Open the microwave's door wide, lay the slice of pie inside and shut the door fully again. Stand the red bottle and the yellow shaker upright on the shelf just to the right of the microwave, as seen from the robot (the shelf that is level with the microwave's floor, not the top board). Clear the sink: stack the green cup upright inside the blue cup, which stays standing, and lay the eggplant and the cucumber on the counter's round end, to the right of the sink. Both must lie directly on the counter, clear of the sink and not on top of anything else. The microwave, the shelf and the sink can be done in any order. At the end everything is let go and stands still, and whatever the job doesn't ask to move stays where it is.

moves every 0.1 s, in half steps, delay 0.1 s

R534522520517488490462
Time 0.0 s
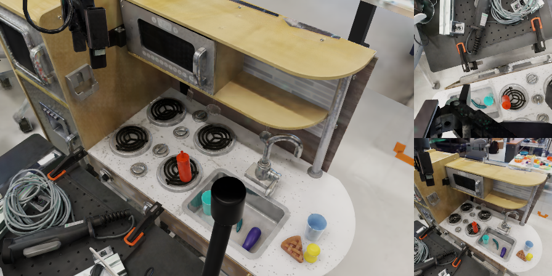C548 R447607390493596472445520581088e387509312

R569546543536476480462
R596566554549464471465
R608574549553458466475
R609574542554456464484
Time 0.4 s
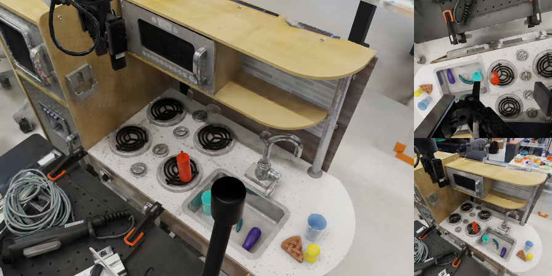C548 R456613399504599490438511577062e388509312

R607572545554456464494
R600578550549460469500
R593586558543466473500
R577600576530476483500
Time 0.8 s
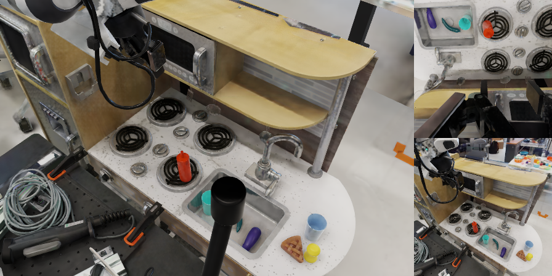C548 R473624407521596521424502565051e392509314

R566610589517486490500
R568598607508492495500
R580578624504494498500
R571546599
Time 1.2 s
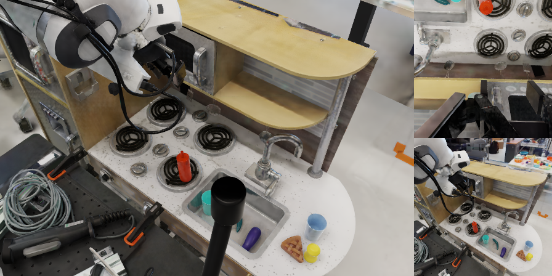C548 R481638418524592532420500560051e405512328

R554524569
R530510537
R516498520
R509494511
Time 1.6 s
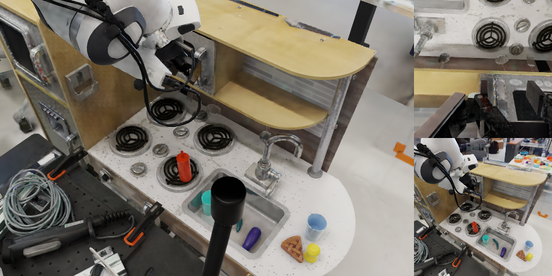C548 R488643427523592532419500559051e413517338

R507492509
R505496508
R500498504
hold
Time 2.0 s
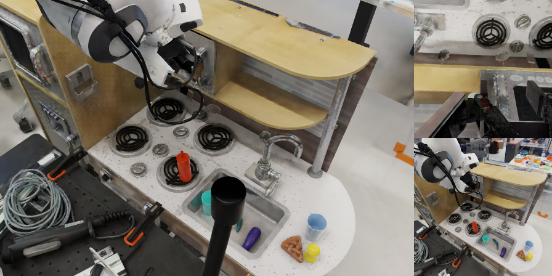C548 R489642428524591533419500558051e414517339

hold
hold
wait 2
R516500518
R530500539
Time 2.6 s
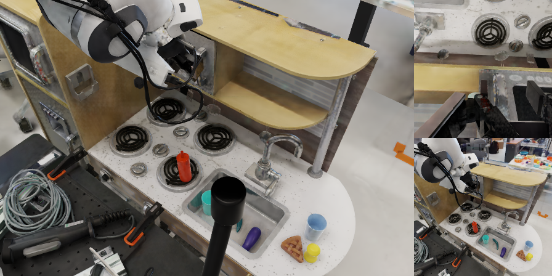C548 R489642428524591533419500558051e414517339

R537500546
R535504546
R526506531
R518506520
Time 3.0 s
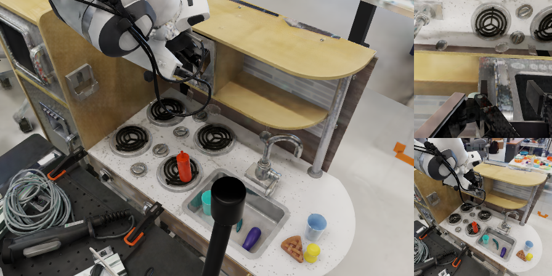C548 R493642434525591535418500558051e416519342

R511504509
R506502503
hold
hold
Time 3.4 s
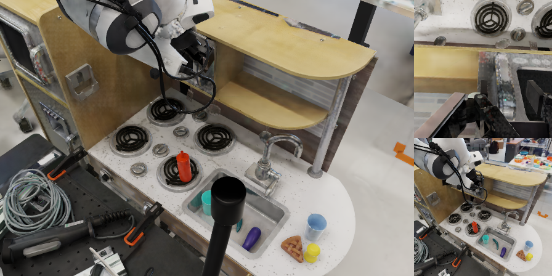C548 R495643437525590535418500558051e418520344

R502500496496502504460
R502500496496502504460
R502498496498502502460
R504498496498502502463
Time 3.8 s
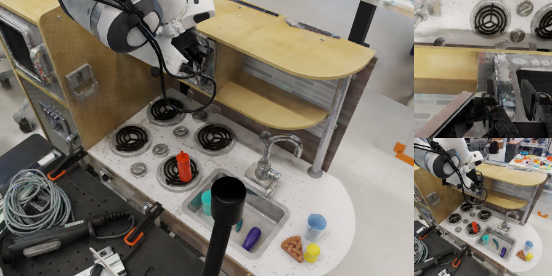C548 R495643437524591534418500558033e418521344

R500498496498502500472
R496500500500500500477
R496500500500500500477
R496500500500500500477
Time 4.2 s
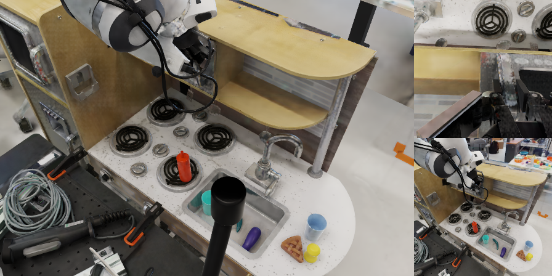C548 R495643436524591533419500558023e418521344

hold
hold
hold
hold
R482500486500504502490
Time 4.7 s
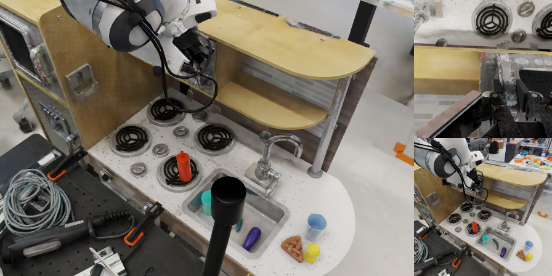C548 R495643436524591533419500558023e418520344

R469500473498506502490
R445500456498510502490
R423500440496514502490
R414500433496514502490
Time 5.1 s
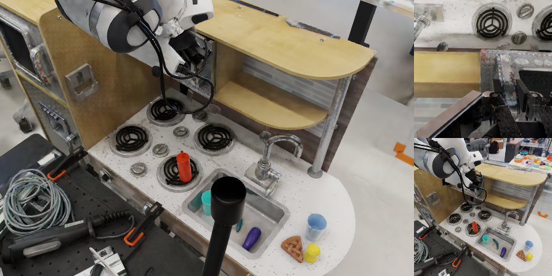C548 R493643434524592532421500562023e416519343

R400500432496512502490
R392498433496510502490
R391498437498510502490
R385498442498510504490
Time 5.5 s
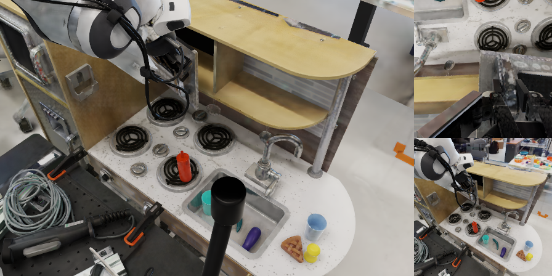C548 R483643426526593526428501569023e410516338

R382498448498510504490
R405498462500506504490
R423498472500502504490
R438498481500498504490
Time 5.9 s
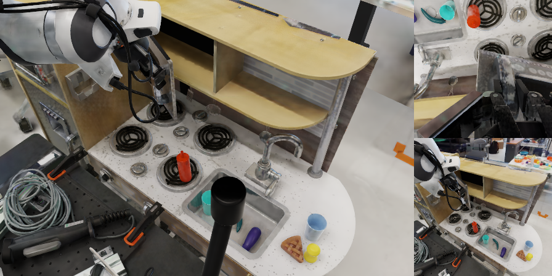C548 R471643420527593523433501575023e405512331

R454496487
R465496492500494502490
R471496493500492500517
R475496495500492500517
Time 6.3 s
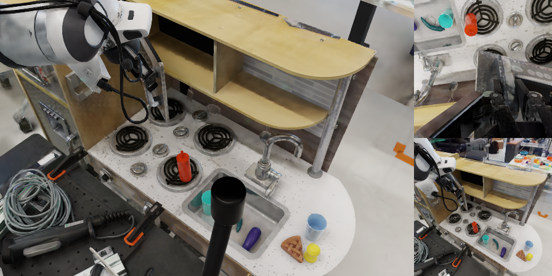C548 R467643418526594522435500576023e404512328

R475496495500492500517
R481496496502494500510
R491494493
R499494494
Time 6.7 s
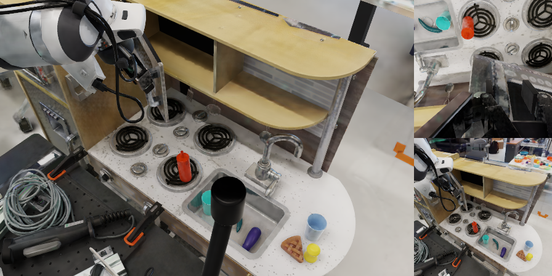C548 R464643418526594523433500574040e403511328

R504496496
R508498499
R508500499
R506502501
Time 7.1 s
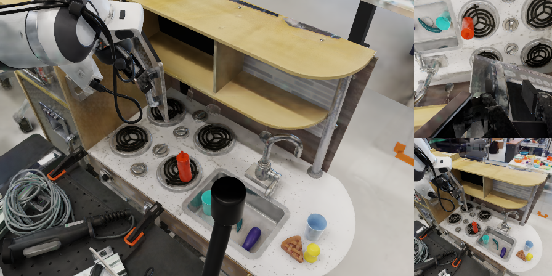C548 R463642418526594524433500574041e403511326

R504502502
R500462500494492505500
R496420500491486507500
R492380499489482511500
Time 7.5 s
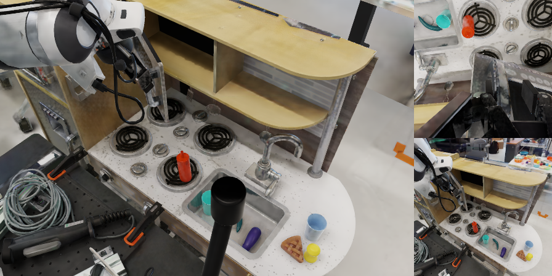C548 R464641417525594524431500572041e402511324

R482352504487478513500
R492364517489472513460
R507388529489468513460
R531434545489466513463
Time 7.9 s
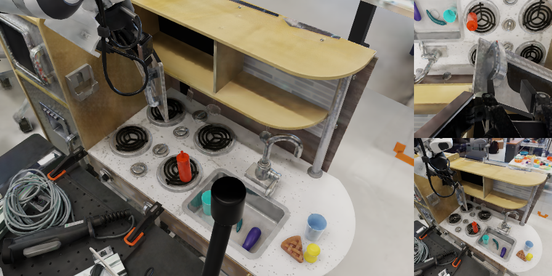C548 R465622417519596521423502564032e398509314

R551472561489466511473
R555498566489470509482
R565510577489468507491
R567514583489466507500
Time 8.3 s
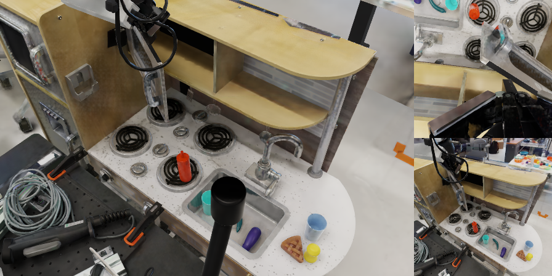C548 R472614421513597521413501550000e400510316

R563510584489468507500
R561526582491466507500
R557542580491462507500
R539570562493464507500
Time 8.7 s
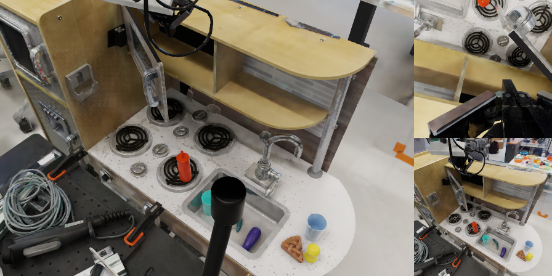C548 R482616429508598519406501534000e405512329

R523592548495468507500
R506598536497472506500
R498570534498482504500
R495540533500490504500
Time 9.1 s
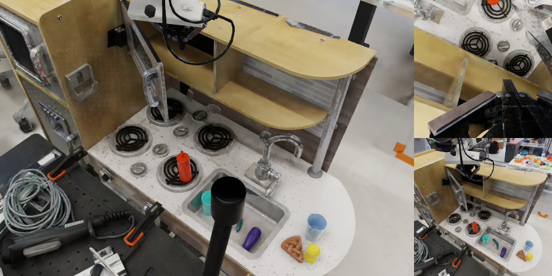C548 R486628432504599516402501518000e409516340

R468514518502488504500
R442502500502484504500
R422500482500482504500
R402498470500476504500
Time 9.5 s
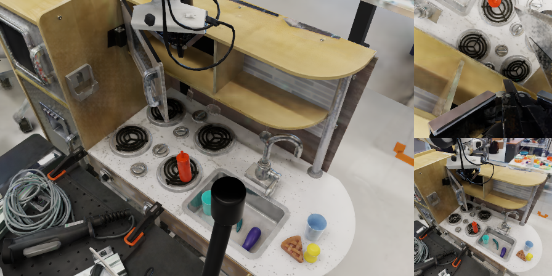C548 R484631432503599515401501512000e409517342

R393496463502472504500
R387494462502470502500
R410494471502476502500
R407494474502476502500
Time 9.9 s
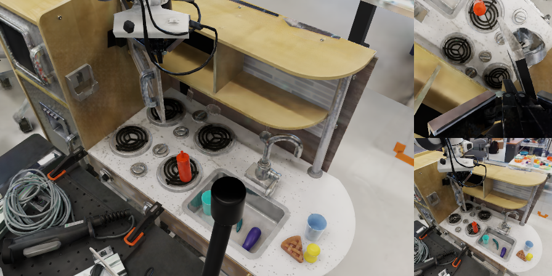C548 R471632426500599514400500497000e405513334

R403496478502474502500
R393496477502470500500
R414496485502478500500
R410496488502476500500
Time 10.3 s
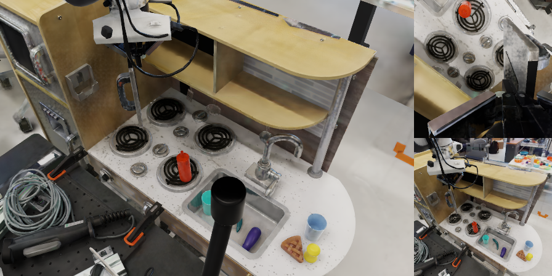C548 R461632423498599514401500486000e402511327

R407496492502474502500
R403496492502470502500
R393496499502468500500
R390496502502468500500
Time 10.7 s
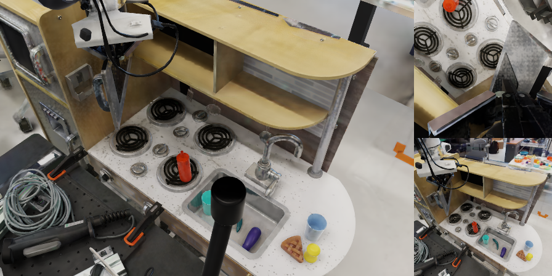C548 R447632421495599514404499471000e399510321

R400496505502472500500
R408496508502476500500
R421496511502480500500
R429496514502484500500
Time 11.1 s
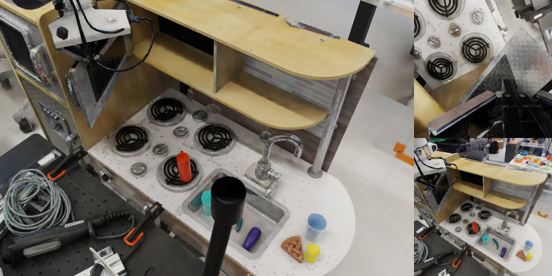C548 R436631422494599513408500460000e397509318

R445498512502488500500
R453498511502492500500
R459498512
R461498512
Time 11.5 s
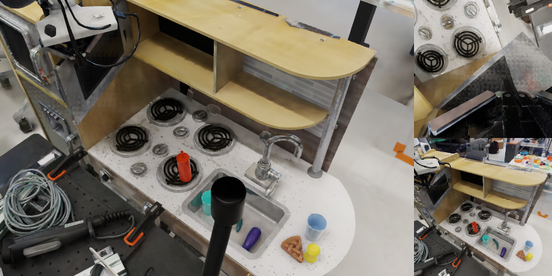C548 R429631423493599513411500454000e396509317

R463496512
R463496512
R467496510
R467496512
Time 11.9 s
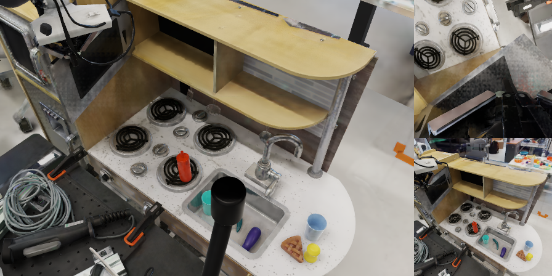C548 R426631424493599513412500452000e396509317

R467496512
R469498511
R473498509500506502500
R477498509500506502500
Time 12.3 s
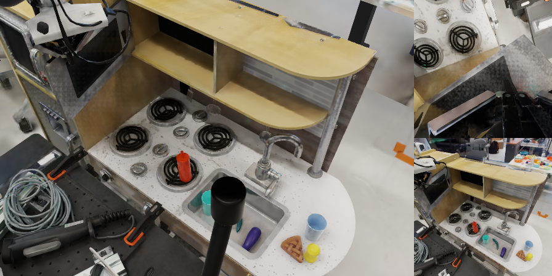C548 R424631425493599513412501452000e396509317

R481498506
R481498506
R481498506
R483498506
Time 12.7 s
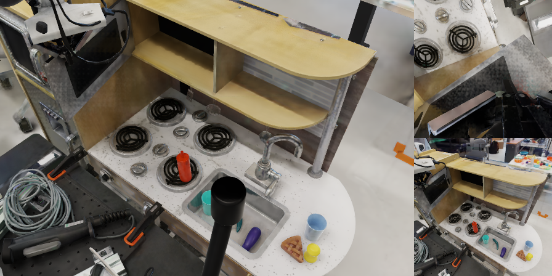C548 R423631425493599513412500453000e395509317

R489498505
R494498503
hold
hold
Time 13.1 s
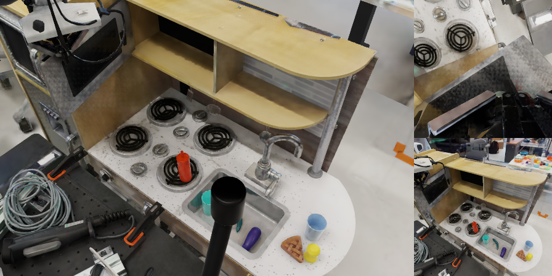C548 R421631426493599513411500454000e395509317

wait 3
R544504479500502502500
R586506460502504502500
R620528441504518500500
R635546429508530497500
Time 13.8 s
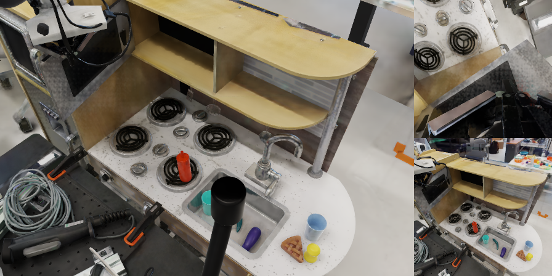C548 R427632423493599514410500457000e396509317

R631564423510540495500
R623576424510546495500
R621582427510548495540
R623586428508552495540
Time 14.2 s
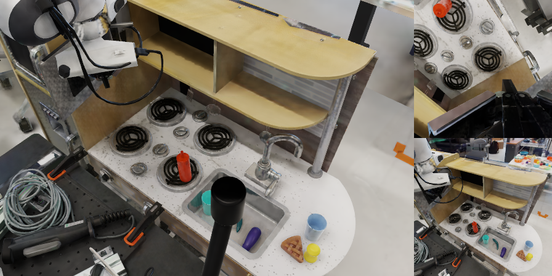C548 R447639412499598521402503478002e398509317

R627586430508552495540
R631588429505550493540
R633590429505550493540
R635592431503548492540
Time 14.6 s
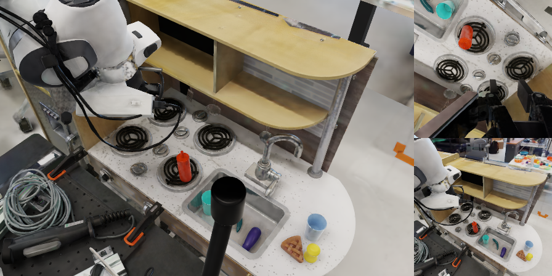C548 R464650401507596527401505509035e403511324

R640592435503548492540
R647592442505548491540
R649594446505550493531
R651598449505550493522
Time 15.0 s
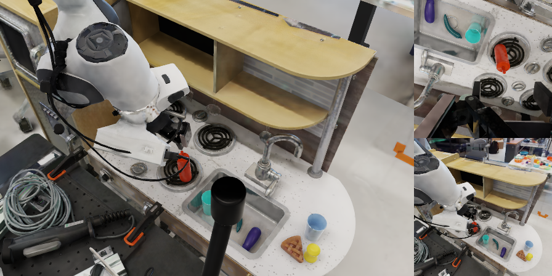C548 R483662387519594527409506541075e412517338

R653600449507550493514
R654602451507548493505
R654602451507548493500
R656600451507548493500
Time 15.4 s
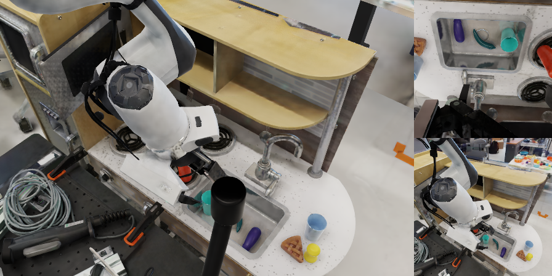C548 R502674376528593524425505566088e426526347

R655600449507548491500
R655600447509548491500
R655600445509546489500
R657600441507548491500
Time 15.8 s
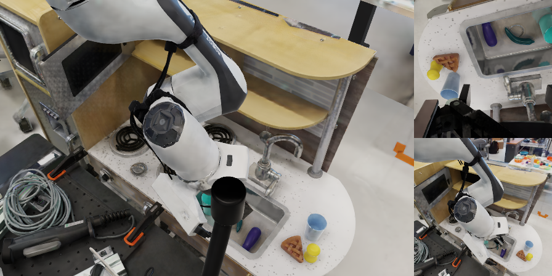C548 R518684367535591520444503583088e436537354

R657602441507550491500
R657602441509550491500
R643620462507538491500
R631636480503526494500
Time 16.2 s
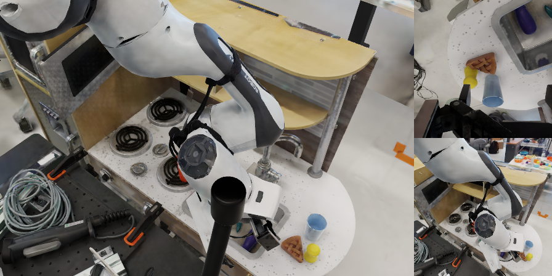C548 R536696357542589514468500595088e447552357

R594610498500512496500
R563580507
R537548510
R527522509
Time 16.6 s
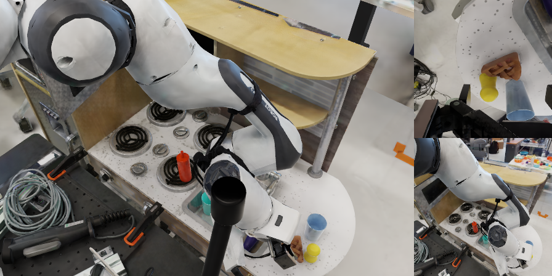C548 R547709355545589512477498597088e454568358

R523512508
R519510504
R512512503
R506514499
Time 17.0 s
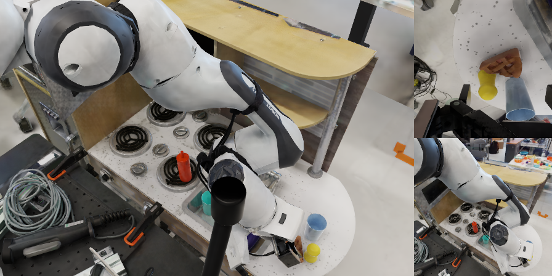C548 R550709356546588511477499597088e455570359

R502512498
R500506498
hold
hold
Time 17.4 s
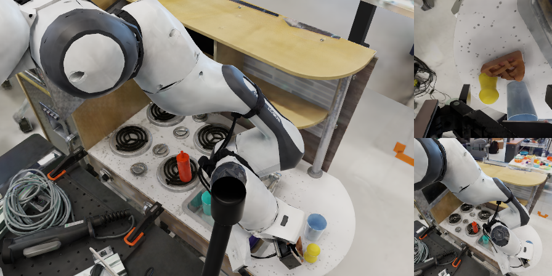C548 R550712356545589511476500597088e455572358

R498496502
R498496500
R498496500
R498496500
R498496500
R498496500
R498496500
R498496500
R510516503502498500500
R523536506502496500500
R527546507
R529556507
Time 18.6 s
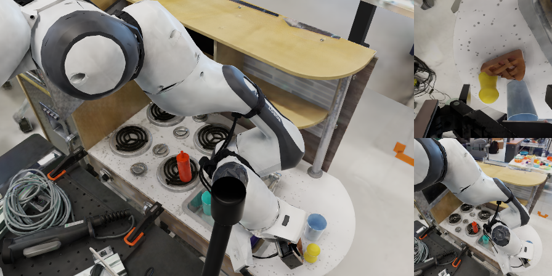C548 R551712356545589511475500597088e456573358

R529562507
R531562507
R531560509
R531556509
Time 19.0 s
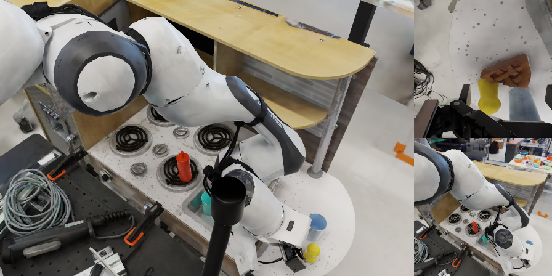C548 R554718357545589512475500597088e458579358

R525546507
R521538504
R516528502
R512522501
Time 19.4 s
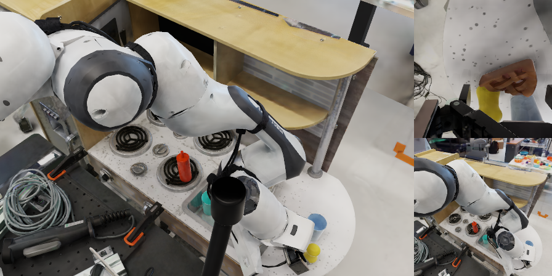C548 R557723357545589513474499597088e459585357

R510518501
R506516501
R506516499
R504516500
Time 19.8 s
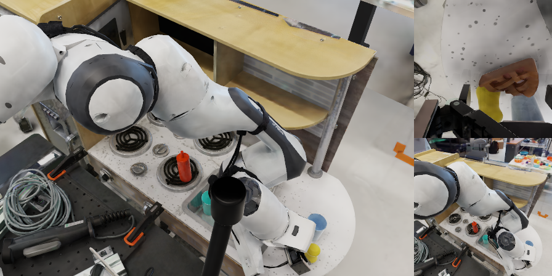C548 R558723358545588513474499597088e459587357

R504514498498500500460
R502510498498500500460
R502506500500500500460
R502502502500500500460
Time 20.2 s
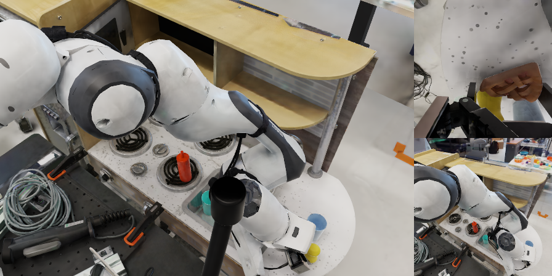C548 R558725357545589512474500597071e459588357

R500500500500500500460
R498500500500500500460
R498500498500500500460
hold
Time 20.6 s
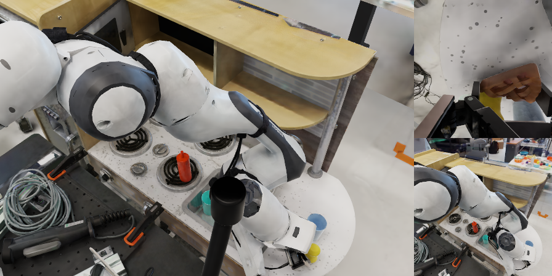C548 R559725358545588512474500597067e459588356

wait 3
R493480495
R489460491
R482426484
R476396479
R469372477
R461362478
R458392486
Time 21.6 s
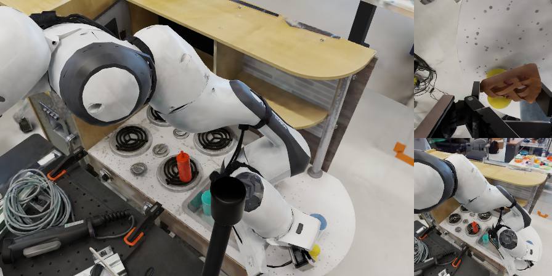C548 R559715354546588511476501597067e459580356

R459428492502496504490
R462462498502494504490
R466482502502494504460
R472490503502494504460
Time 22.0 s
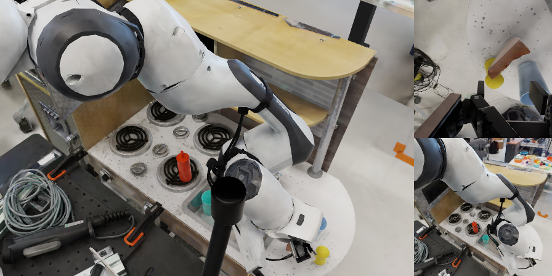C548 R557705352546588510476501597053e457570356

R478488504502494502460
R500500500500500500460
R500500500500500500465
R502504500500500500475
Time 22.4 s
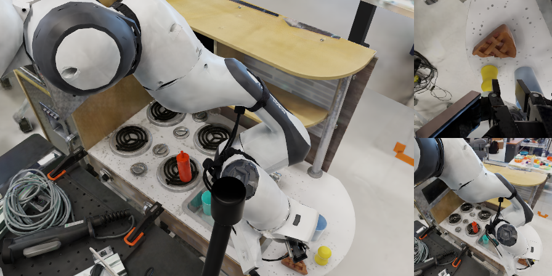C548 R555706353545589511475501597021e456568356

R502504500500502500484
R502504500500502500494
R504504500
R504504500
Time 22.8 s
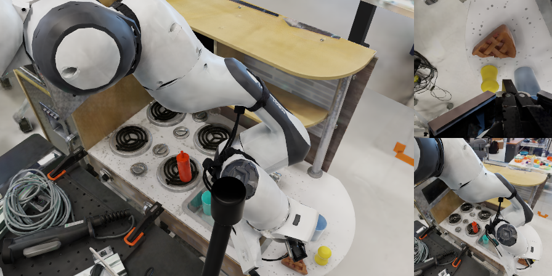C548 R554706353545589511474501597000e456568356

R506506503499512506540
R520500516499522508540
R526500521499528510540
R531496527499532508540
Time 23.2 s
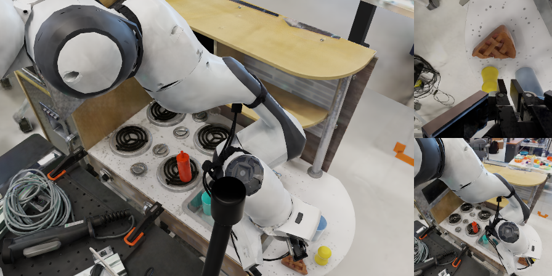C548 R555706353542590509479500598017e456569356

R526498521499532506540e471530551
R514500521494544505540e450542580
R502506522494550505539
R498506520492546503530
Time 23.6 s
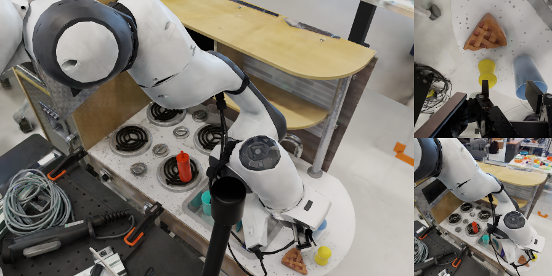C548 R559703357539592503495499600053e453570361

R469506513491552491521
R446506504490558479512
R419508495489562471500
R408506490486564463500
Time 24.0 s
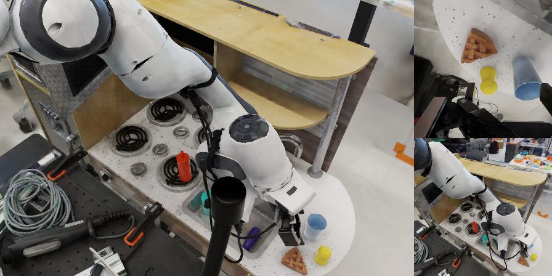C548 R553703360540591491522500597078e441576374

R447534480486548465500
R495560468489534471500
R525556469492518479500
R539542470495510487500
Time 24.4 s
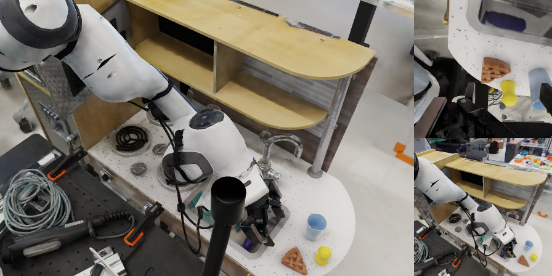C548 R541709358547584474547501589078e425587386

R541522488499504490500
R535512506501500492500
R526510517503498494500
R520510520504498496500
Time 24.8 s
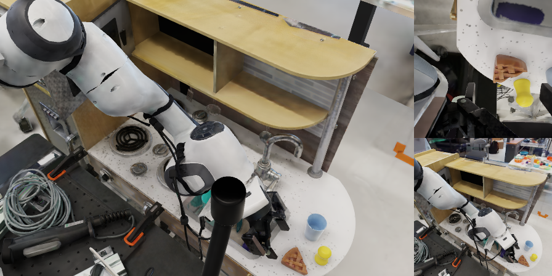C548 R544710354549582472548501587078e425593386

R516512514
R509514505
R504512500
R500508498
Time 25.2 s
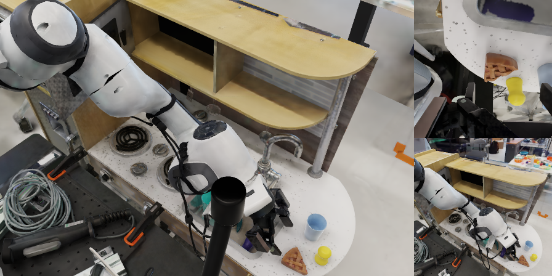C548 R546711356550582473548500588078e426594385

R498504500
hold
R496496502
R496496500
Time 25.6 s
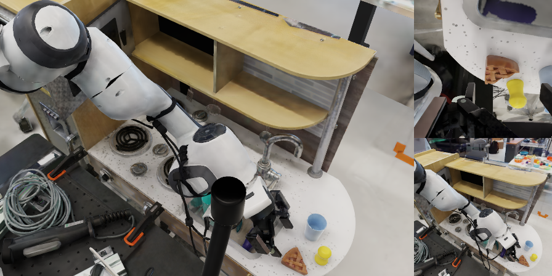C548 R547712356551582473548500588078e427595385

R496496500
R496496500
R496496500
R496496500
R496496500
R496496500
R506512495500504500500
R517530490500508500500
R528550483500508502500
R544570475
R547570473e545568467
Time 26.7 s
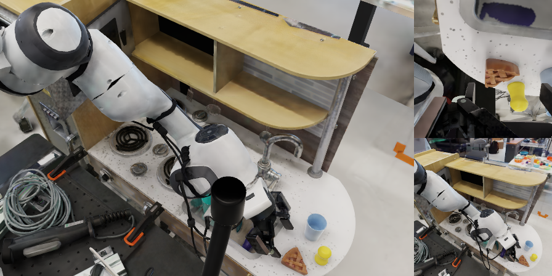C548 R547714356549582472551499586078e428596384

R548564475e544562465
R534550484
R526538495
R518526502
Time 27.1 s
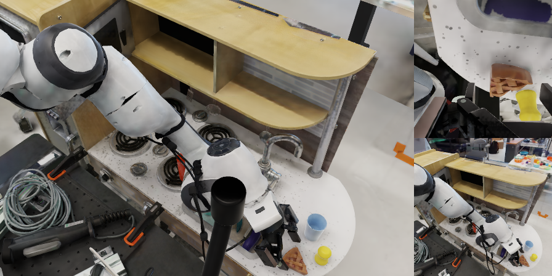C548 R552721351548583471552500585078e433602381

R513522505
R508520503e513512489
R508518501e515508488
R506518497
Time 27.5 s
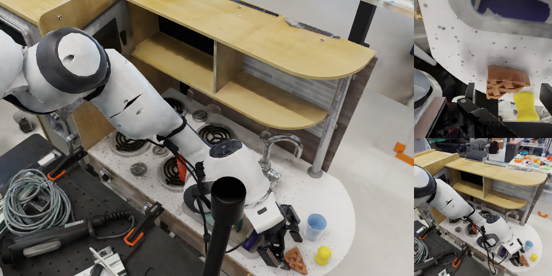C548 R553722352549582471551500586078e434603380

R506514497
R506508499500500500460
R504506502500498498460
R502506502498498498460
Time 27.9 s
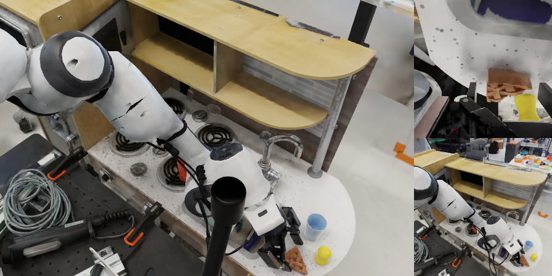C548 R554723352549582471551500586070e436603379

R500506500498498498460
R500504498498500500460
R498504496498500500460
R498504498498500500460
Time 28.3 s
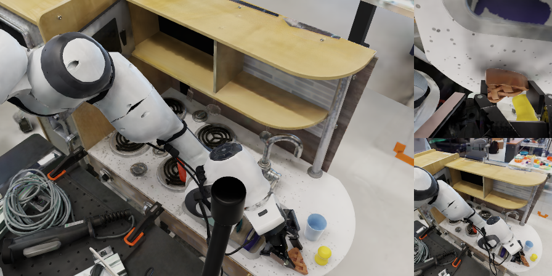C548 R554724352550582471551499586051e436604379

R498504496498500500460
R498504498
R498504498
R498504498
R498504498
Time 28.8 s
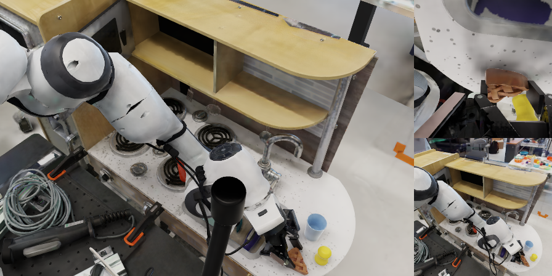C548 R554724352550582471551500586051e436604379

R498484496
R498464496
R498432496
R498400496e499400512
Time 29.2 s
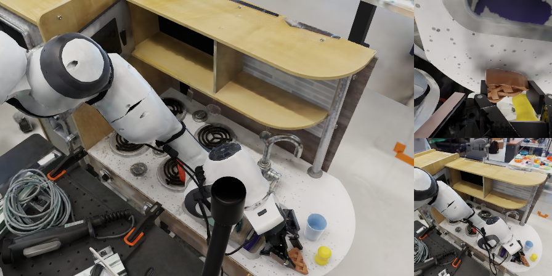C548 R555723352550581471550500586051e435604379

R492374499e494374515
R486360502
R480386502505502506490
R472422501505502506490
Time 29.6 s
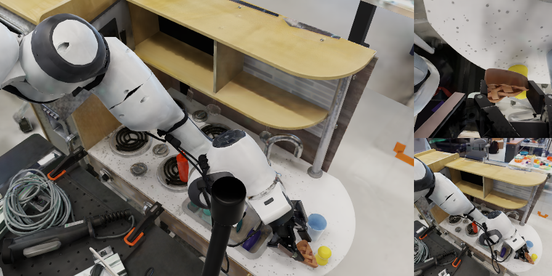C548 R558710352552580470550500586051e435596380

R468456497503500508490
R469474495501500508490
R474482497501498508490
R476482501501498506490
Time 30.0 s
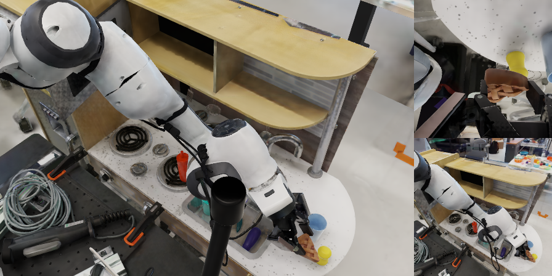C548 R557705352551580470551499586051e434590381

R482480504503498506490
R489480507
R495482511
R501488508
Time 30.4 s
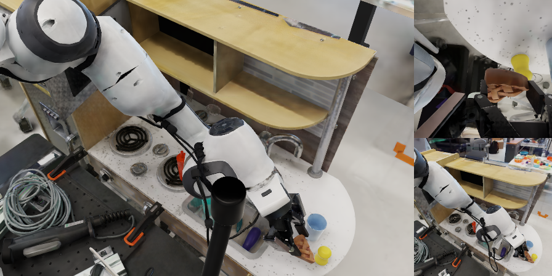C548 R554704351550581470551501586051e433587381

R502496504
R504502500
R504506496
R506506495
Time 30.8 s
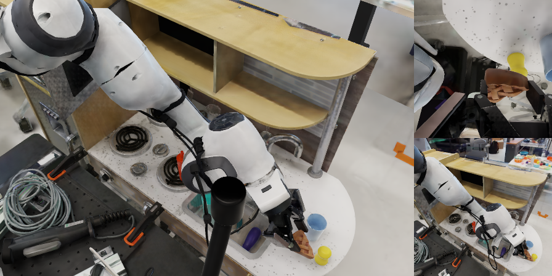C548 R553702352549582471550500586051e433584381

R506506497
R508504499
R506502501
R506502501
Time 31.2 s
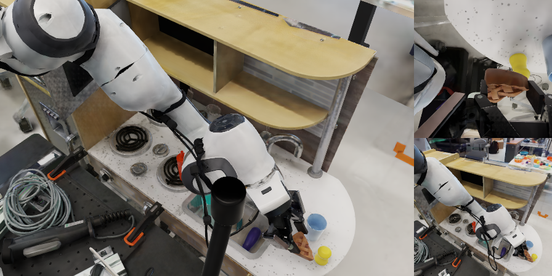C548 R553702352549582471551500586051e434583381

R506502501
R506502501
R479478530500486498490
R450452560500472498490
R421430585502460498490
R394410596502456502490
R380398596502456504490
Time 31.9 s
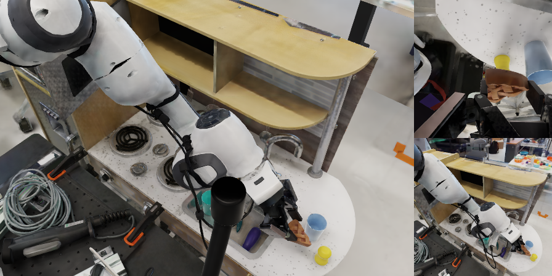C548 R550699360555580477538500593051e432578381

R375390592503456506490
R375390586503454506490
R374394580503454506490
R373398574501454506490
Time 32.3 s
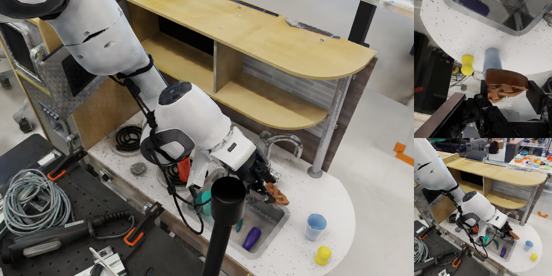C548 R534684380560580494511499599051e428557376

R375400570501454506490
R375402570498454504490
R373404570498454504490
R373406570498454504490
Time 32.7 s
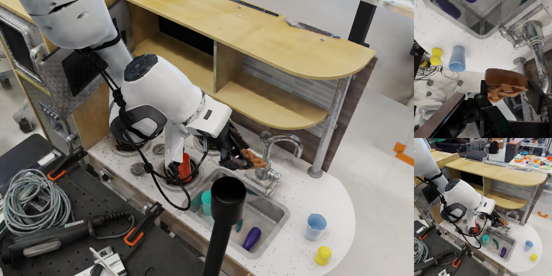C548 R522672393559580507490499599051e423542369

R373408572498452504490
R375416570498450502490
R375424568498448502490
R374438566498444502490
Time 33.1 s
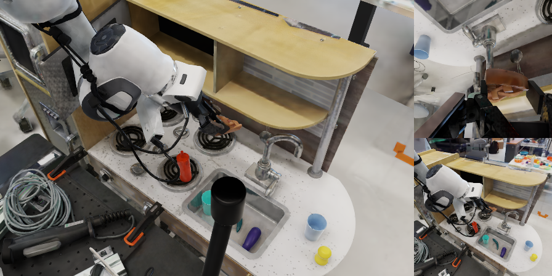C548 R507660408555580522465499594051e415530361

R376450566498440500490
R378466565500434500490
R382476563500432500490
R390486562500432500490
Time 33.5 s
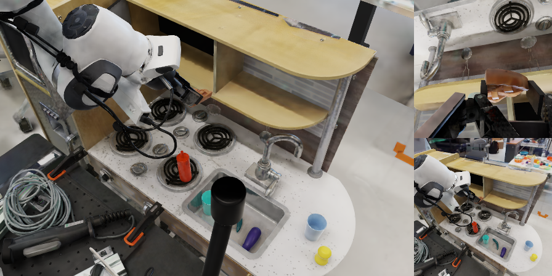C548 R487652426544580541431500573051e414523352

R394492564500434500490
R438506579506454497490
R482518594510472497490
R527530616514490497490
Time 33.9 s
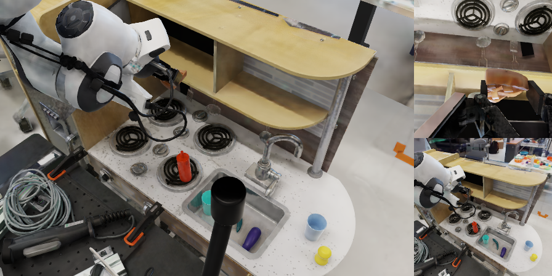C548 R477650435532579553414501550051e419523348

R553546635516496496490
R568556646516500496490
R574564649518502496490
R554558611514502497490
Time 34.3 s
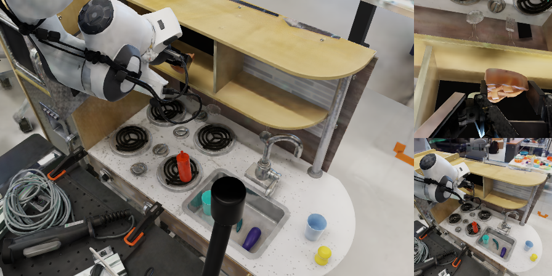C548 R485652455532573560412501547051e426532356

R532552571510504499490
R510548537504504502490
R500542516
R497538508
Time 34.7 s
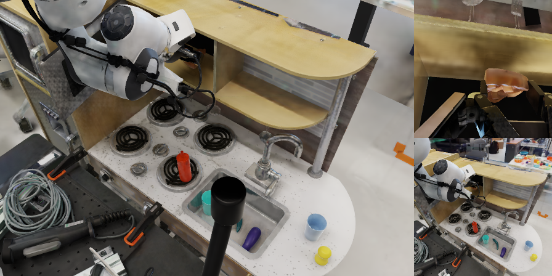C548 R489657463533571562411501546051e430540363

R496540504
R496534502
R496530500
R496524500
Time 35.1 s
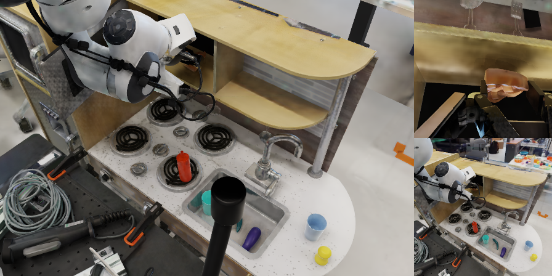C548 R489659464533571563411501546051e431542364

R496520500
R496518500
R496520500
R498518500
R498514500
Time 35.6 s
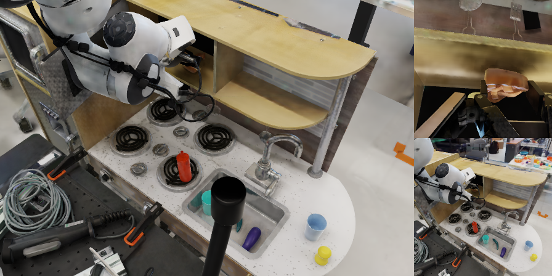C548 R489661464533571562411500546051e431543365

R500506500
R500506498
R500506496
R500506496
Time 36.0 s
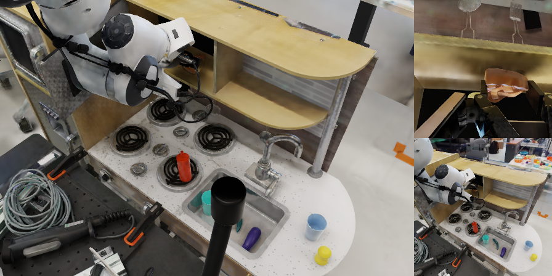C548 R489661465534570562412500548051e430544366

R500506496
R500506496
R500506496
R500506496
R500506496
R500506496
R500504496500500500534
R500504496500500500534
R500504496500500500534
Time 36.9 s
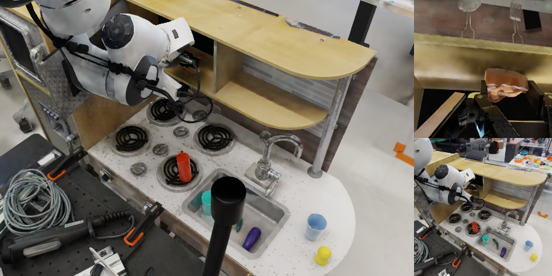C548 R489662464534571562412500548055e430544366

R500496500500500500526
R503484506502500500516
R503480506502500500508
R503482506
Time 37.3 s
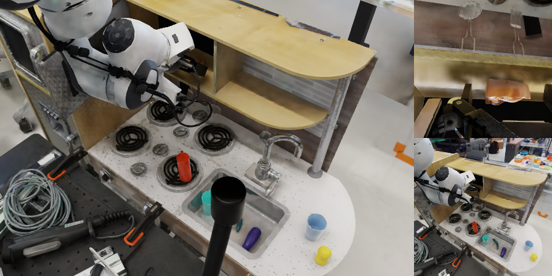C548 R489664463534571561412500548085e431545367

R500484504
R498488502
R496492500
R496496498
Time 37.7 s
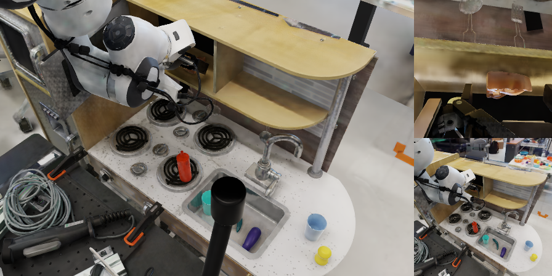C548 R490662464534570562412500548085e431544366

R496500496
R496504496
R485496477
R478486460
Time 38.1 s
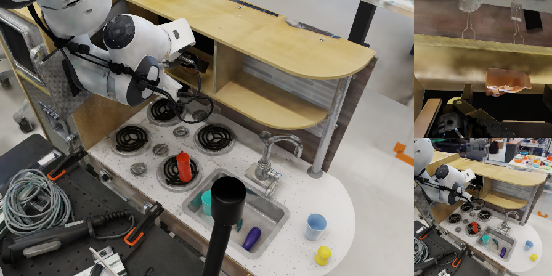C548 R489662464534571562413499548085e430543365

R455468422490498505500
R438452390483498508500
R423426382477496511500
R411408385475496511500
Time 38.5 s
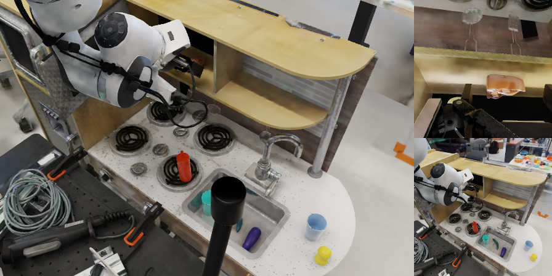C548 R484658454532575558413499549085e426535359

R402382412479494508500
R397364437483492506500
R395356455484492504500
R398354465486492503500
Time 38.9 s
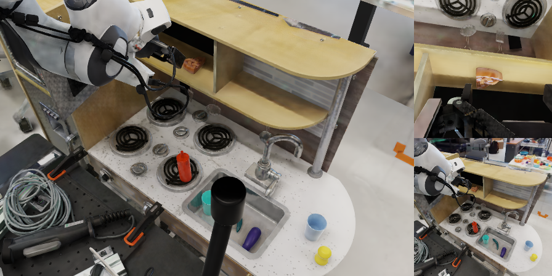C548 R471641446526582551411500546085e414520343

R402356466486492502460
R406356470488492501460
R410358470488490499460
R412360471490490499460
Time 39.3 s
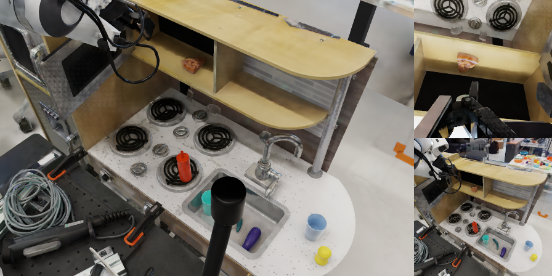C548 R458623443523586546410501543067e400511328

R415372475490486499460
R417384477490482501460
R423406478488474501460
R430422481488468501467e463504440
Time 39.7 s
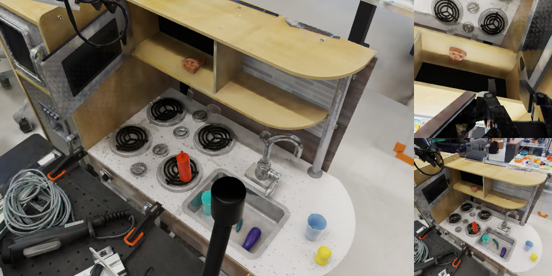C548 R443603438520589540407505536024e387509311

R438444485486458502476e479504456
R444462486486452502486
R450486485484444502495
R454502485484438504500
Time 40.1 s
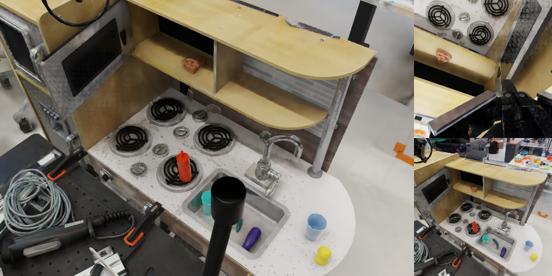C548 R434598433513593535402507519000e382510303

R460524482482432504500
R464538480482426504500
R466548480482424504500
R468558481483422506500
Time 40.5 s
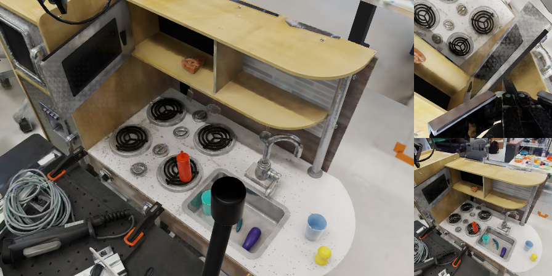C548 R426603426500597525402505480000e385510302

R459564496485430506500
R451566511487438505500
R429566548492458503500
R410564578498474502500
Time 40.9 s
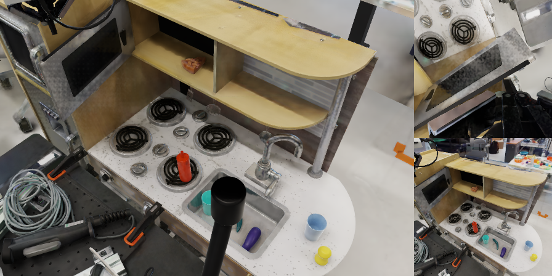C548 R420612423492599515412500453000e388509305

R434544578502486502500
R463524568504492502500
R494508553506498501500
R507496544506502501500
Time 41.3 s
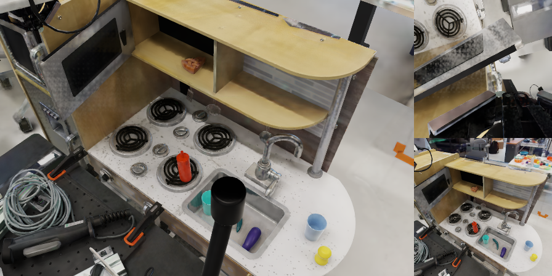C548 R409619428491599511417498444000e390509312

R508494539508502501500
R508494537508502501500
R507498529506502501500
R506502519
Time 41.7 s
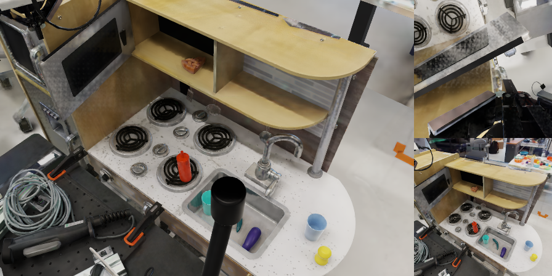C548 R410618431491599514416500445000e390509314

R503502512
R500502504
R496500500
R496498498
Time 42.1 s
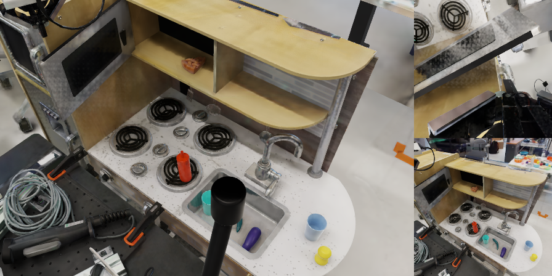C548 R411619433490598514416500446000e391509315

R498498496
R500498496
R502498496
R502498496
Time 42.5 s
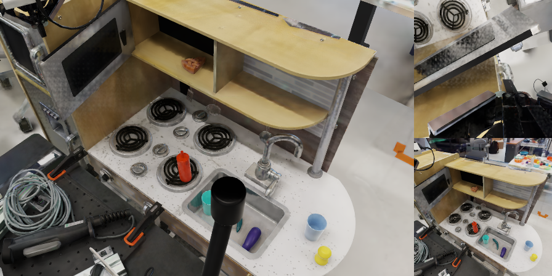C548 R410619433490598514416500445000e391509316

R500498496
R500498496
R500498496
R500528496
R502558496
R501568494
R500576496
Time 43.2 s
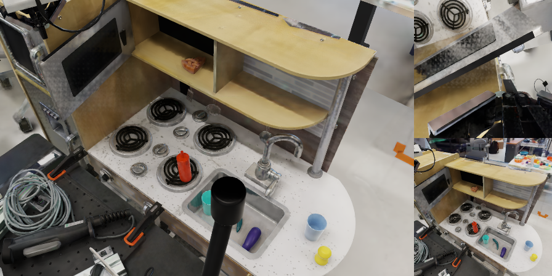C548 R410621433490598515416500445000e391509316

R500574498
R498552500
R498534500
R525516487500504500500
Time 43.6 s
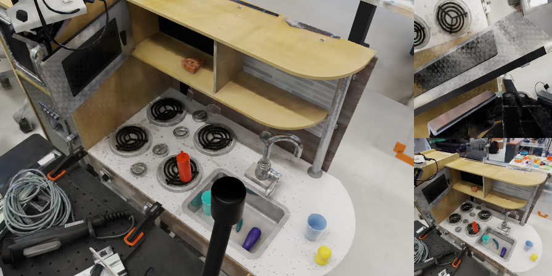C548 R411630432490598515416500445000e392509321

R552506474500508500500
R574504462500512500500
R588502456500522498500
R594500454500530498500
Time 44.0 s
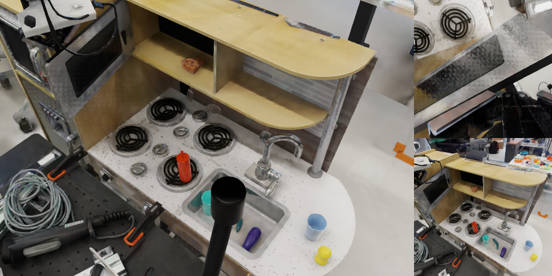C548 R418631430490598515414499449000e393509321

R574500462500528498500
R575500466498534498500
R579502469498538498500
R570504474498536498500
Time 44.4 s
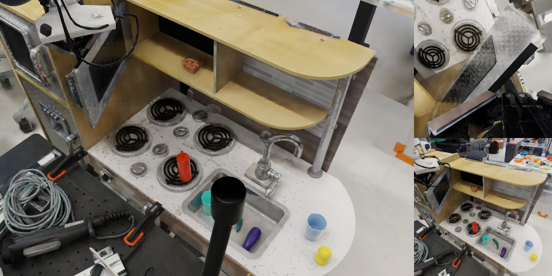C548 R430630426492598517408499461000e395509319

R578504479500538496500
R587504485500542496500
R575506488500536496500
R582508493502538498500
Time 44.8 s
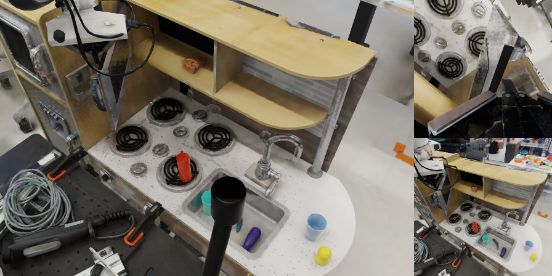C548 R441630424494598520402499479000e396509319

R591510502504542498500
R573512506504534498500
R578512514506536497500
R583510521510540499500
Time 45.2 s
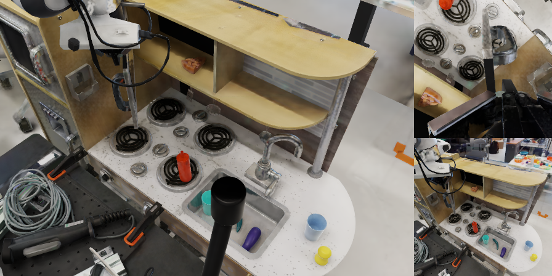C548 R452630423499597524400500496000e397510320

R592510530516546498500
R598510534518550498500
R599510540518552498500
R598512546518552498500
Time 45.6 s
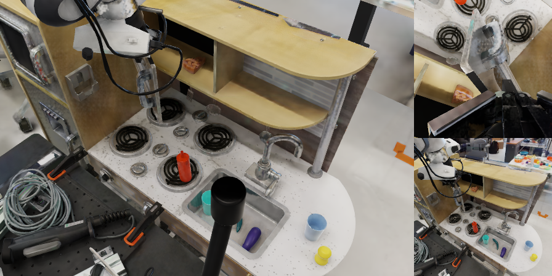C548 R464629426506594532402501517000e400510324

R594512554520550496500
R591512561518548496500
R568514549512536497500
R560514548510528497500
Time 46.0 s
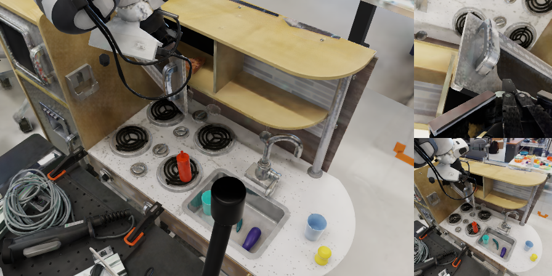C548 R477629431517590539408501540000e404512330

R553512547508522497500
R551512545506520497500
R540512538504516500500
R534512537502512498500
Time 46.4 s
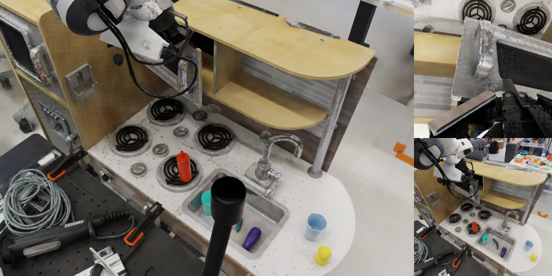C548 R484629436523588541413499550000e407514335

R530512533500508498500
R526512531500506498500
R523512530
R521512528
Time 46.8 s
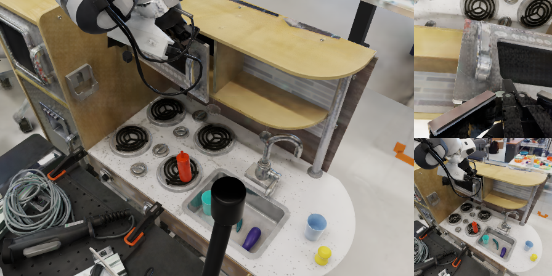C548 R488629439525588541415499553000e409515339

R521512528498504498500
R521512526498506500500
R519512524
R514512519
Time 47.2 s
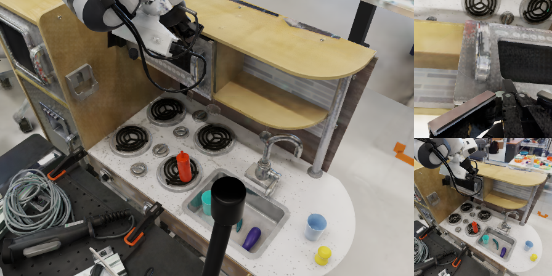C548 R490629442526587542416499554000e410516341

R510512515
R505512511
R503512510
R503512510
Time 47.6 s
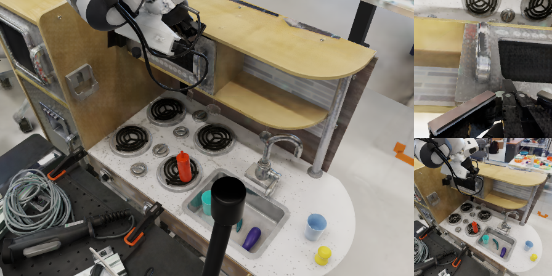C548 R491629443526587542416499555000e410517342

R503512510
R503512508
R503508508
R505504508
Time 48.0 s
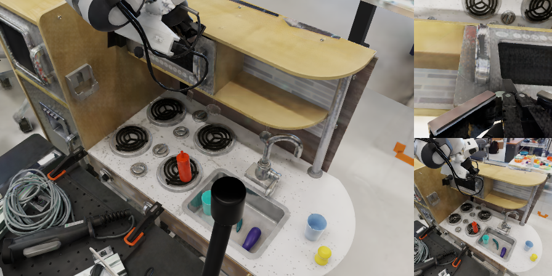C548 R491631443526588540417499555000e411517342

R505500508
R505498508
R505496508
R505496508
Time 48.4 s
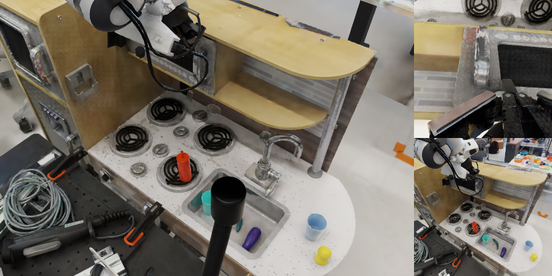C548 R491631443526588540417499555000e411517342

R505496508
R505496508
R505496508
R505496508
R505496508
R474496469
R446496431
R448490387504500496500
R451482348506500495500
R472470320508500495500
R491460308508500495500
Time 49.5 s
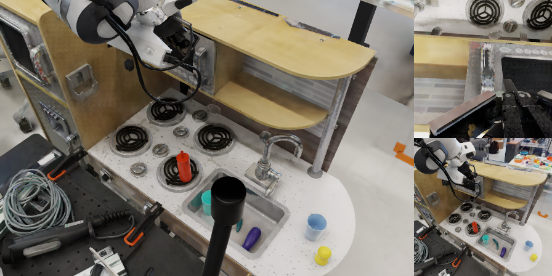C548 R488632433527587540418500557000e408515337

R501458307510498495500
R506462310510498495500
R507476322510496495540
R504490337508494495540
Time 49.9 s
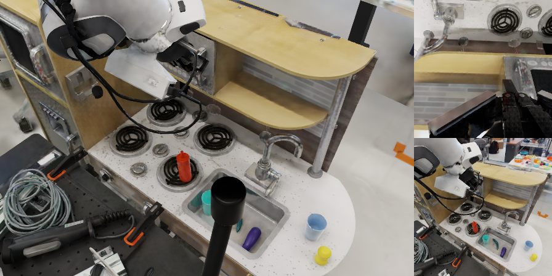C548 R494627408531585542419500559002e403511322

R506510354508492497540
R512526370510490499540
R522546387510488499540
R533560400510486499534
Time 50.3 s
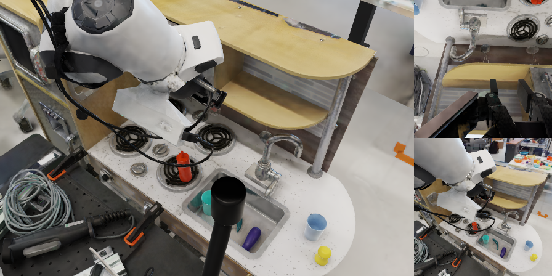C548 R502628386532583544419501558035e403510312

R550576420510484497525
R569588432508486495516
R586602438503486492507
R598616439499486490500
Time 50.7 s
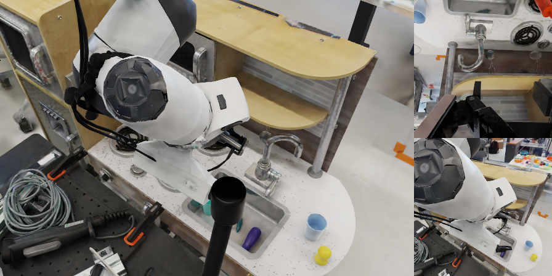C548 R509637373528579554415495553065e410512317

R602632439495488490500e601590704
R603646432493488493500e624612676
R601654433496490496500
R601652433498490496500
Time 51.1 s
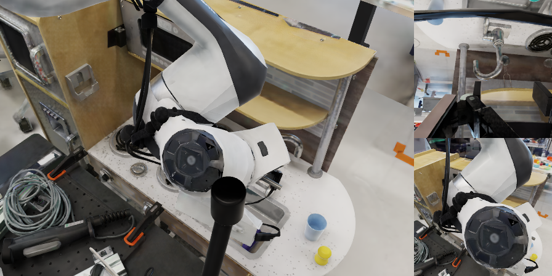C548 R524651364528578557412497547064e421521341

R604648434502490496500
R604642436503490494500
R606638438505490493500
R606634438507490493500
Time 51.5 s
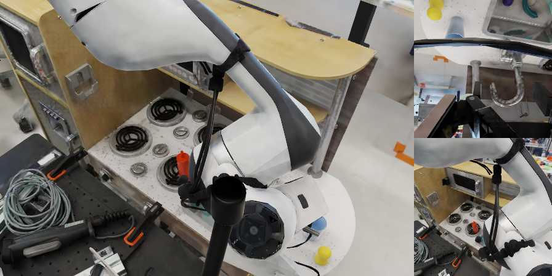C548 R538670355524578558409497541064e441540352

R608630440509492493500
R610628440509492491500
R612626442509492491500
R613624444511492491500e591654410
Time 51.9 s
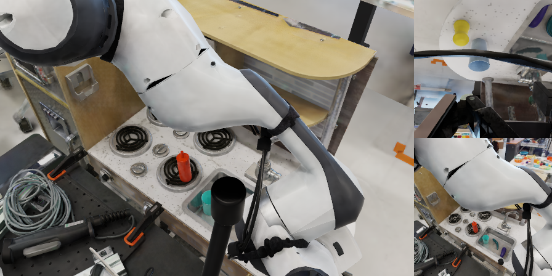C548 R554690345520577561406497535064e458564348

R601624483511494491500e570646420
R587624519511498491500
R561586528509500493500
R543550524505504493500
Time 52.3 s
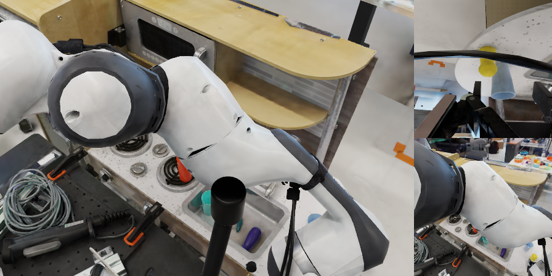C548 R563706343518575564405497530064e467580340

R535518506503508494500
R532496495505510493500
R527488487505512493500
R522490483505512493500
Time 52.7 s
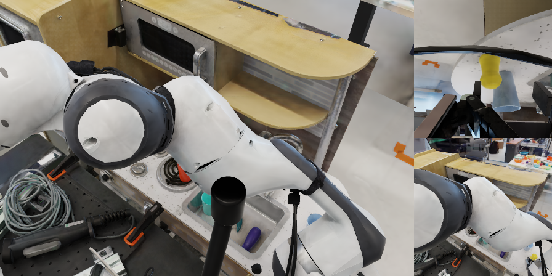C548 R565711347516575564404497527064e468588339

R516492484505512493500
R507496491504508496500
R502496500
R498494504
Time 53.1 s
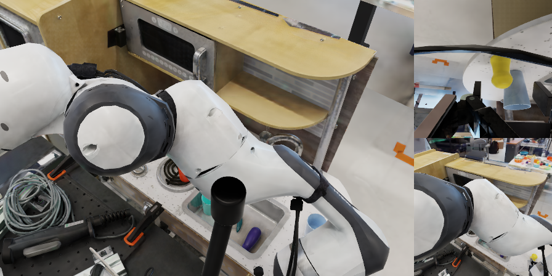C548 R568711344521573564406498533064e468588338

R497492506
R496492504
R494494501
R494498497
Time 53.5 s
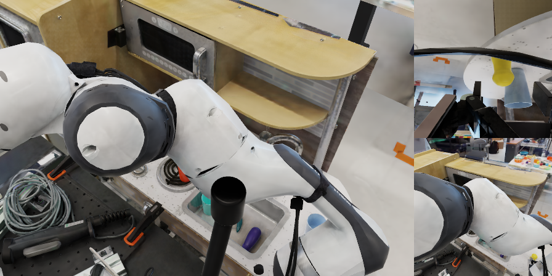C548 R569710345522573565405499532064e469587337

R492500497
R492502497
R494500499
R496500500
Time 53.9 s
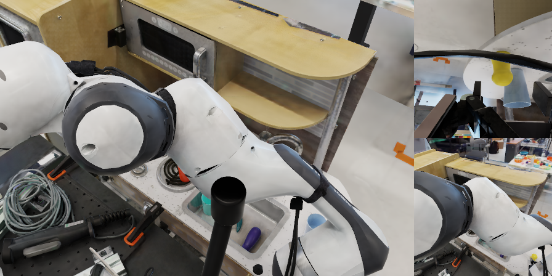C548 R568710345522573565405500532064e468587338

hold
hold
hold
hold
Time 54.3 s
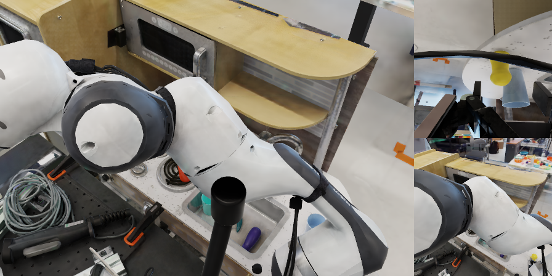C548 R568710345522573565405500532064e468587338

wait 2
R508518515
R513534531
R519552546
R526568556
R528570551
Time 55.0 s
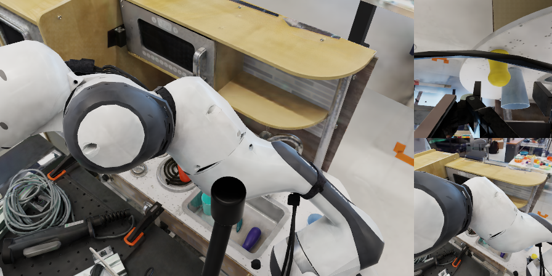C548 R568712349522573565405500532064e468588339

R527566541
R525552527
R522540518
R521528512e505538475
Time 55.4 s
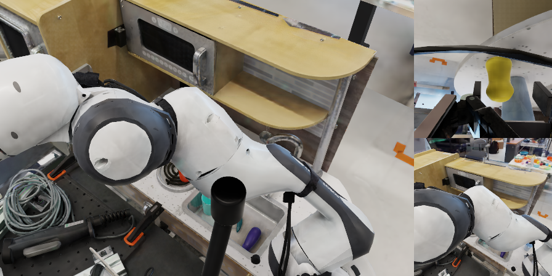C548 R569719355521573564405500531064e468594339

R519522508e507530473
R517518504
R512514501
R510514499
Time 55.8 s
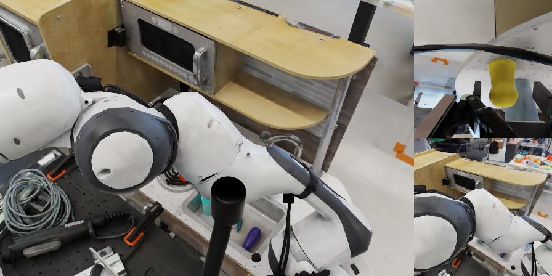C548 R571720356523573565406501533064e468596338

R508514499
R508514501500498504460
R508510503500498502460
R507506505500498502460
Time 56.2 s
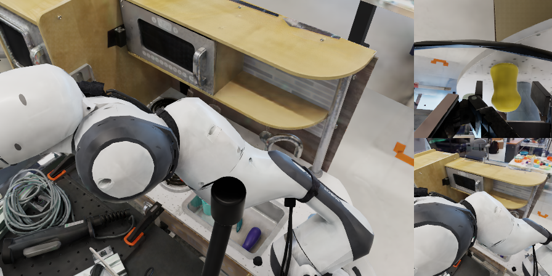C548 R571721355522573565405500532056e469597336

R503502506500500500460
R500498504500500500460
R500498502500500500468
R498498500500500500470
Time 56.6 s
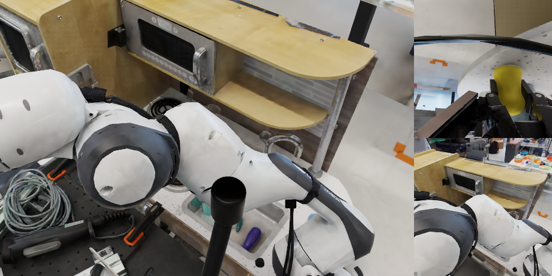C548 R572722356521573565405499532030e469599335

R498498500500500500470
R498498498500500500470
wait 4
R498478498
R498458498
R498426498
R494400499
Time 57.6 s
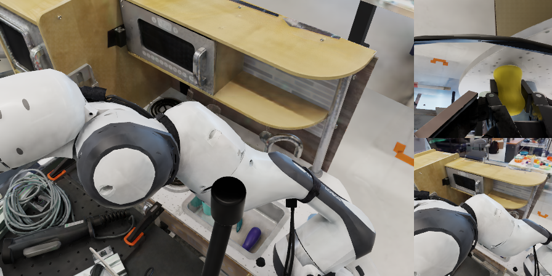C548 R573720356522573565405500532030e469598336

R488380501
R480372502
R474404503
R470438501e491426509
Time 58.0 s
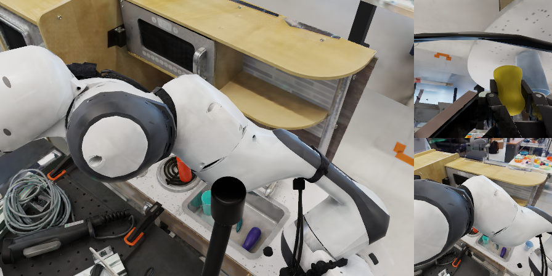C548 R576704356523573564405502532030e468587338

R468470501e494452505
R472488501
R476492503
R480490504
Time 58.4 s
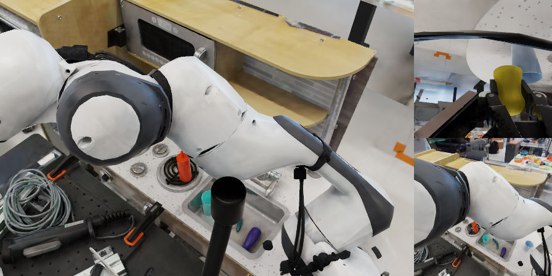C548 R574702355522574564405500532030e468582339

R487488505
R492486505
R496488502
R498494500
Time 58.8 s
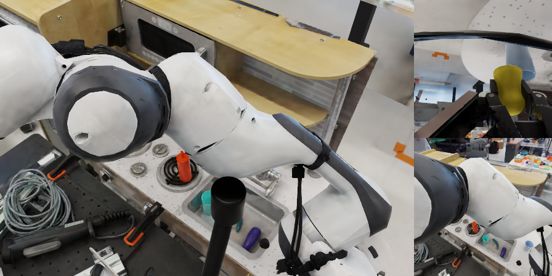C548 R572701356521573565405499533030e467580339

hold
R500504498
R502506500
R502504500
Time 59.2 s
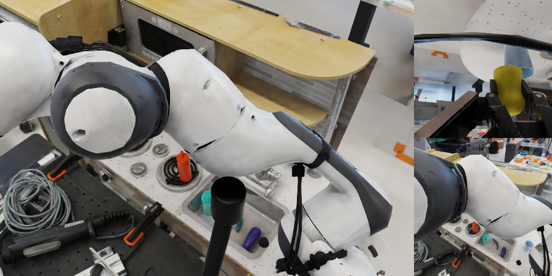C548 R571700356521573565405499532030e467579339

R504504500
R504504500
R504504500
R504504500
R504504500
R477474527500506500490
R452444556500512500490
R426414580500518500490
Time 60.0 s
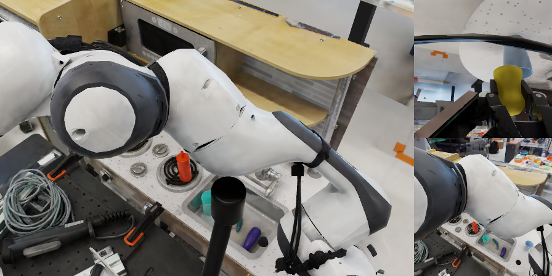C548 R570700357521573565405499532030e466577340

R412392594500522498490
R400380595500526498490
R391378590500526500490
R386380583500528500490
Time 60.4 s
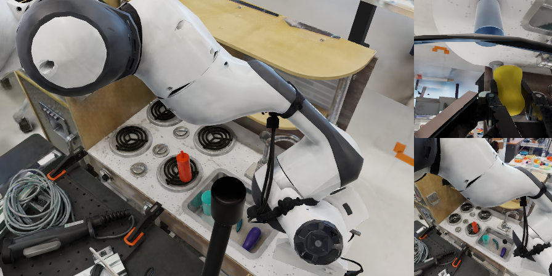C548 R561688372526573563408500538030e457563350

R388382577502528502490
R389382574502528502490e395362493
R393382572504528502490e395374481
R395380572504530502490
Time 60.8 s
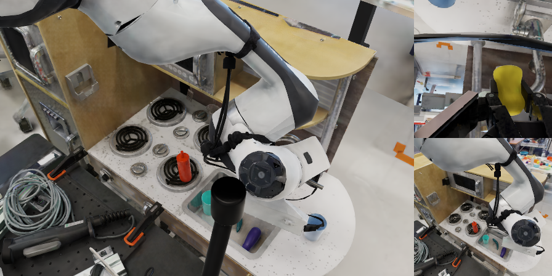C548 R547673387532574559412502547030e443545354

R397380572504530504490
R405388575504528504490
R414396576504526504490
R467438584504522504490
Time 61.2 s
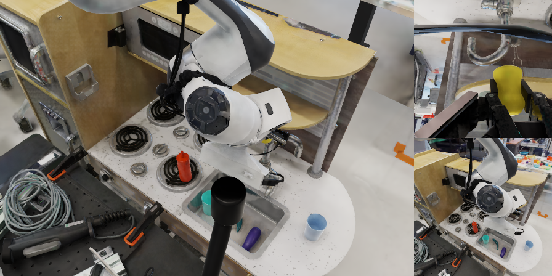C548 R533657401539574556417502555030e430532353

R518476589504518504490
R567514595502514504490
R604540601500512502490
R592548572498510500490
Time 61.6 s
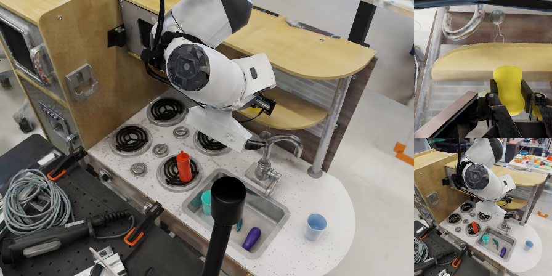C548 R531650416540572556419499559030e426531355

R571546543496510500490
R548540517496510500490
R537528504498510500490
R530522501500510500490
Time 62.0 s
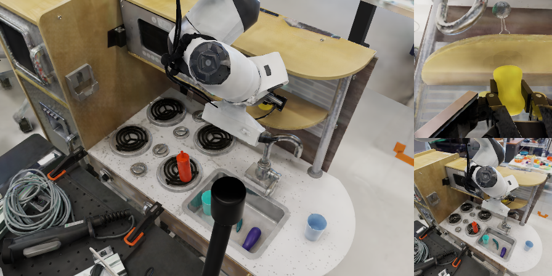C548 R538657423540573555419500559030e430540362

R526522499500510500490
R524516499502510500490
R522512502502510500490
R520506502502508500490
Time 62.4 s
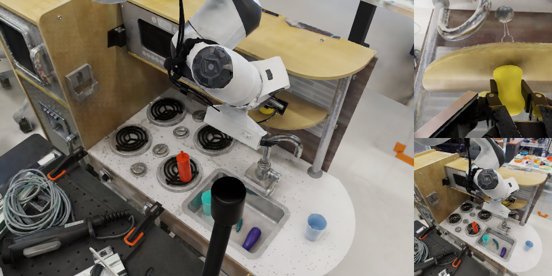C548 R539660423540574554420500559030e431541363

R520502502502508500490
R520500502502508500490
R520500502502508500490
R518500500502508500490
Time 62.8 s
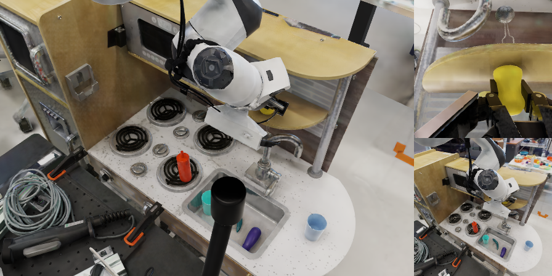C548 R539660423540574554420500560030e431542364

R512502501502506500490
R506502501
hold
hold
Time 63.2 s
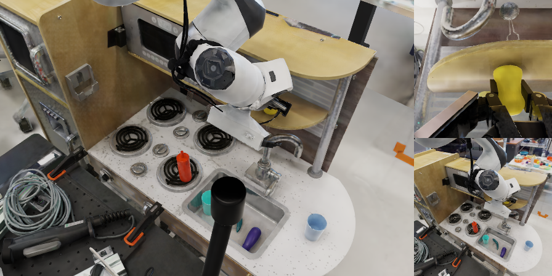C548 R541660423542573554422499562030e432543364

hold
hold
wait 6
R498498498500500500534
R498498498500500500534
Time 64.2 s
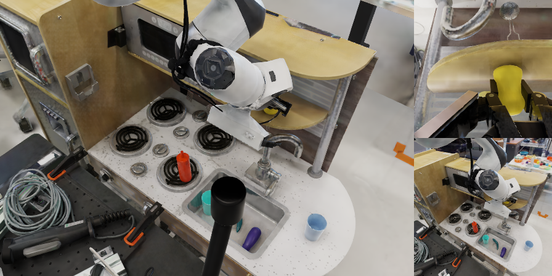C548 R541660423542573554422499562030e432543364

R498498498500500500534
R498498498500500500525
R498498498500500500516
R498498498500500500507
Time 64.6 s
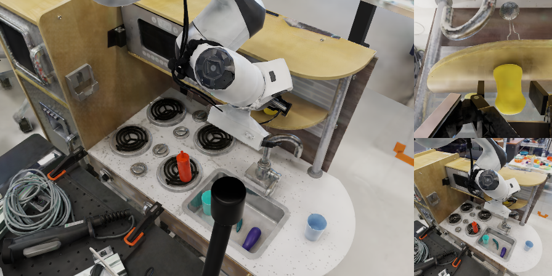C548 R541660423542573554422499562065e432543364

hold
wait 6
R484492482
R472484467
R445468434
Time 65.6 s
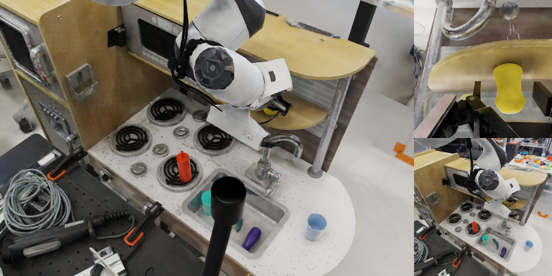C548 R541660422542573553422499563064e431541363

R424450408
R413452401494488501500
R409456407490478505500
R420482432481458510500
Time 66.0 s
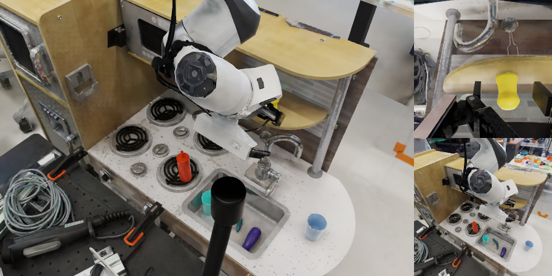C548 R532655408542575551422501562064e428533356

R433506455473442515500
R446528470470434519500
R455542475468434520500
R457554476472434519500
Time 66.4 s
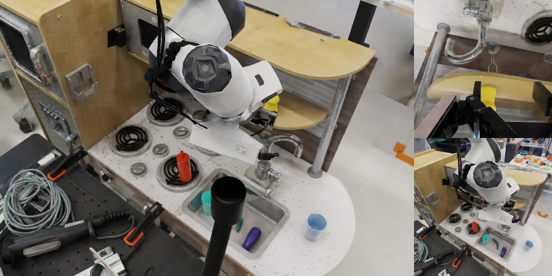C548 R523656403521584549406503534064e426528350

R461562478476434519500
R462574482486432516500
R468580485494430515500
R473590491505428513500
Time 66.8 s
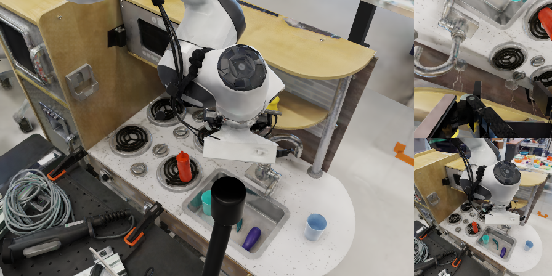C548 R514663400498589546400497501064e429530351

R473596495513428513500
R470604501524426514500
R468608503528426515500
R466612504532424515500
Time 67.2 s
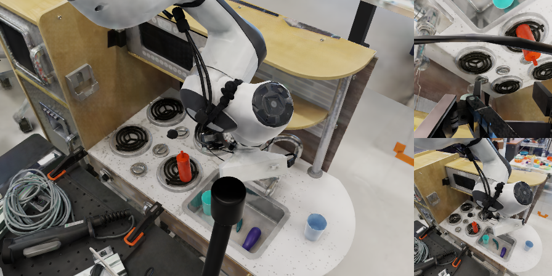C548 R508673400479584551405494471064e437537352

R466614504532424517500
R462614506534426516500e609642488
R460616506534426516500e603654483
R450618524526442513500
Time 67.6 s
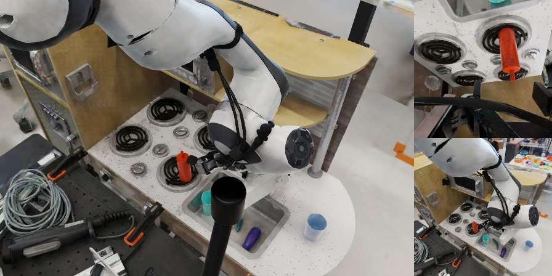C548 R500686401455572552422496438064e450551352

R442620537517458512500
R455592531509474509500
R470560519503482506500e523562504
R492532503500488504500e517538494
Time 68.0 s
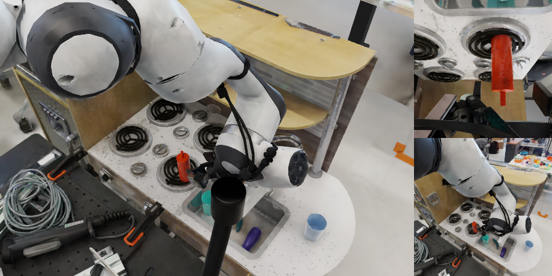C548 R492700406443565550434500425064e457564352

R505516493498492502500
R511512489
R507514487
R501514490
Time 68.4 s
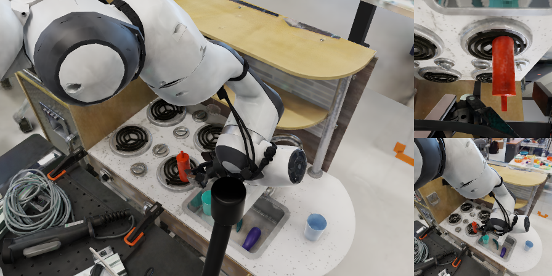C548 R492701407441565549437501422064e458566352

R497514494
R494508499
R494502503
R496498504
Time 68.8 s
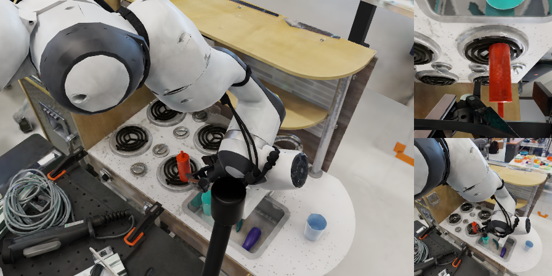C548 R492703405440564548438500422064e459568351

R500496502
R500496500
hold
hold
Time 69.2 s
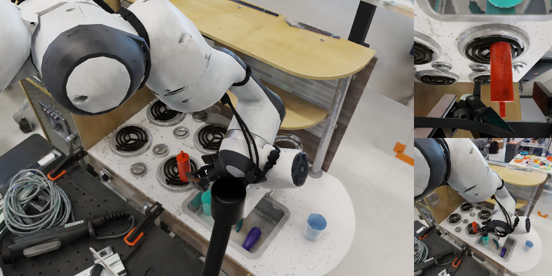C548 R492703406439564547438499422064e459569352

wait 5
R483514512
R469528526
R454546537
R447558546e501524510
R454558543e504524504
R465548534502506498500
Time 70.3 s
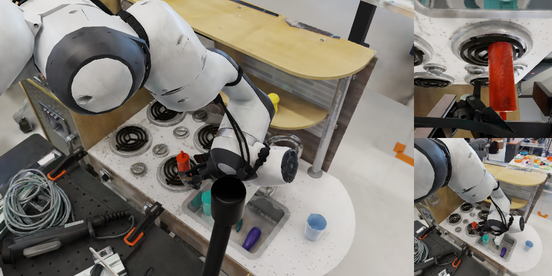C548 R486708410438564546440498420064e458571354

R482532520502506498500
R495518511502506498500
R503510508502506498500
R505506508504506498500e515500474
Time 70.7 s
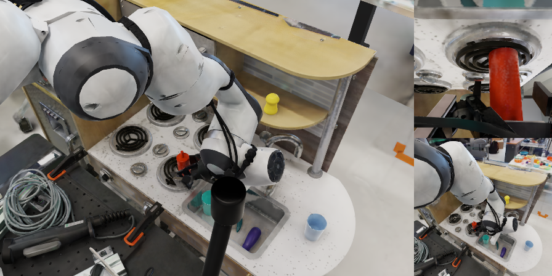C548 R481712413438564545440498420064e459574354

R505506508502506496500e517500472
R502506504
R502506502
R500504500
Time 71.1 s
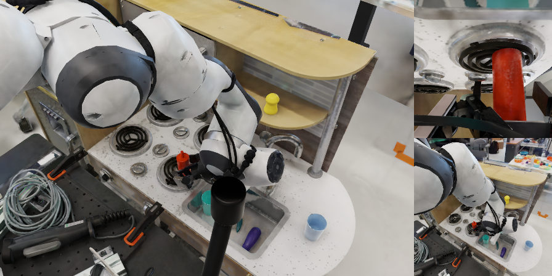C548 R482713414439564547438499421064e460574352

R498504500500502498460
R498502500500500500460
R500500500500500500460
R502498500500500500460
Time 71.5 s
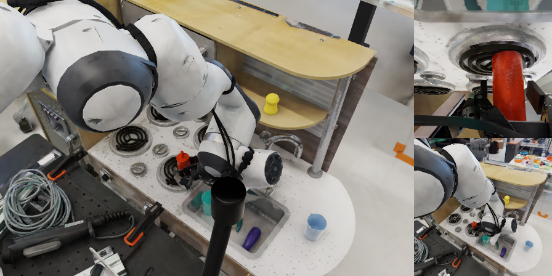C548 R482713414440564547438499422047e461574351

R502498500500500500460
R500498500500500500467
R500498500500500500468
R500498500500500500468
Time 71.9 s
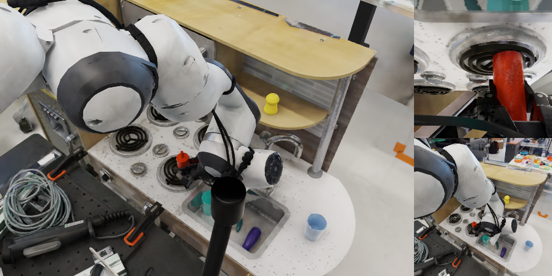C548 R482713414440564548438499422033e461573351

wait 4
R500478500
R500458500
R500430498
R498408498e489422471
R494422497e493436473
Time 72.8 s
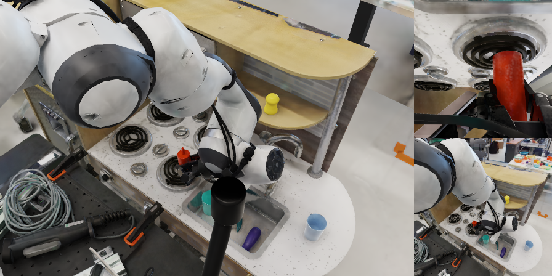C548 R483709415440565548437500422033e460570350

R491446495
R493474491
R491494491
R491502495
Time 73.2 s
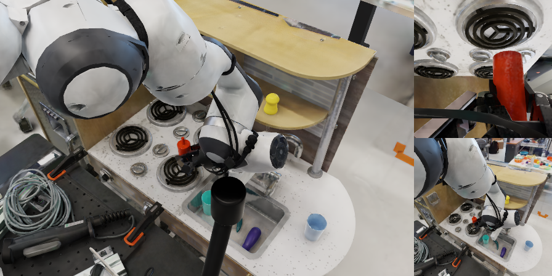C548 R483700414440564548438499422033e459563347

R494502499
hold
R504498504
R506498501
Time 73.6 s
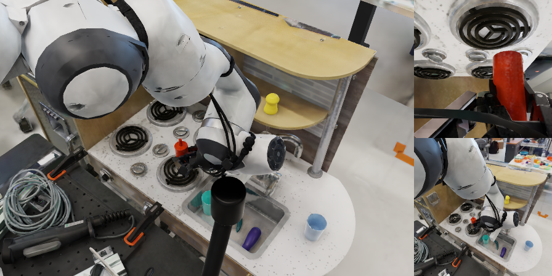C548 R481701414440564547437499422033e459563347

R504498502
R504498502
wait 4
R522460496491520495490
R544418493483542490490
R557376488476562486490
R557346484472570485490
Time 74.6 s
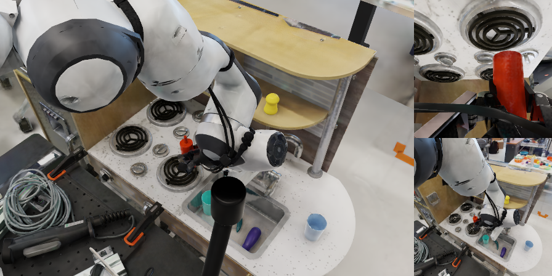C548 R487697414447568550430498429033e457558346

R550336476470574485490
R543338473468576485490
R538350476475576489490
R536362478483574492490
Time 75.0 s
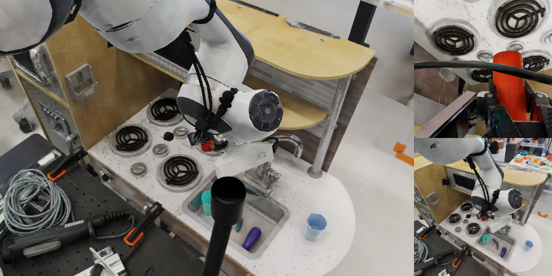C548 R500672413477581554407498462033e443536342

R538382484497574494490
R543398485508572497490
R545416491524570499490
R548428497534568500490
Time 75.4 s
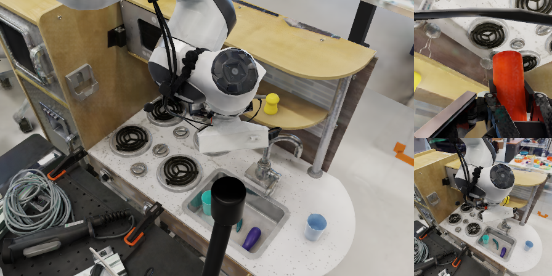C548 R507656412498581558400502493033e432525338

R549442511540562500490
R550452519542556497490
R551480559530538497490
R553504595518524498490
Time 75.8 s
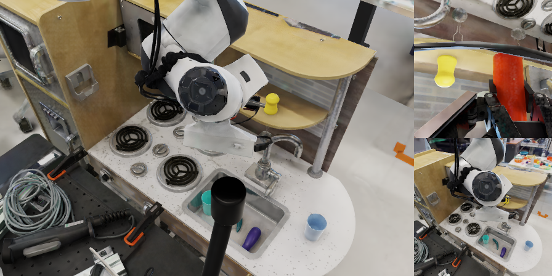C548 R515647413518569570403500525033e430523336

R559526632508512499490
R565544658504506500490
R556550625
R545548582502506502490
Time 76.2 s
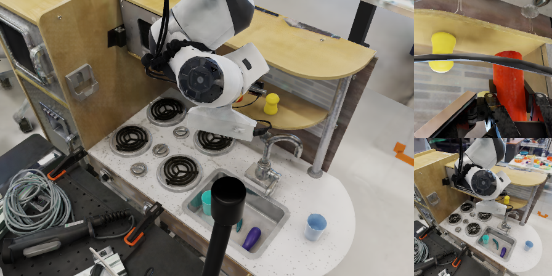C548 R520648431522565573404500529033e434528342

R537544540502508502490
R530534519502508502490
R526530513502508500490
R521530512502506500490
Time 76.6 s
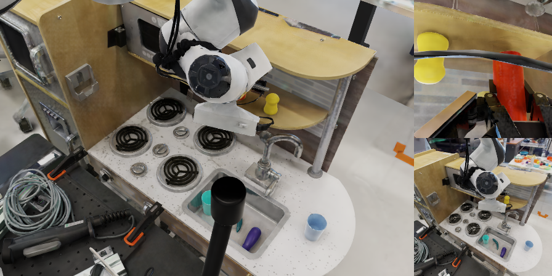C548 R522653434522565572404499530033e438533346

R521524512504506498490
R519518512
R519512512
R519510512
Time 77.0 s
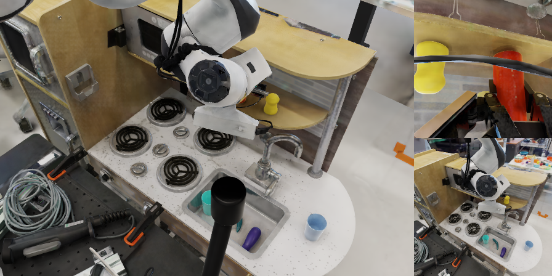C548 R522655434523565572405499531033e439535347

R519508512
R517508512
R515510508
R511508507
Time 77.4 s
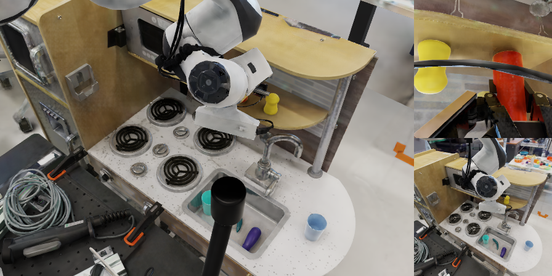C548 R523655435524564573405499532033e440535347

R506506503
hold
hold
R494500501
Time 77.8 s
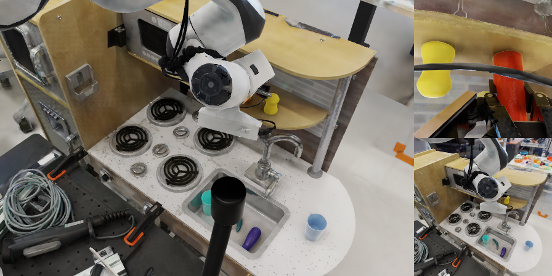C548 R525656436525564573405500532033e441537348

R494500501
R496500498
R496500498
R498500496
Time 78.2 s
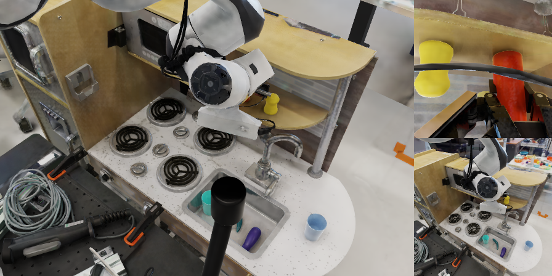C548 R525656436525564573405500532033e441537348

R498500496
R498500496
R498500496
R498500496498500500524
R498500496498498500524
R498500496498498500524
R496500498498498500516
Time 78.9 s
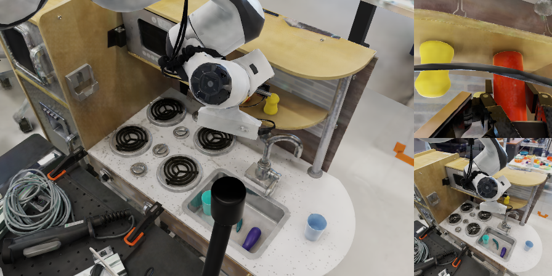C548 R525656436525564573405500532045e441537348

R496498498498498502507
R496498498
hold
hold
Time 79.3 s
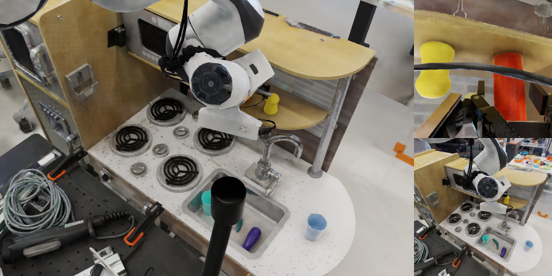C548 R524657436524564573405500531057e441537348

hold
hold
hold
hold
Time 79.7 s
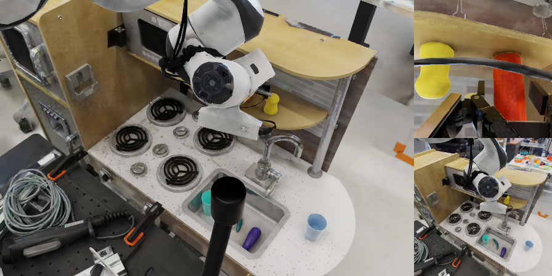C548 R524657436524565572405499532057e440537348

R492488481
R486480463
R473464420
R463448385
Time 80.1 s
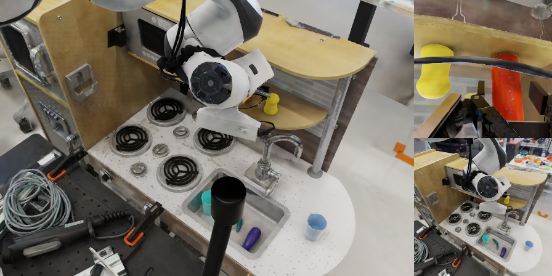C548 R523656433524565572405499532057e439535347

R458464370
R456482370502496498500
R460538388498494498500
R468584407494492499500
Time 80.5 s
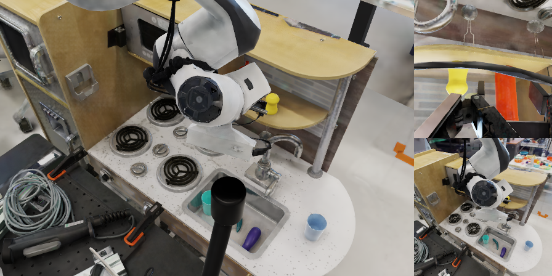C548 R520653415525567570406499534057e435528339

R482620426486488502500
R495640436482486502500
R514652448472480503488
R527660453462476504488
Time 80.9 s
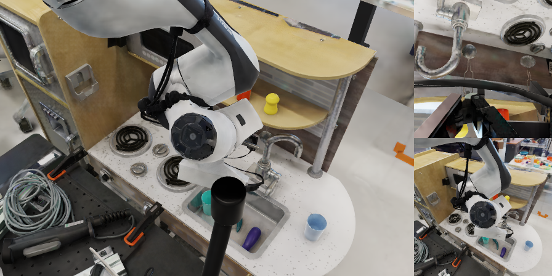C548 R514669401520574564405499530055e438530339

R546664461452472505491
R557670470444470506500
R562674475438468507500e546644610
R562678477436468505500
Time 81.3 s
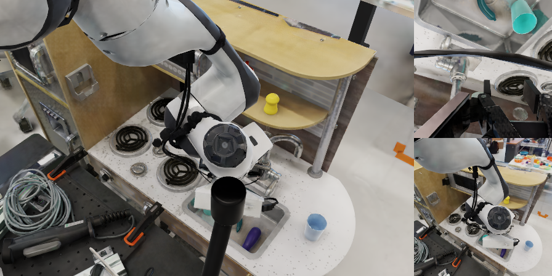C548 R516690391506588546401500514044e447542345

R555684486450476501500
R546688493466482500500
R536644498482490498500
R534596496492496499500
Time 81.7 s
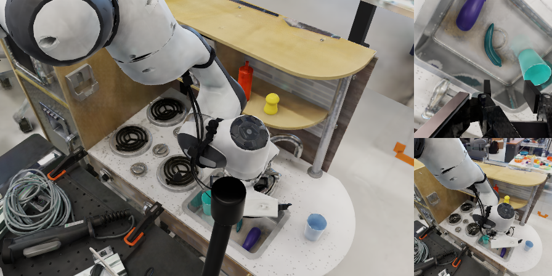C548 R519715388499598522400498501044e450560359

R532552499
R531522505
R523512510
R515512508
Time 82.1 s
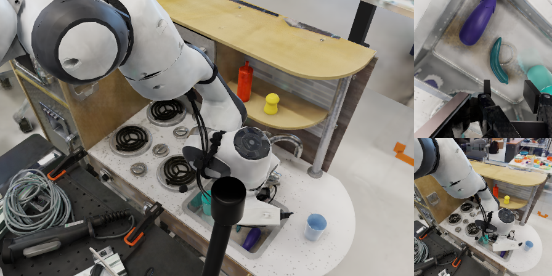C548 R522720387500598520400499501044e452568361

R509516505
R502516502
R500512500
R500506500
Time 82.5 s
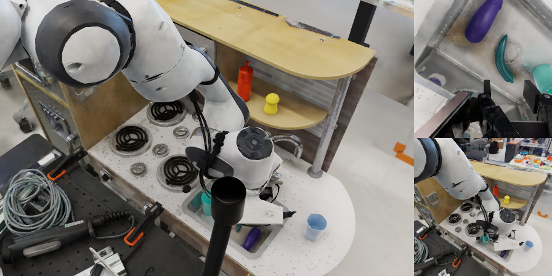C548 R523721388500598521400500501044e452569361

hold
R500496500
R498494500
R498494500
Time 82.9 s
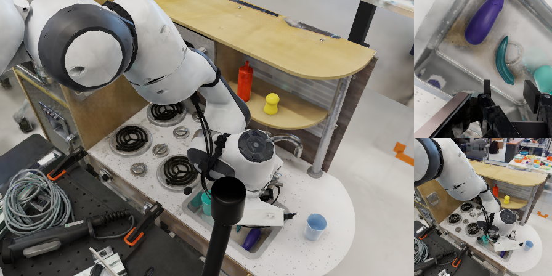C548 R524722388499598521400499501044e453572361

R496496500
R496496500
R496496500
R496496500
R496496500
R498534496500502500500
R497572492500504500500
R497598494
R504614498
R512602501502504496500
R517584504501504494500
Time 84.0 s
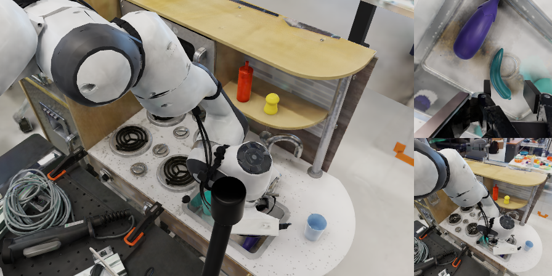C548 R521734386497598520400496502044e455578361

R521558508501502492500
R521538510503502492500
R519526510503502492500
R515518508503502494500
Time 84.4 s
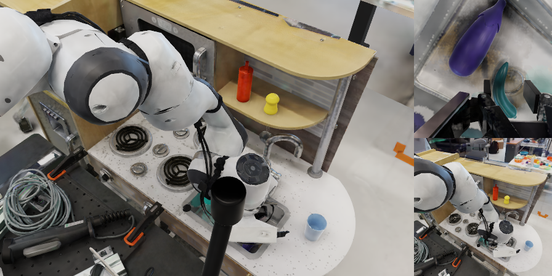C548 R522739386497598520400497502044e456585361

R513516505501502494500
R513516505501502494500
R510516503501502494500
R510516503501502494500
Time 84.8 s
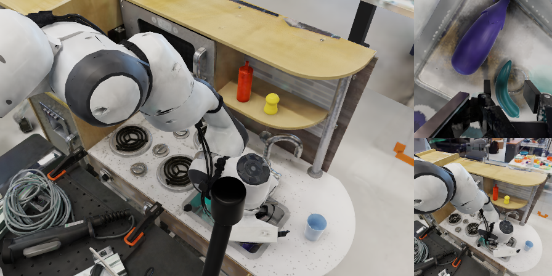C548 R522740387498598520400497502044e456586361

R506516501502502496460
R504512502502500496460
R504506500502498498460
R504500502500498498469
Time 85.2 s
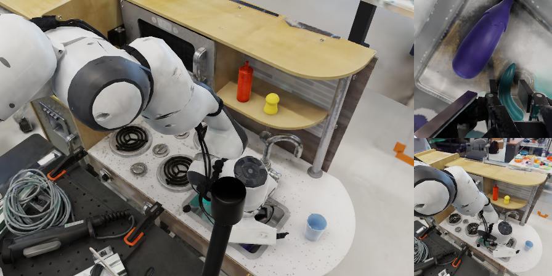C548 R523742387500598521400499503027e456588361

R502496502500500500479
R500496500500500500485
R498498500500500500485
R496498498500500500485
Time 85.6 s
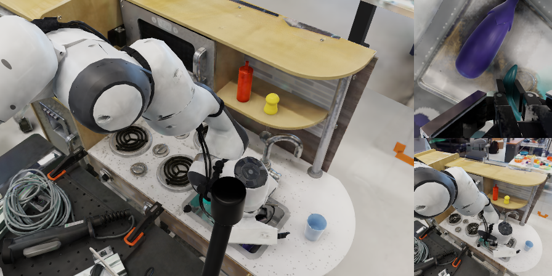C548 R524742387501598521400500503016e456588361

R496498498
R496498498
R496498498
R496498498
R496478498
R498458496
R496414496
R494372497
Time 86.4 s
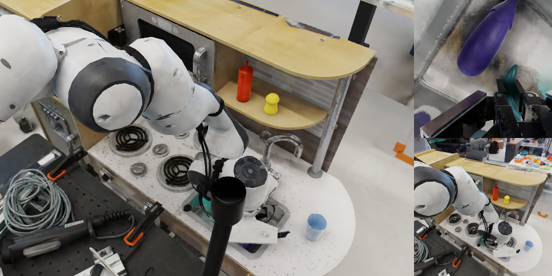C548 R524741388501598521400501503016e456586361

R489340495
R483324492e462338488
R473366491497498508490e468372487
R464414486497498510490
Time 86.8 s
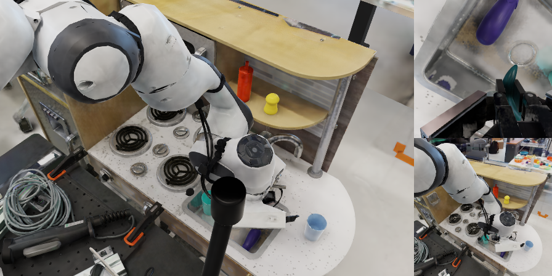C548 R528722389505597523400504503016e454573360

R464460482495500511490
R468488479493500511490
R474496483495500509490
R481494488495502509490
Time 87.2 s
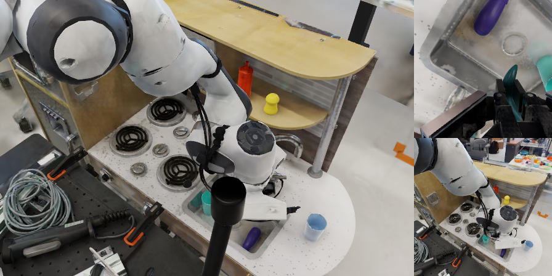C548 R525715388502597522400502502016e452564359

R487490493497502506490
R494488497
R498490500
R500494500
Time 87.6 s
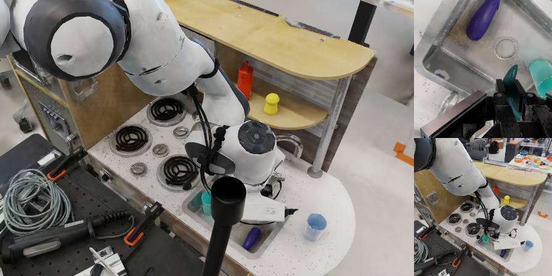C548 R524714387500598521400499503016e452563359

hold
hold
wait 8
R528490465500514498490
R557476427500530498490
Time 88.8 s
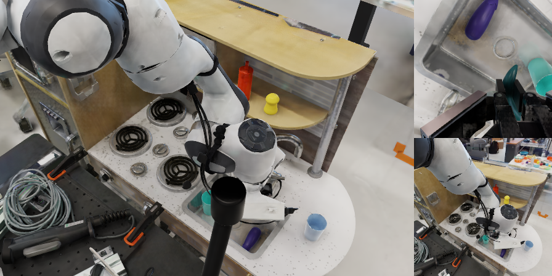C548 R524714387500598521400499504016e452563359

R579462397500544500490
R590454384504550500490
R592448385506552501490
R591446392508554501490
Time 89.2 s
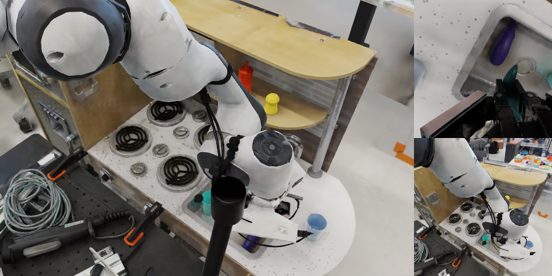C548 R534710371504598517403500523016e454561355

R586454404508552499490
R583462415506548499490
R561496447506536499490e526516465
R541526473506524499490e527532473
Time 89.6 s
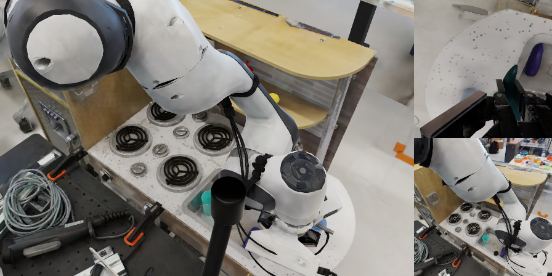C548 R546703353509598516411500546016e457560349

R524558495506514499490
R517580506504506500490
R517590510
R521594510502504496490
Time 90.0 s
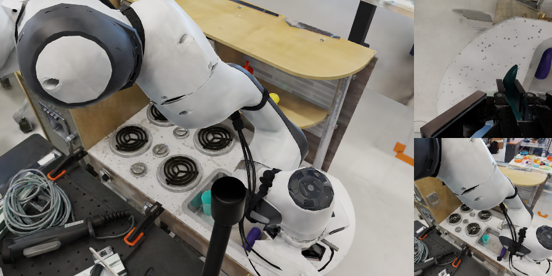C548 R548708350508598518414497552016e460564346

R525586509501504494490
R527576509503504494490
R527560511503504492490
R527546511505506491490
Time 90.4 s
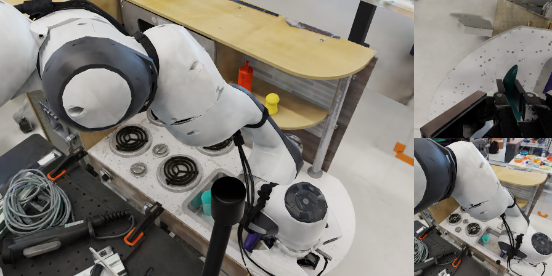C548 R547720349506598516414497551016e463572346

R527530511505504491490
R525520509505504493490
R523512510505504493490
R521510508505504493490
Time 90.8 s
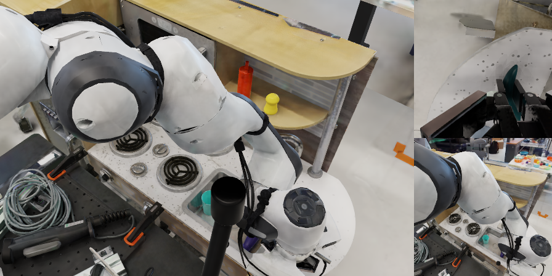C548 R548722350507598516414498552016e464576346

R517510508505504493490
R515512508505504493490
R513512507504502496490
R510510503
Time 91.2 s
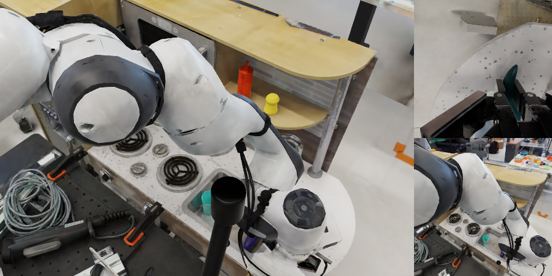C548 R550723350509598518415498553016e464576345

R506504501
R504500502
hold
hold
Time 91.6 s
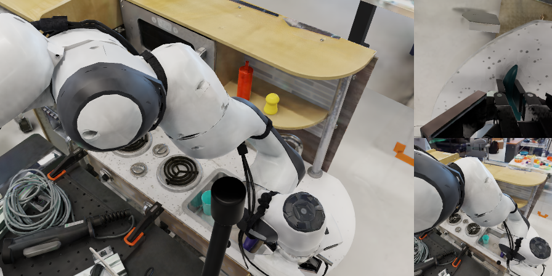C548 R551724351510598518415499553016e465578345

hold
hold
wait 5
R496498498500500500534
R496498498500500500534
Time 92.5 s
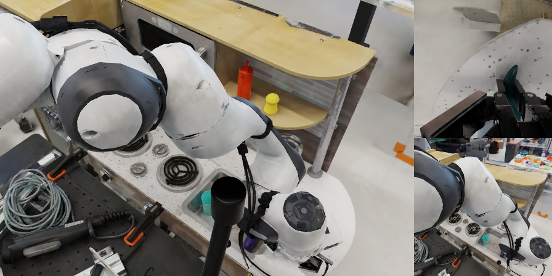C548 R551724351510598518415499553016e465578345

R496498498500500500533
R496498498500500500524
R496498498500500500515
R496498498500500500506
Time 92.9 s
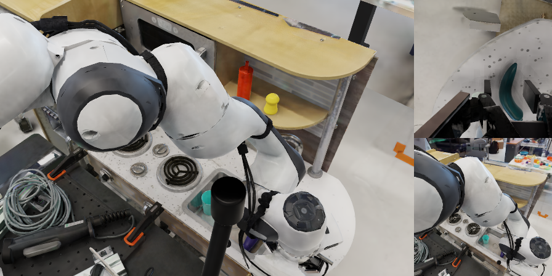C548 R551724351510598518415499553047e465578345

hold
hold
hold
hold
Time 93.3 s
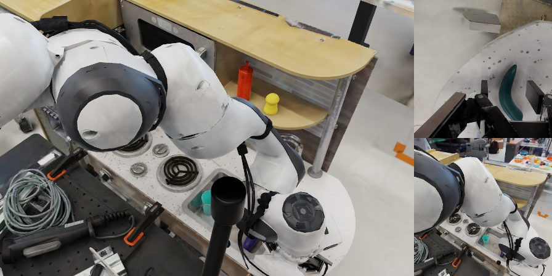C548 R551724351510598518415499553050e465578345

R500496502
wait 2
R500478500
R498456500
R498412500
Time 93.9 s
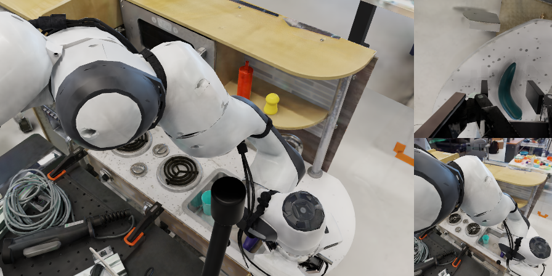C548 R551723351511598518415499553050e464576345

R498372500
R481368514489502505500
R463378530479504510500
R433428566459512514500
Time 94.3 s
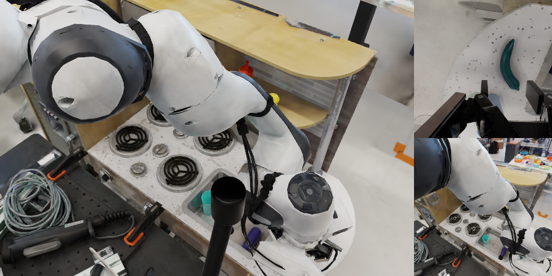C548 R553707352513598518415501553050e460566348

R414476594443518516500
R401518605440516502500
R405542605442512486500e376556652
R413560588454506465530e374568634
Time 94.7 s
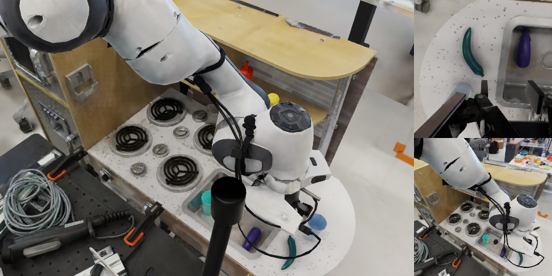C548 R537702371507600495418509557050e443563367

R425568570462500448530
R459590535473498455527
R491608511480498464517
R521582494487500477509
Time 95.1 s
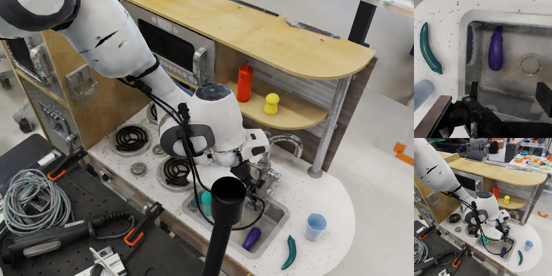C548 R524712381525595482421531554075e429570381

R539552492495502487500
R543524503499504492500
R540508518503502494500
R535502522503502494500
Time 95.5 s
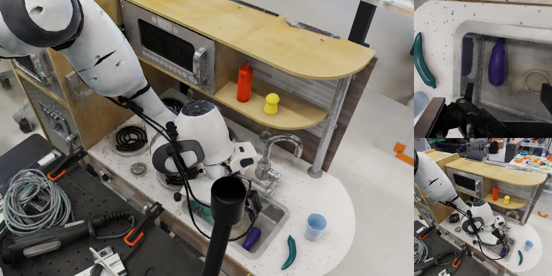C548 R523720377530593477423538552080e427579384

R528502521
R522506514
R513508507
R506510501
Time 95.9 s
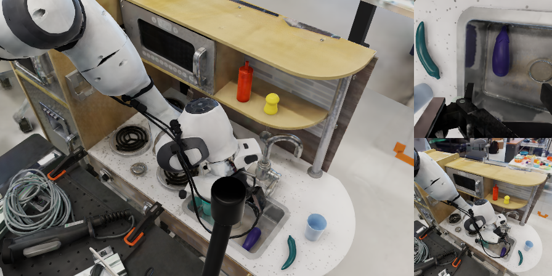C548 R527719380532592479424538553080e427580384

R502506498
hold
hold
R498494500
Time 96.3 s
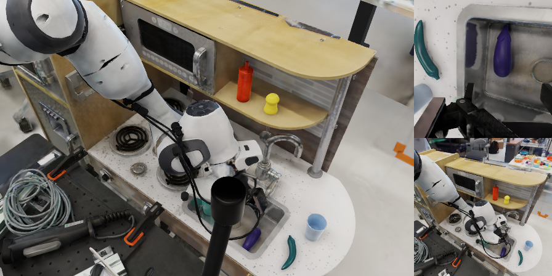C548 R528721380533592478425539553080e428583384

R496494500
R496496500
R494498501
R494498499
R496498498
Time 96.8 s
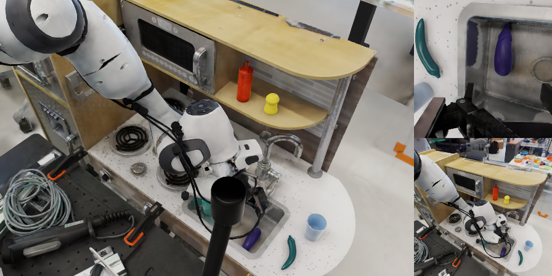C548 R528721380533592478425539553080e427583384

R496498498
R496498498
R496496498
R498496498
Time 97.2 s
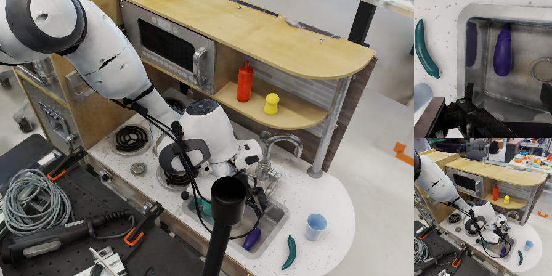C548 R528721380533592478425539553080e428583384

R503534494500502502500
R511570489500504502500
R517594486
R523610489
R525602493
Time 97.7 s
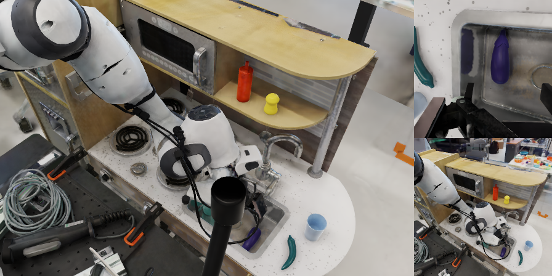C548 R527726378530592477425538554080e429587384

R526588499
R523564506
R521546510
R517532512
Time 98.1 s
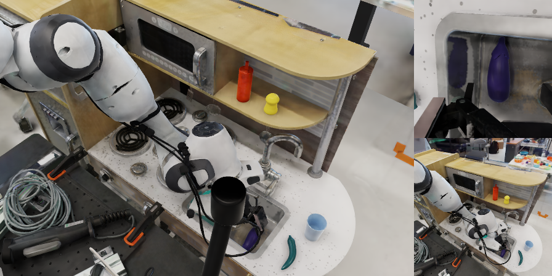C548 R529737376530592475425539554080e431596383

R513524511
R511522509
R509520507
R509520505e521512488
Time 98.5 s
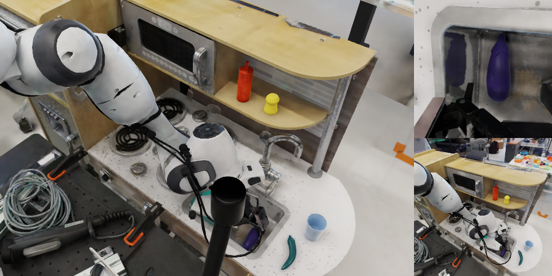C548 R530737377531592476425539554080e432598382

R509520505e521512488
R508518503504500498460
R508512501502500498460
R504506504502500498460
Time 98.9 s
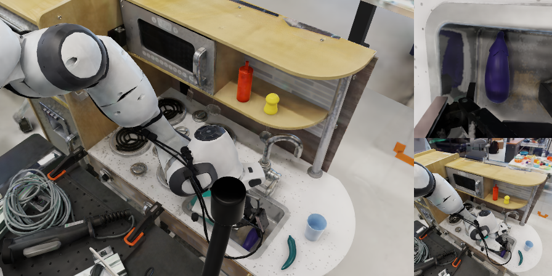C548 R530739377530592477425538554071e433598381

R502502504500500498460
R498500504500500498460
R498498502500500500460
R498498500498500500462
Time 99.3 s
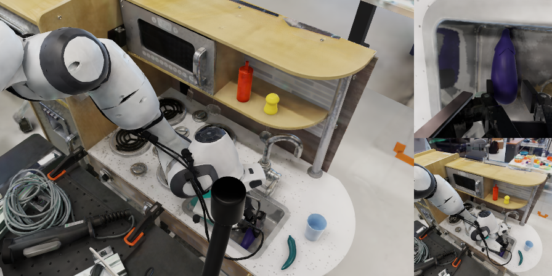C548 R531740378531592478426539555030e434599381

R498498498498500500470
R498498498498500500473
R498498498498500500473
R496498498498500500473
R498498498
R498498496
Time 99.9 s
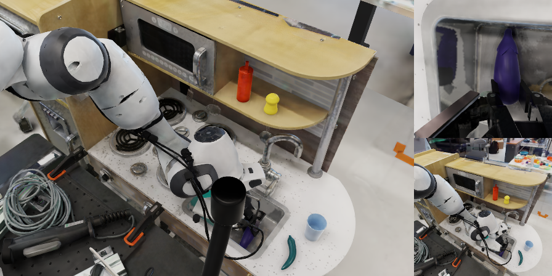C548 R531740378532592478426539554028e434599381

R499498494
R499498492
R502478496
R502458500
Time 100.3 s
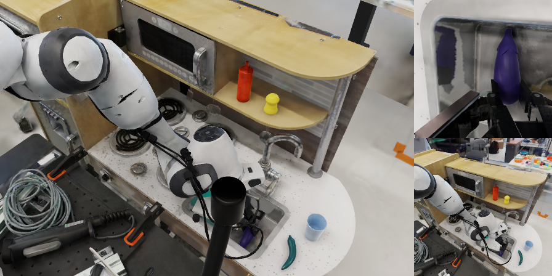C548 R531740378532592477426539554028e433599381

R505414506
R503378512e491386509
R500348516e487358505
R494332517503502508490
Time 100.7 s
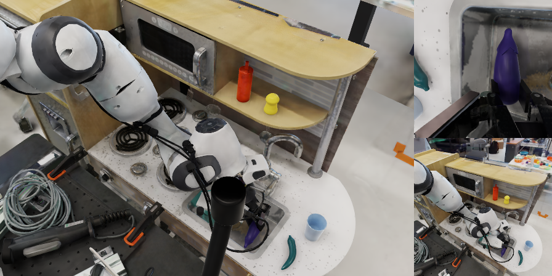C548 R535731379535591476426542553028e432594382

R483374510505502508490
R474420503503502508490
R469466495503500508490
R473490491501498506490
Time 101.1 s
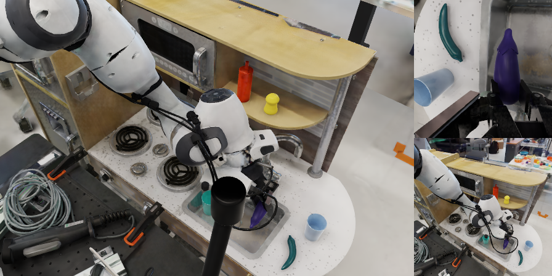C548 R536713382534591477427541555028e430580383

R479496492
R486494500
R490492505
R495490509
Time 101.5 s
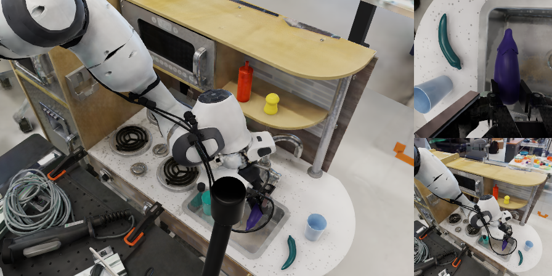C548 R534713380532592476426540554028e430578383

R497492506
R500496504
hold
R504502498
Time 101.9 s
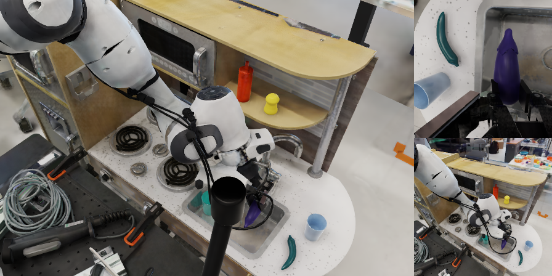C548 R533712381531592477425539554028e430576382

R506504497
R504504498
R502502500
R502502502
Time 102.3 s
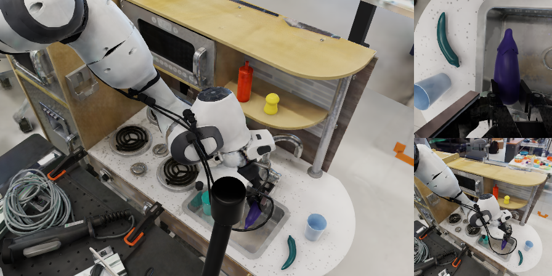C548 R533712380531592478425539554028e430576382

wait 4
R541480504498476500490
R579458504496454500490
R611438504496436502490
R629426504496430504490
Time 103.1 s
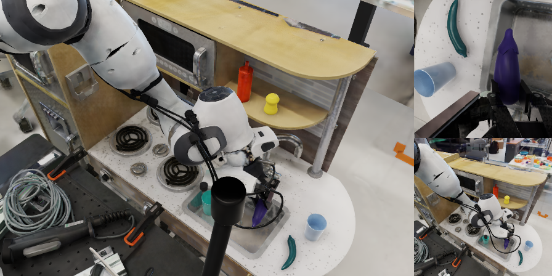C548 R540709381536591481417541538028e435574378

R633420506498426504490
R632418508498424504490
R626422512498422504490
R624426515498422502490
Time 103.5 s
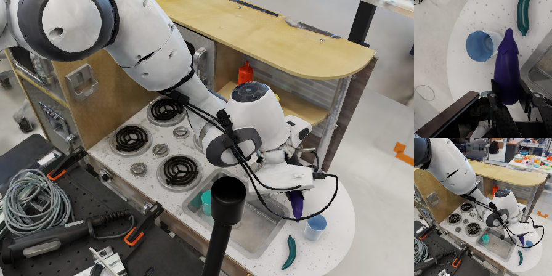C548 R561696381540591494408540502028e449568364

R607450519498426504490
R587474521501432506490
R539532528505448508490
R498582534509462509490
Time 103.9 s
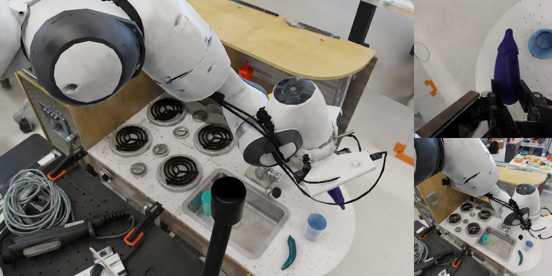C548 R576687382540591509414541470027e460567349

R477616533507476509490e540580461
R475632527505486508490e534594478
R488626517504494504490
R501616508
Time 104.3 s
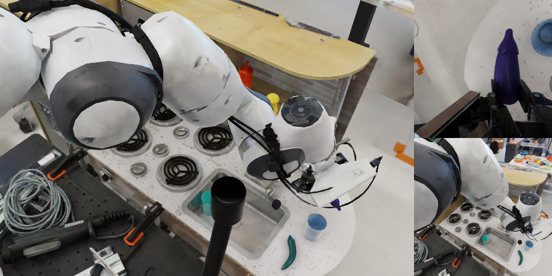C548 R571700386535592516416538462027e465573342

R507608505
R508604503
R508596503
R508590503
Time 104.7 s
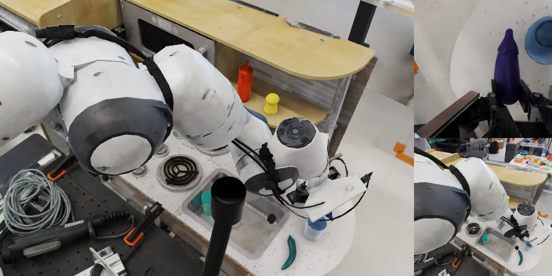C548 R571711386534592517415538463027e466582342

R506576503
R506564503
R504548502
R502538502
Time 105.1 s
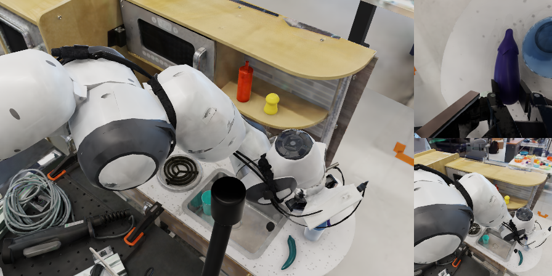C548 R572718386535592517416539463027e467590342

R500530502
R498528500
R496528500
R496530498
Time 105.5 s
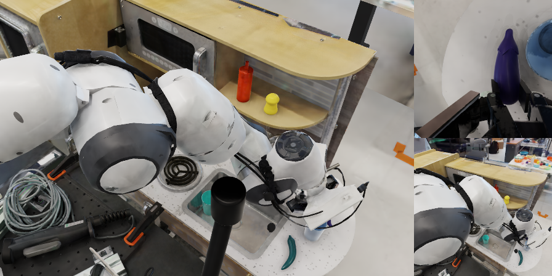C548 R573719387535592517416539463027e467592342

R494528499
R496520500
R500510500
hold
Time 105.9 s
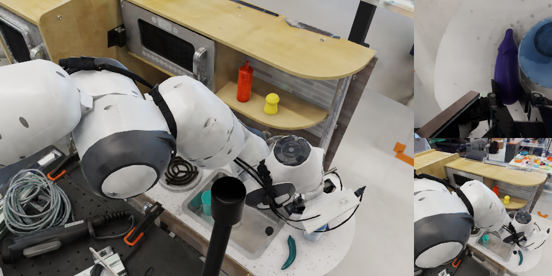C548 R572723386535592517416539463027e467595342

hold
hold
R496500498
R496500498
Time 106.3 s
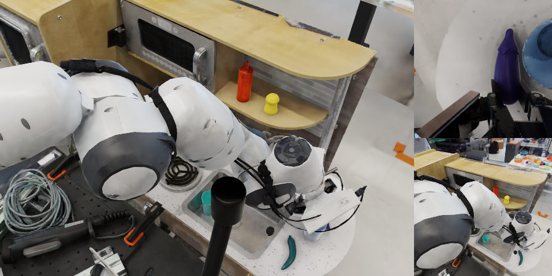C548 R573722386535592517416539463027e467595342

hold
hold
hold
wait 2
R498498500498500500523
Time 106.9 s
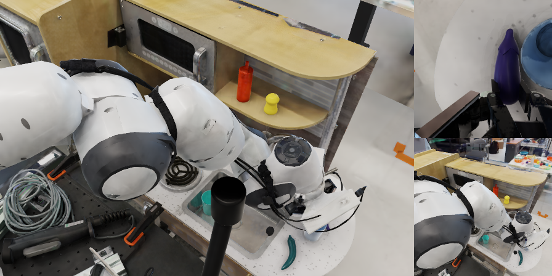C548 R572723386535592517416539463027e467595342

R498498500498500500523
R498498500498500500523
R500496500500500500515
R500496500500500500506
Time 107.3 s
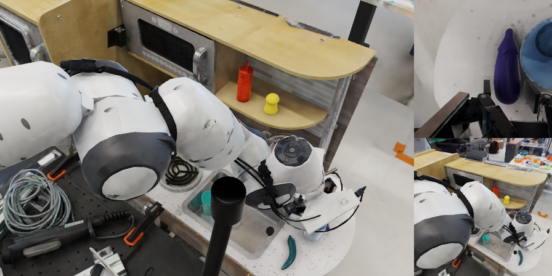C548 R572723386535592517415538463048e467595342

hold
hold
hold
hold
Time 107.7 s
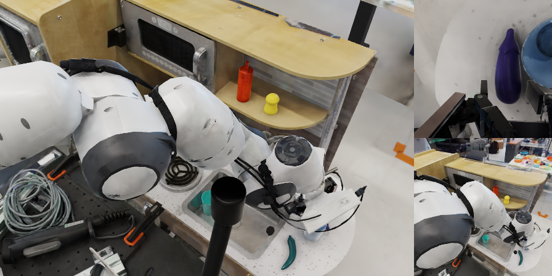C548 R573722387535592517416539463051e467595342

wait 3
R498478498
R498456498
R496412498
R494374497
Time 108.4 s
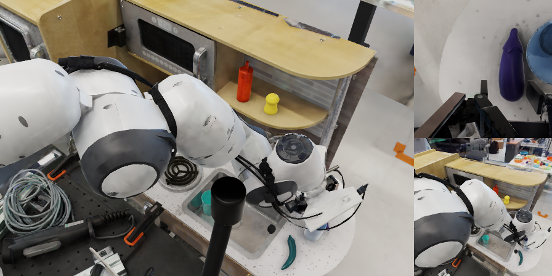C548 R573719387535592517416539463051e467592342

R472370497499510506500
R447380496499520510500
R405426494500540520500
R373470496503558526500
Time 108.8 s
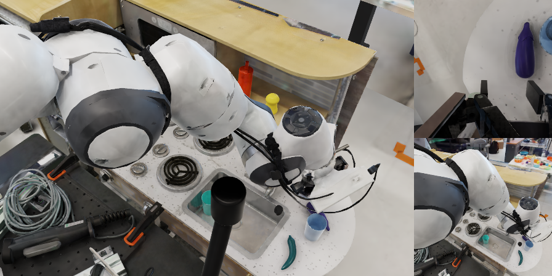C548 R573702388535592516414538467051e465577344

R353500498505570530500
R347510500505574530500
R351510500505576528481
R357504499505578528481
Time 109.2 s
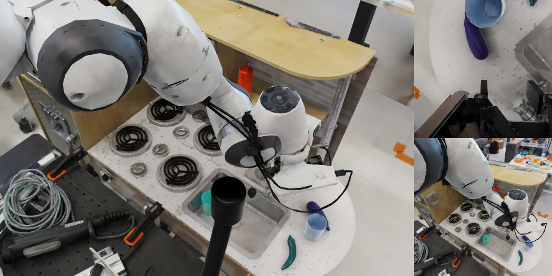C548 R551702390523597508403523501047e456565353

R361500499505578528484
R363500501505578528494e449446530
R365500503507578527500e454448521
R368500504507578527500
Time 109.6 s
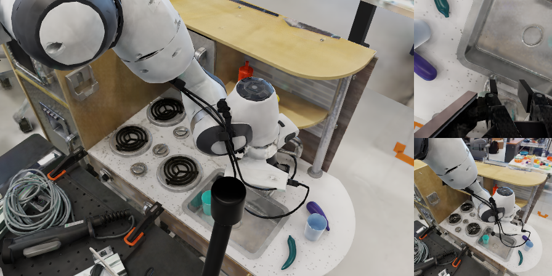C548 R533704391512599503406510533031e449559359

R370502504507578527500
R372504508507576527500
R402538509504558520500
R431572510503542512500
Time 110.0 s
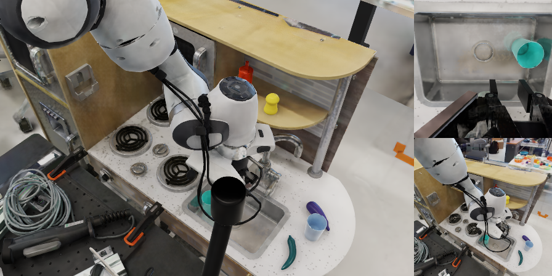C548 R514706392498600504424496565031e445555362

R463564508503526506500
R490550505502516500500
R509530507504510496500
R519516512505508493500
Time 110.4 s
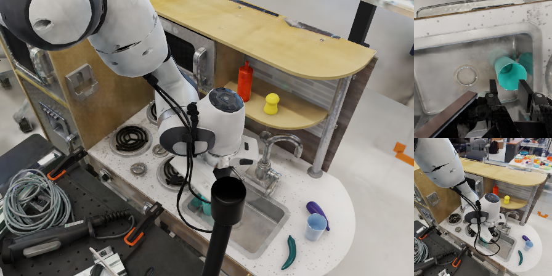C548 R504713392492600503432492573031e444557364

R522510516505508493500
R520510516506508495500
R517510512504506496500
R513510509
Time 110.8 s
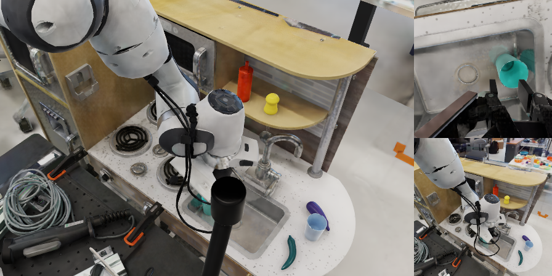C548 R506714393494600505434492575031e445558364

R509510505
R502506502
hold
hold
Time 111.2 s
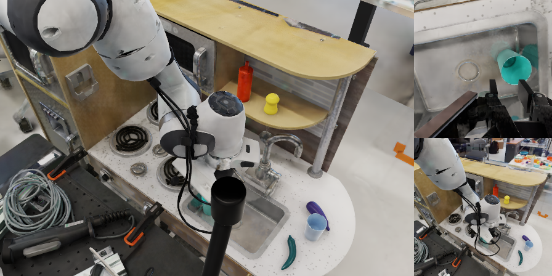C548 R507715393495600506435493575031e445559364

hold
R498496500
R498496500
R498496498
R498496498
R498496498
R498496498
R498496498
R496520498
R492544499
R492570501
R494590503
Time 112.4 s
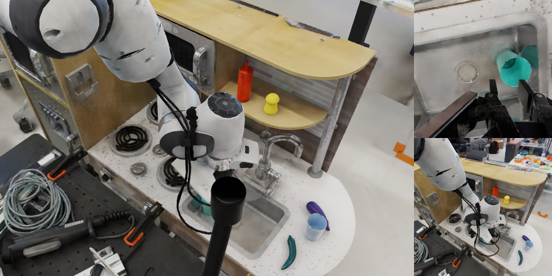C548 R506718393495600506435492575031e446562364

R500588504
R507578505
R511556507
R511538507
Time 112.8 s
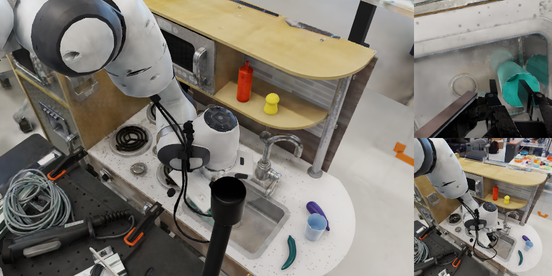C548 R504727393495600505435493576031e448568366

R511524507
R509516505
R509514505
R506512503
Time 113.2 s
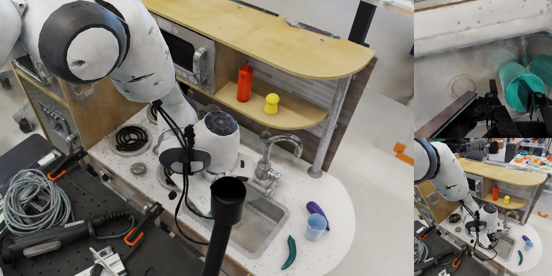C548 R505730394495600505435493576031e449571366

R504514502
R504512502
R502510500500496500469
R502506500500496500469
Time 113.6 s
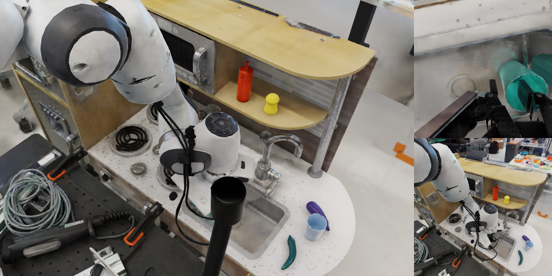C548 R505731394495600505435493576030e449572366

R502502500500498500472
R502498500500498500482
R500496500500500500491
hold
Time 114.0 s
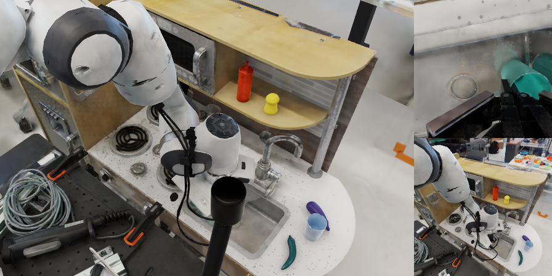C548 R506732394495600505434493575004e450573366

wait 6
R498478496
R499458492
R498418486
R496384478
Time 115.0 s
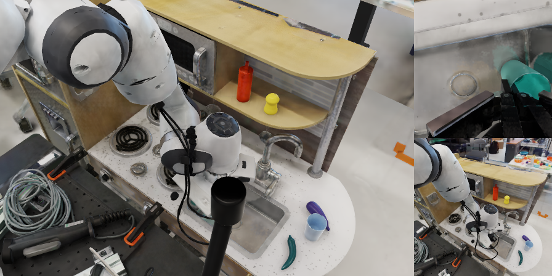C548 R507730394496600506435493575003e449571366

R491358471
R482344468
R514372446498506504497e475392456
R550404424497514506497e499428450
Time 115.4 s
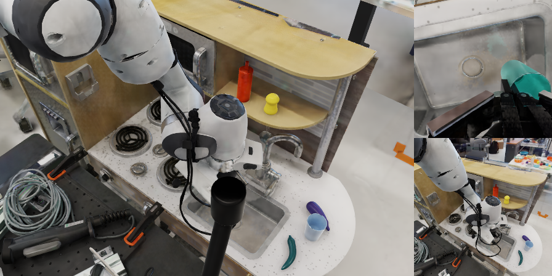C548 R510713393497600507435493576003e447559363

R584434402497522506497
R607456390495526507497
R620464397496528504497
R625466410496530504497
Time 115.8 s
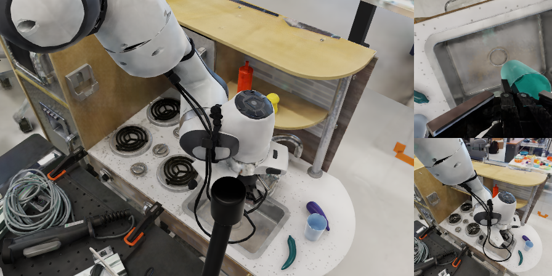C548 R525701377497600508445491583003e449552355

R629464430496528502497
R634464441494524503497
R640460459492520503497
R646458470492518503497
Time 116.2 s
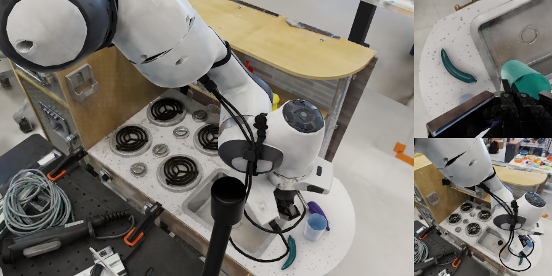C548 R541694368498599510455490589003e453554349

R649454482492514503497
R652454488492512503497
R620510489492510503497
R587564491490508503497
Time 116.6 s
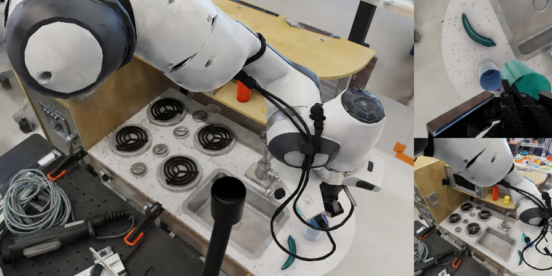C548 R563684365498599512462488592003e460562346

R549580491488504503497
R528570495488502503497
R516542500490502501497
R514514500492502501497
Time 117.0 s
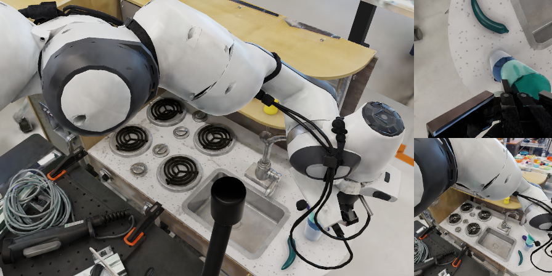C548 R568693364497599510463490592003e464572344

R512500497494502501497
R510498495494504501497
R503502494494502503497
R499506494
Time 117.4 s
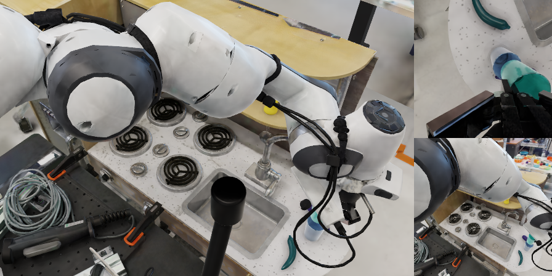C548 R570693365498600508463491593003e464575344

R498508496
R498506498
hold
hold
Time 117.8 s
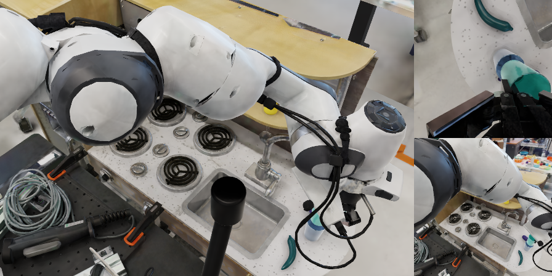C548 R570694364497600507464492593003e465576344

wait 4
R498510500
R498522500
R500534500
R500544502
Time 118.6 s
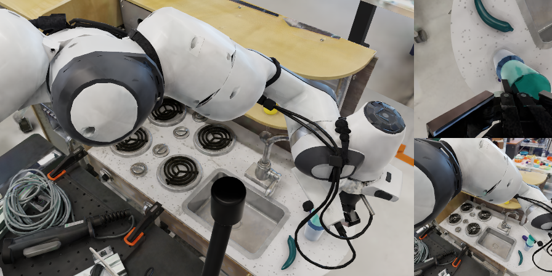C548 R569695364497600507464492593003e465576344

R504548502
R506546503
R506546503
R506540503
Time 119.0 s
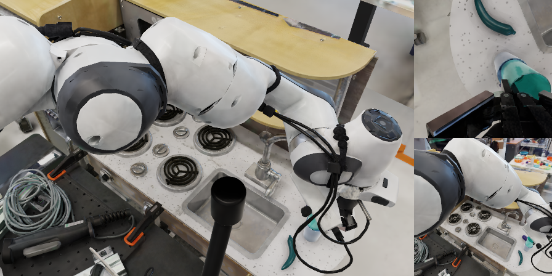C548 R569700364495600507464492593003e465579344

R511532505
R513524507
R513522507501502494497
R513524507501502494497
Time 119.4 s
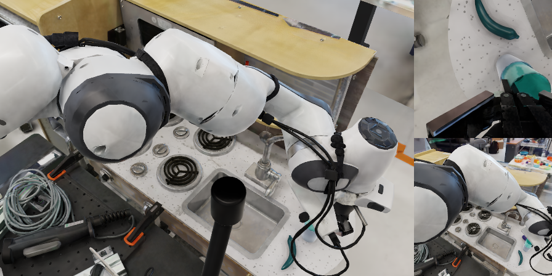C548 R568704363495600506463492593003e466583344

R513526507501502494497
R513522505
R513516505
R513510505
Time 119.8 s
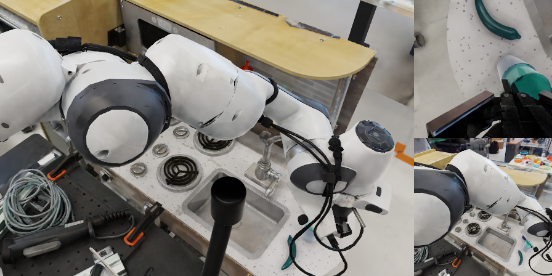C548 R568707364495600506464493593003e466585344

R511508505
R511506507
R509506505
R504506504
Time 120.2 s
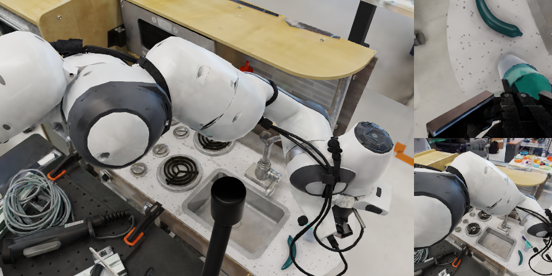C548 R569707364497600506464493593003e466586343

R502504502
hold
hold
hold
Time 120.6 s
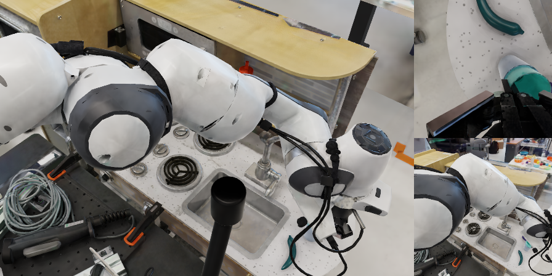C548 R570708364498600506464493593003e466586343

hold
R498498502502500502523
R498498502502500502523
R498498500502500502520
R498500500500500502511
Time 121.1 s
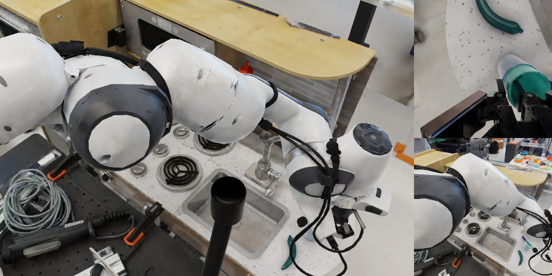C548 R570708364498600507464493593024e466586343

hold
hold
hold
hold
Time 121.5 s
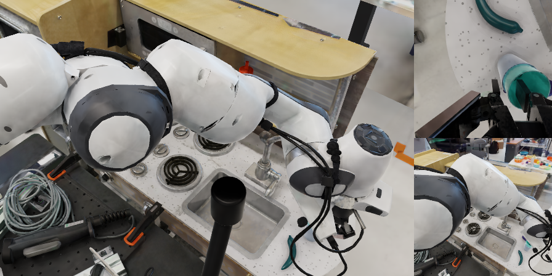C548 R570708364497600507464492593026e466586343

hold
hold
hold
hold
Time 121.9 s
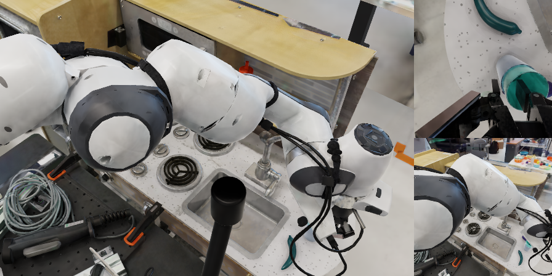C548 R570708365497600507464492593026e466586343

R500462498
R500426498
R493394491
R482372482
R460370464498498502540
R438378448496498502540
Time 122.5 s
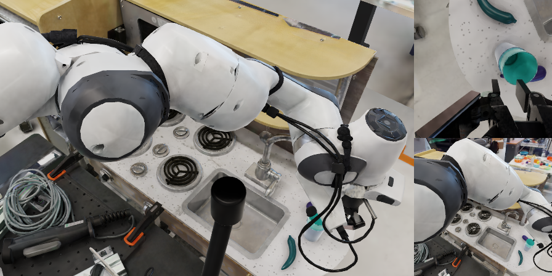C548 R573696365499600508465492593028e466579343

R435414453496498504540
R438448466496498504540
R447476480496496504533
R456492487496496502524
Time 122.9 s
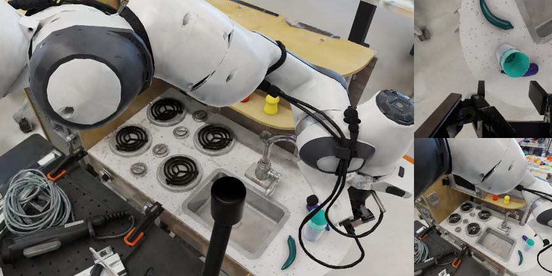C548 R570683360498600509465491593061e463567343

R466496488496496500515
R473494489496496500506
R477494488
R478500486
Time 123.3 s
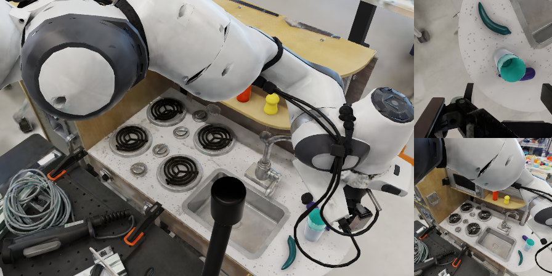C548 R568682360498600509464491593080e462564343

R480508484
R486514485
R493512489
R500508496
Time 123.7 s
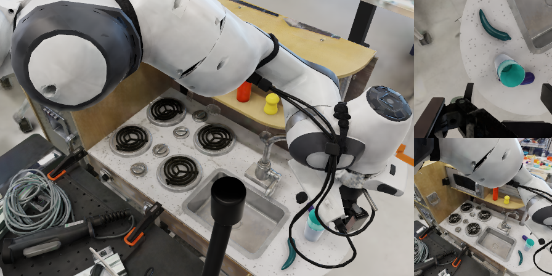C548 R565682359497600508464492593080e460561343

R504502502
R506500503
R506500503
R506500503
R506500503
R506500503
R506500503
R504500504
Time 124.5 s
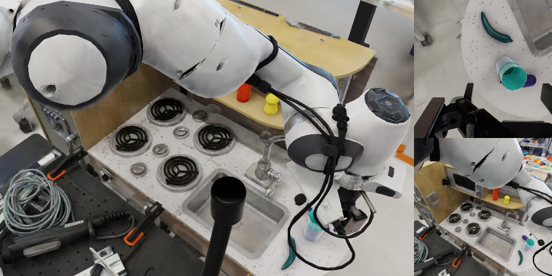C548 R565682358497600507464492593080e460561343

R504502502
R502504500
R500504500
R500506500
R500506500
R500504500
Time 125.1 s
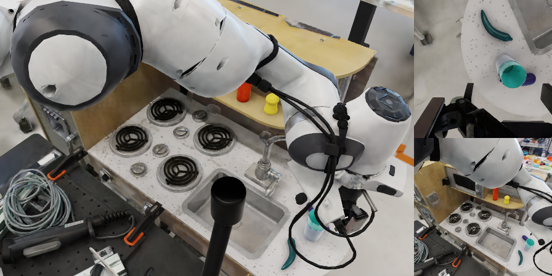C548 R565682358497600507463492593080e460561344

hold
hold
hold
hold
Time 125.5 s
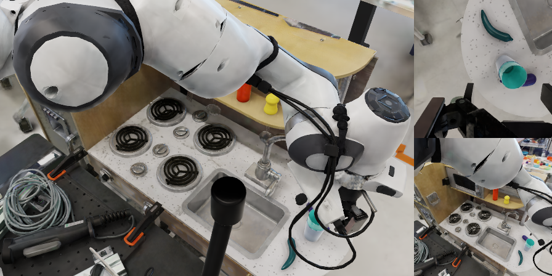C548 R565683359497600507463492593080e461562344

hold
hold
hold
hold
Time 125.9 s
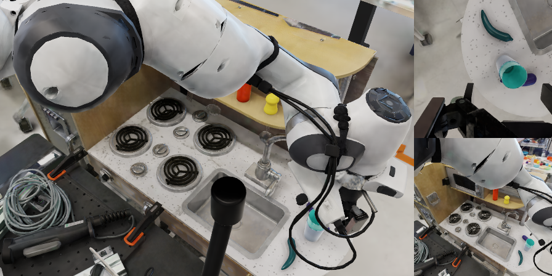C548 R565683358497600507464492593080e461562343

done
